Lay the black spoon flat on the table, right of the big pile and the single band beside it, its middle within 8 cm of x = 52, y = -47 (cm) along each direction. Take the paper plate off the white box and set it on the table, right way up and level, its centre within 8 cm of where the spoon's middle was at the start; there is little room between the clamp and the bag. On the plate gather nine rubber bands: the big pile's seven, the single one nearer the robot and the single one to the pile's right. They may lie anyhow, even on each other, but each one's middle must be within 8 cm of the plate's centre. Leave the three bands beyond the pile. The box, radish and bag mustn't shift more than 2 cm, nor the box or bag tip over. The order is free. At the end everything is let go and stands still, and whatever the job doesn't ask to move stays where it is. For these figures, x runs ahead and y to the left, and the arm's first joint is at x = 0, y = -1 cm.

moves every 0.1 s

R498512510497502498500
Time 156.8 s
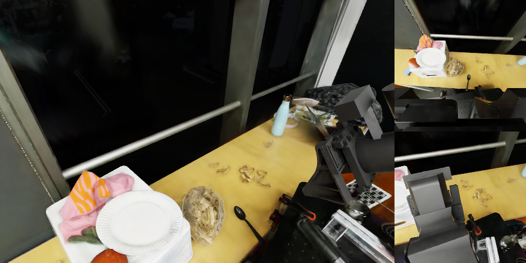C534 R558574319450565557576501565074

R496523519495503496500
R496523519495503496500
R495529522494503495500
R494528523494503496500
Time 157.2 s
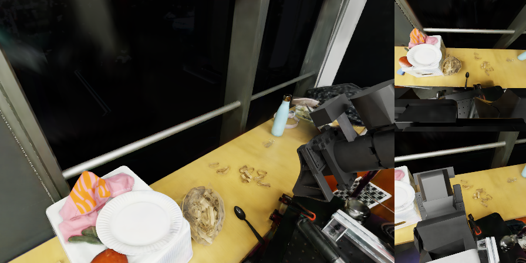C534 R557581324456571555578501562074

R493532529493504495500
R494525523494503497500
R493525522494503497500
R493525523494503497500
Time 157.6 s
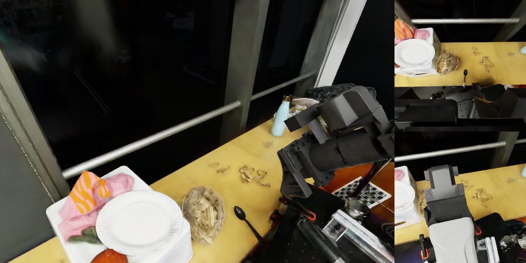C534 R556591332463577551581501558074

R491529529493504496500
R494526522494503496500
R495529521493504496500
R495529521493504495500
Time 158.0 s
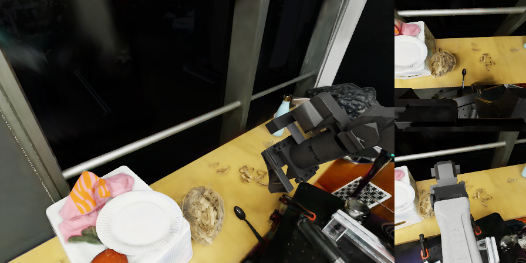C534 R554598339468582548583500556074

R494533527492506494500
R498530519492505495500
R501534515490505494500
R502536514489506492500
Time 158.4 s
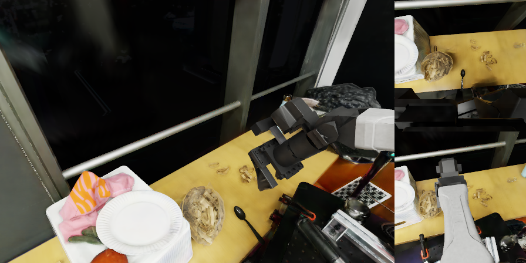C534 R551607348473586543585500552074

R499541519488507491500
R502536512489506492500
R506540506491505493491
R508541505494504494491
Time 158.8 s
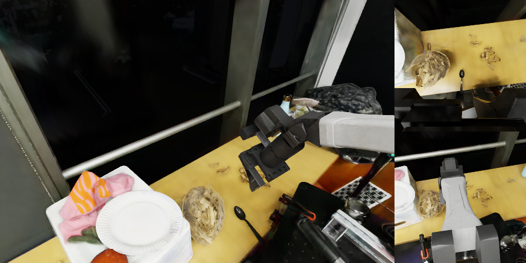C534 R549616353478590538587500549068

R504545510496503496500
R502539510497503497500
R501541510498502498490
R499542510499502499490
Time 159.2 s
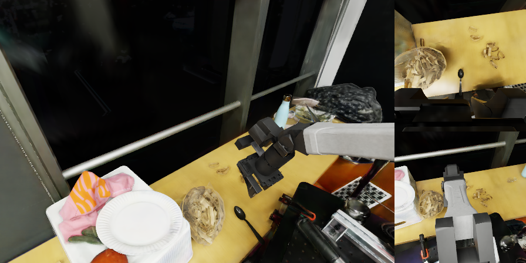C534 R549628356481592535588500548055

R497548511
R500543507
R502547503498501498489
R503547500498501498489
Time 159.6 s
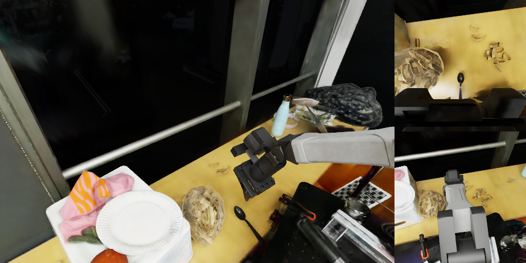C534 R547638359480591536588500548044

R502548500
R504547499498501498500
R505537497498501498500
R505531497498501498493
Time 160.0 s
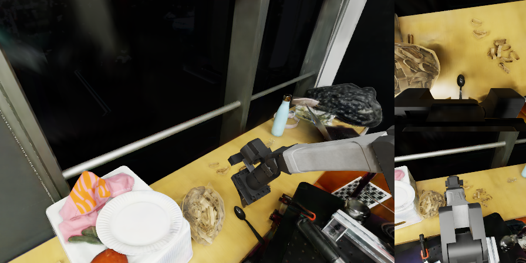C534 R547647360481591536588500548043

R504527497499501498493
R504528497
R506529495497501497500
R507529493497501497500
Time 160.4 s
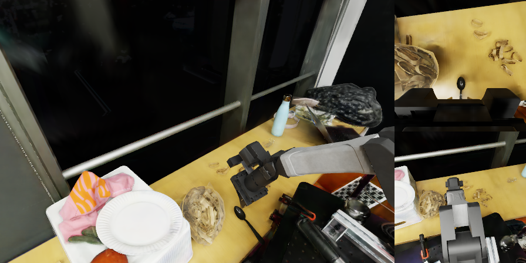C534 R546651361480590538588500548038

R507527493497501497500
R506525494497501497500
R507525494497501497500
R507524493497501497500
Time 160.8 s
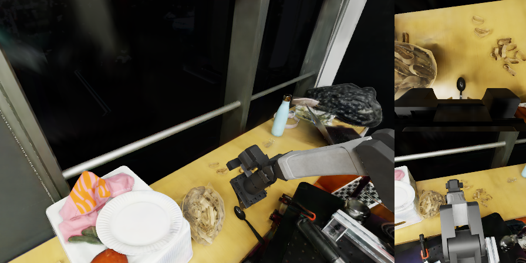C534 R546654361480591537588500548038

R507520493497501497500
R507517493497501497500
R507516493497501497500
R507516493497501497500
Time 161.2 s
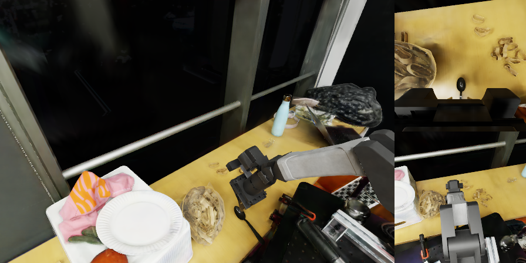C534 R546655361480591537588500548038

R507516493497501497500
R507514493497501497500
R506510494498501498500
R504505496
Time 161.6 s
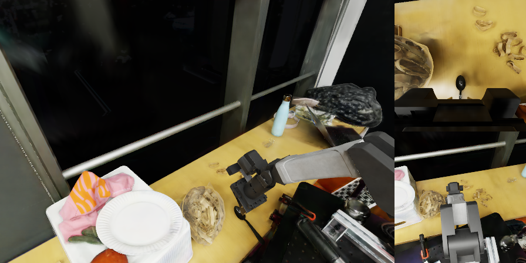C534 R547658360482592535588499547038

R502501498
hold
R499498502
R499498501
hold
R500502501
R500505501
R501508500
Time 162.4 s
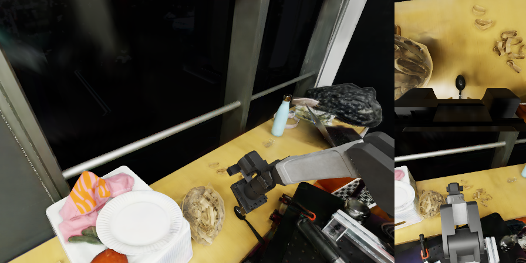C534 R547659360482592536588499547038

R502510499
R503513498
R502514498
R502513499
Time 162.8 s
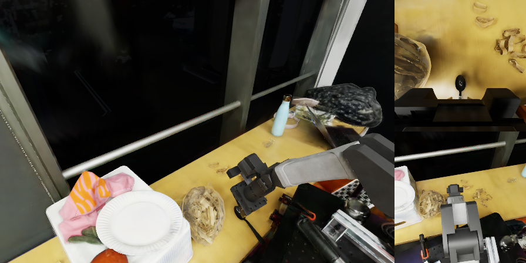C534 R547662360482592536588499547038

R502512499
R502512500
R502512500
R501513500
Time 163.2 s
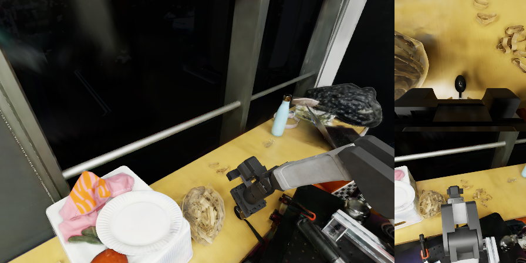C534 R548664359482592536588499547038

R502512500
R501512499
R501511500
R501512500
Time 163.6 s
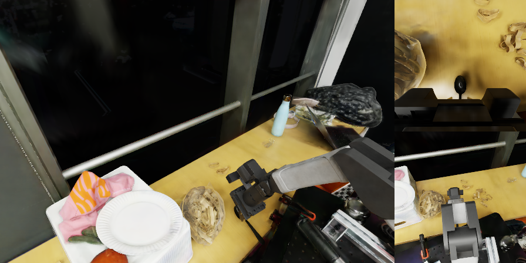C534 R548667359482592536588499547038

R501512500
R501512499
R501512500
R501511501
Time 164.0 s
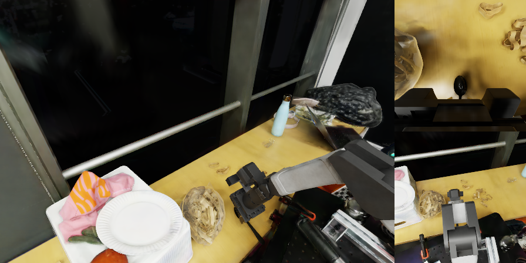C534 R548671359482592535588499547038

R501511501
R501511501
R500511501
R500511501
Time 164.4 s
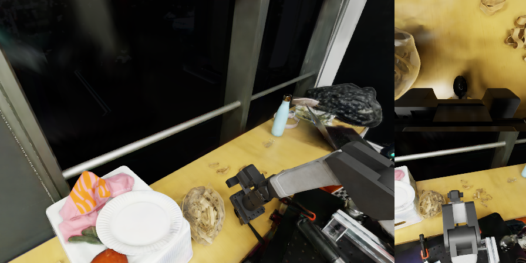C534 R548672359482592535588499547038

R500500500
hold
R500500500
R500499499
R501498499
R501497499
R501496498
R501495498
R501494498
R501494498
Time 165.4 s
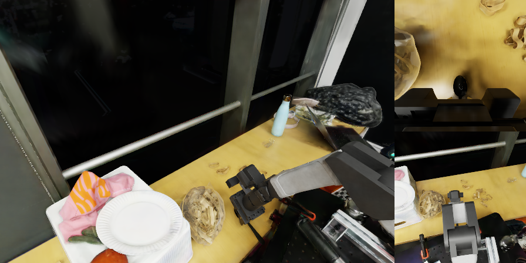C534 R548672359482592536588499547038

R501494498
R501494499
R501493499499499499500
R501493499499499499462
R501493499499499499462
R500493500499499500476
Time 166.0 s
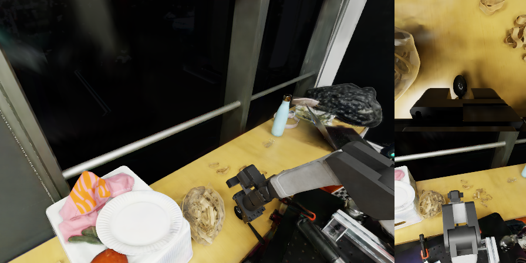C534 R548672359483592536588499547008

R500493500499499500492
R499493500499499500492
R499493501500499500492
R497479503
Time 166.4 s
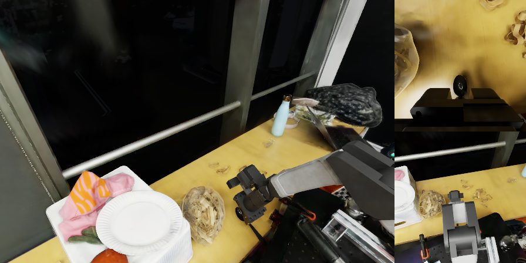C534 R550672357484593533588498547008

R496465505
R495453507502499502492
R494448507503499502492
R496465505
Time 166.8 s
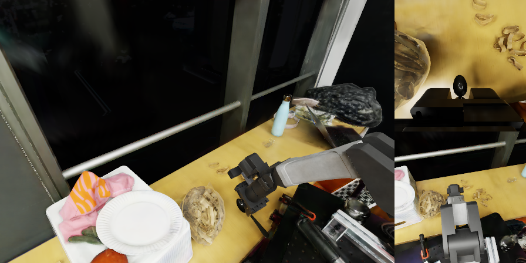C534 R549659359483592535588498547008

R498484503
R499498501
R500504500
R499504501
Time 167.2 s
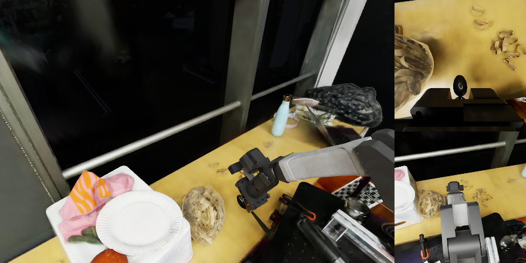C534 R549655358483592535588498547008

R498503503
R498503503
R498503503
R498504502
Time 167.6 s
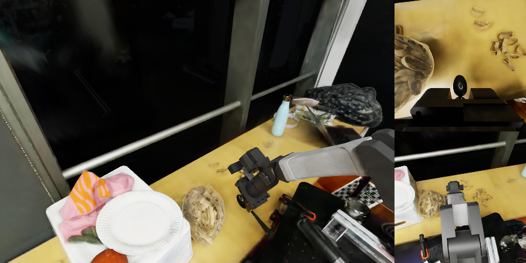C534 R549655359483592535588498547008

R499504502
R499505501
R500505500
R500505500
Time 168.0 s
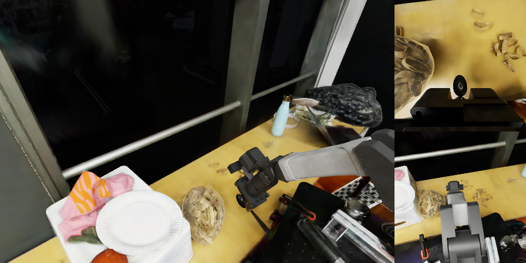C534 R548655359483592535588498547008

R500504499
R500502500
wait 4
R502497512503507501492
R505494524507513502492
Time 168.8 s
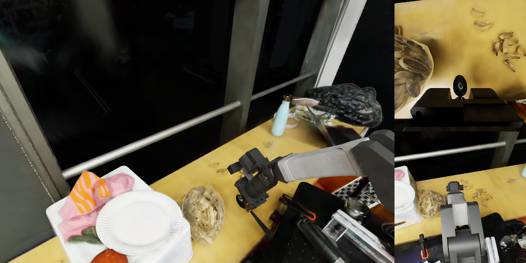C534 R548656360483592536589498546008

R508490537510519504492
R512488545513523504492
R519490547513523503492
R524492545512521503492
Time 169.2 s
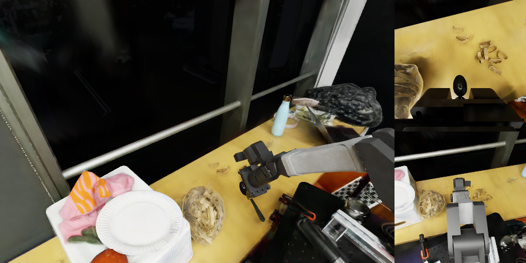C534 R552653372487586549596498529008

R527495541510519502492
R531497537508516502492
R533498535506513501492
R535498533505510501492
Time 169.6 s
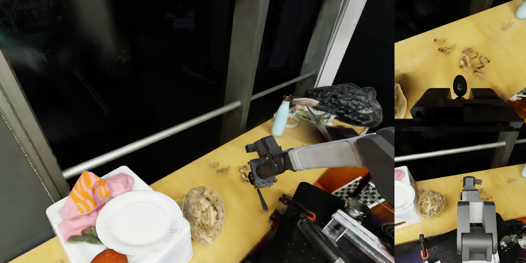C534 R561653384493582556599498515008

R525498525504507501492
R526500522504505501492
R527501522503504500492
R532502525503503500492
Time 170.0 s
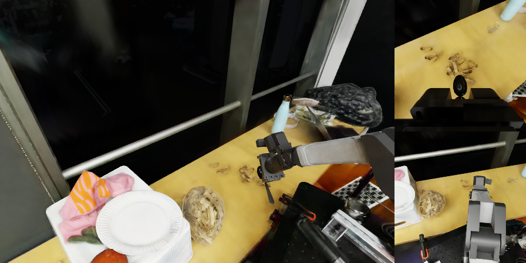C534 R570653390497580559600498508008

R523501519
R527501520502502501492
R528501521
R530501525502501501492
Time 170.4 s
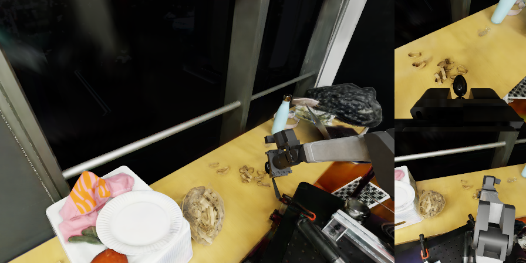C534 R580653397499579561600498504008

R524501518
R526502516500501500492
R527503517500500500492
R531504521500500500492
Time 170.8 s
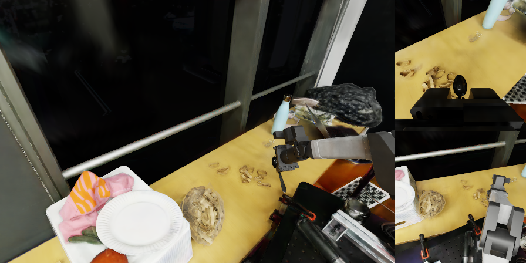C534 R590653405500577564600499501008

R524505512
R528507511497501500492
R529508511497501500492
R531508515497501501492
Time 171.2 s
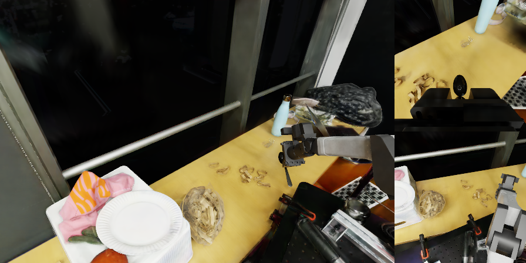C534 R599653413502575567600499499008

R524508508497500500492
R527510508496501500492
R528513509496501500492
R524514510497501501492
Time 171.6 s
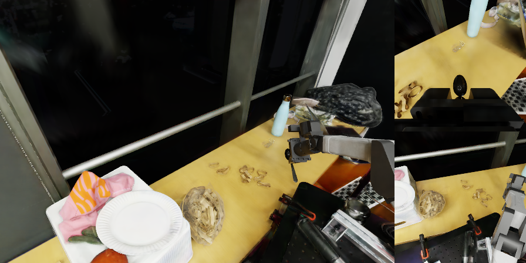C534 R610654421503573569600500496008

R518524502496500501492
R512531496494499500492
R506533494494498500492
R502528494495498500492
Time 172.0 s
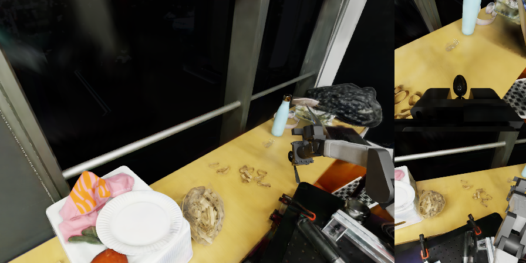C534 R616661423504573568600500495008

R499522492495499501492
R497516495497499501492
R497512497
R497511497
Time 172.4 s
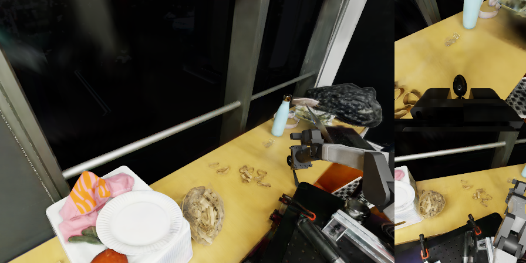C534 R615665422503575566600500495008

R498513497
R498516497
R498517496
R498517495
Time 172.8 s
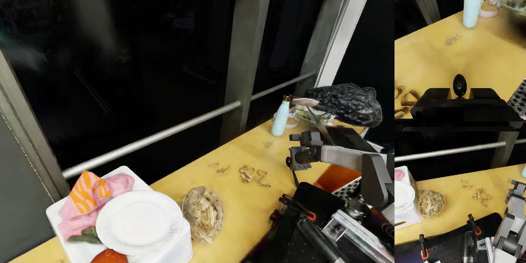C534 R615668422503574567600500495008

R498513495498499500520
R498510496498499500520
R498508497498499500519
R498506497
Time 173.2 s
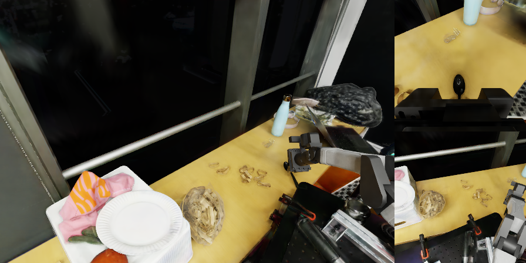C534 R615670422503575566600500495029

R498504497
R498503497
R498503497
R499503497
R499503497
R500503497
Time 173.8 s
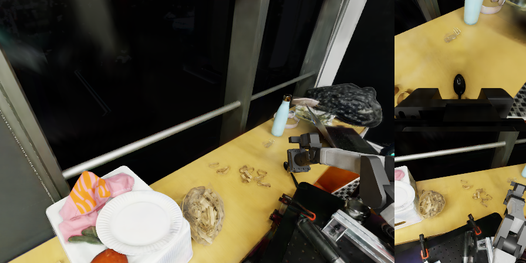C534 R615670422503575566600500496028

R500502498
hold
hold
hold
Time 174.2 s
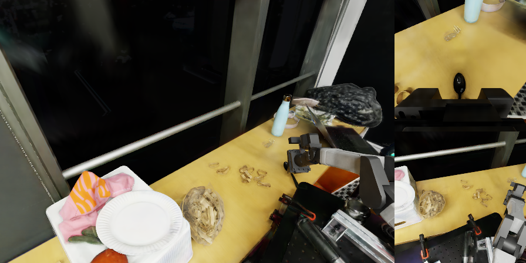C534 R615671421503576565600500496028

hold
R500484500
R500468498
R494449492
R488429489
R490429499505501500500
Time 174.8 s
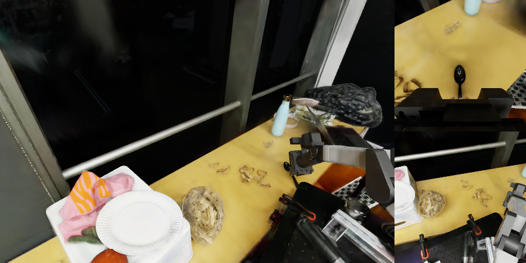C534 R615666415502580560600500496028

R481428500511496497500
R473439491512492494500
R463449473510489491500
R457447472512487490500
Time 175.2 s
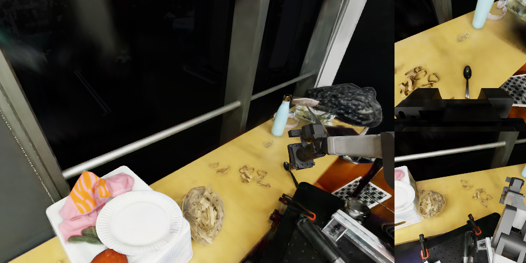C534 R606653407500578562600495506028

R459444479515488491500
R466441488517490492500
R474441494518493493500
R485451499515496495500
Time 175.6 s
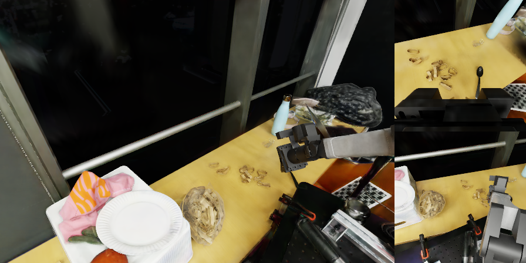C534 R591643398496574567597488520028

R487457494513497495500
R485460488511497495500
R480460479510496494500
R480462485510496495500
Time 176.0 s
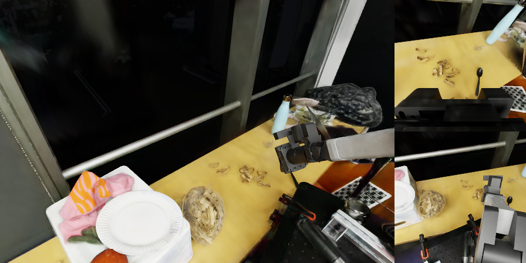C534 R587638392496571570595482524028

R477460486512494496500
R479460484512494495500
R478461478512494494500
R486465486511496495500
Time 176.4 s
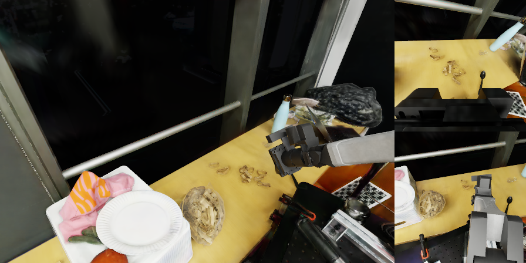C534 R579632385493568573592476532028

R482465485512494495500
R481465482513493494500
R479465475513491492500
R484468483511494495500
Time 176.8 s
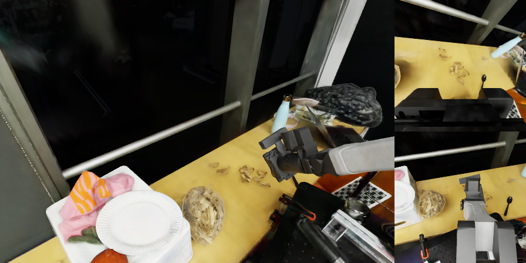C534 R571628377489565575586468540028

R482467483512493495500
R482467481513493495500
R482468473513492493500
R486471480511494495500
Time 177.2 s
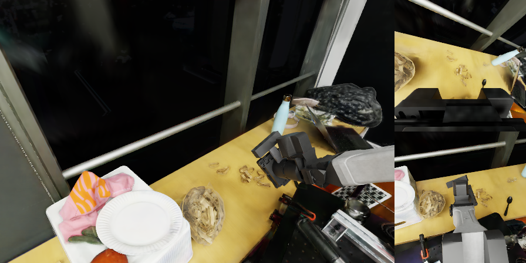C534 R564623370485561578578459547028

R482470480511494496500
R482470479512494496500
R481470473512493494500
R486473479510495496500
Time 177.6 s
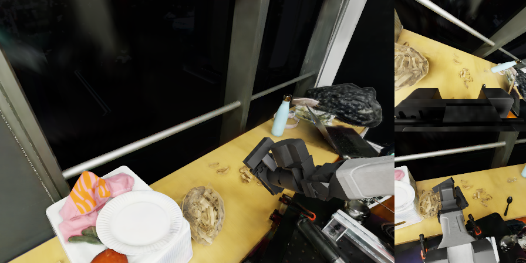C534 R556619362480558579570452552028

R482473479510494496500
R482475478511495496500
R481476472511494494500
R486478477510495496500
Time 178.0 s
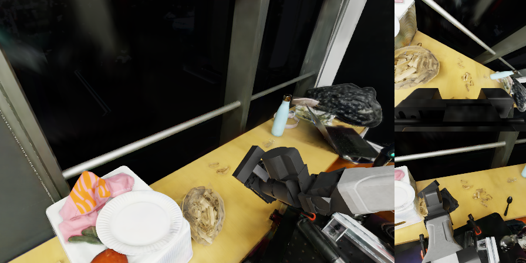C534 R547616354476555580561444556028

R483478477510494496500
R483478478510495496500
R479478475511494496500
R484480480509495497500
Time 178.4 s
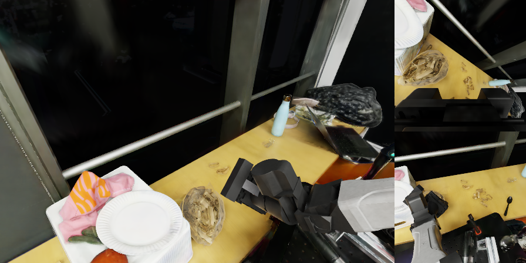C534 R539615345471552580551437559028

R482481479509495498500
R481482479509496497500
R477483477510495497500
R480484482508496498500
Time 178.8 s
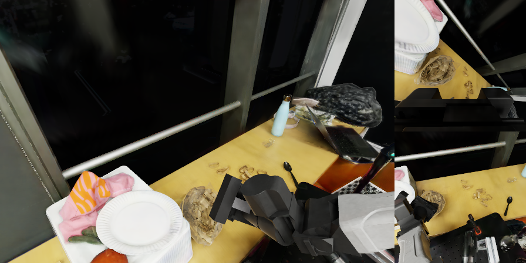C534 R531613337467550580542432560028

R476487482508496498504
R474489483508496497500
R472492480509495496500
R479493483507496497500
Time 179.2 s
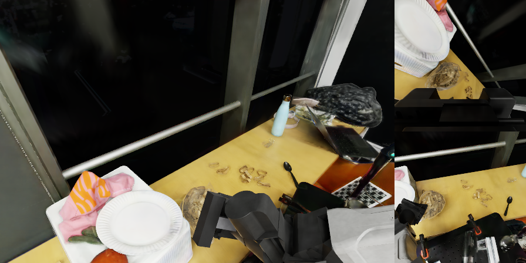C534 R522612330462547580533427559032

R477494482507496497500
R474493483507496497500
R469494481508495496500
R478494484507496497500
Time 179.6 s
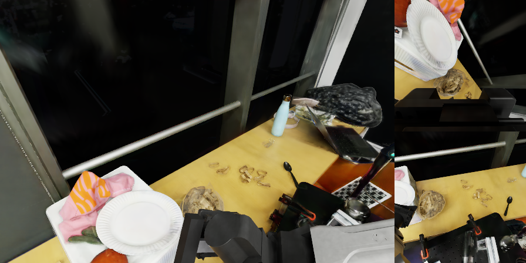C534 R513613325459545579527423558032

R478496482506496496505
R477497482507496496500
R470497480507495495500
R479497484506496496500
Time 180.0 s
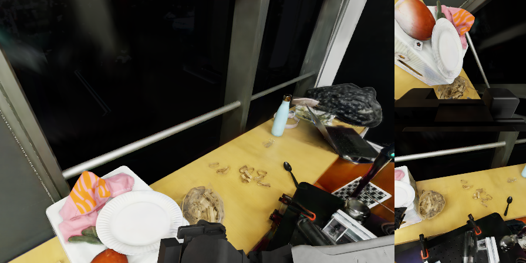C534 R502614317454544577517419556037

R478498481506495495500
R479498483506496495500
R477498483506496495500
R480499483506496495500
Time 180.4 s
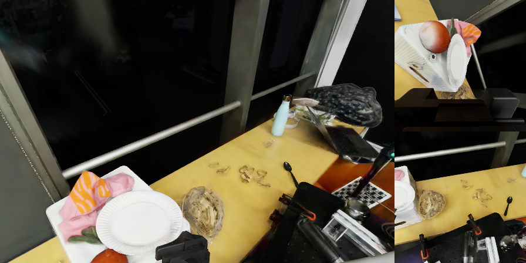C534 R493615311450543575510416554037

R490498488505498496500
R493497492504499496500
R494497495504500497500
R493496495504500498500
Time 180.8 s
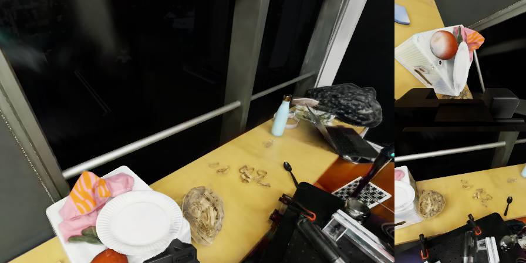C534 R489616308448543574505415552037

R494497494504500498500
R495498493503499498500
R496498494503500498500
R496497495503500498500
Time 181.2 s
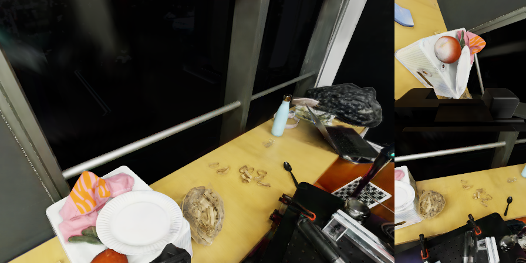C534 R486617305447543574502414551037

R496496495503500498500
R497496496503500499500
R500496498
R502496499
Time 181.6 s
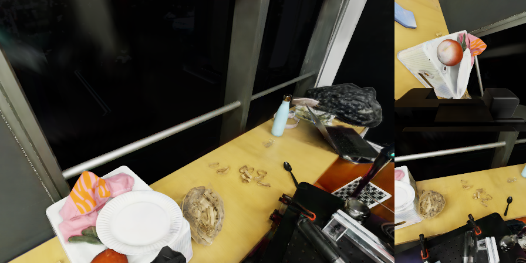C534 R484617304447543573500414550037

R503496500
R503496500
R502496500
R502497500
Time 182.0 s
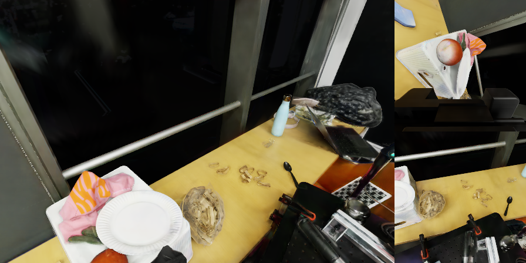C534 R485616304447542574500413549037

R501497500
R501498500
hold
hold
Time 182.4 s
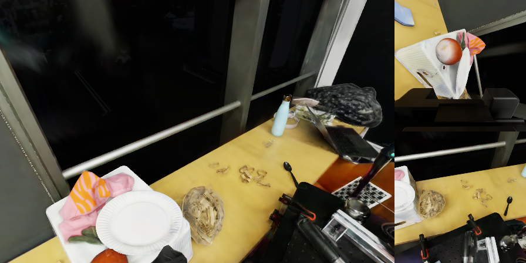C534 R485616304448541575500413549037

R492506503501500502500
R484513505502501503500
R479517511502501504494
R478519515502501503494
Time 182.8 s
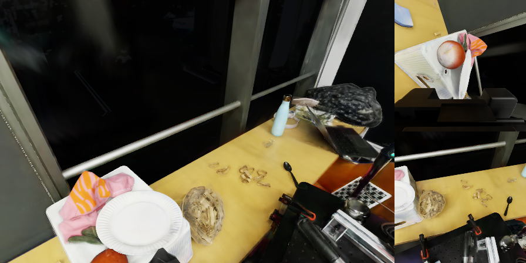C534 R482619305448540575501412547034

R482512518501500503500
R482505521501500504500
R485501521500500504500
R485501519500500504500
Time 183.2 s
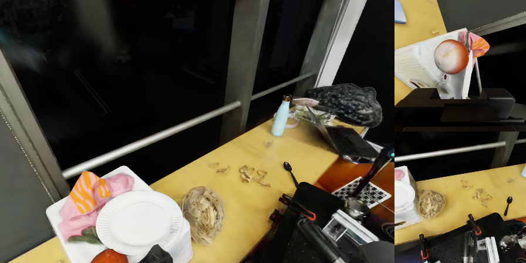C534 R477624310449538577503411545031

R488502511499499503469
R491503505499498502469
R494503501498497501483
R494503501498497501500
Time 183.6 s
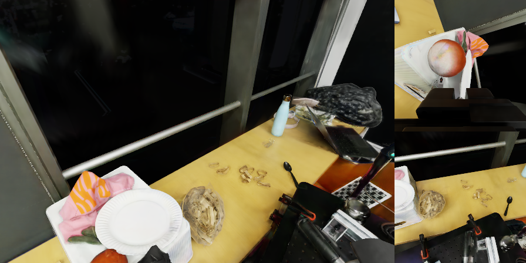C534 R476623312449537578504411545001

R495504501498497500500
R495504501498497500500
R498493500
R501482499
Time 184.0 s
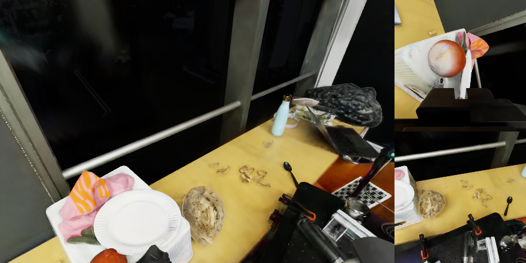C534 R475624312448537577504411546001

R505471497
R508460496
R510450496
R512446496
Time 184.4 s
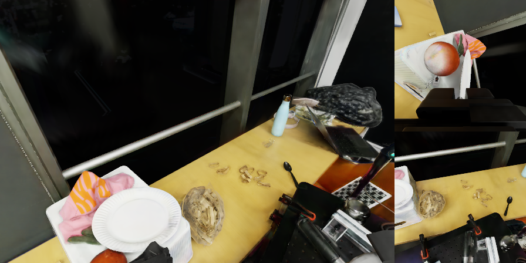C534 R476617312447538576503412547001

R511458498
R511474498
R510488499
R510494499
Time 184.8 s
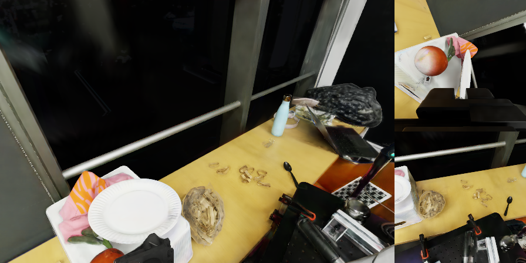C534 R476610312446537576504412547001

R509493499
R509493499
R507491499
R504488500
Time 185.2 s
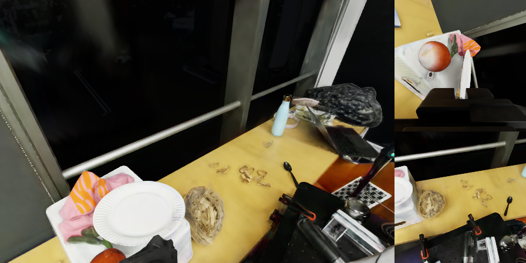C534 R479611311448540575501412547001

R501488501501501503499
R500492501
R500498501
R500502501
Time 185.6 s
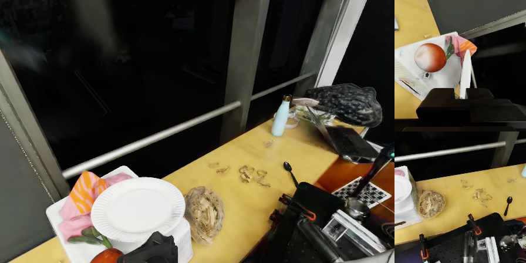C534 R479608311447538576503412547001

R500503501
R500502501
hold
hold
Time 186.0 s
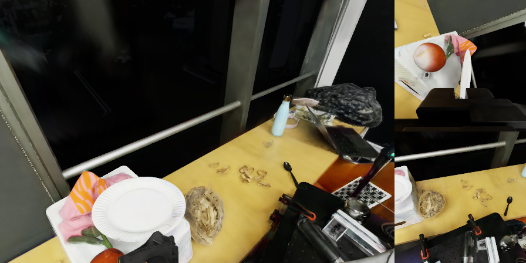C534 R479608312447538576504411546001

R499502500
R500503500
R500503500
R500504500
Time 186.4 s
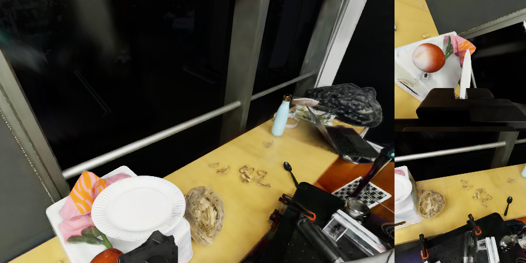C534 R479607312447537576504411546001

R500504500
R500503500
R500503500
R500503500
R500503500
R514499504500502496499
R528494508501503493499
R527493507501503494499
R532480508501504494499
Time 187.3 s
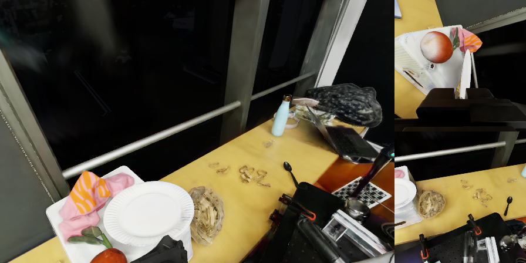C534 R485612312451541577498411546001

R535468512502505496499
R543464515503506495499
R534469513503505496499
R534474514502505494499
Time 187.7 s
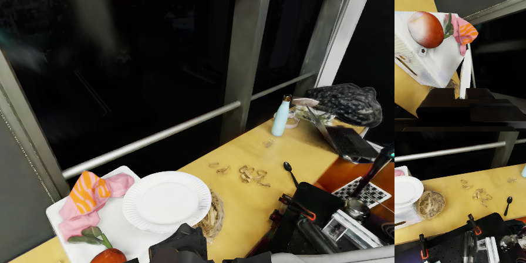C534 R494605315456541580497411545001

R537480514502504492499
R546482515502505490499
R537483512502504492499
R535481515502504493499
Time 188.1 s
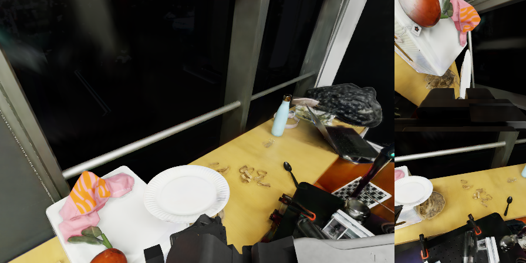C534 R505602319463543582492410544001

R536481517501504494499
R543483520501505493499
R535484517501504494499
R533486519500505496499
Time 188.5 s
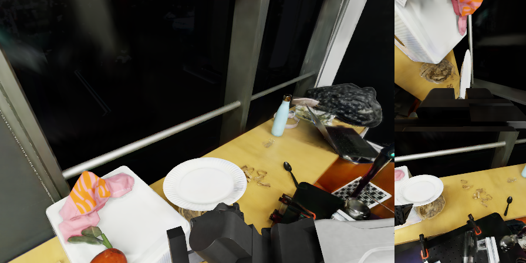C534 R516599325470545584489411543001

R533488520498505497499
R539490523497506498499
R531491518497504499499
R529492519497503499499
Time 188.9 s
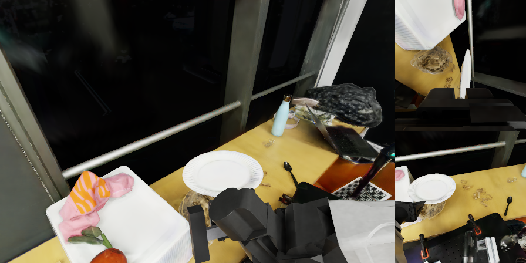C534 R527598333478546586491411545001

R527495519496503499499
R531497523495503499499
R524496517496502500499
R526496519496503500499
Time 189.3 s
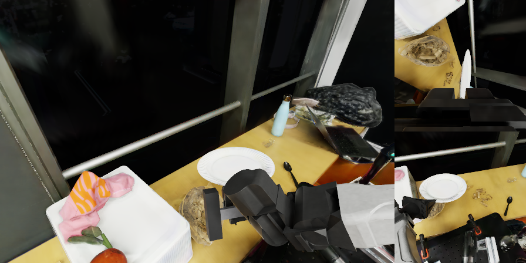C534 R536598340485548586494412548001

R526497520496503500499
R530499523495503500499
R523498517496502500499
R523504518495502500499
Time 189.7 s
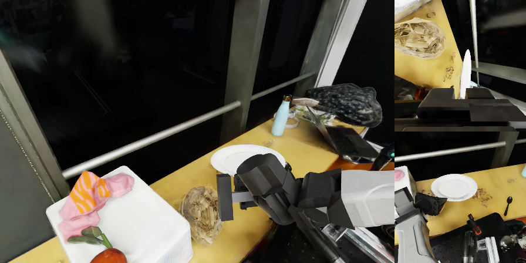C534 R546599348491551586496414551001

R521510517493501500499
R520514517492500500499
R516525514490499500499
R511536511489498499499
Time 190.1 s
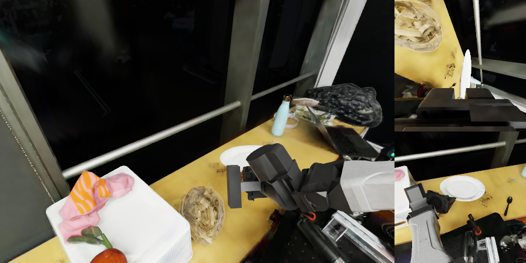C534 R553603354494555583499417555001

R504540506489497499499
R499547502488496499499
R496549500487496500499
R495541501489497501499
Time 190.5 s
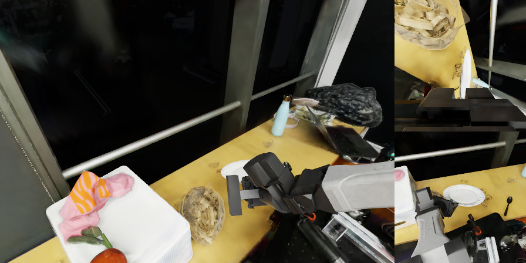C534 R554616355495565576495424564001

R496540501492498502499
R495539502495499503499
R494541502497499504499
R495544501498499504499
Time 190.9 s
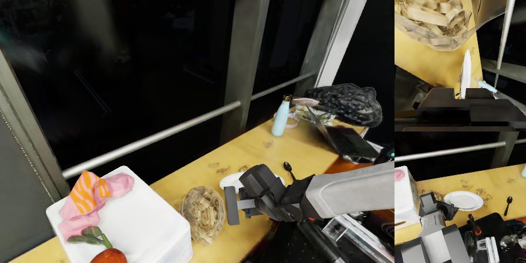C534 R554629355495568573493427568001

R496544501499500504499
R495542502500500505499
R493538503500500505499
R493535503500500505499
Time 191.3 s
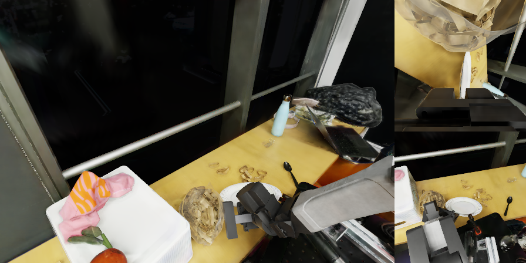C534 R555643354496570572492428569001

R492529501499500505514
R492525498498500505505
R492523495496500505500
R491523492495500504495
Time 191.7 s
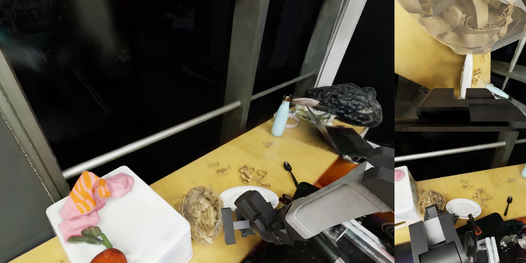C534 R555650354495570571493429570002

R492525490493500504506
R492527489492500503505
R489526489491500503500
R488525489491500503500
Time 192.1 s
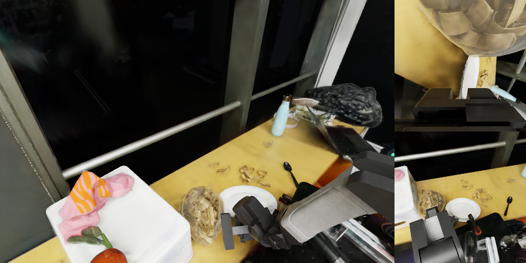C534 R554656352496573568494432573005

R490525487490500502500
R492524487490500502500
R492523487489499501506
R493523485488499501506
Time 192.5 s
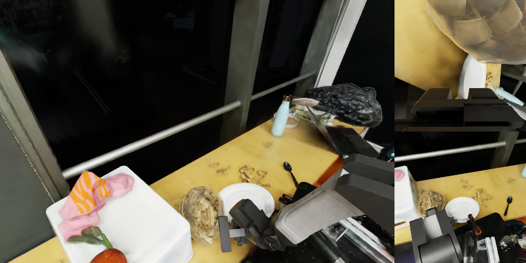C534 R553662350495577564495436576009

R495522485489499500500
R495515489492500501500
R494512492493500501500
R493512493493500501500
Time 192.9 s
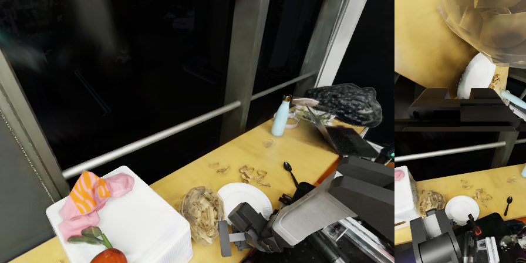C534 R553665348496580560494440580011

R493513493492500501500
R494513492492500501500
R495511492493500501500
R496508493495500501500
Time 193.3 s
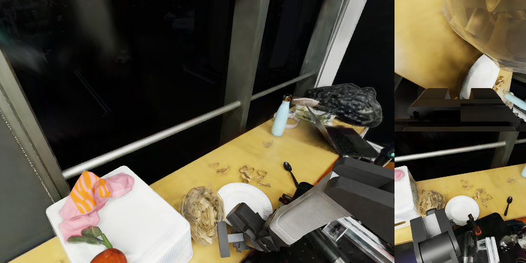C534 R552667347496582557494443582011

R496506494496500501500
R495505495496500501500
R496505495496500501500
R496505496496500501500
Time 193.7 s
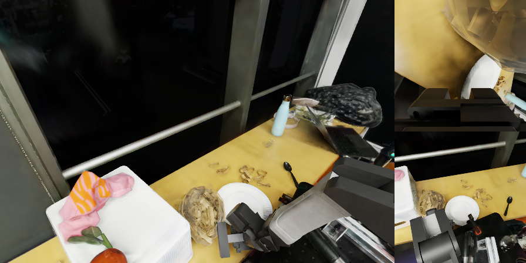C534 R552668347496583556495444583011

R496504496497500501500
R497503497
R499502498
hold
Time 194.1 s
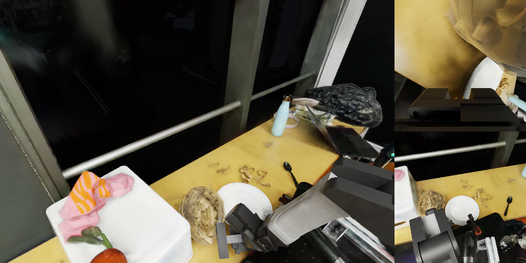C534 R551669345495584554495446584011

hold
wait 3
R501495497501500500506
R501490492500500500506
R502482497502500500500
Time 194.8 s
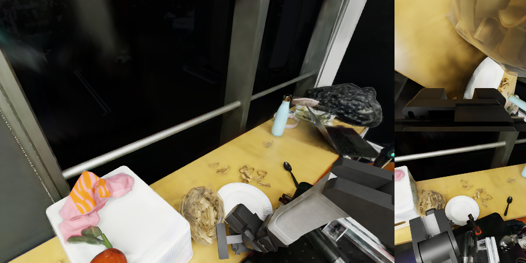C534 R551669345495585553495447585017

R503474503503500500500
R505466520508500501500
R505462535512500503500
R507454538514500502500
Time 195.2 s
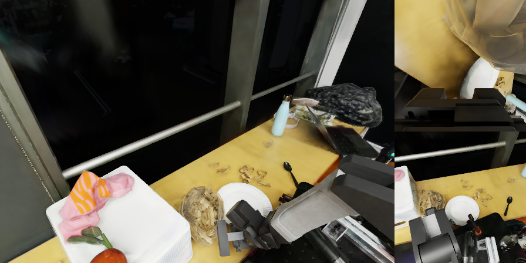C534 R552665347494583555495445583017

R509447536516500502500
R506434527515499501500
R502426521514499501500
R502435519509500504500
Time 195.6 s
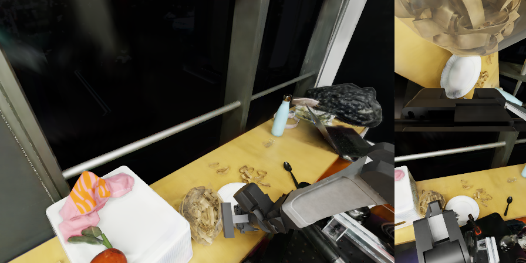C534 R553649355492576564497436576017

R506450516503501506500
R511469513495503510500
R513479513489504514500
R511480515486504518500
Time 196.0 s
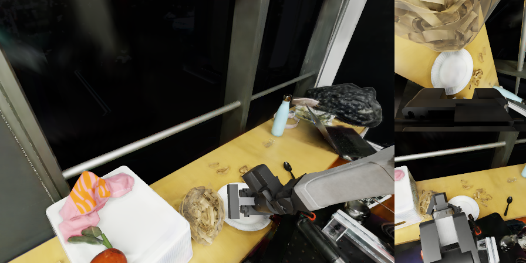C534 R557642360488578561506439579017

R506476516485504522500
R502474516485503524500
R501474515485503525500
R501477513484503525500
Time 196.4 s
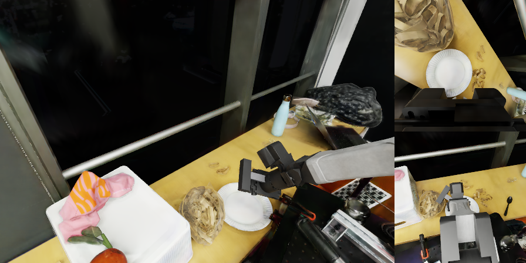C534 R560639367474583550524455586017

R502480512484503524500
R503484512484503524500
R504490511483503524500
R506502510483502521500
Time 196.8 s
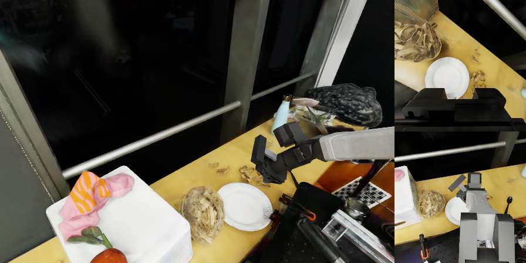C534 R563632375457580542538473589017

R508511508482501518500
R511521510485500513510
R513524514488499510510
R513523516492499508506
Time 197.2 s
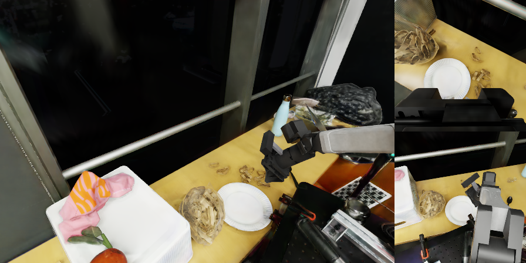C534 R568639382448579533543491590029

R514525518494499507506
R514525518496498506506
R513524518498498505505
R512522515498498504500
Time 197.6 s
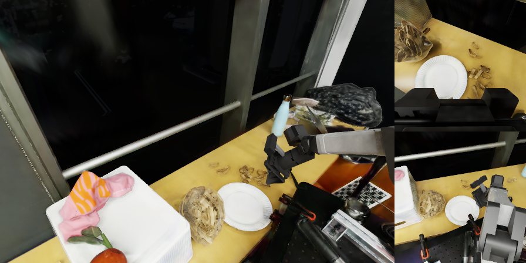C534 R573648388444577530545499589035

R508513509499498503500
R506509508500498502505
R505507508500497502500
R505507510501498502500
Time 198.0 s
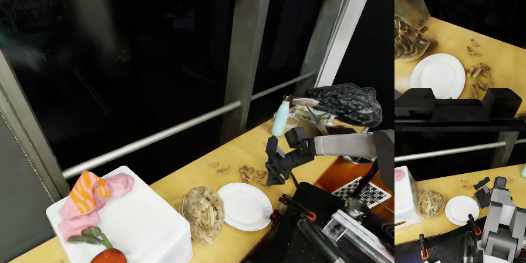C534 R574652391442576529545501589040

R507508508
R508509504
R507508505500498501500
R506507506
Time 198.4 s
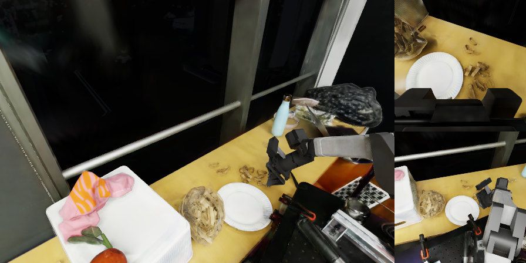C534 R576655393441576528545502589040

R505506506500498501500
R506505505
R504504503
R504502500
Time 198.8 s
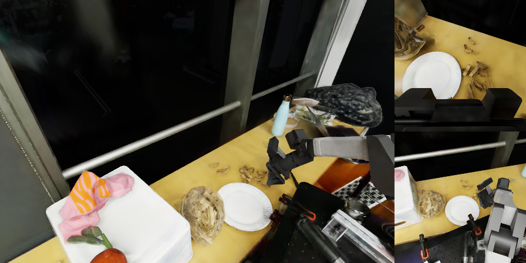C534 R577656394440575528545503589040

R503501499
R503501500
R503501500
R503501500
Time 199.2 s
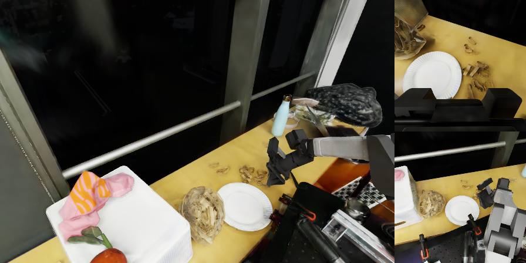C534 R577656394440575527544503590040

R502501501
R502501500
hold
hold
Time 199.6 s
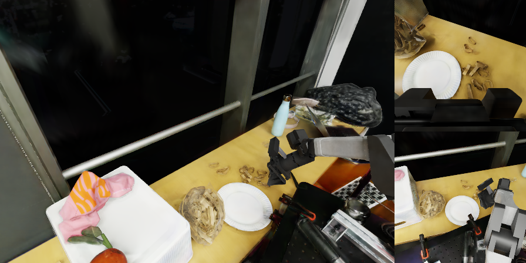C534 R578656394440575527544502590040

hold
hold
R500509509501499503500
R500517519501498505500
R501525525502498506500
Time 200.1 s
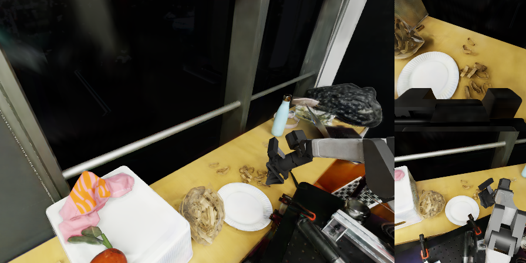C534 R577660398437573528542502591040

R502528522501498505500
R501525511500498503500
R498521505
R496515501
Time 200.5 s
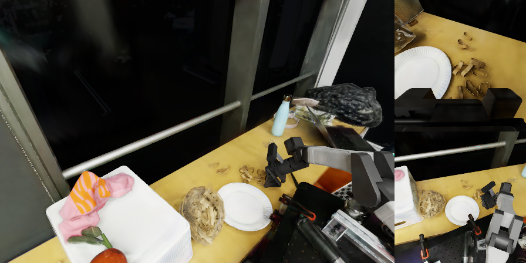C534 R579670402435571527542503591040

R496511502
R496505502
R496500502
R497498502
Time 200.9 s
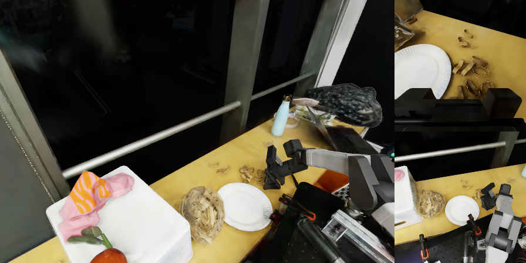C534 R579672402435571527541504591040

R497498503
R497498502501499501460
R497498502501499501460
R498498502501500500474
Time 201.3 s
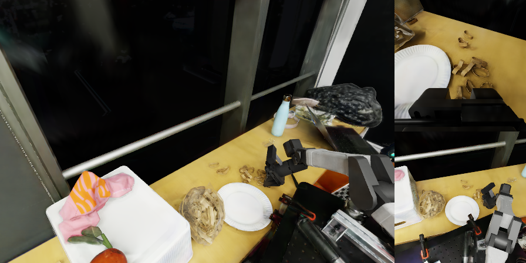C534 R578672403434570527541503591009

R498499501500500500490
R499500501500500500492
R501500501500500500492
R500500499500500500492
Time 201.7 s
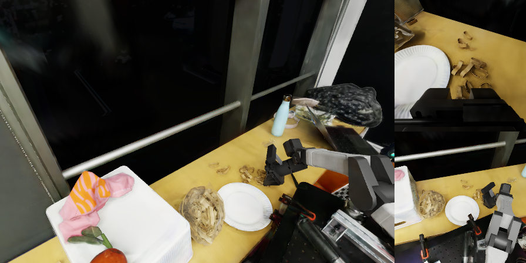C534 R578672404434570528541503591008

R500490498
R500480498499500499492
R501467499
R501453501
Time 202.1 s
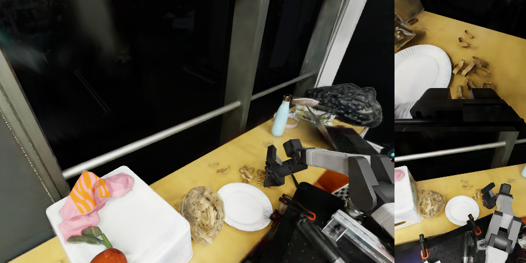C534 R578671402434571525541505591008

R501444503
R500438507503500498492
R500448508504501499492
R500461507504501499492
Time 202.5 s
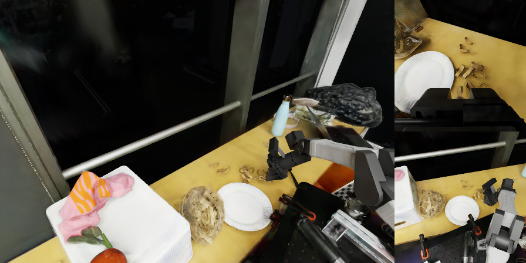C534 R578661402434571525541506591008

R500472506503501499492
R501480503
R501482503
R501481504
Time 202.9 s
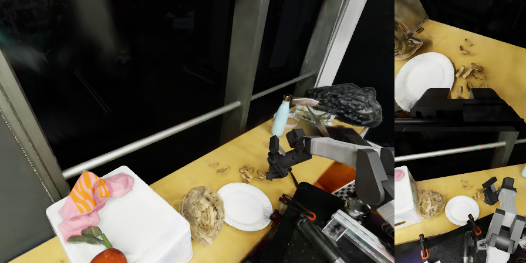C534 R578660402434571525541506591008

R500481506503500499492
R500483506504500499492
R500487505503500499492
R500494503
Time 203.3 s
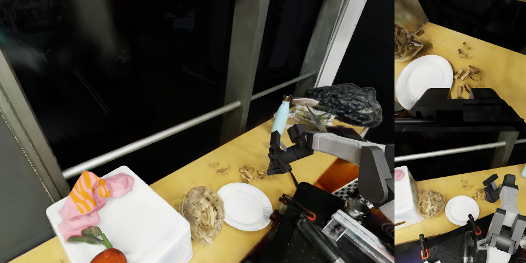C534 R579654404435571527541503591008

R500502500
R500507499
R500507498
R500507498
R500507499
R500507499
R500506499
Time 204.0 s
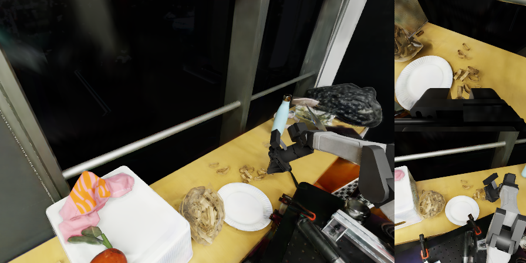C534 R579653404435571528541502591008

R500507498
R500507498
R500508497
R500507497
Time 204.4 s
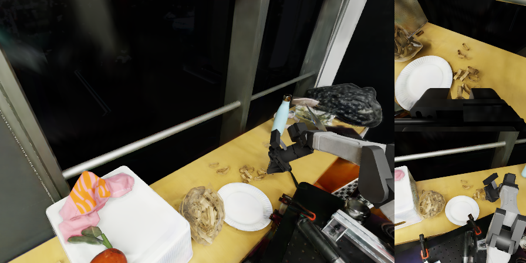C534 R579653404435571528541502591008

R500506498
R500504498
R500502499
hold
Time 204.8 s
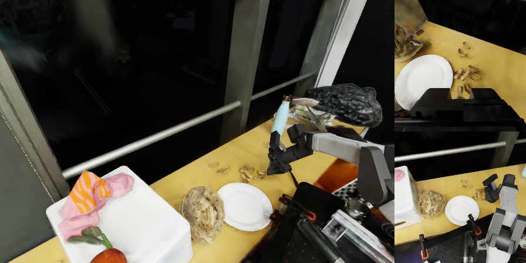C534 R579655404435571527541503591008

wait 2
R490498491499500496492
R481497482497500492492
R471494473496500488492
R465481475498501487492
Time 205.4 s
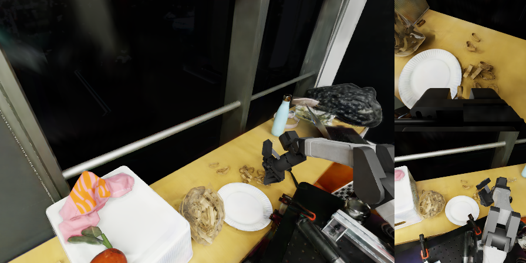C534 R573662394442579518539507592008

R467467483501502488492
R471462488502503487492
R475466488501505485492
R485474489499505487492
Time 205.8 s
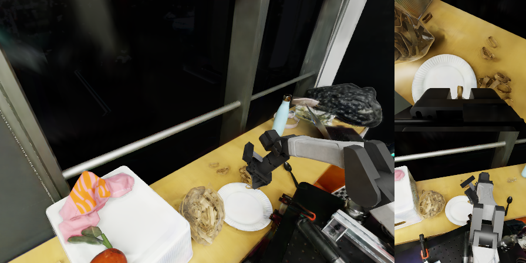C534 R560658387452587515536503593008

R489484489499506489492
R489493488499506491492
R494496491499505493492
R499504495500505496492
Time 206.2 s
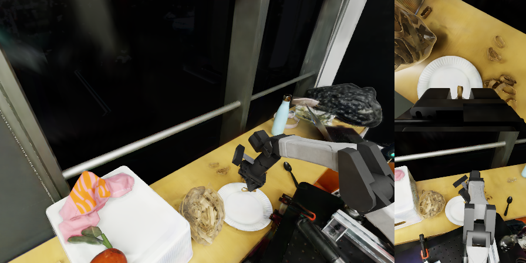C534 R555657384460590515537501593008

R502511498500504498492
R502516499500504499492
R502513502501504500492
R501514503501504501492
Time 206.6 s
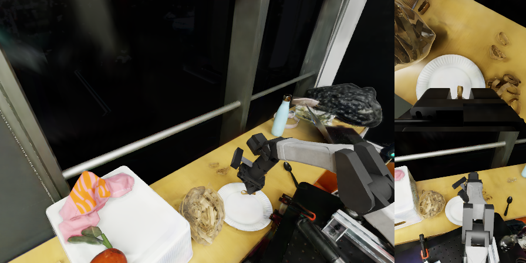C534 R555660382462591515538500592008

R502516502500503501492
R502516502500503500492
R502515502
R502513502
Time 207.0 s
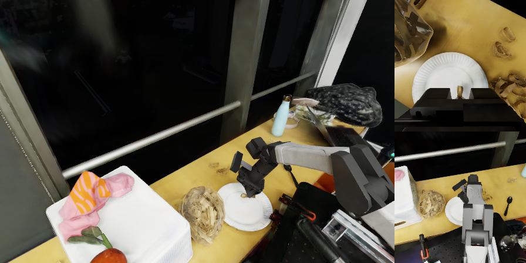C534 R556665382463592514539501592008

R501510504501503501492
R500509505502503501492
R500507505501503501492
R501506503501503501492
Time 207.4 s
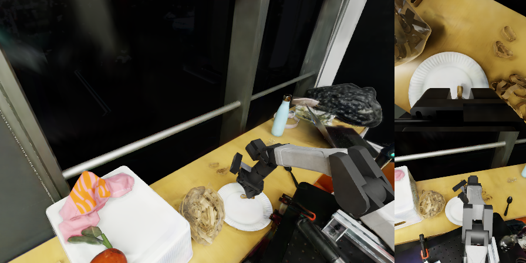C534 R555667382463592515539501592008

R501505502500503501520
R501502503501503501520
R501501503501502501518
R501502503
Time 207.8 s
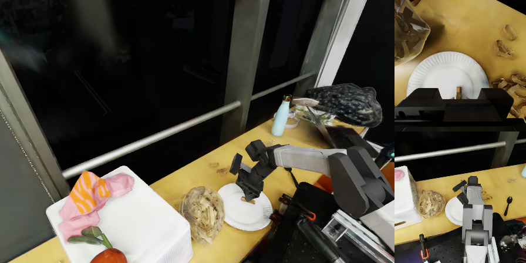C534 R555667382463591516539500592028

R501502501
R501501501
hold
hold
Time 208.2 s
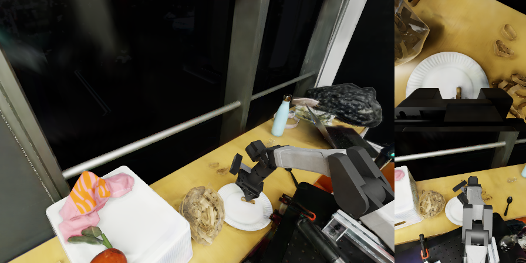C534 R555668382462591516540500592027

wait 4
R500485500
R500470500
R504458505
R508446512
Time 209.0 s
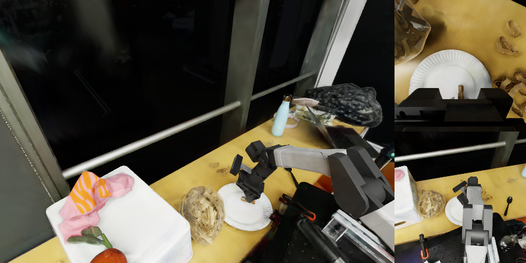C534 R556667381464592513540503591027

R509445521506504505500
R512453526510508509500
R517469524510512513508
R516479529512514516508
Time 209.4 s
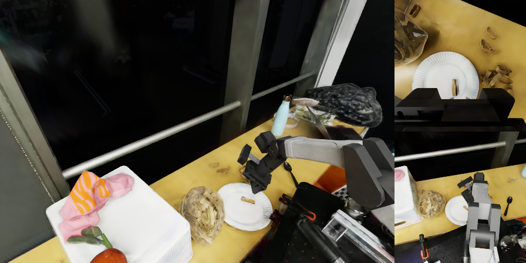C534 R562659385461590520548501588033

R515482539515516518509
R514479546517516519500
R513472553520516520507
R513467556522516521505
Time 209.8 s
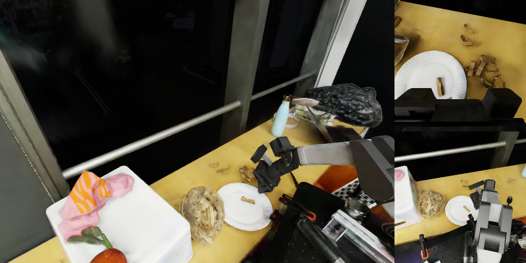C534 R570664390456584533562502579040

R505463545519511517500
R503463542517509515505
R502464539516508514505
R502466536515508514500
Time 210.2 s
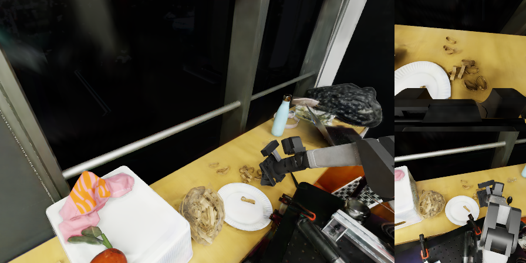C534 R576663401452572551573500568048

R501472526512505511500
R503476522510505509500
R504478520509505508500
R504480518508504508500
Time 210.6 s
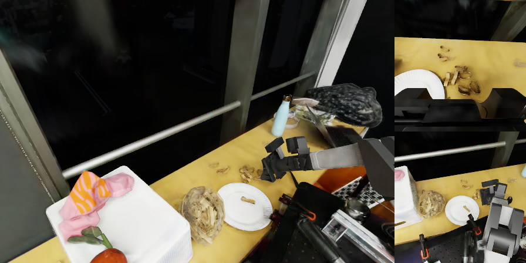C534 R577661406451564559577501563048

R504483516507503507500
R504485514506503507500
R504488512505503506500
R504491510504503506500
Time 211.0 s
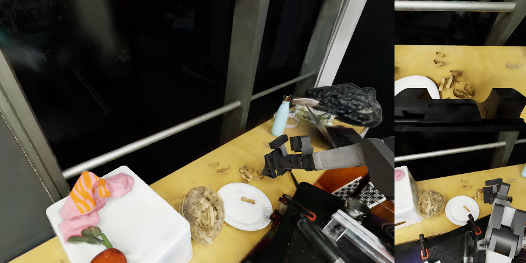C534 R579658410451559564580501560048

R502494507503502505500
R501497504502500504500
hold
hold
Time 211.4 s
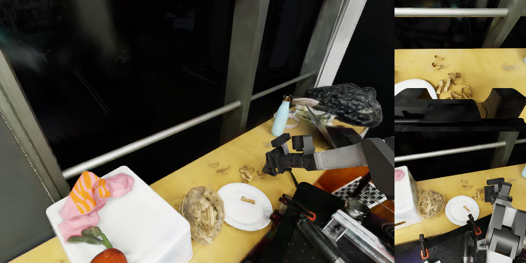C534 R580656412451556567581502558048

R499501499
R499502498
R500502498
R500502499
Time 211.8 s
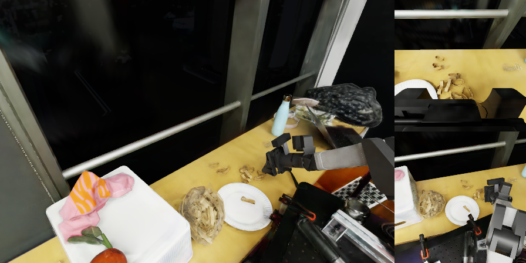C534 R579656412449555566581503559048

R501502499
hold
hold
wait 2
R498507512500500499505
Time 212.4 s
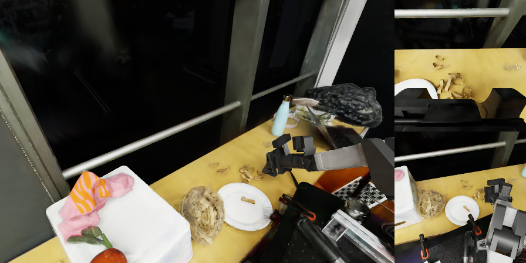C534 R579657412449555566580503559049

R496515524500500499505
R496513523
R497515518
R497513514497501499500
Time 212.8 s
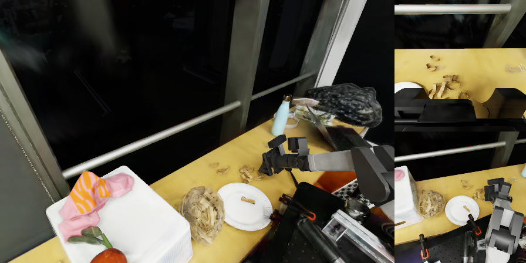C534 R578663419449554567580503559053

R497511519
R498513512
R499515504497500499500
R499515500496500499500
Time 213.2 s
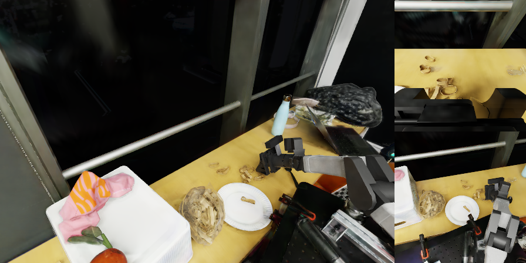C534 R578667424449554567580502559053

R499512500497500499500
R499507501
R499504501
R499503502
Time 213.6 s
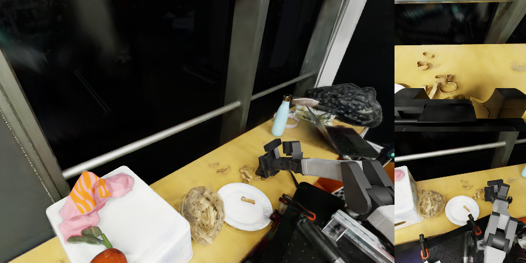C534 R578671423449555566580503559053

R499503503
R499502502
hold
hold
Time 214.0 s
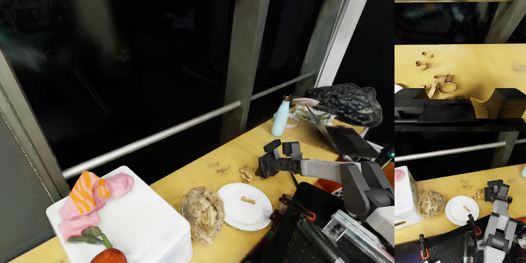C534 R578672424449555566580503559053

hold
hold
R499500500499500499460
R499500500500500499460
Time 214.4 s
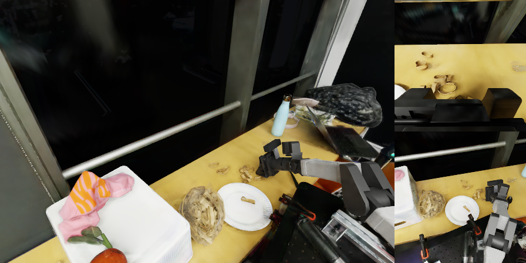C534 R578672424449555566580503559029

R500500500500500499460
R501500500500501499482
R501500500500501499490
R501500500500501500490
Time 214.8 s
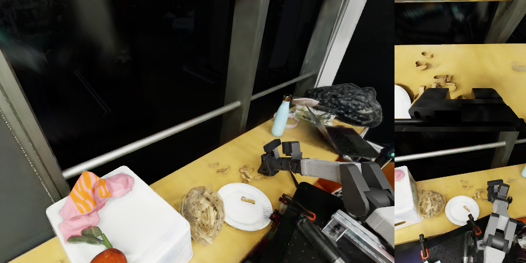C534 R578672424449555566581503559010

R502500500500501500490
R502490500499501499490
R501480500
R501467500498500498490
R501454500497500498491
R500445503
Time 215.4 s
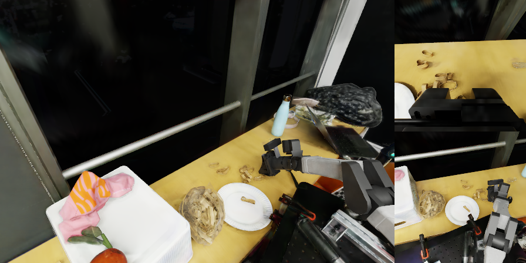C534 R579670422451560563581505558010

R499438507501500498491
R499446508503500499491
R499459508504499499491
R498470507504499499491
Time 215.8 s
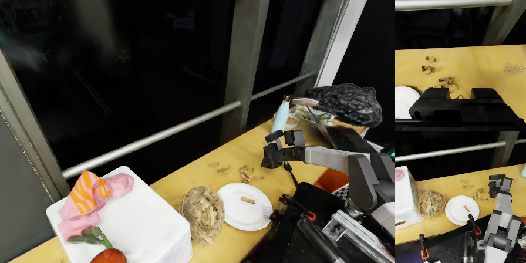C534 R579662423452561563582505557010

R498476505503499499491
R498476506504499500491
R497474508505499500491
R497474509505499500491
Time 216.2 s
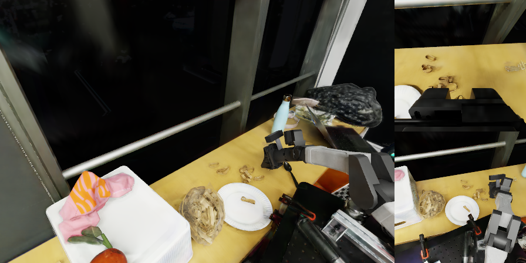C534 R579661422452562562582505557010

R497476508505499501491
R497482506504499501491
R498491504
R498500501
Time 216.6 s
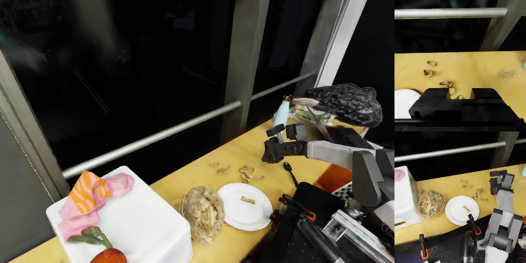C534 R579654424452559565581503558010

R498506499
R498506499
R499506499
R499506499
R500506499
R500506499
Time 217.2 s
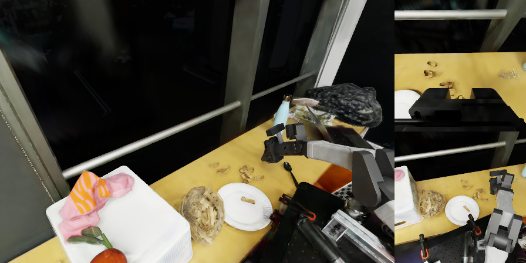C534 R579654425452559565581502558010

R500507498
R501507498
R501507498
R501507498
R501507498
R501507498
R501507498
R501506498
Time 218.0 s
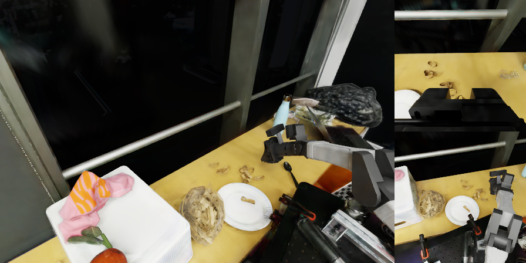C534 R578654425451558565581503559010

R501504499
R501502499
hold
hold
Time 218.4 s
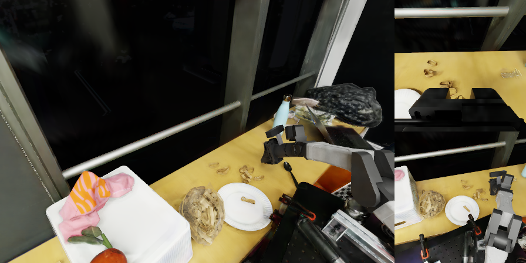C534 R579656424451559564581503559010

hold
R492498487497500498491
R484498475495500496491
R478495464493500494491
R471478466496500493491
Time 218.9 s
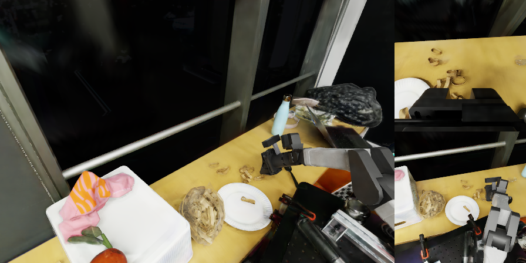C534 R575665412453569555580507559010

R470461476500501493491
R472453482502502494491
R477456482501504494491
R481465475499504493491
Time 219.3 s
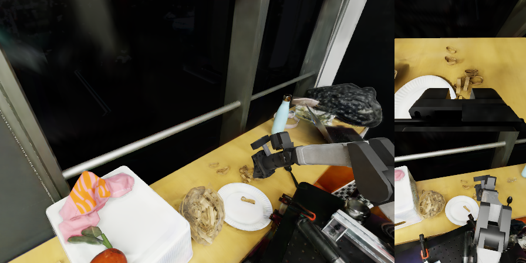C534 R564659403456573552579504562010

R491476482498505494491
R490482477496504494491
R489482473495504494491
R485481464493504493491
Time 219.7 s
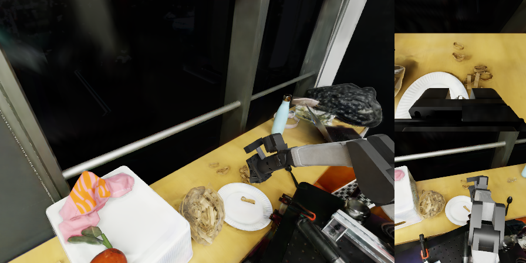C534 R560659396460577549579502561010

R489477476496504494491
R484475476496503494491
R484476473495504493491
R487478470493504492491
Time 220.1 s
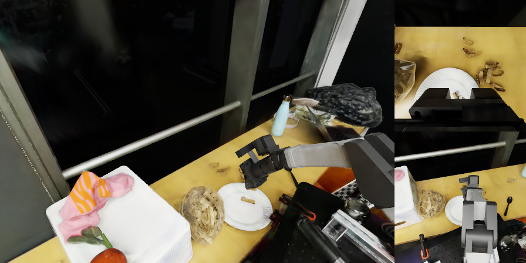C534 R553657385465583543579502561010

R486485467493504492491
R486492467495504493491
R493491477497504495491
R499498486499504497491
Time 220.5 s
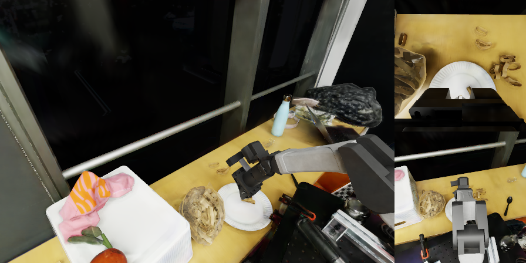C534 R547660376469588537579501562010

R502500496501504499491
R503503502503504500491
R502501505503504500491
R501503506503504500491
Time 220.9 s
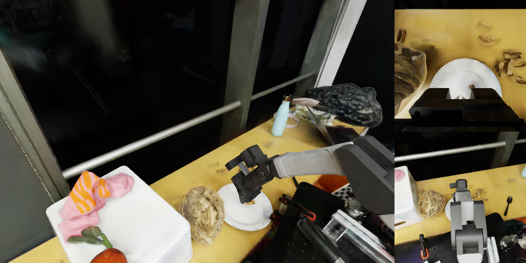C534 R546662373470588536579502561009

R501506505503503500491
R502509503502503499491
R504512501501503499491
R505514499500503498491
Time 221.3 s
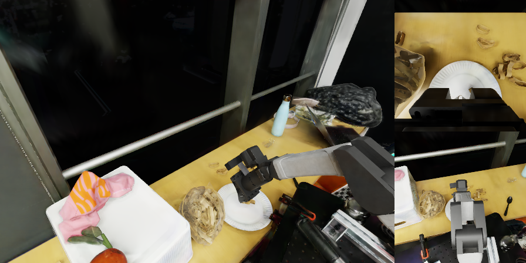C534 R546663375469587539579501561009

R505514499499502498491
R504513499
R504510500
R502504502
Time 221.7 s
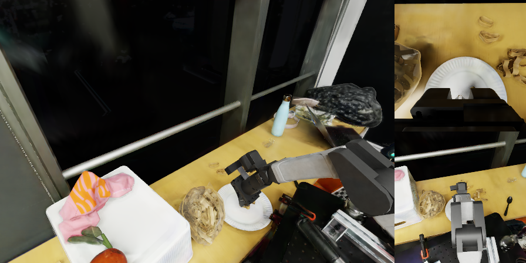C534 R547668373470588537579501561008

R501500504502502499493
R501498504502502500522
R502498504502502500522
R502499503501502499520
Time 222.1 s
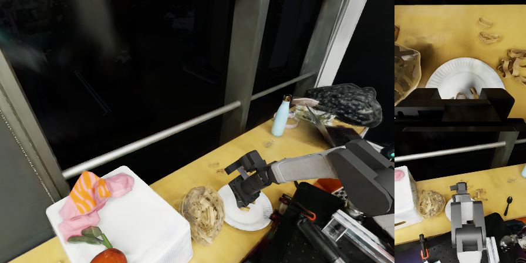C534 R546668374470588538580501561030

R502499501
R502500500
R502500500
hold
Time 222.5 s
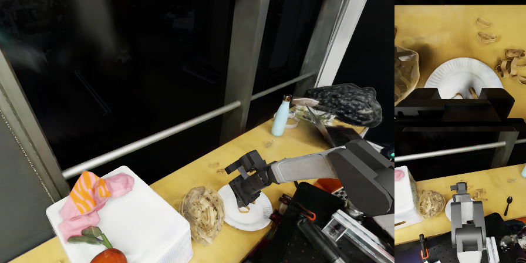C534 R547668374471588539580500559030

hold
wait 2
R500485499
R500471499
R505458505
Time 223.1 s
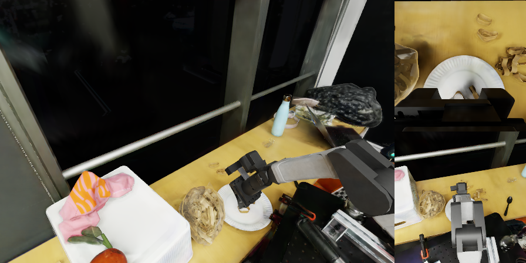C534 R548668372473589536581500559030

R508445513
R510445523507496506505
R513452530511492511505
R520467533513488513510
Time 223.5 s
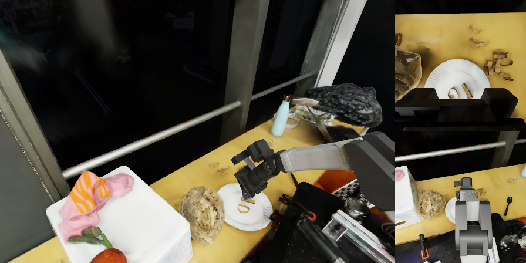C534 R553658377470587539580501560035

R525482533514485515506
R515488524511487511505
R513487526512485512507
R511484532515483513507
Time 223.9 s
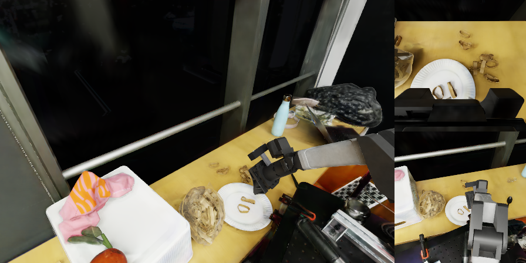C534 R564658385459581542576505565046

R506485529514483513500
R511491527514484513506
R515496526512485512506
R514500524511485511505
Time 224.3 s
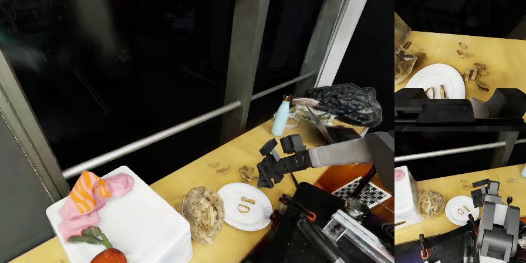C534 R570656393446571545568506573055

R509500519509487509500
R504496517509488508505
R501492515509489507505
R499491515509490507500
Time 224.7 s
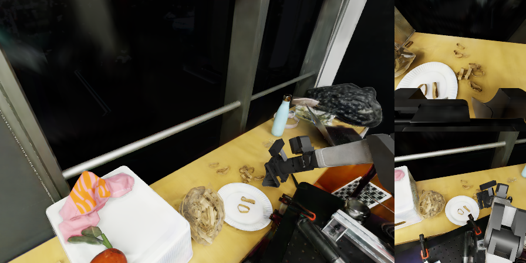C534 R575658397439566544563506578059

R499492513508491506500
R499494511507492505500
R503496511507493505500
R504497511506494504500
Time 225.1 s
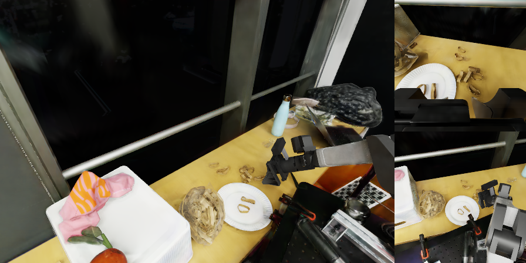C534 R575657398435562543559506581059

R504497511506494504500
R501496509506494503500
R498495506505495503500
R497495504504496502500
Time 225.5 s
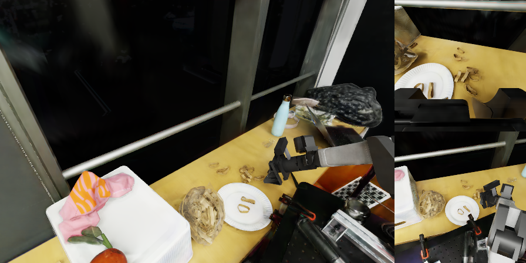C534 R577657400432560543557505582059

R496496504503496502500
R497496504503496502500
R497496504503497502500
R498498501502497501500
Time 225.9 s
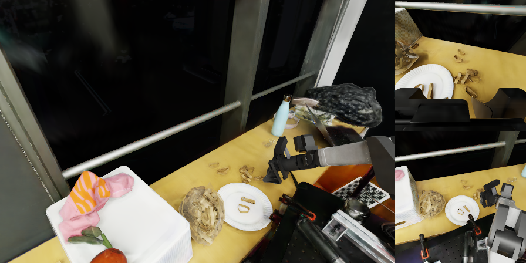C534 R576657401431558543555504583059

hold
hold
hold
hold
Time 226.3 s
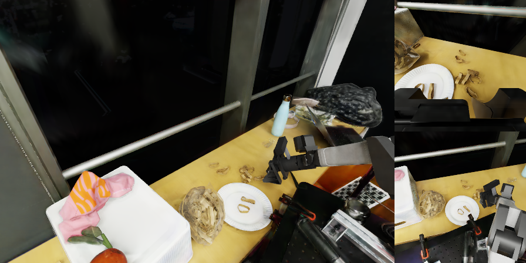C534 R576657401430557542554504584059

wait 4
R499508512
R497515524
R496523529
R497530522496501499500
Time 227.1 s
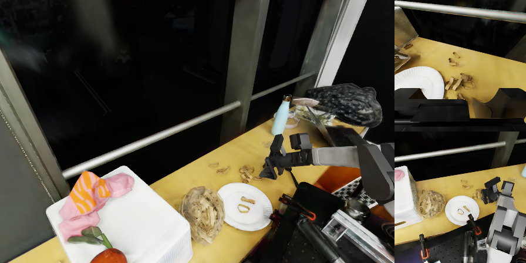C534 R575660412429554545554500584059

R499534509494501499500
R500535499493501498500
R501531492493501498500
R501525493494501499500
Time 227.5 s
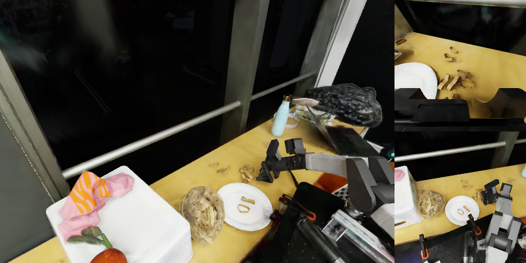C534 R574670414430556544554502584059

R501514495496501499500
R500506498
hold
hold
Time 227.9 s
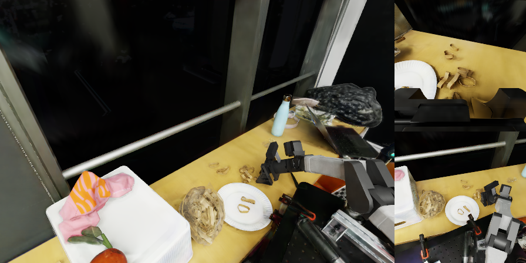C534 R574672413430557543554503584059

R500501498498501499460
R500502497498501499460
R500502497498501499460
R500502497498501499475
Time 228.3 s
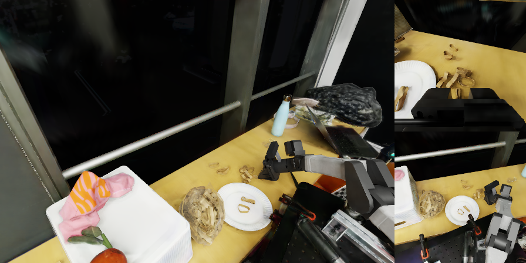C534 R575671414430556543554502584007

R501503496498501499493
R502503497498501499494
R502503497498501499494
R502492497
R502482497497501498494
R502470497497501497494
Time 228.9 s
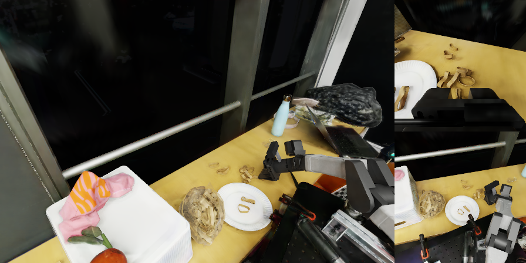C534 R575671413431558543555504584007

R501457499497500497494
R499448503
R497439509504499498494
R495445514507498499494
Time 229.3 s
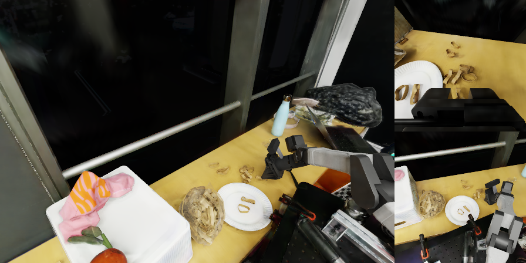C534 R577667409434564538556510582007

R494454515508498500494
R494465514508498501494
R495472511507498501494
R494472512508498501494
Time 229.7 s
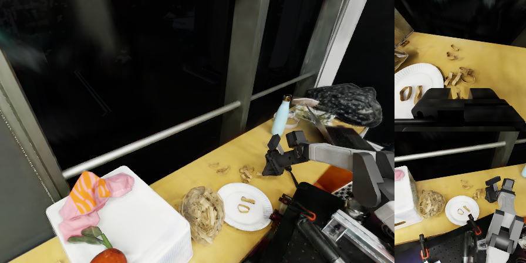C534 R577662410434565538557509582007

R494472513508498501494
R495473513508498501494
R495477511507498501494
R497484509505498501494
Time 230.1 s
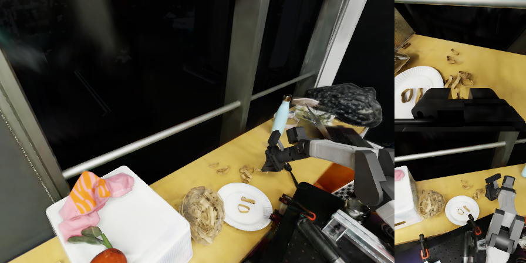C534 R576657412434563540556505583007

R498491506504499501494
R499498502
R500505498
R500508496
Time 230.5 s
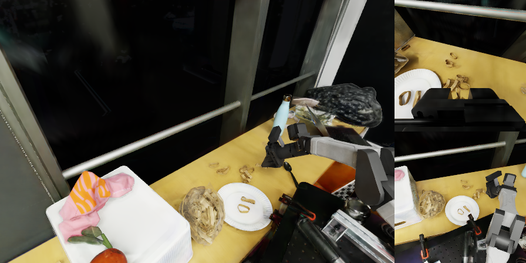C534 R576653414433561543555502583007

R500508496
R500508496
R500507496
R500506497
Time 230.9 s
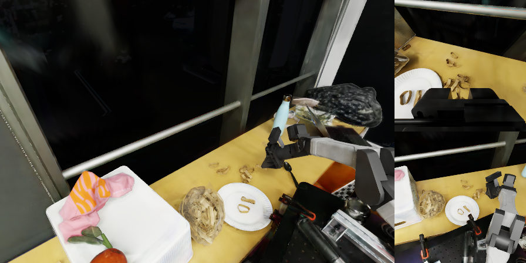C534 R575654414433561542555503584007

R500504498
hold
hold
hold
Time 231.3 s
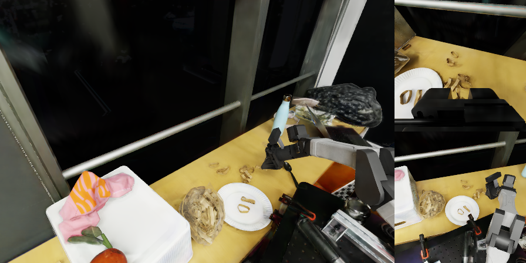C534 R575655413433561542555503584007

hold
hold
R490500490497500497494
R479499479495500493494
R479498480496500493494
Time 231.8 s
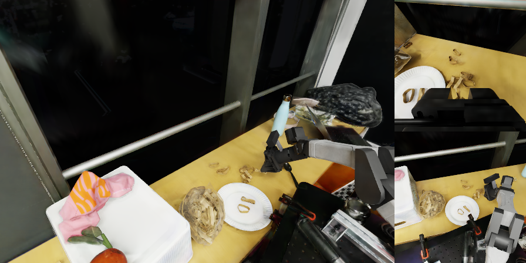C534 R573658409434565538554505584007

R473490480497501492494
R472484482498502491494
R475483480498503489494
R484484488499504491494
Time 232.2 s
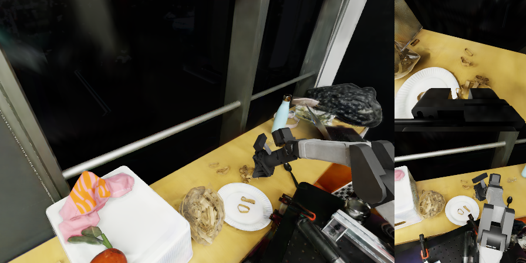C534 R562656401438571533551505586007

R484488485498504490494
R483492480496505489494
R480494472494505487494
R487495477494505489494
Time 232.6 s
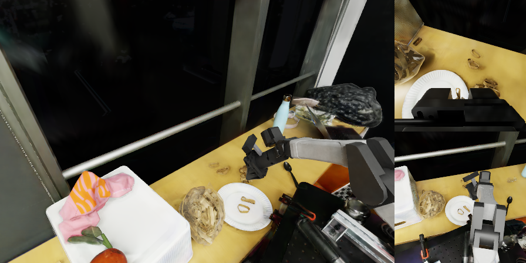C534 R554655395444576532552502586007

R483493475494504488494
R482493474493504487494
R482491473493505485494
R480494474494505486494
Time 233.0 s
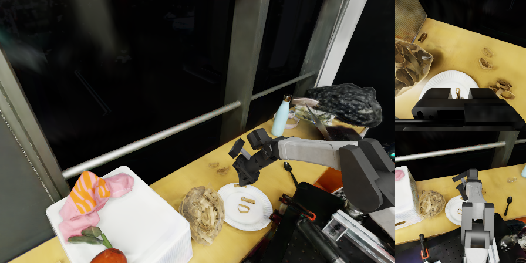C534 R545654387452583527551502586007

R478502474494504487494
R490508479494505489494
R500522485495505492494
R508536488495505493494
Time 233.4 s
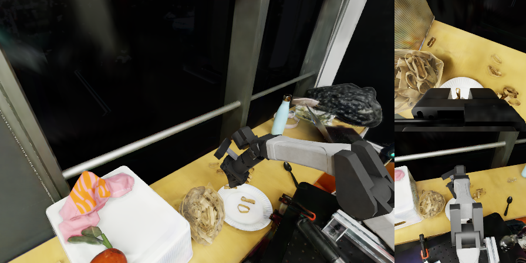C534 R536650381456586526550500586007

R513544491495505493494
R512541493496505494494
R510537495497504495494
R508532496497503496494
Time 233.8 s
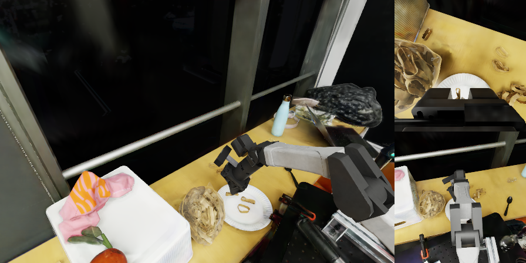C534 R537658379459588525552501585007

R507529499498503497494
R506528499498503497494
R506527498499503497494
R506526499499503497494
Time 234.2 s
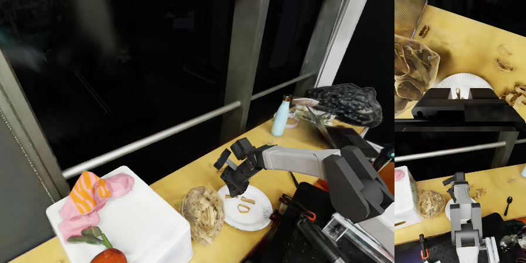C534 R537661379459588525552501585007

R506526499499503497494
R507525498498503497494
R507524497498502496494
R507521496498502496494
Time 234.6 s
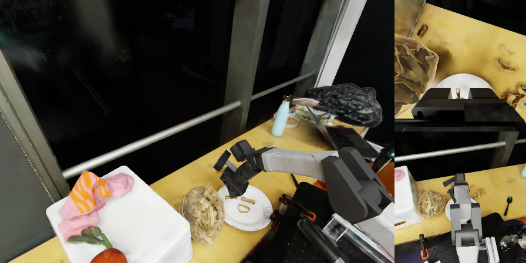C534 R537663380459588525552500585007

R507519497498502497520
R507517498498503497520
R507517498498503497518
R507516497498502497500
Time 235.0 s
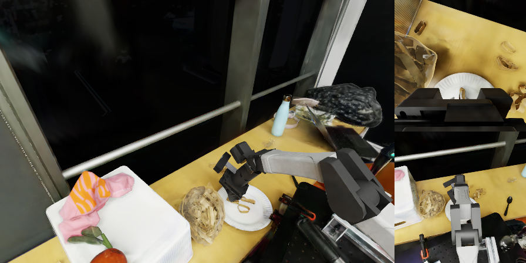C534 R538666379460588525553500585027

R505510498499502498500
R502502500
R501497502
R500497501
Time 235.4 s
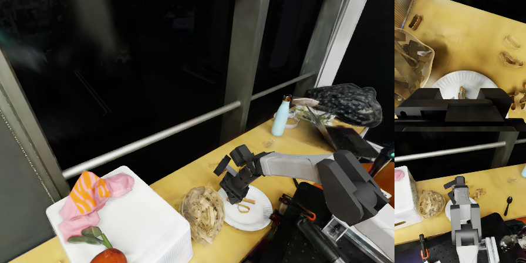C534 R539668378462589524554500584026

R500498501
R500498501
R500498501
R500498500
R500498500
R500497500
R500497500
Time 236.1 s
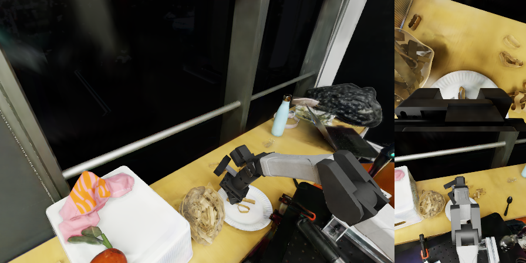C534 R539668379462589525555500584026

R500497500
R500497500
R500497500
R500497500
R500497500
R500498500
R500498500
R500498500
R500498500
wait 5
R500483500
R500467500
R504457506
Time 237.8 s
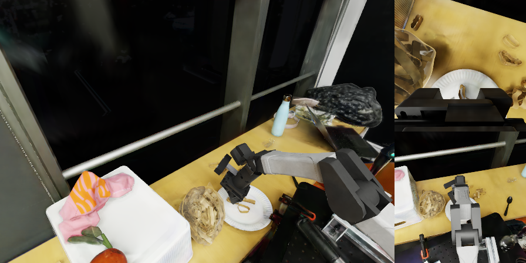C534 R540665378463590523555501584026

R507452514
R509463520504506503506
R511476520506512504506
R514490519506518505512
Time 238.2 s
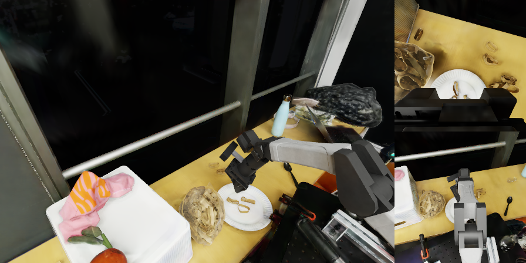C534 R544654382463589528560500580034

R513498522508522506507
R514501531511524507513
R516499538513526508507
R517494544515527509512
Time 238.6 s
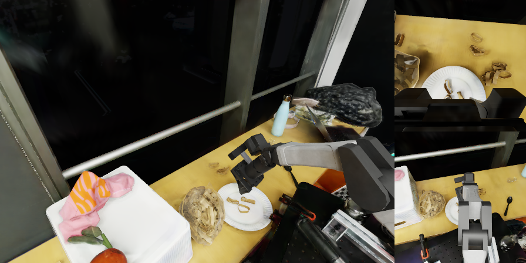C534 R551658385468587538576500565049

R517490548516528509506
R509486539514520508505
R506486536513518507508
R505489531512517506508
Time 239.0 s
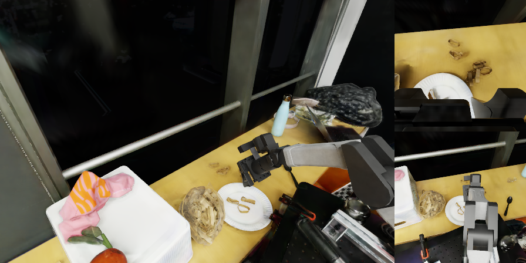C534 R557658394474581552588498547061

R507491529511516506505
R504494521509512505500
R506495520507511504506
R506496518507510504507
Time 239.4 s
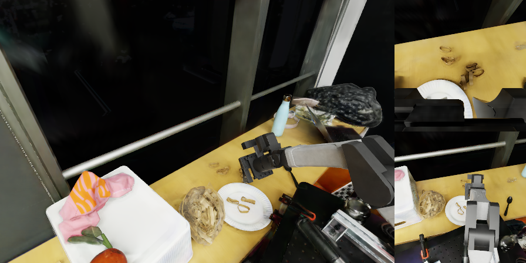C534 R560657398478578559593499536068

R505496518507510504505
R504497517507509503500
R504498515506509503500
R504500514505508503500
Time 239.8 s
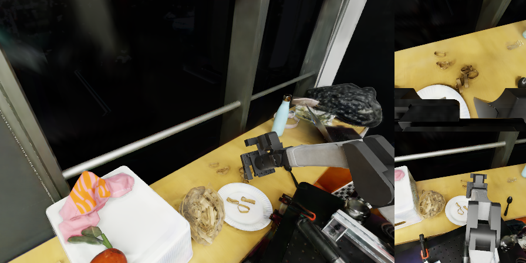C534 R561656401481575563596500529071

R505501514505508503500
R503503512504506502500
R501503509504505501500
R499504507503503501500
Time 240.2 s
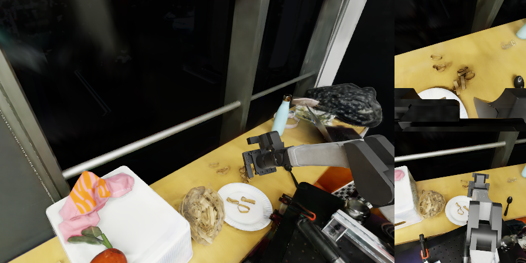C534 R563656403483574565597500525071

R498505506503502501500
R497505506503501501500
R497505505
R498506504
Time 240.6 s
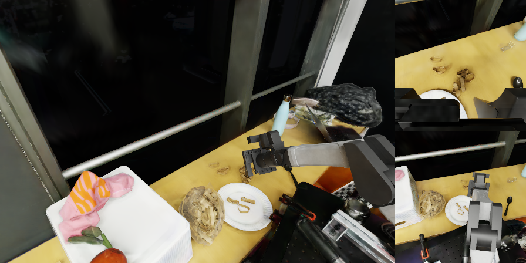C534 R563655405483572568597500524071

R498508501
R499509499
R500510497
R501509497
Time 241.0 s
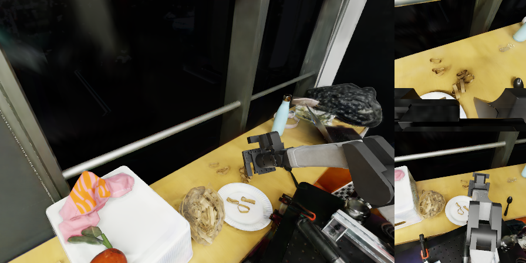C534 R563655405483571569597501523071

R501505498
hold
hold
hold
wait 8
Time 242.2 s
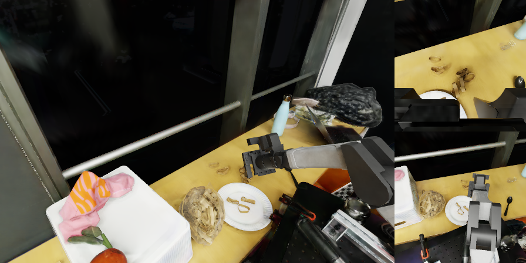C534 R563657405484572568597500523071

hold
R500498501
R496506510
R492515519500500500500
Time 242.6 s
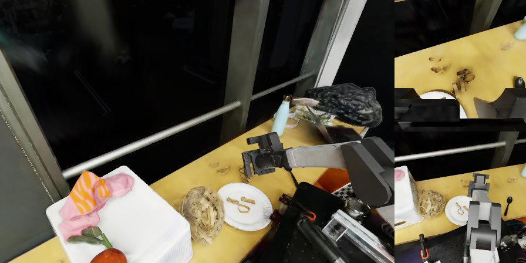C534 R562657407484571569597500523071

R490525523
R493538515496500499500
R499545501493500498500
R502546494493500497500
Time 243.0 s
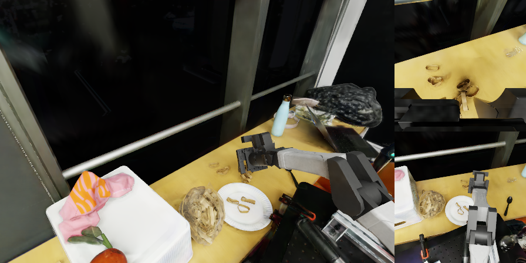C534 R559663415483569570597501523071

R504539490494500498500
R502529493496500499500
R502517496
R500509499
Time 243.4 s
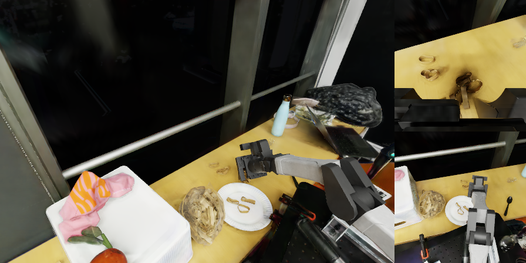C534 R560671413484572567597500523071

R499505499
R499505499
R499506499500500500460
R500506499500500500460
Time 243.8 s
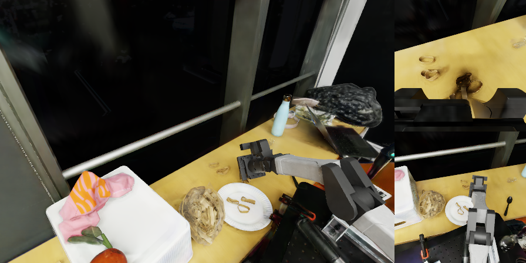C534 R560671413484572567597500523057

R500505499500500500460
R501505499500500500465
R500505499500500500480
R500505499499500500486
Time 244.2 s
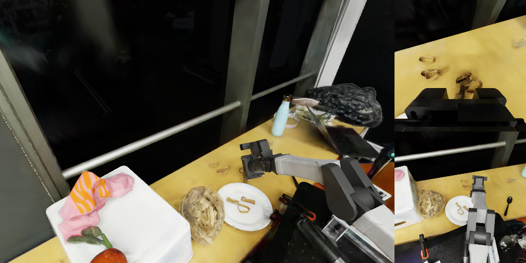C534 R560671413484572568597500523014

R500505499499500500486
R501504499499500500486
R501493497
R501483497
R500471497
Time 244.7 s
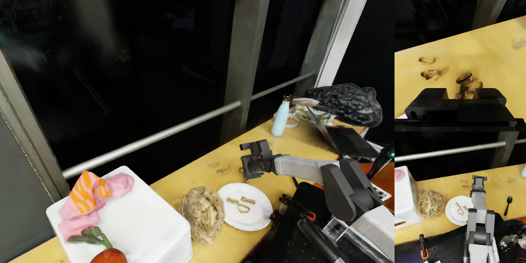C534 R559671414484572568597500523014

R501458497497500499490
R500449497497500499490
R499440500
R498442505
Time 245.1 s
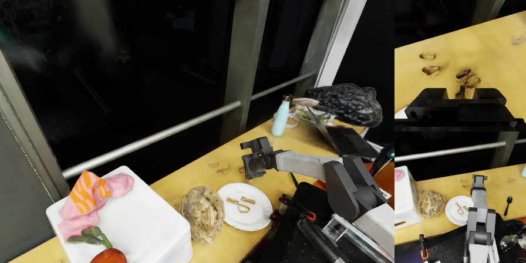C534 R561668410486576563597499523014

R497447509504500502490
R496454511505500502490
R496461509504500502490
R496464508503500502490
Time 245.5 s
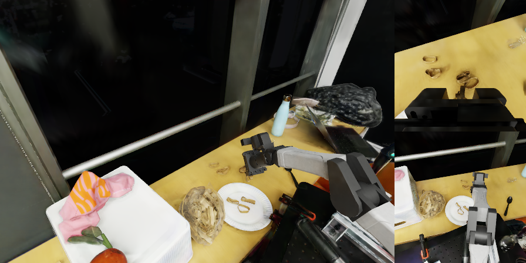C534 R561664411486576563597499523014

R497464509504500502490
R496465509505500502490
R496471508504500502490
R497481506503500502490
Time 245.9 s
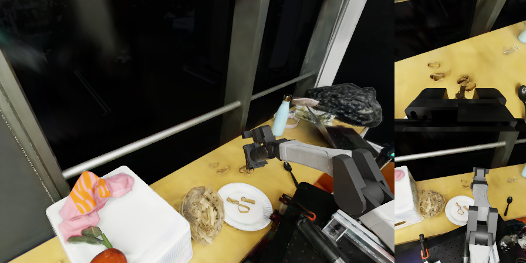C534 R559655413484573566597500523014

R499497501
R501509497
R501513495
R502512496
R502512496
R501512496
R501512496
R501511496
R502511496
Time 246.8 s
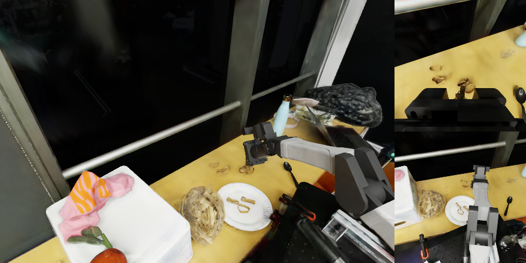C534 R559652414484572567597501522014

R501511496
R501510497
R500506499
R500504500
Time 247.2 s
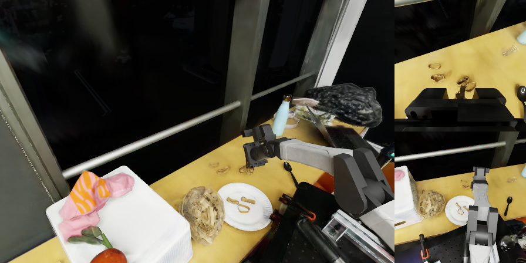C534 R560655413485574566597500522014

hold
R500498501
R499496502
R499496502
R498495487498500499490
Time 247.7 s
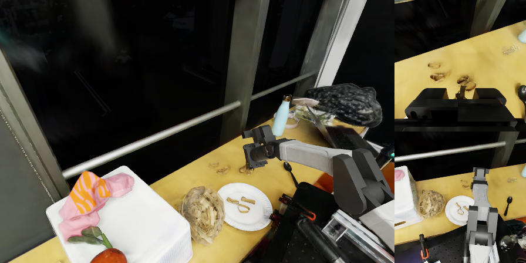C534 R560656412485574565597500522014

R496494472494500498490
R498492473494500498490
R492476474497500499490
R487462476499500500490
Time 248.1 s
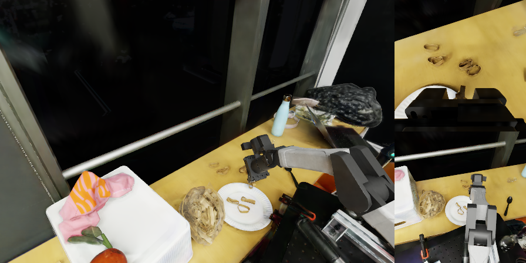C534 R561665399488583554597499523014

R488456471499500500490
R489457484
R492464479500501500490
R494471474497502498490
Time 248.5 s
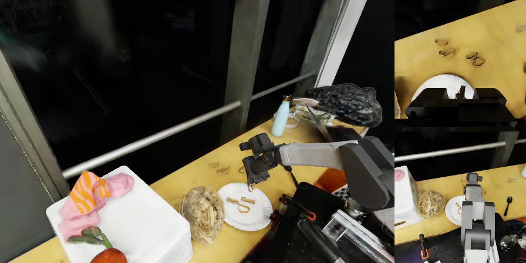C534 R558658390487586550597500524014

R497476464494502497490
R496477472496502497490
R495479470495501497490
R496482470495502497490
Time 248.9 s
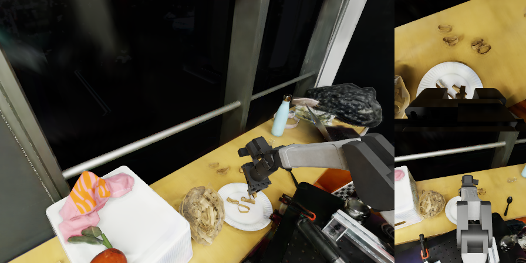C534 R556658379490590542597500524014

R499483474496502498490
R499492481498502498490
R499498491
R499501496503501500490
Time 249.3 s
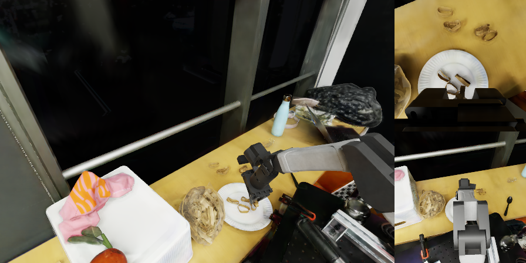C534 R556661370493593536597499523014

R498498501505501501490
R496498506505501501490
R495497510506501501490
R494498511506500501490
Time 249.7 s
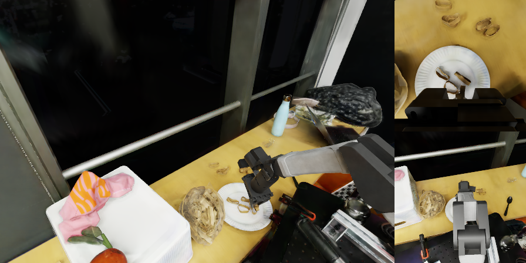C534 R556663369492593536597499523014

R496501509505500501490
R497505507504500500490
R498508505503500499490
R499511503
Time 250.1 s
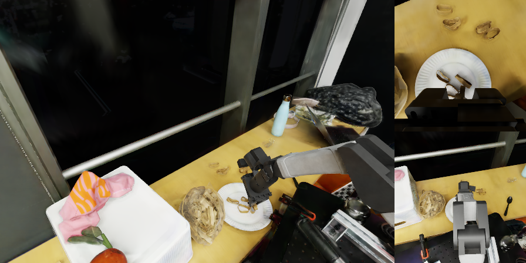C534 R556665370492592538597500523014

R499509503
R499504504503500499490
R498499505504500500490
R498498505504500500520
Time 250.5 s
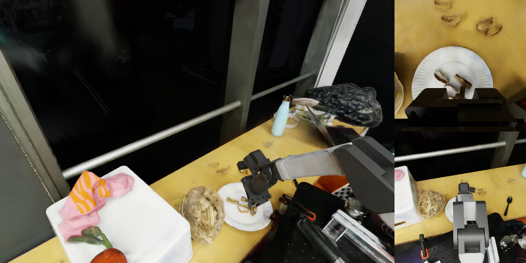C534 R556667370492592538597499522014

R498499504503500500520
R499498503502500499519
R499498503
R500498502
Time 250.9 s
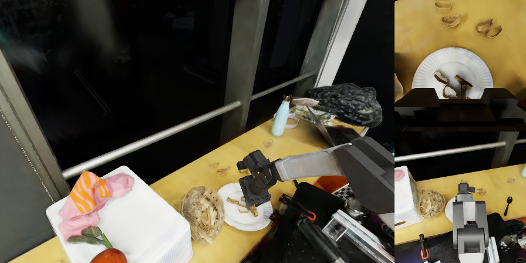C534 R555667371492592539597499522035

R500498502
R500498502
R499499502
R499499502
R499499501
R499499501
R499499501
R499499501
R499499501
R499499501
hold
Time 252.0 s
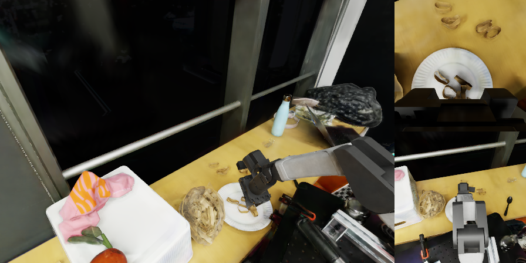C534 R556667371493592539597498522034

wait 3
R500485500
R500470500
R503459507
R505449516
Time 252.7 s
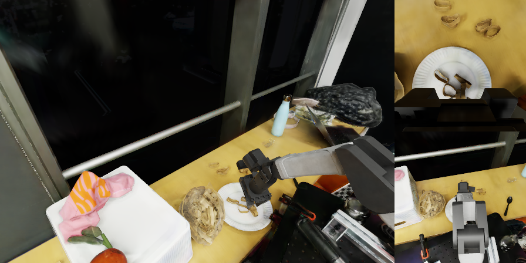C534 R556664371494593537597497522034

R505452525507496504505
R507461526512492507505
R513475528515490509511
R515487532517488510507
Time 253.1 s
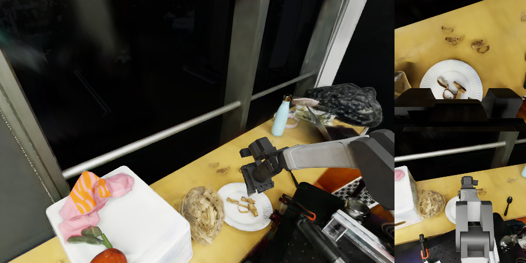C534 R558656378487588546596500527044

R513493540519486511512
R511490547521484512506
R504486539518487510505
R503490539518486510506
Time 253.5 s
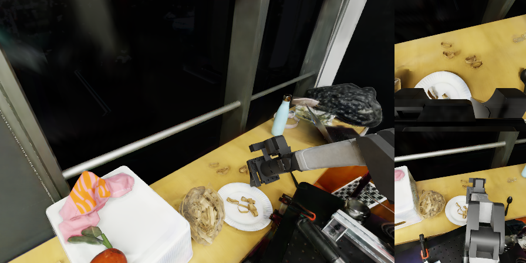C534 R563654391474577559593503536055

R506499536517485510506
R504505524512487507505
R505509522511487507507
R507506523511488506507
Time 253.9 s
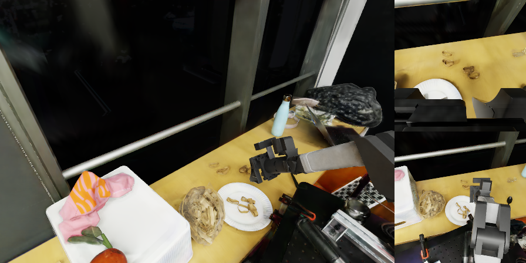C534 R565656399463567564588504546065

R505500527513488507505
R504497523511491506500
R503495520510492505506
R501495517509492505506
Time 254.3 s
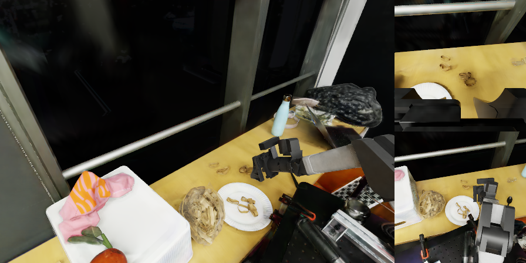C534 R567657406456559568585504552072

R501497515508492505500
R502500512506493504500
R504502509505494503500
R505502509505495503500
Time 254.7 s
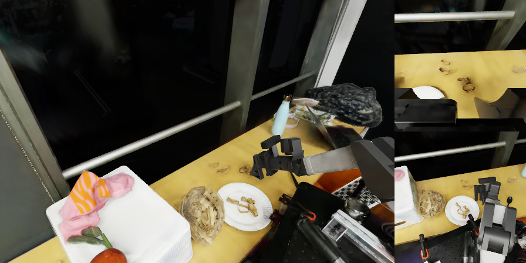C534 R568656409451554569583504556074

R504501509505495503500
R504501508504495502500
R503501506503496502500
R503501503502497501500
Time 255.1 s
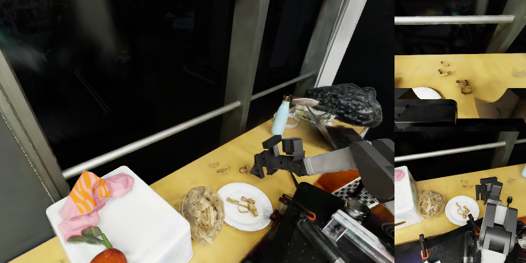C534 R568656412448550569581503559074

R502501501
R502502500
R502502500
R502502500
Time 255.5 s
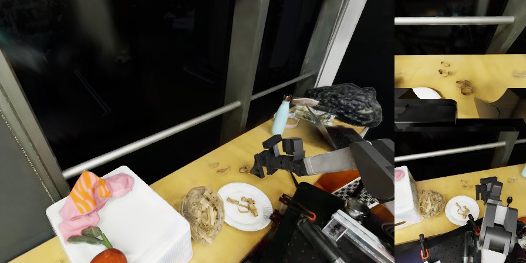C534 R568656412447550569580503560074

R503502500
R503502500
R502501500
hold
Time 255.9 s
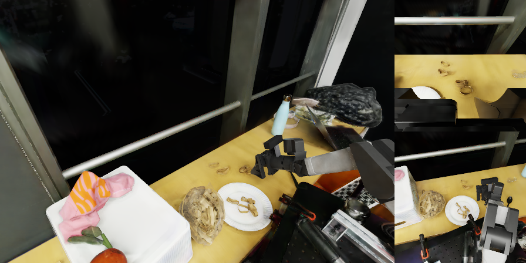C534 R569657412446549568580503560074

hold
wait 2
R497508511
R494516523501500501500
R495515520
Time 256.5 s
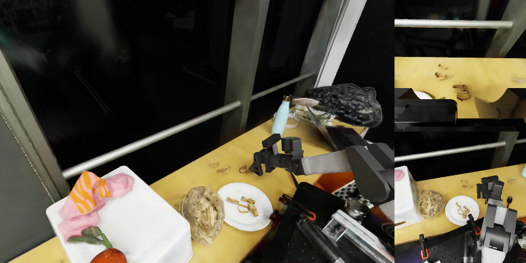C534 R568657419445545571579501561074

R497522513497500500500
R498524509494500500500
R498522513495500500500
R500523506495501500500
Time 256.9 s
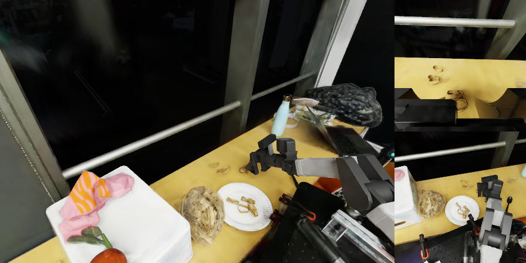C534 R566662425445543571579501561074

R501523498494501499500
R502523495493501499500
R502520495494501499500
R502516496495501500500
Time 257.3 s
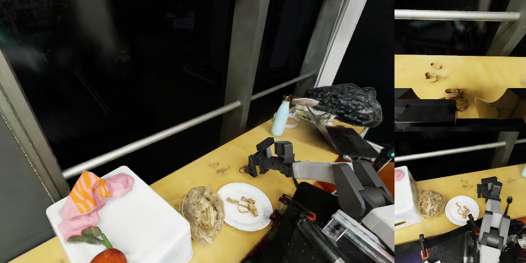C534 R566668425445545570579501561074

R502514496496501500500
R502513497496501500500
R502513497496501500500
R502511497496501500500
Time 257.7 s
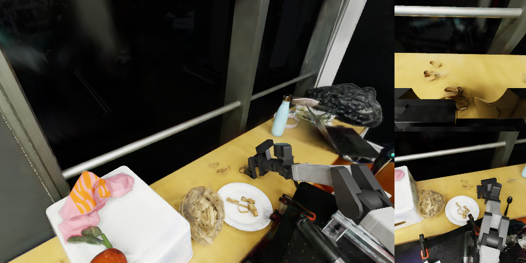C534 R566670426445545570579501561074

R502509496496501500500
R502507496496501500500
R502505496496501500500
R502505497496501500500
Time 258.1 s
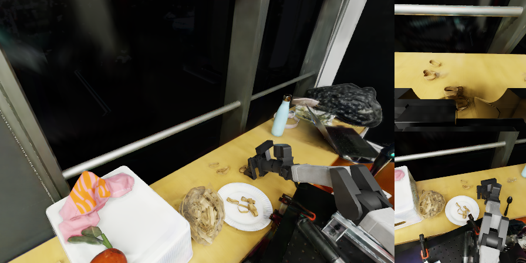C534 R566671425445545570579502561074

R502505496496501500500
R502505497497501500500
R502505497497501500500
R501503498
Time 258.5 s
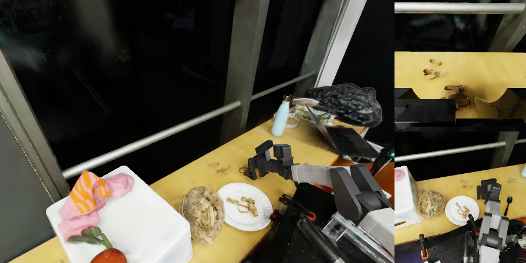C534 R566672425445547569579503561074

R501502499
R501501500
hold
hold
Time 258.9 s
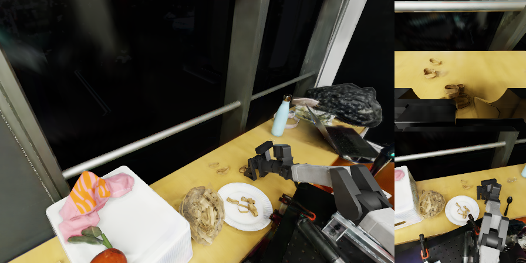C534 R566672424445547569579504561074

R501500501500500500460
R501500501500500500460
R501500500500500500460
R500501499500500499460
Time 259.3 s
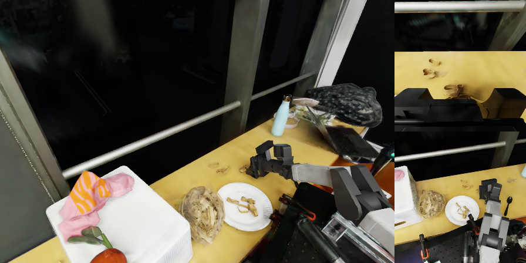C534 R567672425445547569580504560046

R500501499500500499460
R499501499500500500460
R500496496
R501491494
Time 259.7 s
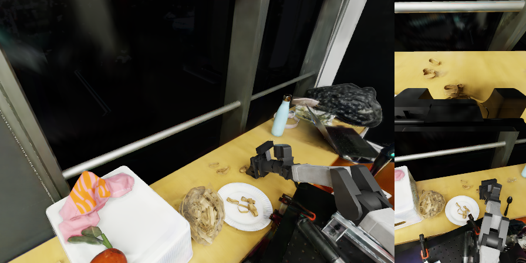C534 R567672424445547569580504560046

R501485493
R501480493498500499490
R500468496498500498490
R499457499498500497490
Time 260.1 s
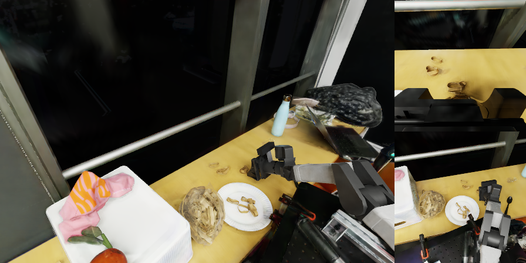C534 R568672421446550568580505560046

R499446502499500497490
R498437506501500497490
R498444508503499498490
R498457508504499498490
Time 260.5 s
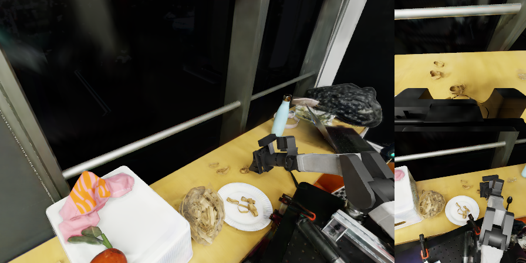C534 R568662421447553566580506559046

R499471506503499499490
R498480503
R498479504503499499490
R497477506504499499490
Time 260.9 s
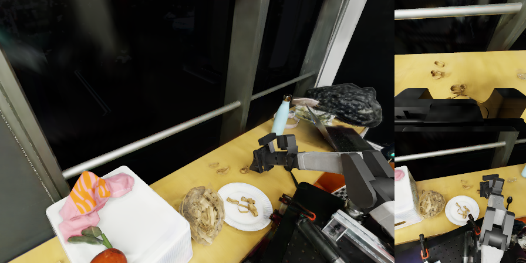C534 R568661420447555565580506559046

R498477507505499499490
R498477508505500500490
R498480507504500500490
R499488504
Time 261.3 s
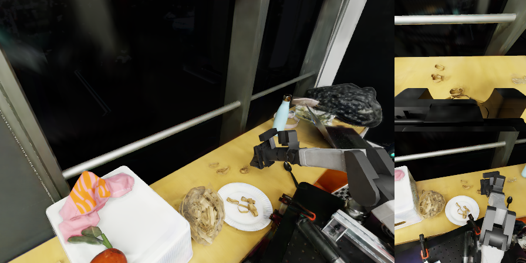C534 R568656422448553567580504560046

R499498501
R499505499
R499507498
R499507499
R499506498
R499506499
R499506499
R499506499
R500506499
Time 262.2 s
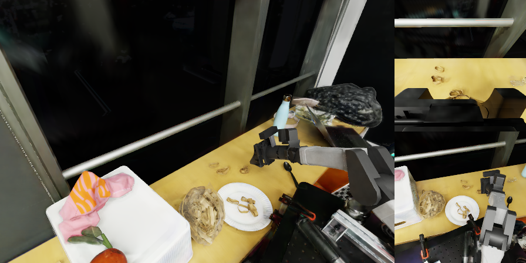C534 R568654423448552568580503560046

R500506499
R501507498
R501507498
R501507498
R500507498
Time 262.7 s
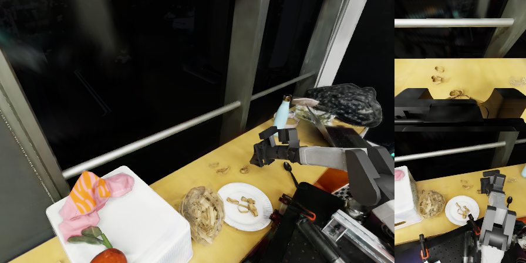C534 R568654423448552568580503560046

R501506498
R500502499
hold
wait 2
R493498489497501498490
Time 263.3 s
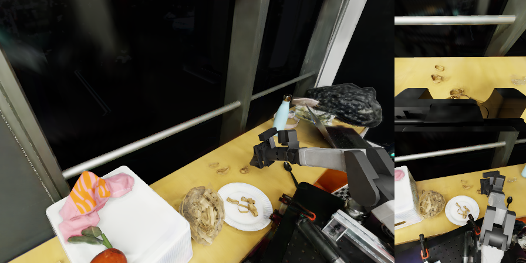C534 R568656422448552567580503560046

R486497477494502495490
R479496465490504493490
R473484462490504492490
R473470468492505493490
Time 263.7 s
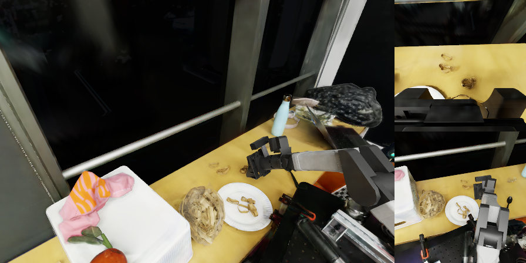C534 R561663410453565560581504559046

R477464472493506493490
R483466472492508492490
R487474469491509492490
R490483464487510490490
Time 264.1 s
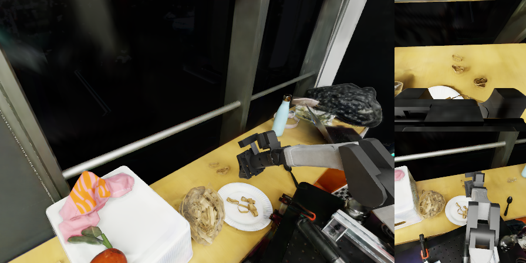C534 R552656402460572557583502556046

R489489459484510488490
R488494460485509489490
R487495466489507492490
R493503477494506495490
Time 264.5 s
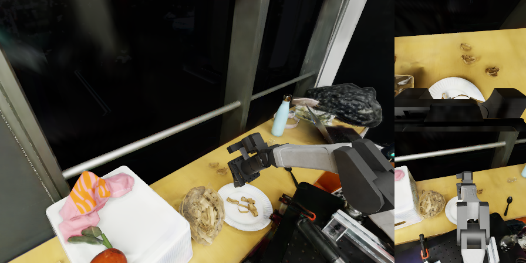C534 R545657390470583548585500553046

R501510486496506497490
R504513493498505499490
R508513496499504499490
R507515498499503500490
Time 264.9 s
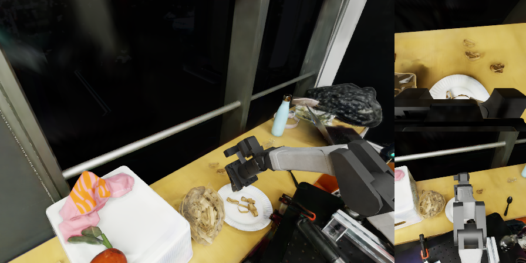C534 R544659387472584547586500551046

R506516499499503500490
R505517500
R506517500
R505516500
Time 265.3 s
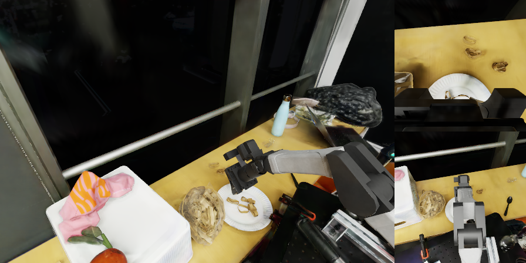C534 R544663386473584546586500551046

R505514501
R504513502
R504510502
R504507502
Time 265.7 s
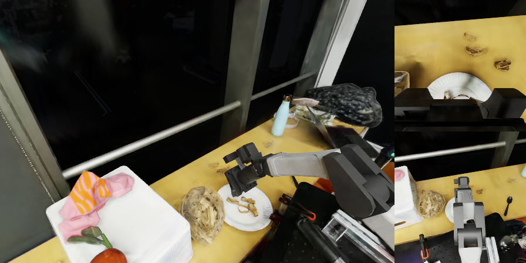C534 R544666386473585546586500551046

R504504502
R504503503501502500514
R504503502501502500514
R505503501500502500514
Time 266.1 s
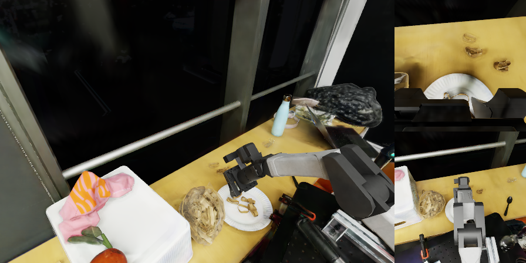C534 R544666387473584547586500550058

R505504499
R504503499
R502502499
hold
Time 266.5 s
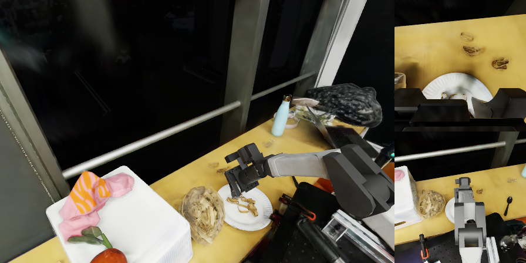C534 R546667387474584547587500549060

R499501498
R499501498
R499501498
R499501498
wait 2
R500485499
R500469499
R505460506500500500500
R508449515502500501500
R509447527511499507500
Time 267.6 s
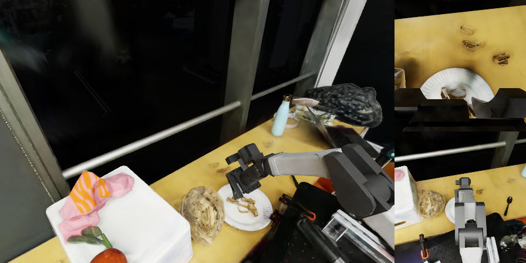C534 R548666385476587543588500548060

R511448538520499513500
R515455547525497516507
R514463555528496517507
R505466550525495514505
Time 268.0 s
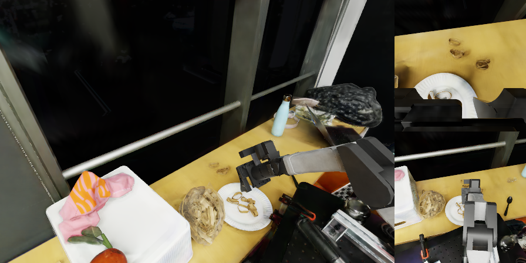C534 R557663393469577556589502546068

R502467547525495514500
R500469543523494513500
R500474539522494512500
R499479530517494509500
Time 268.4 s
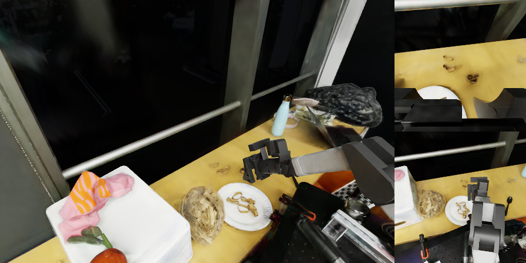C534 R560658405461561569588503547068

R502488523514495507506
R504494518511495505506
R503496515510496505505
R502495513509496504500
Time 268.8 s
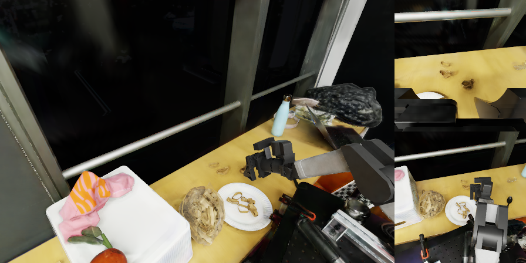C534 R562658409457554573587504548074

R502493512508496504500
R501491512508496504500
R502491513508496503500
R502491513508497503500
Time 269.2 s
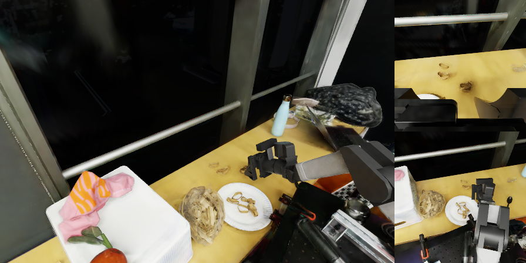C534 R563659412455549575587505549074

R501491511507497502500
R499489510506497502500
R497487509506497501500
R496486508506497501500
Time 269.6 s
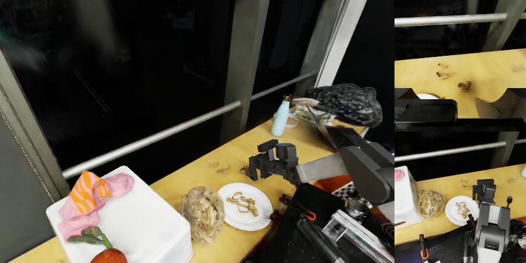C534 R564660412454547575587505550074

R497487508505497501500
R497488507505497501500
R497489506504498500500
R498490506503499500500
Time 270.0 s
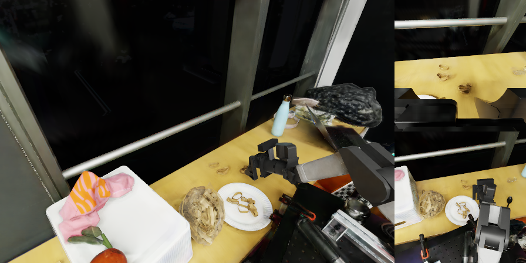C534 R563659413453545576586504551074

R499492505
R500495503
R500497501
hold
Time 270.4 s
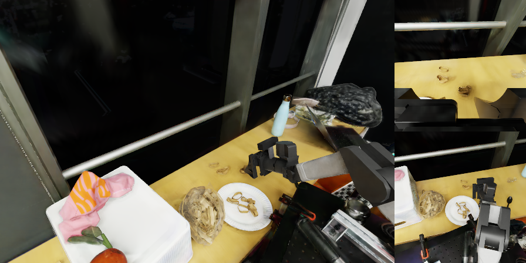C534 R563657414452544576585503552074

hold
R498505510501501501500
R495510520
R493518529502502502500
R494528525499503501500
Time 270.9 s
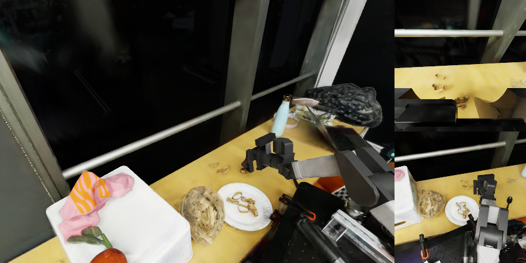C534 R561655422451537579585501552074

R498532512495503500500
R500536504492503500500
R501535501492503500500
R500529502494503500500
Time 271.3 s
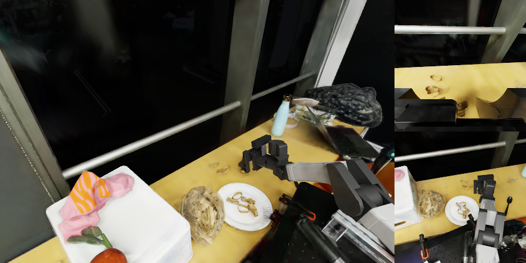C534 R559661428451535580585501552074

R501529498494503500500
R502528495493503500500
R502526495494503500500
R502525495494503499500
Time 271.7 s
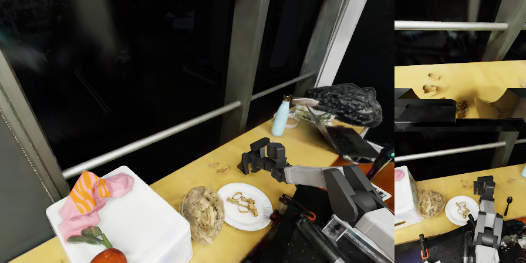C534 R559666429451535580586501552074

R502521495494503499500
R502521495494503499500
R502521494495502500500
R502521494495502500500
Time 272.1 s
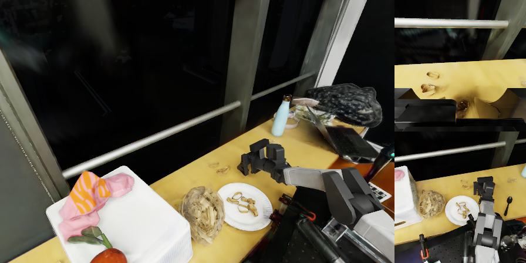C534 R559667430452536580586501551074

R502521493495502500500
R502518494495502500500
R502514495495503500500
R502511496496503500500
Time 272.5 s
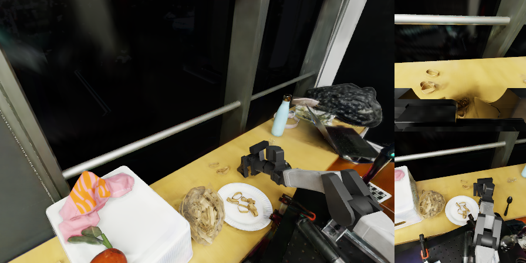C534 R559670429452537579586502551074

R502511496496503500500
R501511496496502500500
R501511496496502500500
R501510496497501500500
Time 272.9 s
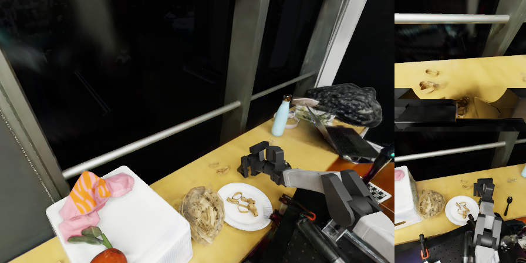C534 R560670429453538580586503550074

R501508496
R500504498
R499502498
R500502499
R500502499
R500502499
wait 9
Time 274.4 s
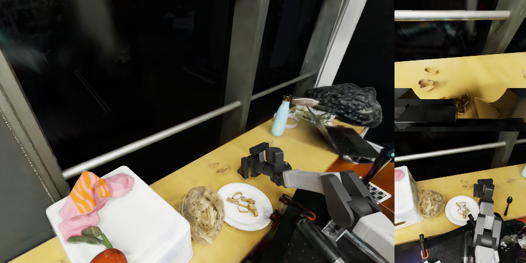C534 R560672428453539579587504549074

R500500500500500499460
R500500500500500499460
R501500500500500500460
R501500500500500500460
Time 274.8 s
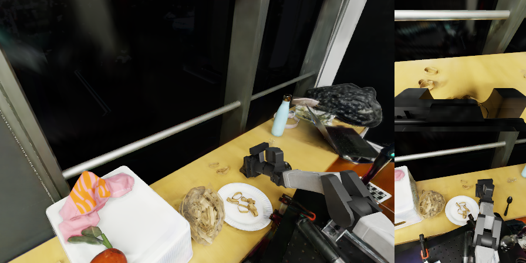C534 R560672428454539579587503549046

R500500500500500500460
R499500500500500500460
R500490500499500499490
R501479500498500499490
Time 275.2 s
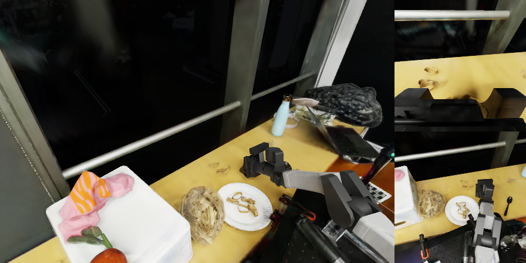C534 R560672428454539579587503549045

R500467500497500498490
R500454501496500498490
R499445504497500498490
R499436509
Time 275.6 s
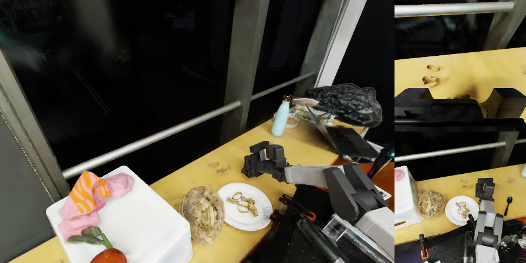C534 R561671425455547576587505549045

R497439512503500499490
R498449512505500500490
R498461510504500500490
R499469508504500500490
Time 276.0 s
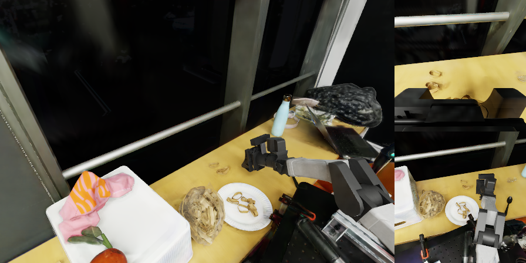C534 R561663426455547576587505549045

R499471508503500500490
R499469509504500500490
R498469510505500500490
R497469511506500501490
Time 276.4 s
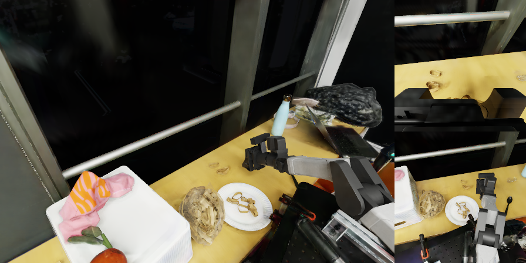C534 R561661426455548576587505549045

R498475509505500501490
R499487506503500501490
R499498502
R500506500
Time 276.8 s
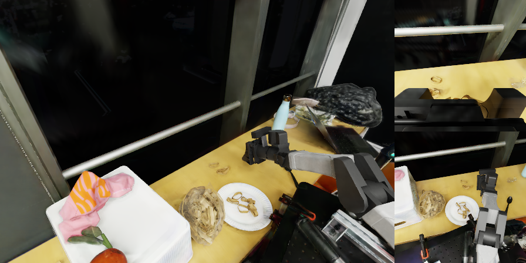C534 R561654428455545577587503549045

R500507499
R500507499
R500507499
R500507499
R500507499
R500507499
R500507499
R500508499
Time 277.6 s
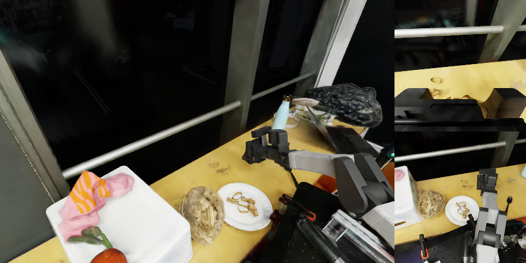C534 R560653429455544578587503549045

R500508498
R501509497
R501508497
R501506498
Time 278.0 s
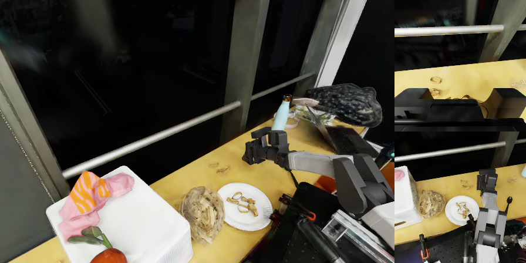C534 R560655429455544578587503549045

R500504498
R500503498
R500502499
hold
R497501484497500498490
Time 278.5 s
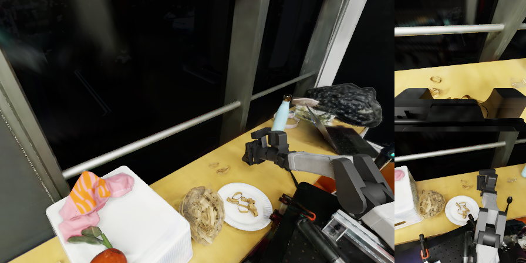C534 R561656428455544578587503549045

R493500470493500496490
R492497470493500496490
R485475474497500496490
R482456477500500497490
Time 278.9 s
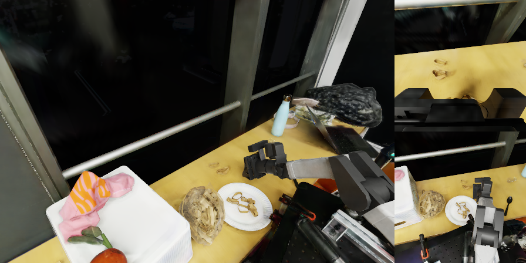C534 R560667414458558570587505548045

R482449474499500496490
R486451486
R487459482500501497490
R491471472496501496490
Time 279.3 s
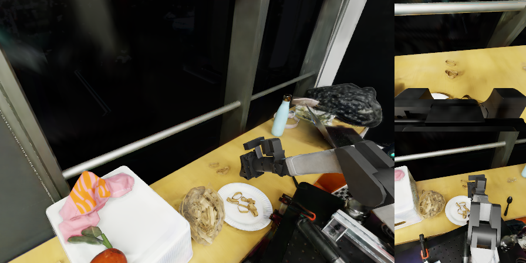C534 R555659408459560569587502550045

R492479461492502494490
R492480469493502496490
R489477469493502496490
R489475467493502496490
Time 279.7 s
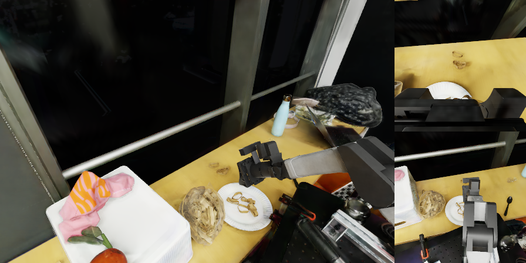C534 R552659395463569563587501550045

R491474460492502495490
R492475469494502497490
R491476468493502496490
R491477466492502495490
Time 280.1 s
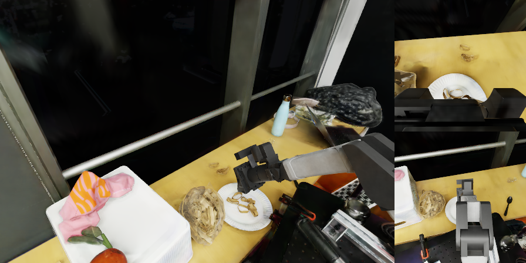C534 R548657384467575557587500550045

R494479462490503494490
R492483458490502494490
R491486457490502494490
R496487468493502496490
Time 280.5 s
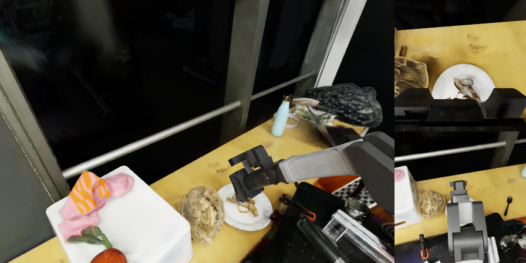C534 R545657372471582549586500551045

R499496477495503497490
R501501486498503499490
R500503491
R500500495
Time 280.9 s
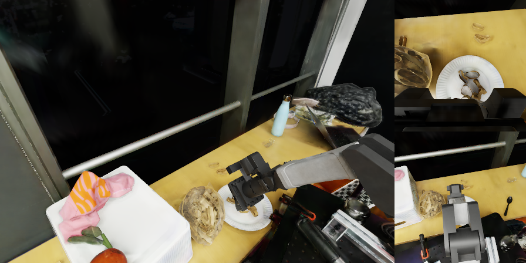C534 R545661366474585545587499550045

R499501500502502502490
R498503502502502502490
R498505502
R499508501
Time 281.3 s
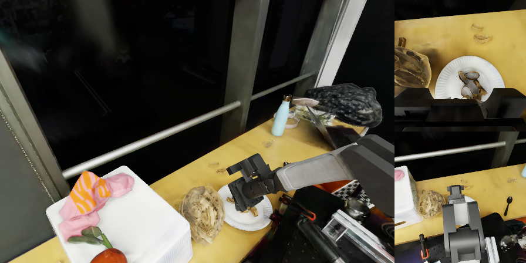C534 R544662367473584547587500549045

R500510499
R500510498
R500509499
R500507499
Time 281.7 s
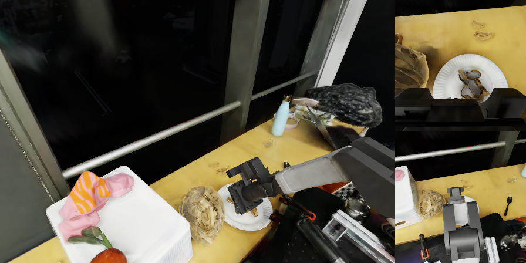C534 R544665367474584547587500549045

R500504499
hold
R500499499500501500514
R500500499500501500514
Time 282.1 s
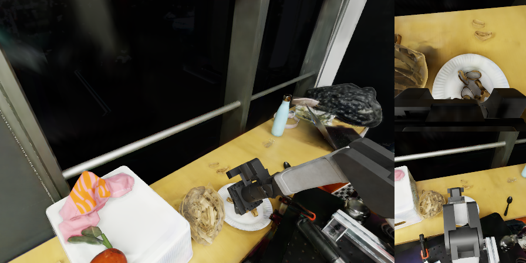C534 R544666367474584548587500549045

R500500498500501500514
hold
hold
R499498500
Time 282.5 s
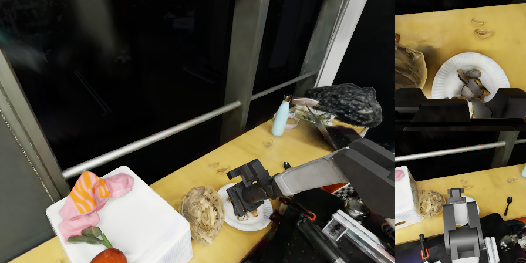C534 R545667366474584547588500548059

R498497501
R499497501
R499498501
R499498501
R499498501
R499498501
R499498501
R499498501
R499498501
R499498501
R499498501
R500498501
R499498501
R499498501
R500498501
R500498501
R500498501
R500498501
hold
hold
R500498501
R500498501
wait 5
R500483501
R500468501
R505460511500498500495
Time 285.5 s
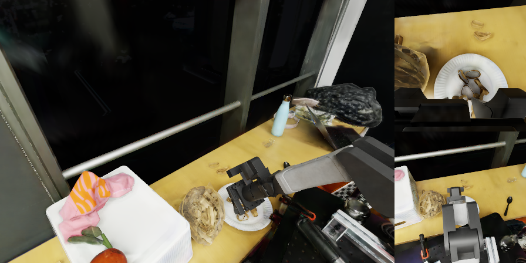C534 R544662367474584548588500548057

R511459521500496501495
R517474529501491501483
R526490533500486501487
R526503523498486500493
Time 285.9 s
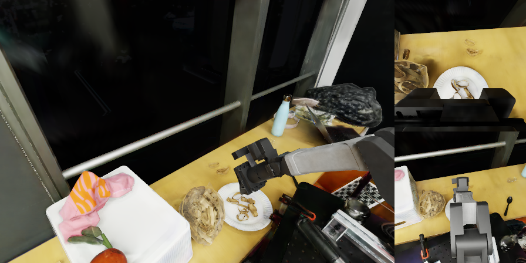C534 R549650378469580551585500553036

R522509522498484500491
R518516521497482500483
R518523522496480499494
R514527511494483499507
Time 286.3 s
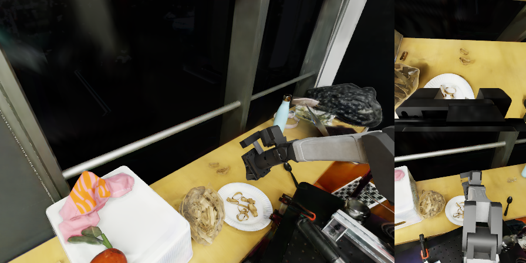C534 R554646390462577551579498562025

R518528510494484499485
R521527513494484499487
R520525517495484500500
R520526516495484500495
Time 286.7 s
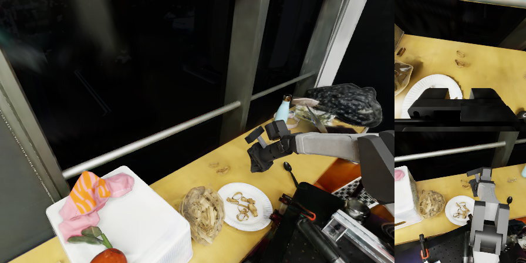C534 R561647401454576547570497572005

R518529508494485500489
R512531500493486500500
R506538490492489499500
R503541485491492499500
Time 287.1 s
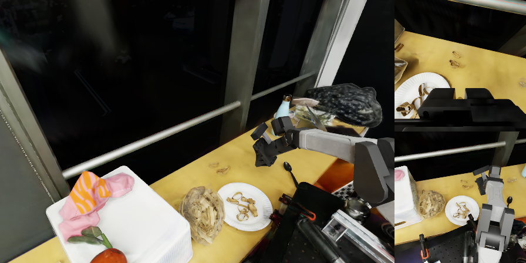C534 R566648407450575544563496578000

R502542485491494499500
R500539487492496500500
R501535489494497500500
R501533490495497500500
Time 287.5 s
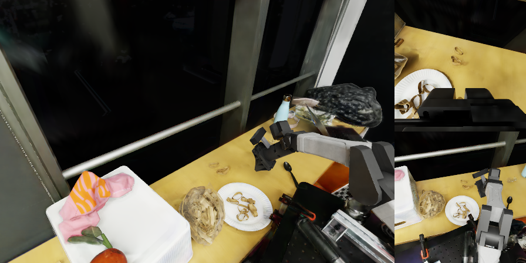C534 R566653406449576541561498579000

R501532491495498500500
R500534491495498500500
R500533492495498500500
R500528493496498500500
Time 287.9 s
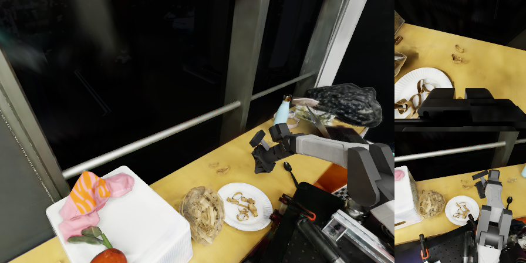C534 R566656405450577539561499579000

R499524494497498501500
R499521493497498501500
R499521493497498501500
R499521493497498500500
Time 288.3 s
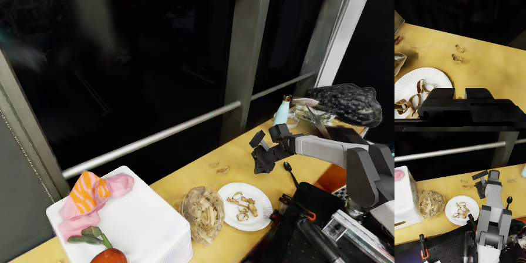C534 R566656405449577539560500580000

R499521493497498500500
R500518494497499500500
R501510496
hold
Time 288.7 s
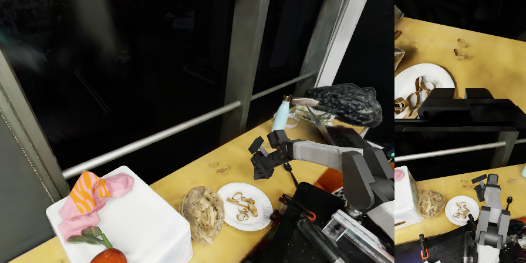C534 R566663403449578536559502580000

R499494502
R500495502
R500495502
R500495502
R500495502
R500495501
R500496501
R500496501
R500495502
R500495502
R500495502
R500495502
R500495502
R500495502
R500495502
R498504503501498501500
R496513504502497502500
R496519504502497503500
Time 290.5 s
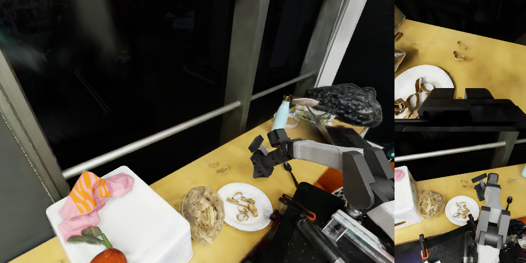C534 R565661405447576537558501581000

R497529501501497502500
R499537497499497501500
R501542495497498500500
R500540489496499500500
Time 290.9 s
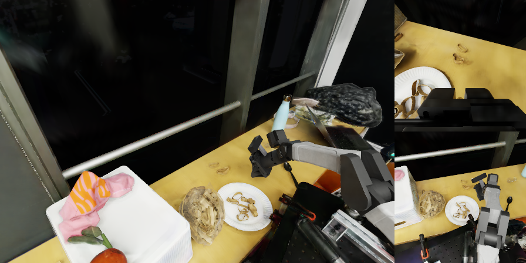C534 R564663406445574538557500582000

R498534484497499500500
R496528482497499500500
R495520482
R493504493
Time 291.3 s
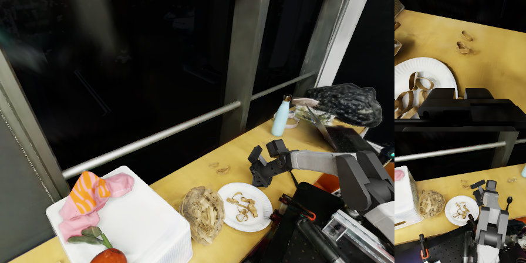C534 R565672400446577534557504582000

R490496498
R489497496
R489500493
R491501494
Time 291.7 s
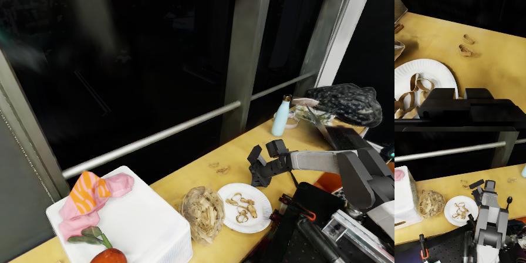C534 R564671400445575535556502583000

R494502496
R496503498
R497503498
R498503498
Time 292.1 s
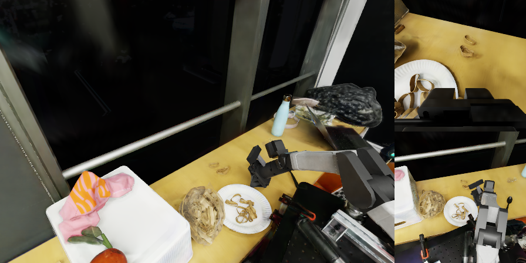C534 R563671399444575536556502583000

R498503497
R498502497
R498502498
R498501499
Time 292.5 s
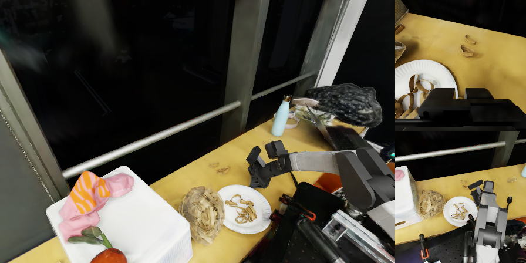C534 R562671399445575536556502583000

hold
hold
hold
hold
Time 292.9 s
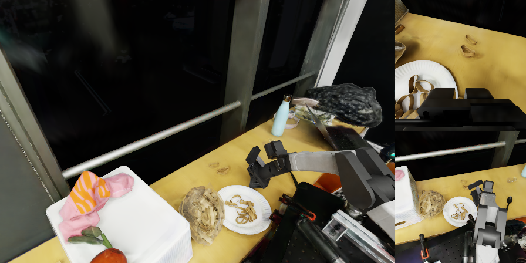C534 R562671399445575536556502583000

R504495506
R507491511
R508479512
R507474508
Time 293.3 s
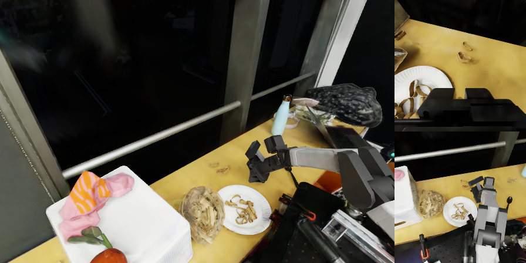C534 R561665403444574538556500583000

R510468498497500499500
R512455495496500498500
R511450498497504498514
R511451500498508498509
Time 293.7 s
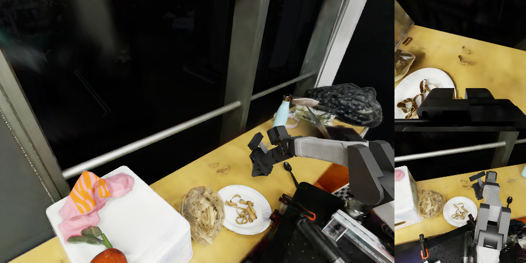C534 R562654402446575537558502582007

R513460499497515497524
R515472495493520495512
R518481489490524494526
R519486487489527494514
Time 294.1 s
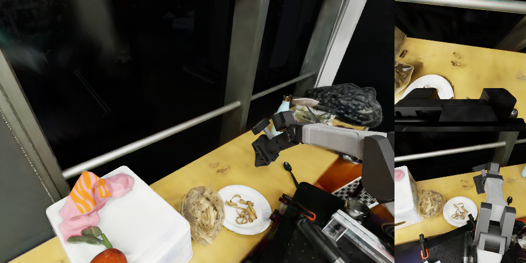C534 R566640403455577546572500570038

R519484485489527494525
R517479485489528494514
R516476486490528494525
R517474488491528494514
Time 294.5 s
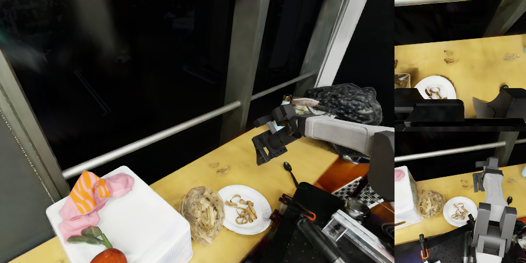C534 R569634400472583548587501549070

R513480491493520495509
R510487493495513497500
R508495494496507498500
R506500494497503498500
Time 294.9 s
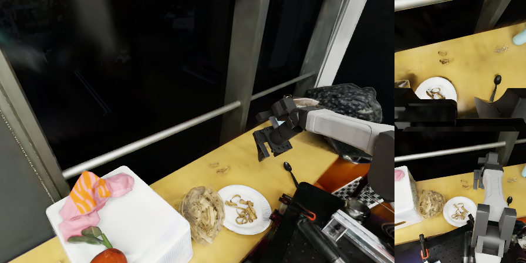C534 R571629399480585549593500537074

R504500495497502499500
R503500497
R502499498
hold
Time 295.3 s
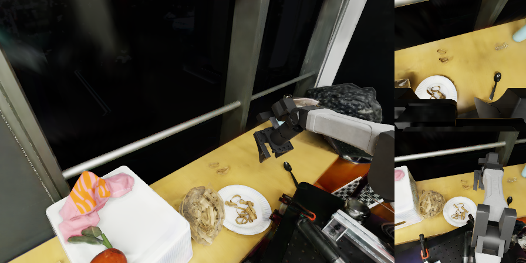C534 R572629398482586547593500536074

hold
hold
R501502500
R500502500
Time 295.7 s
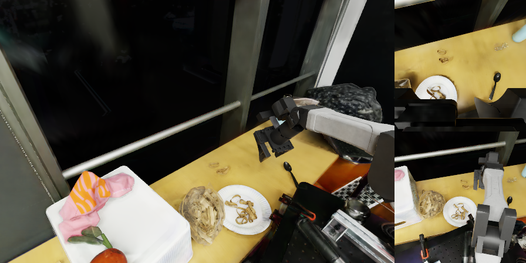C534 R572629398482586547593500535074

R500502500
R500502500
hold
R500502500
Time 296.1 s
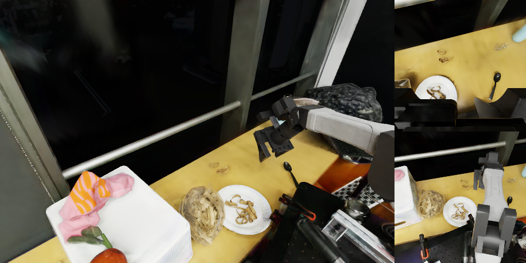C534 R572629398482586547593500535074

hold
hold
hold
hold
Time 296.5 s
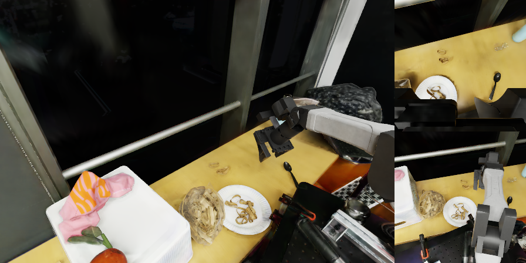C534 R572629398482586547593500535074

hold
hold
hold
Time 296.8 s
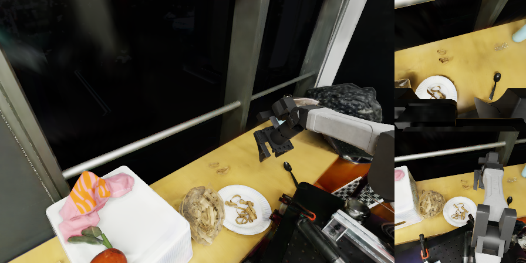C534 R572629398482586547593500535074

hold
hold
hold
hold
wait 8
done
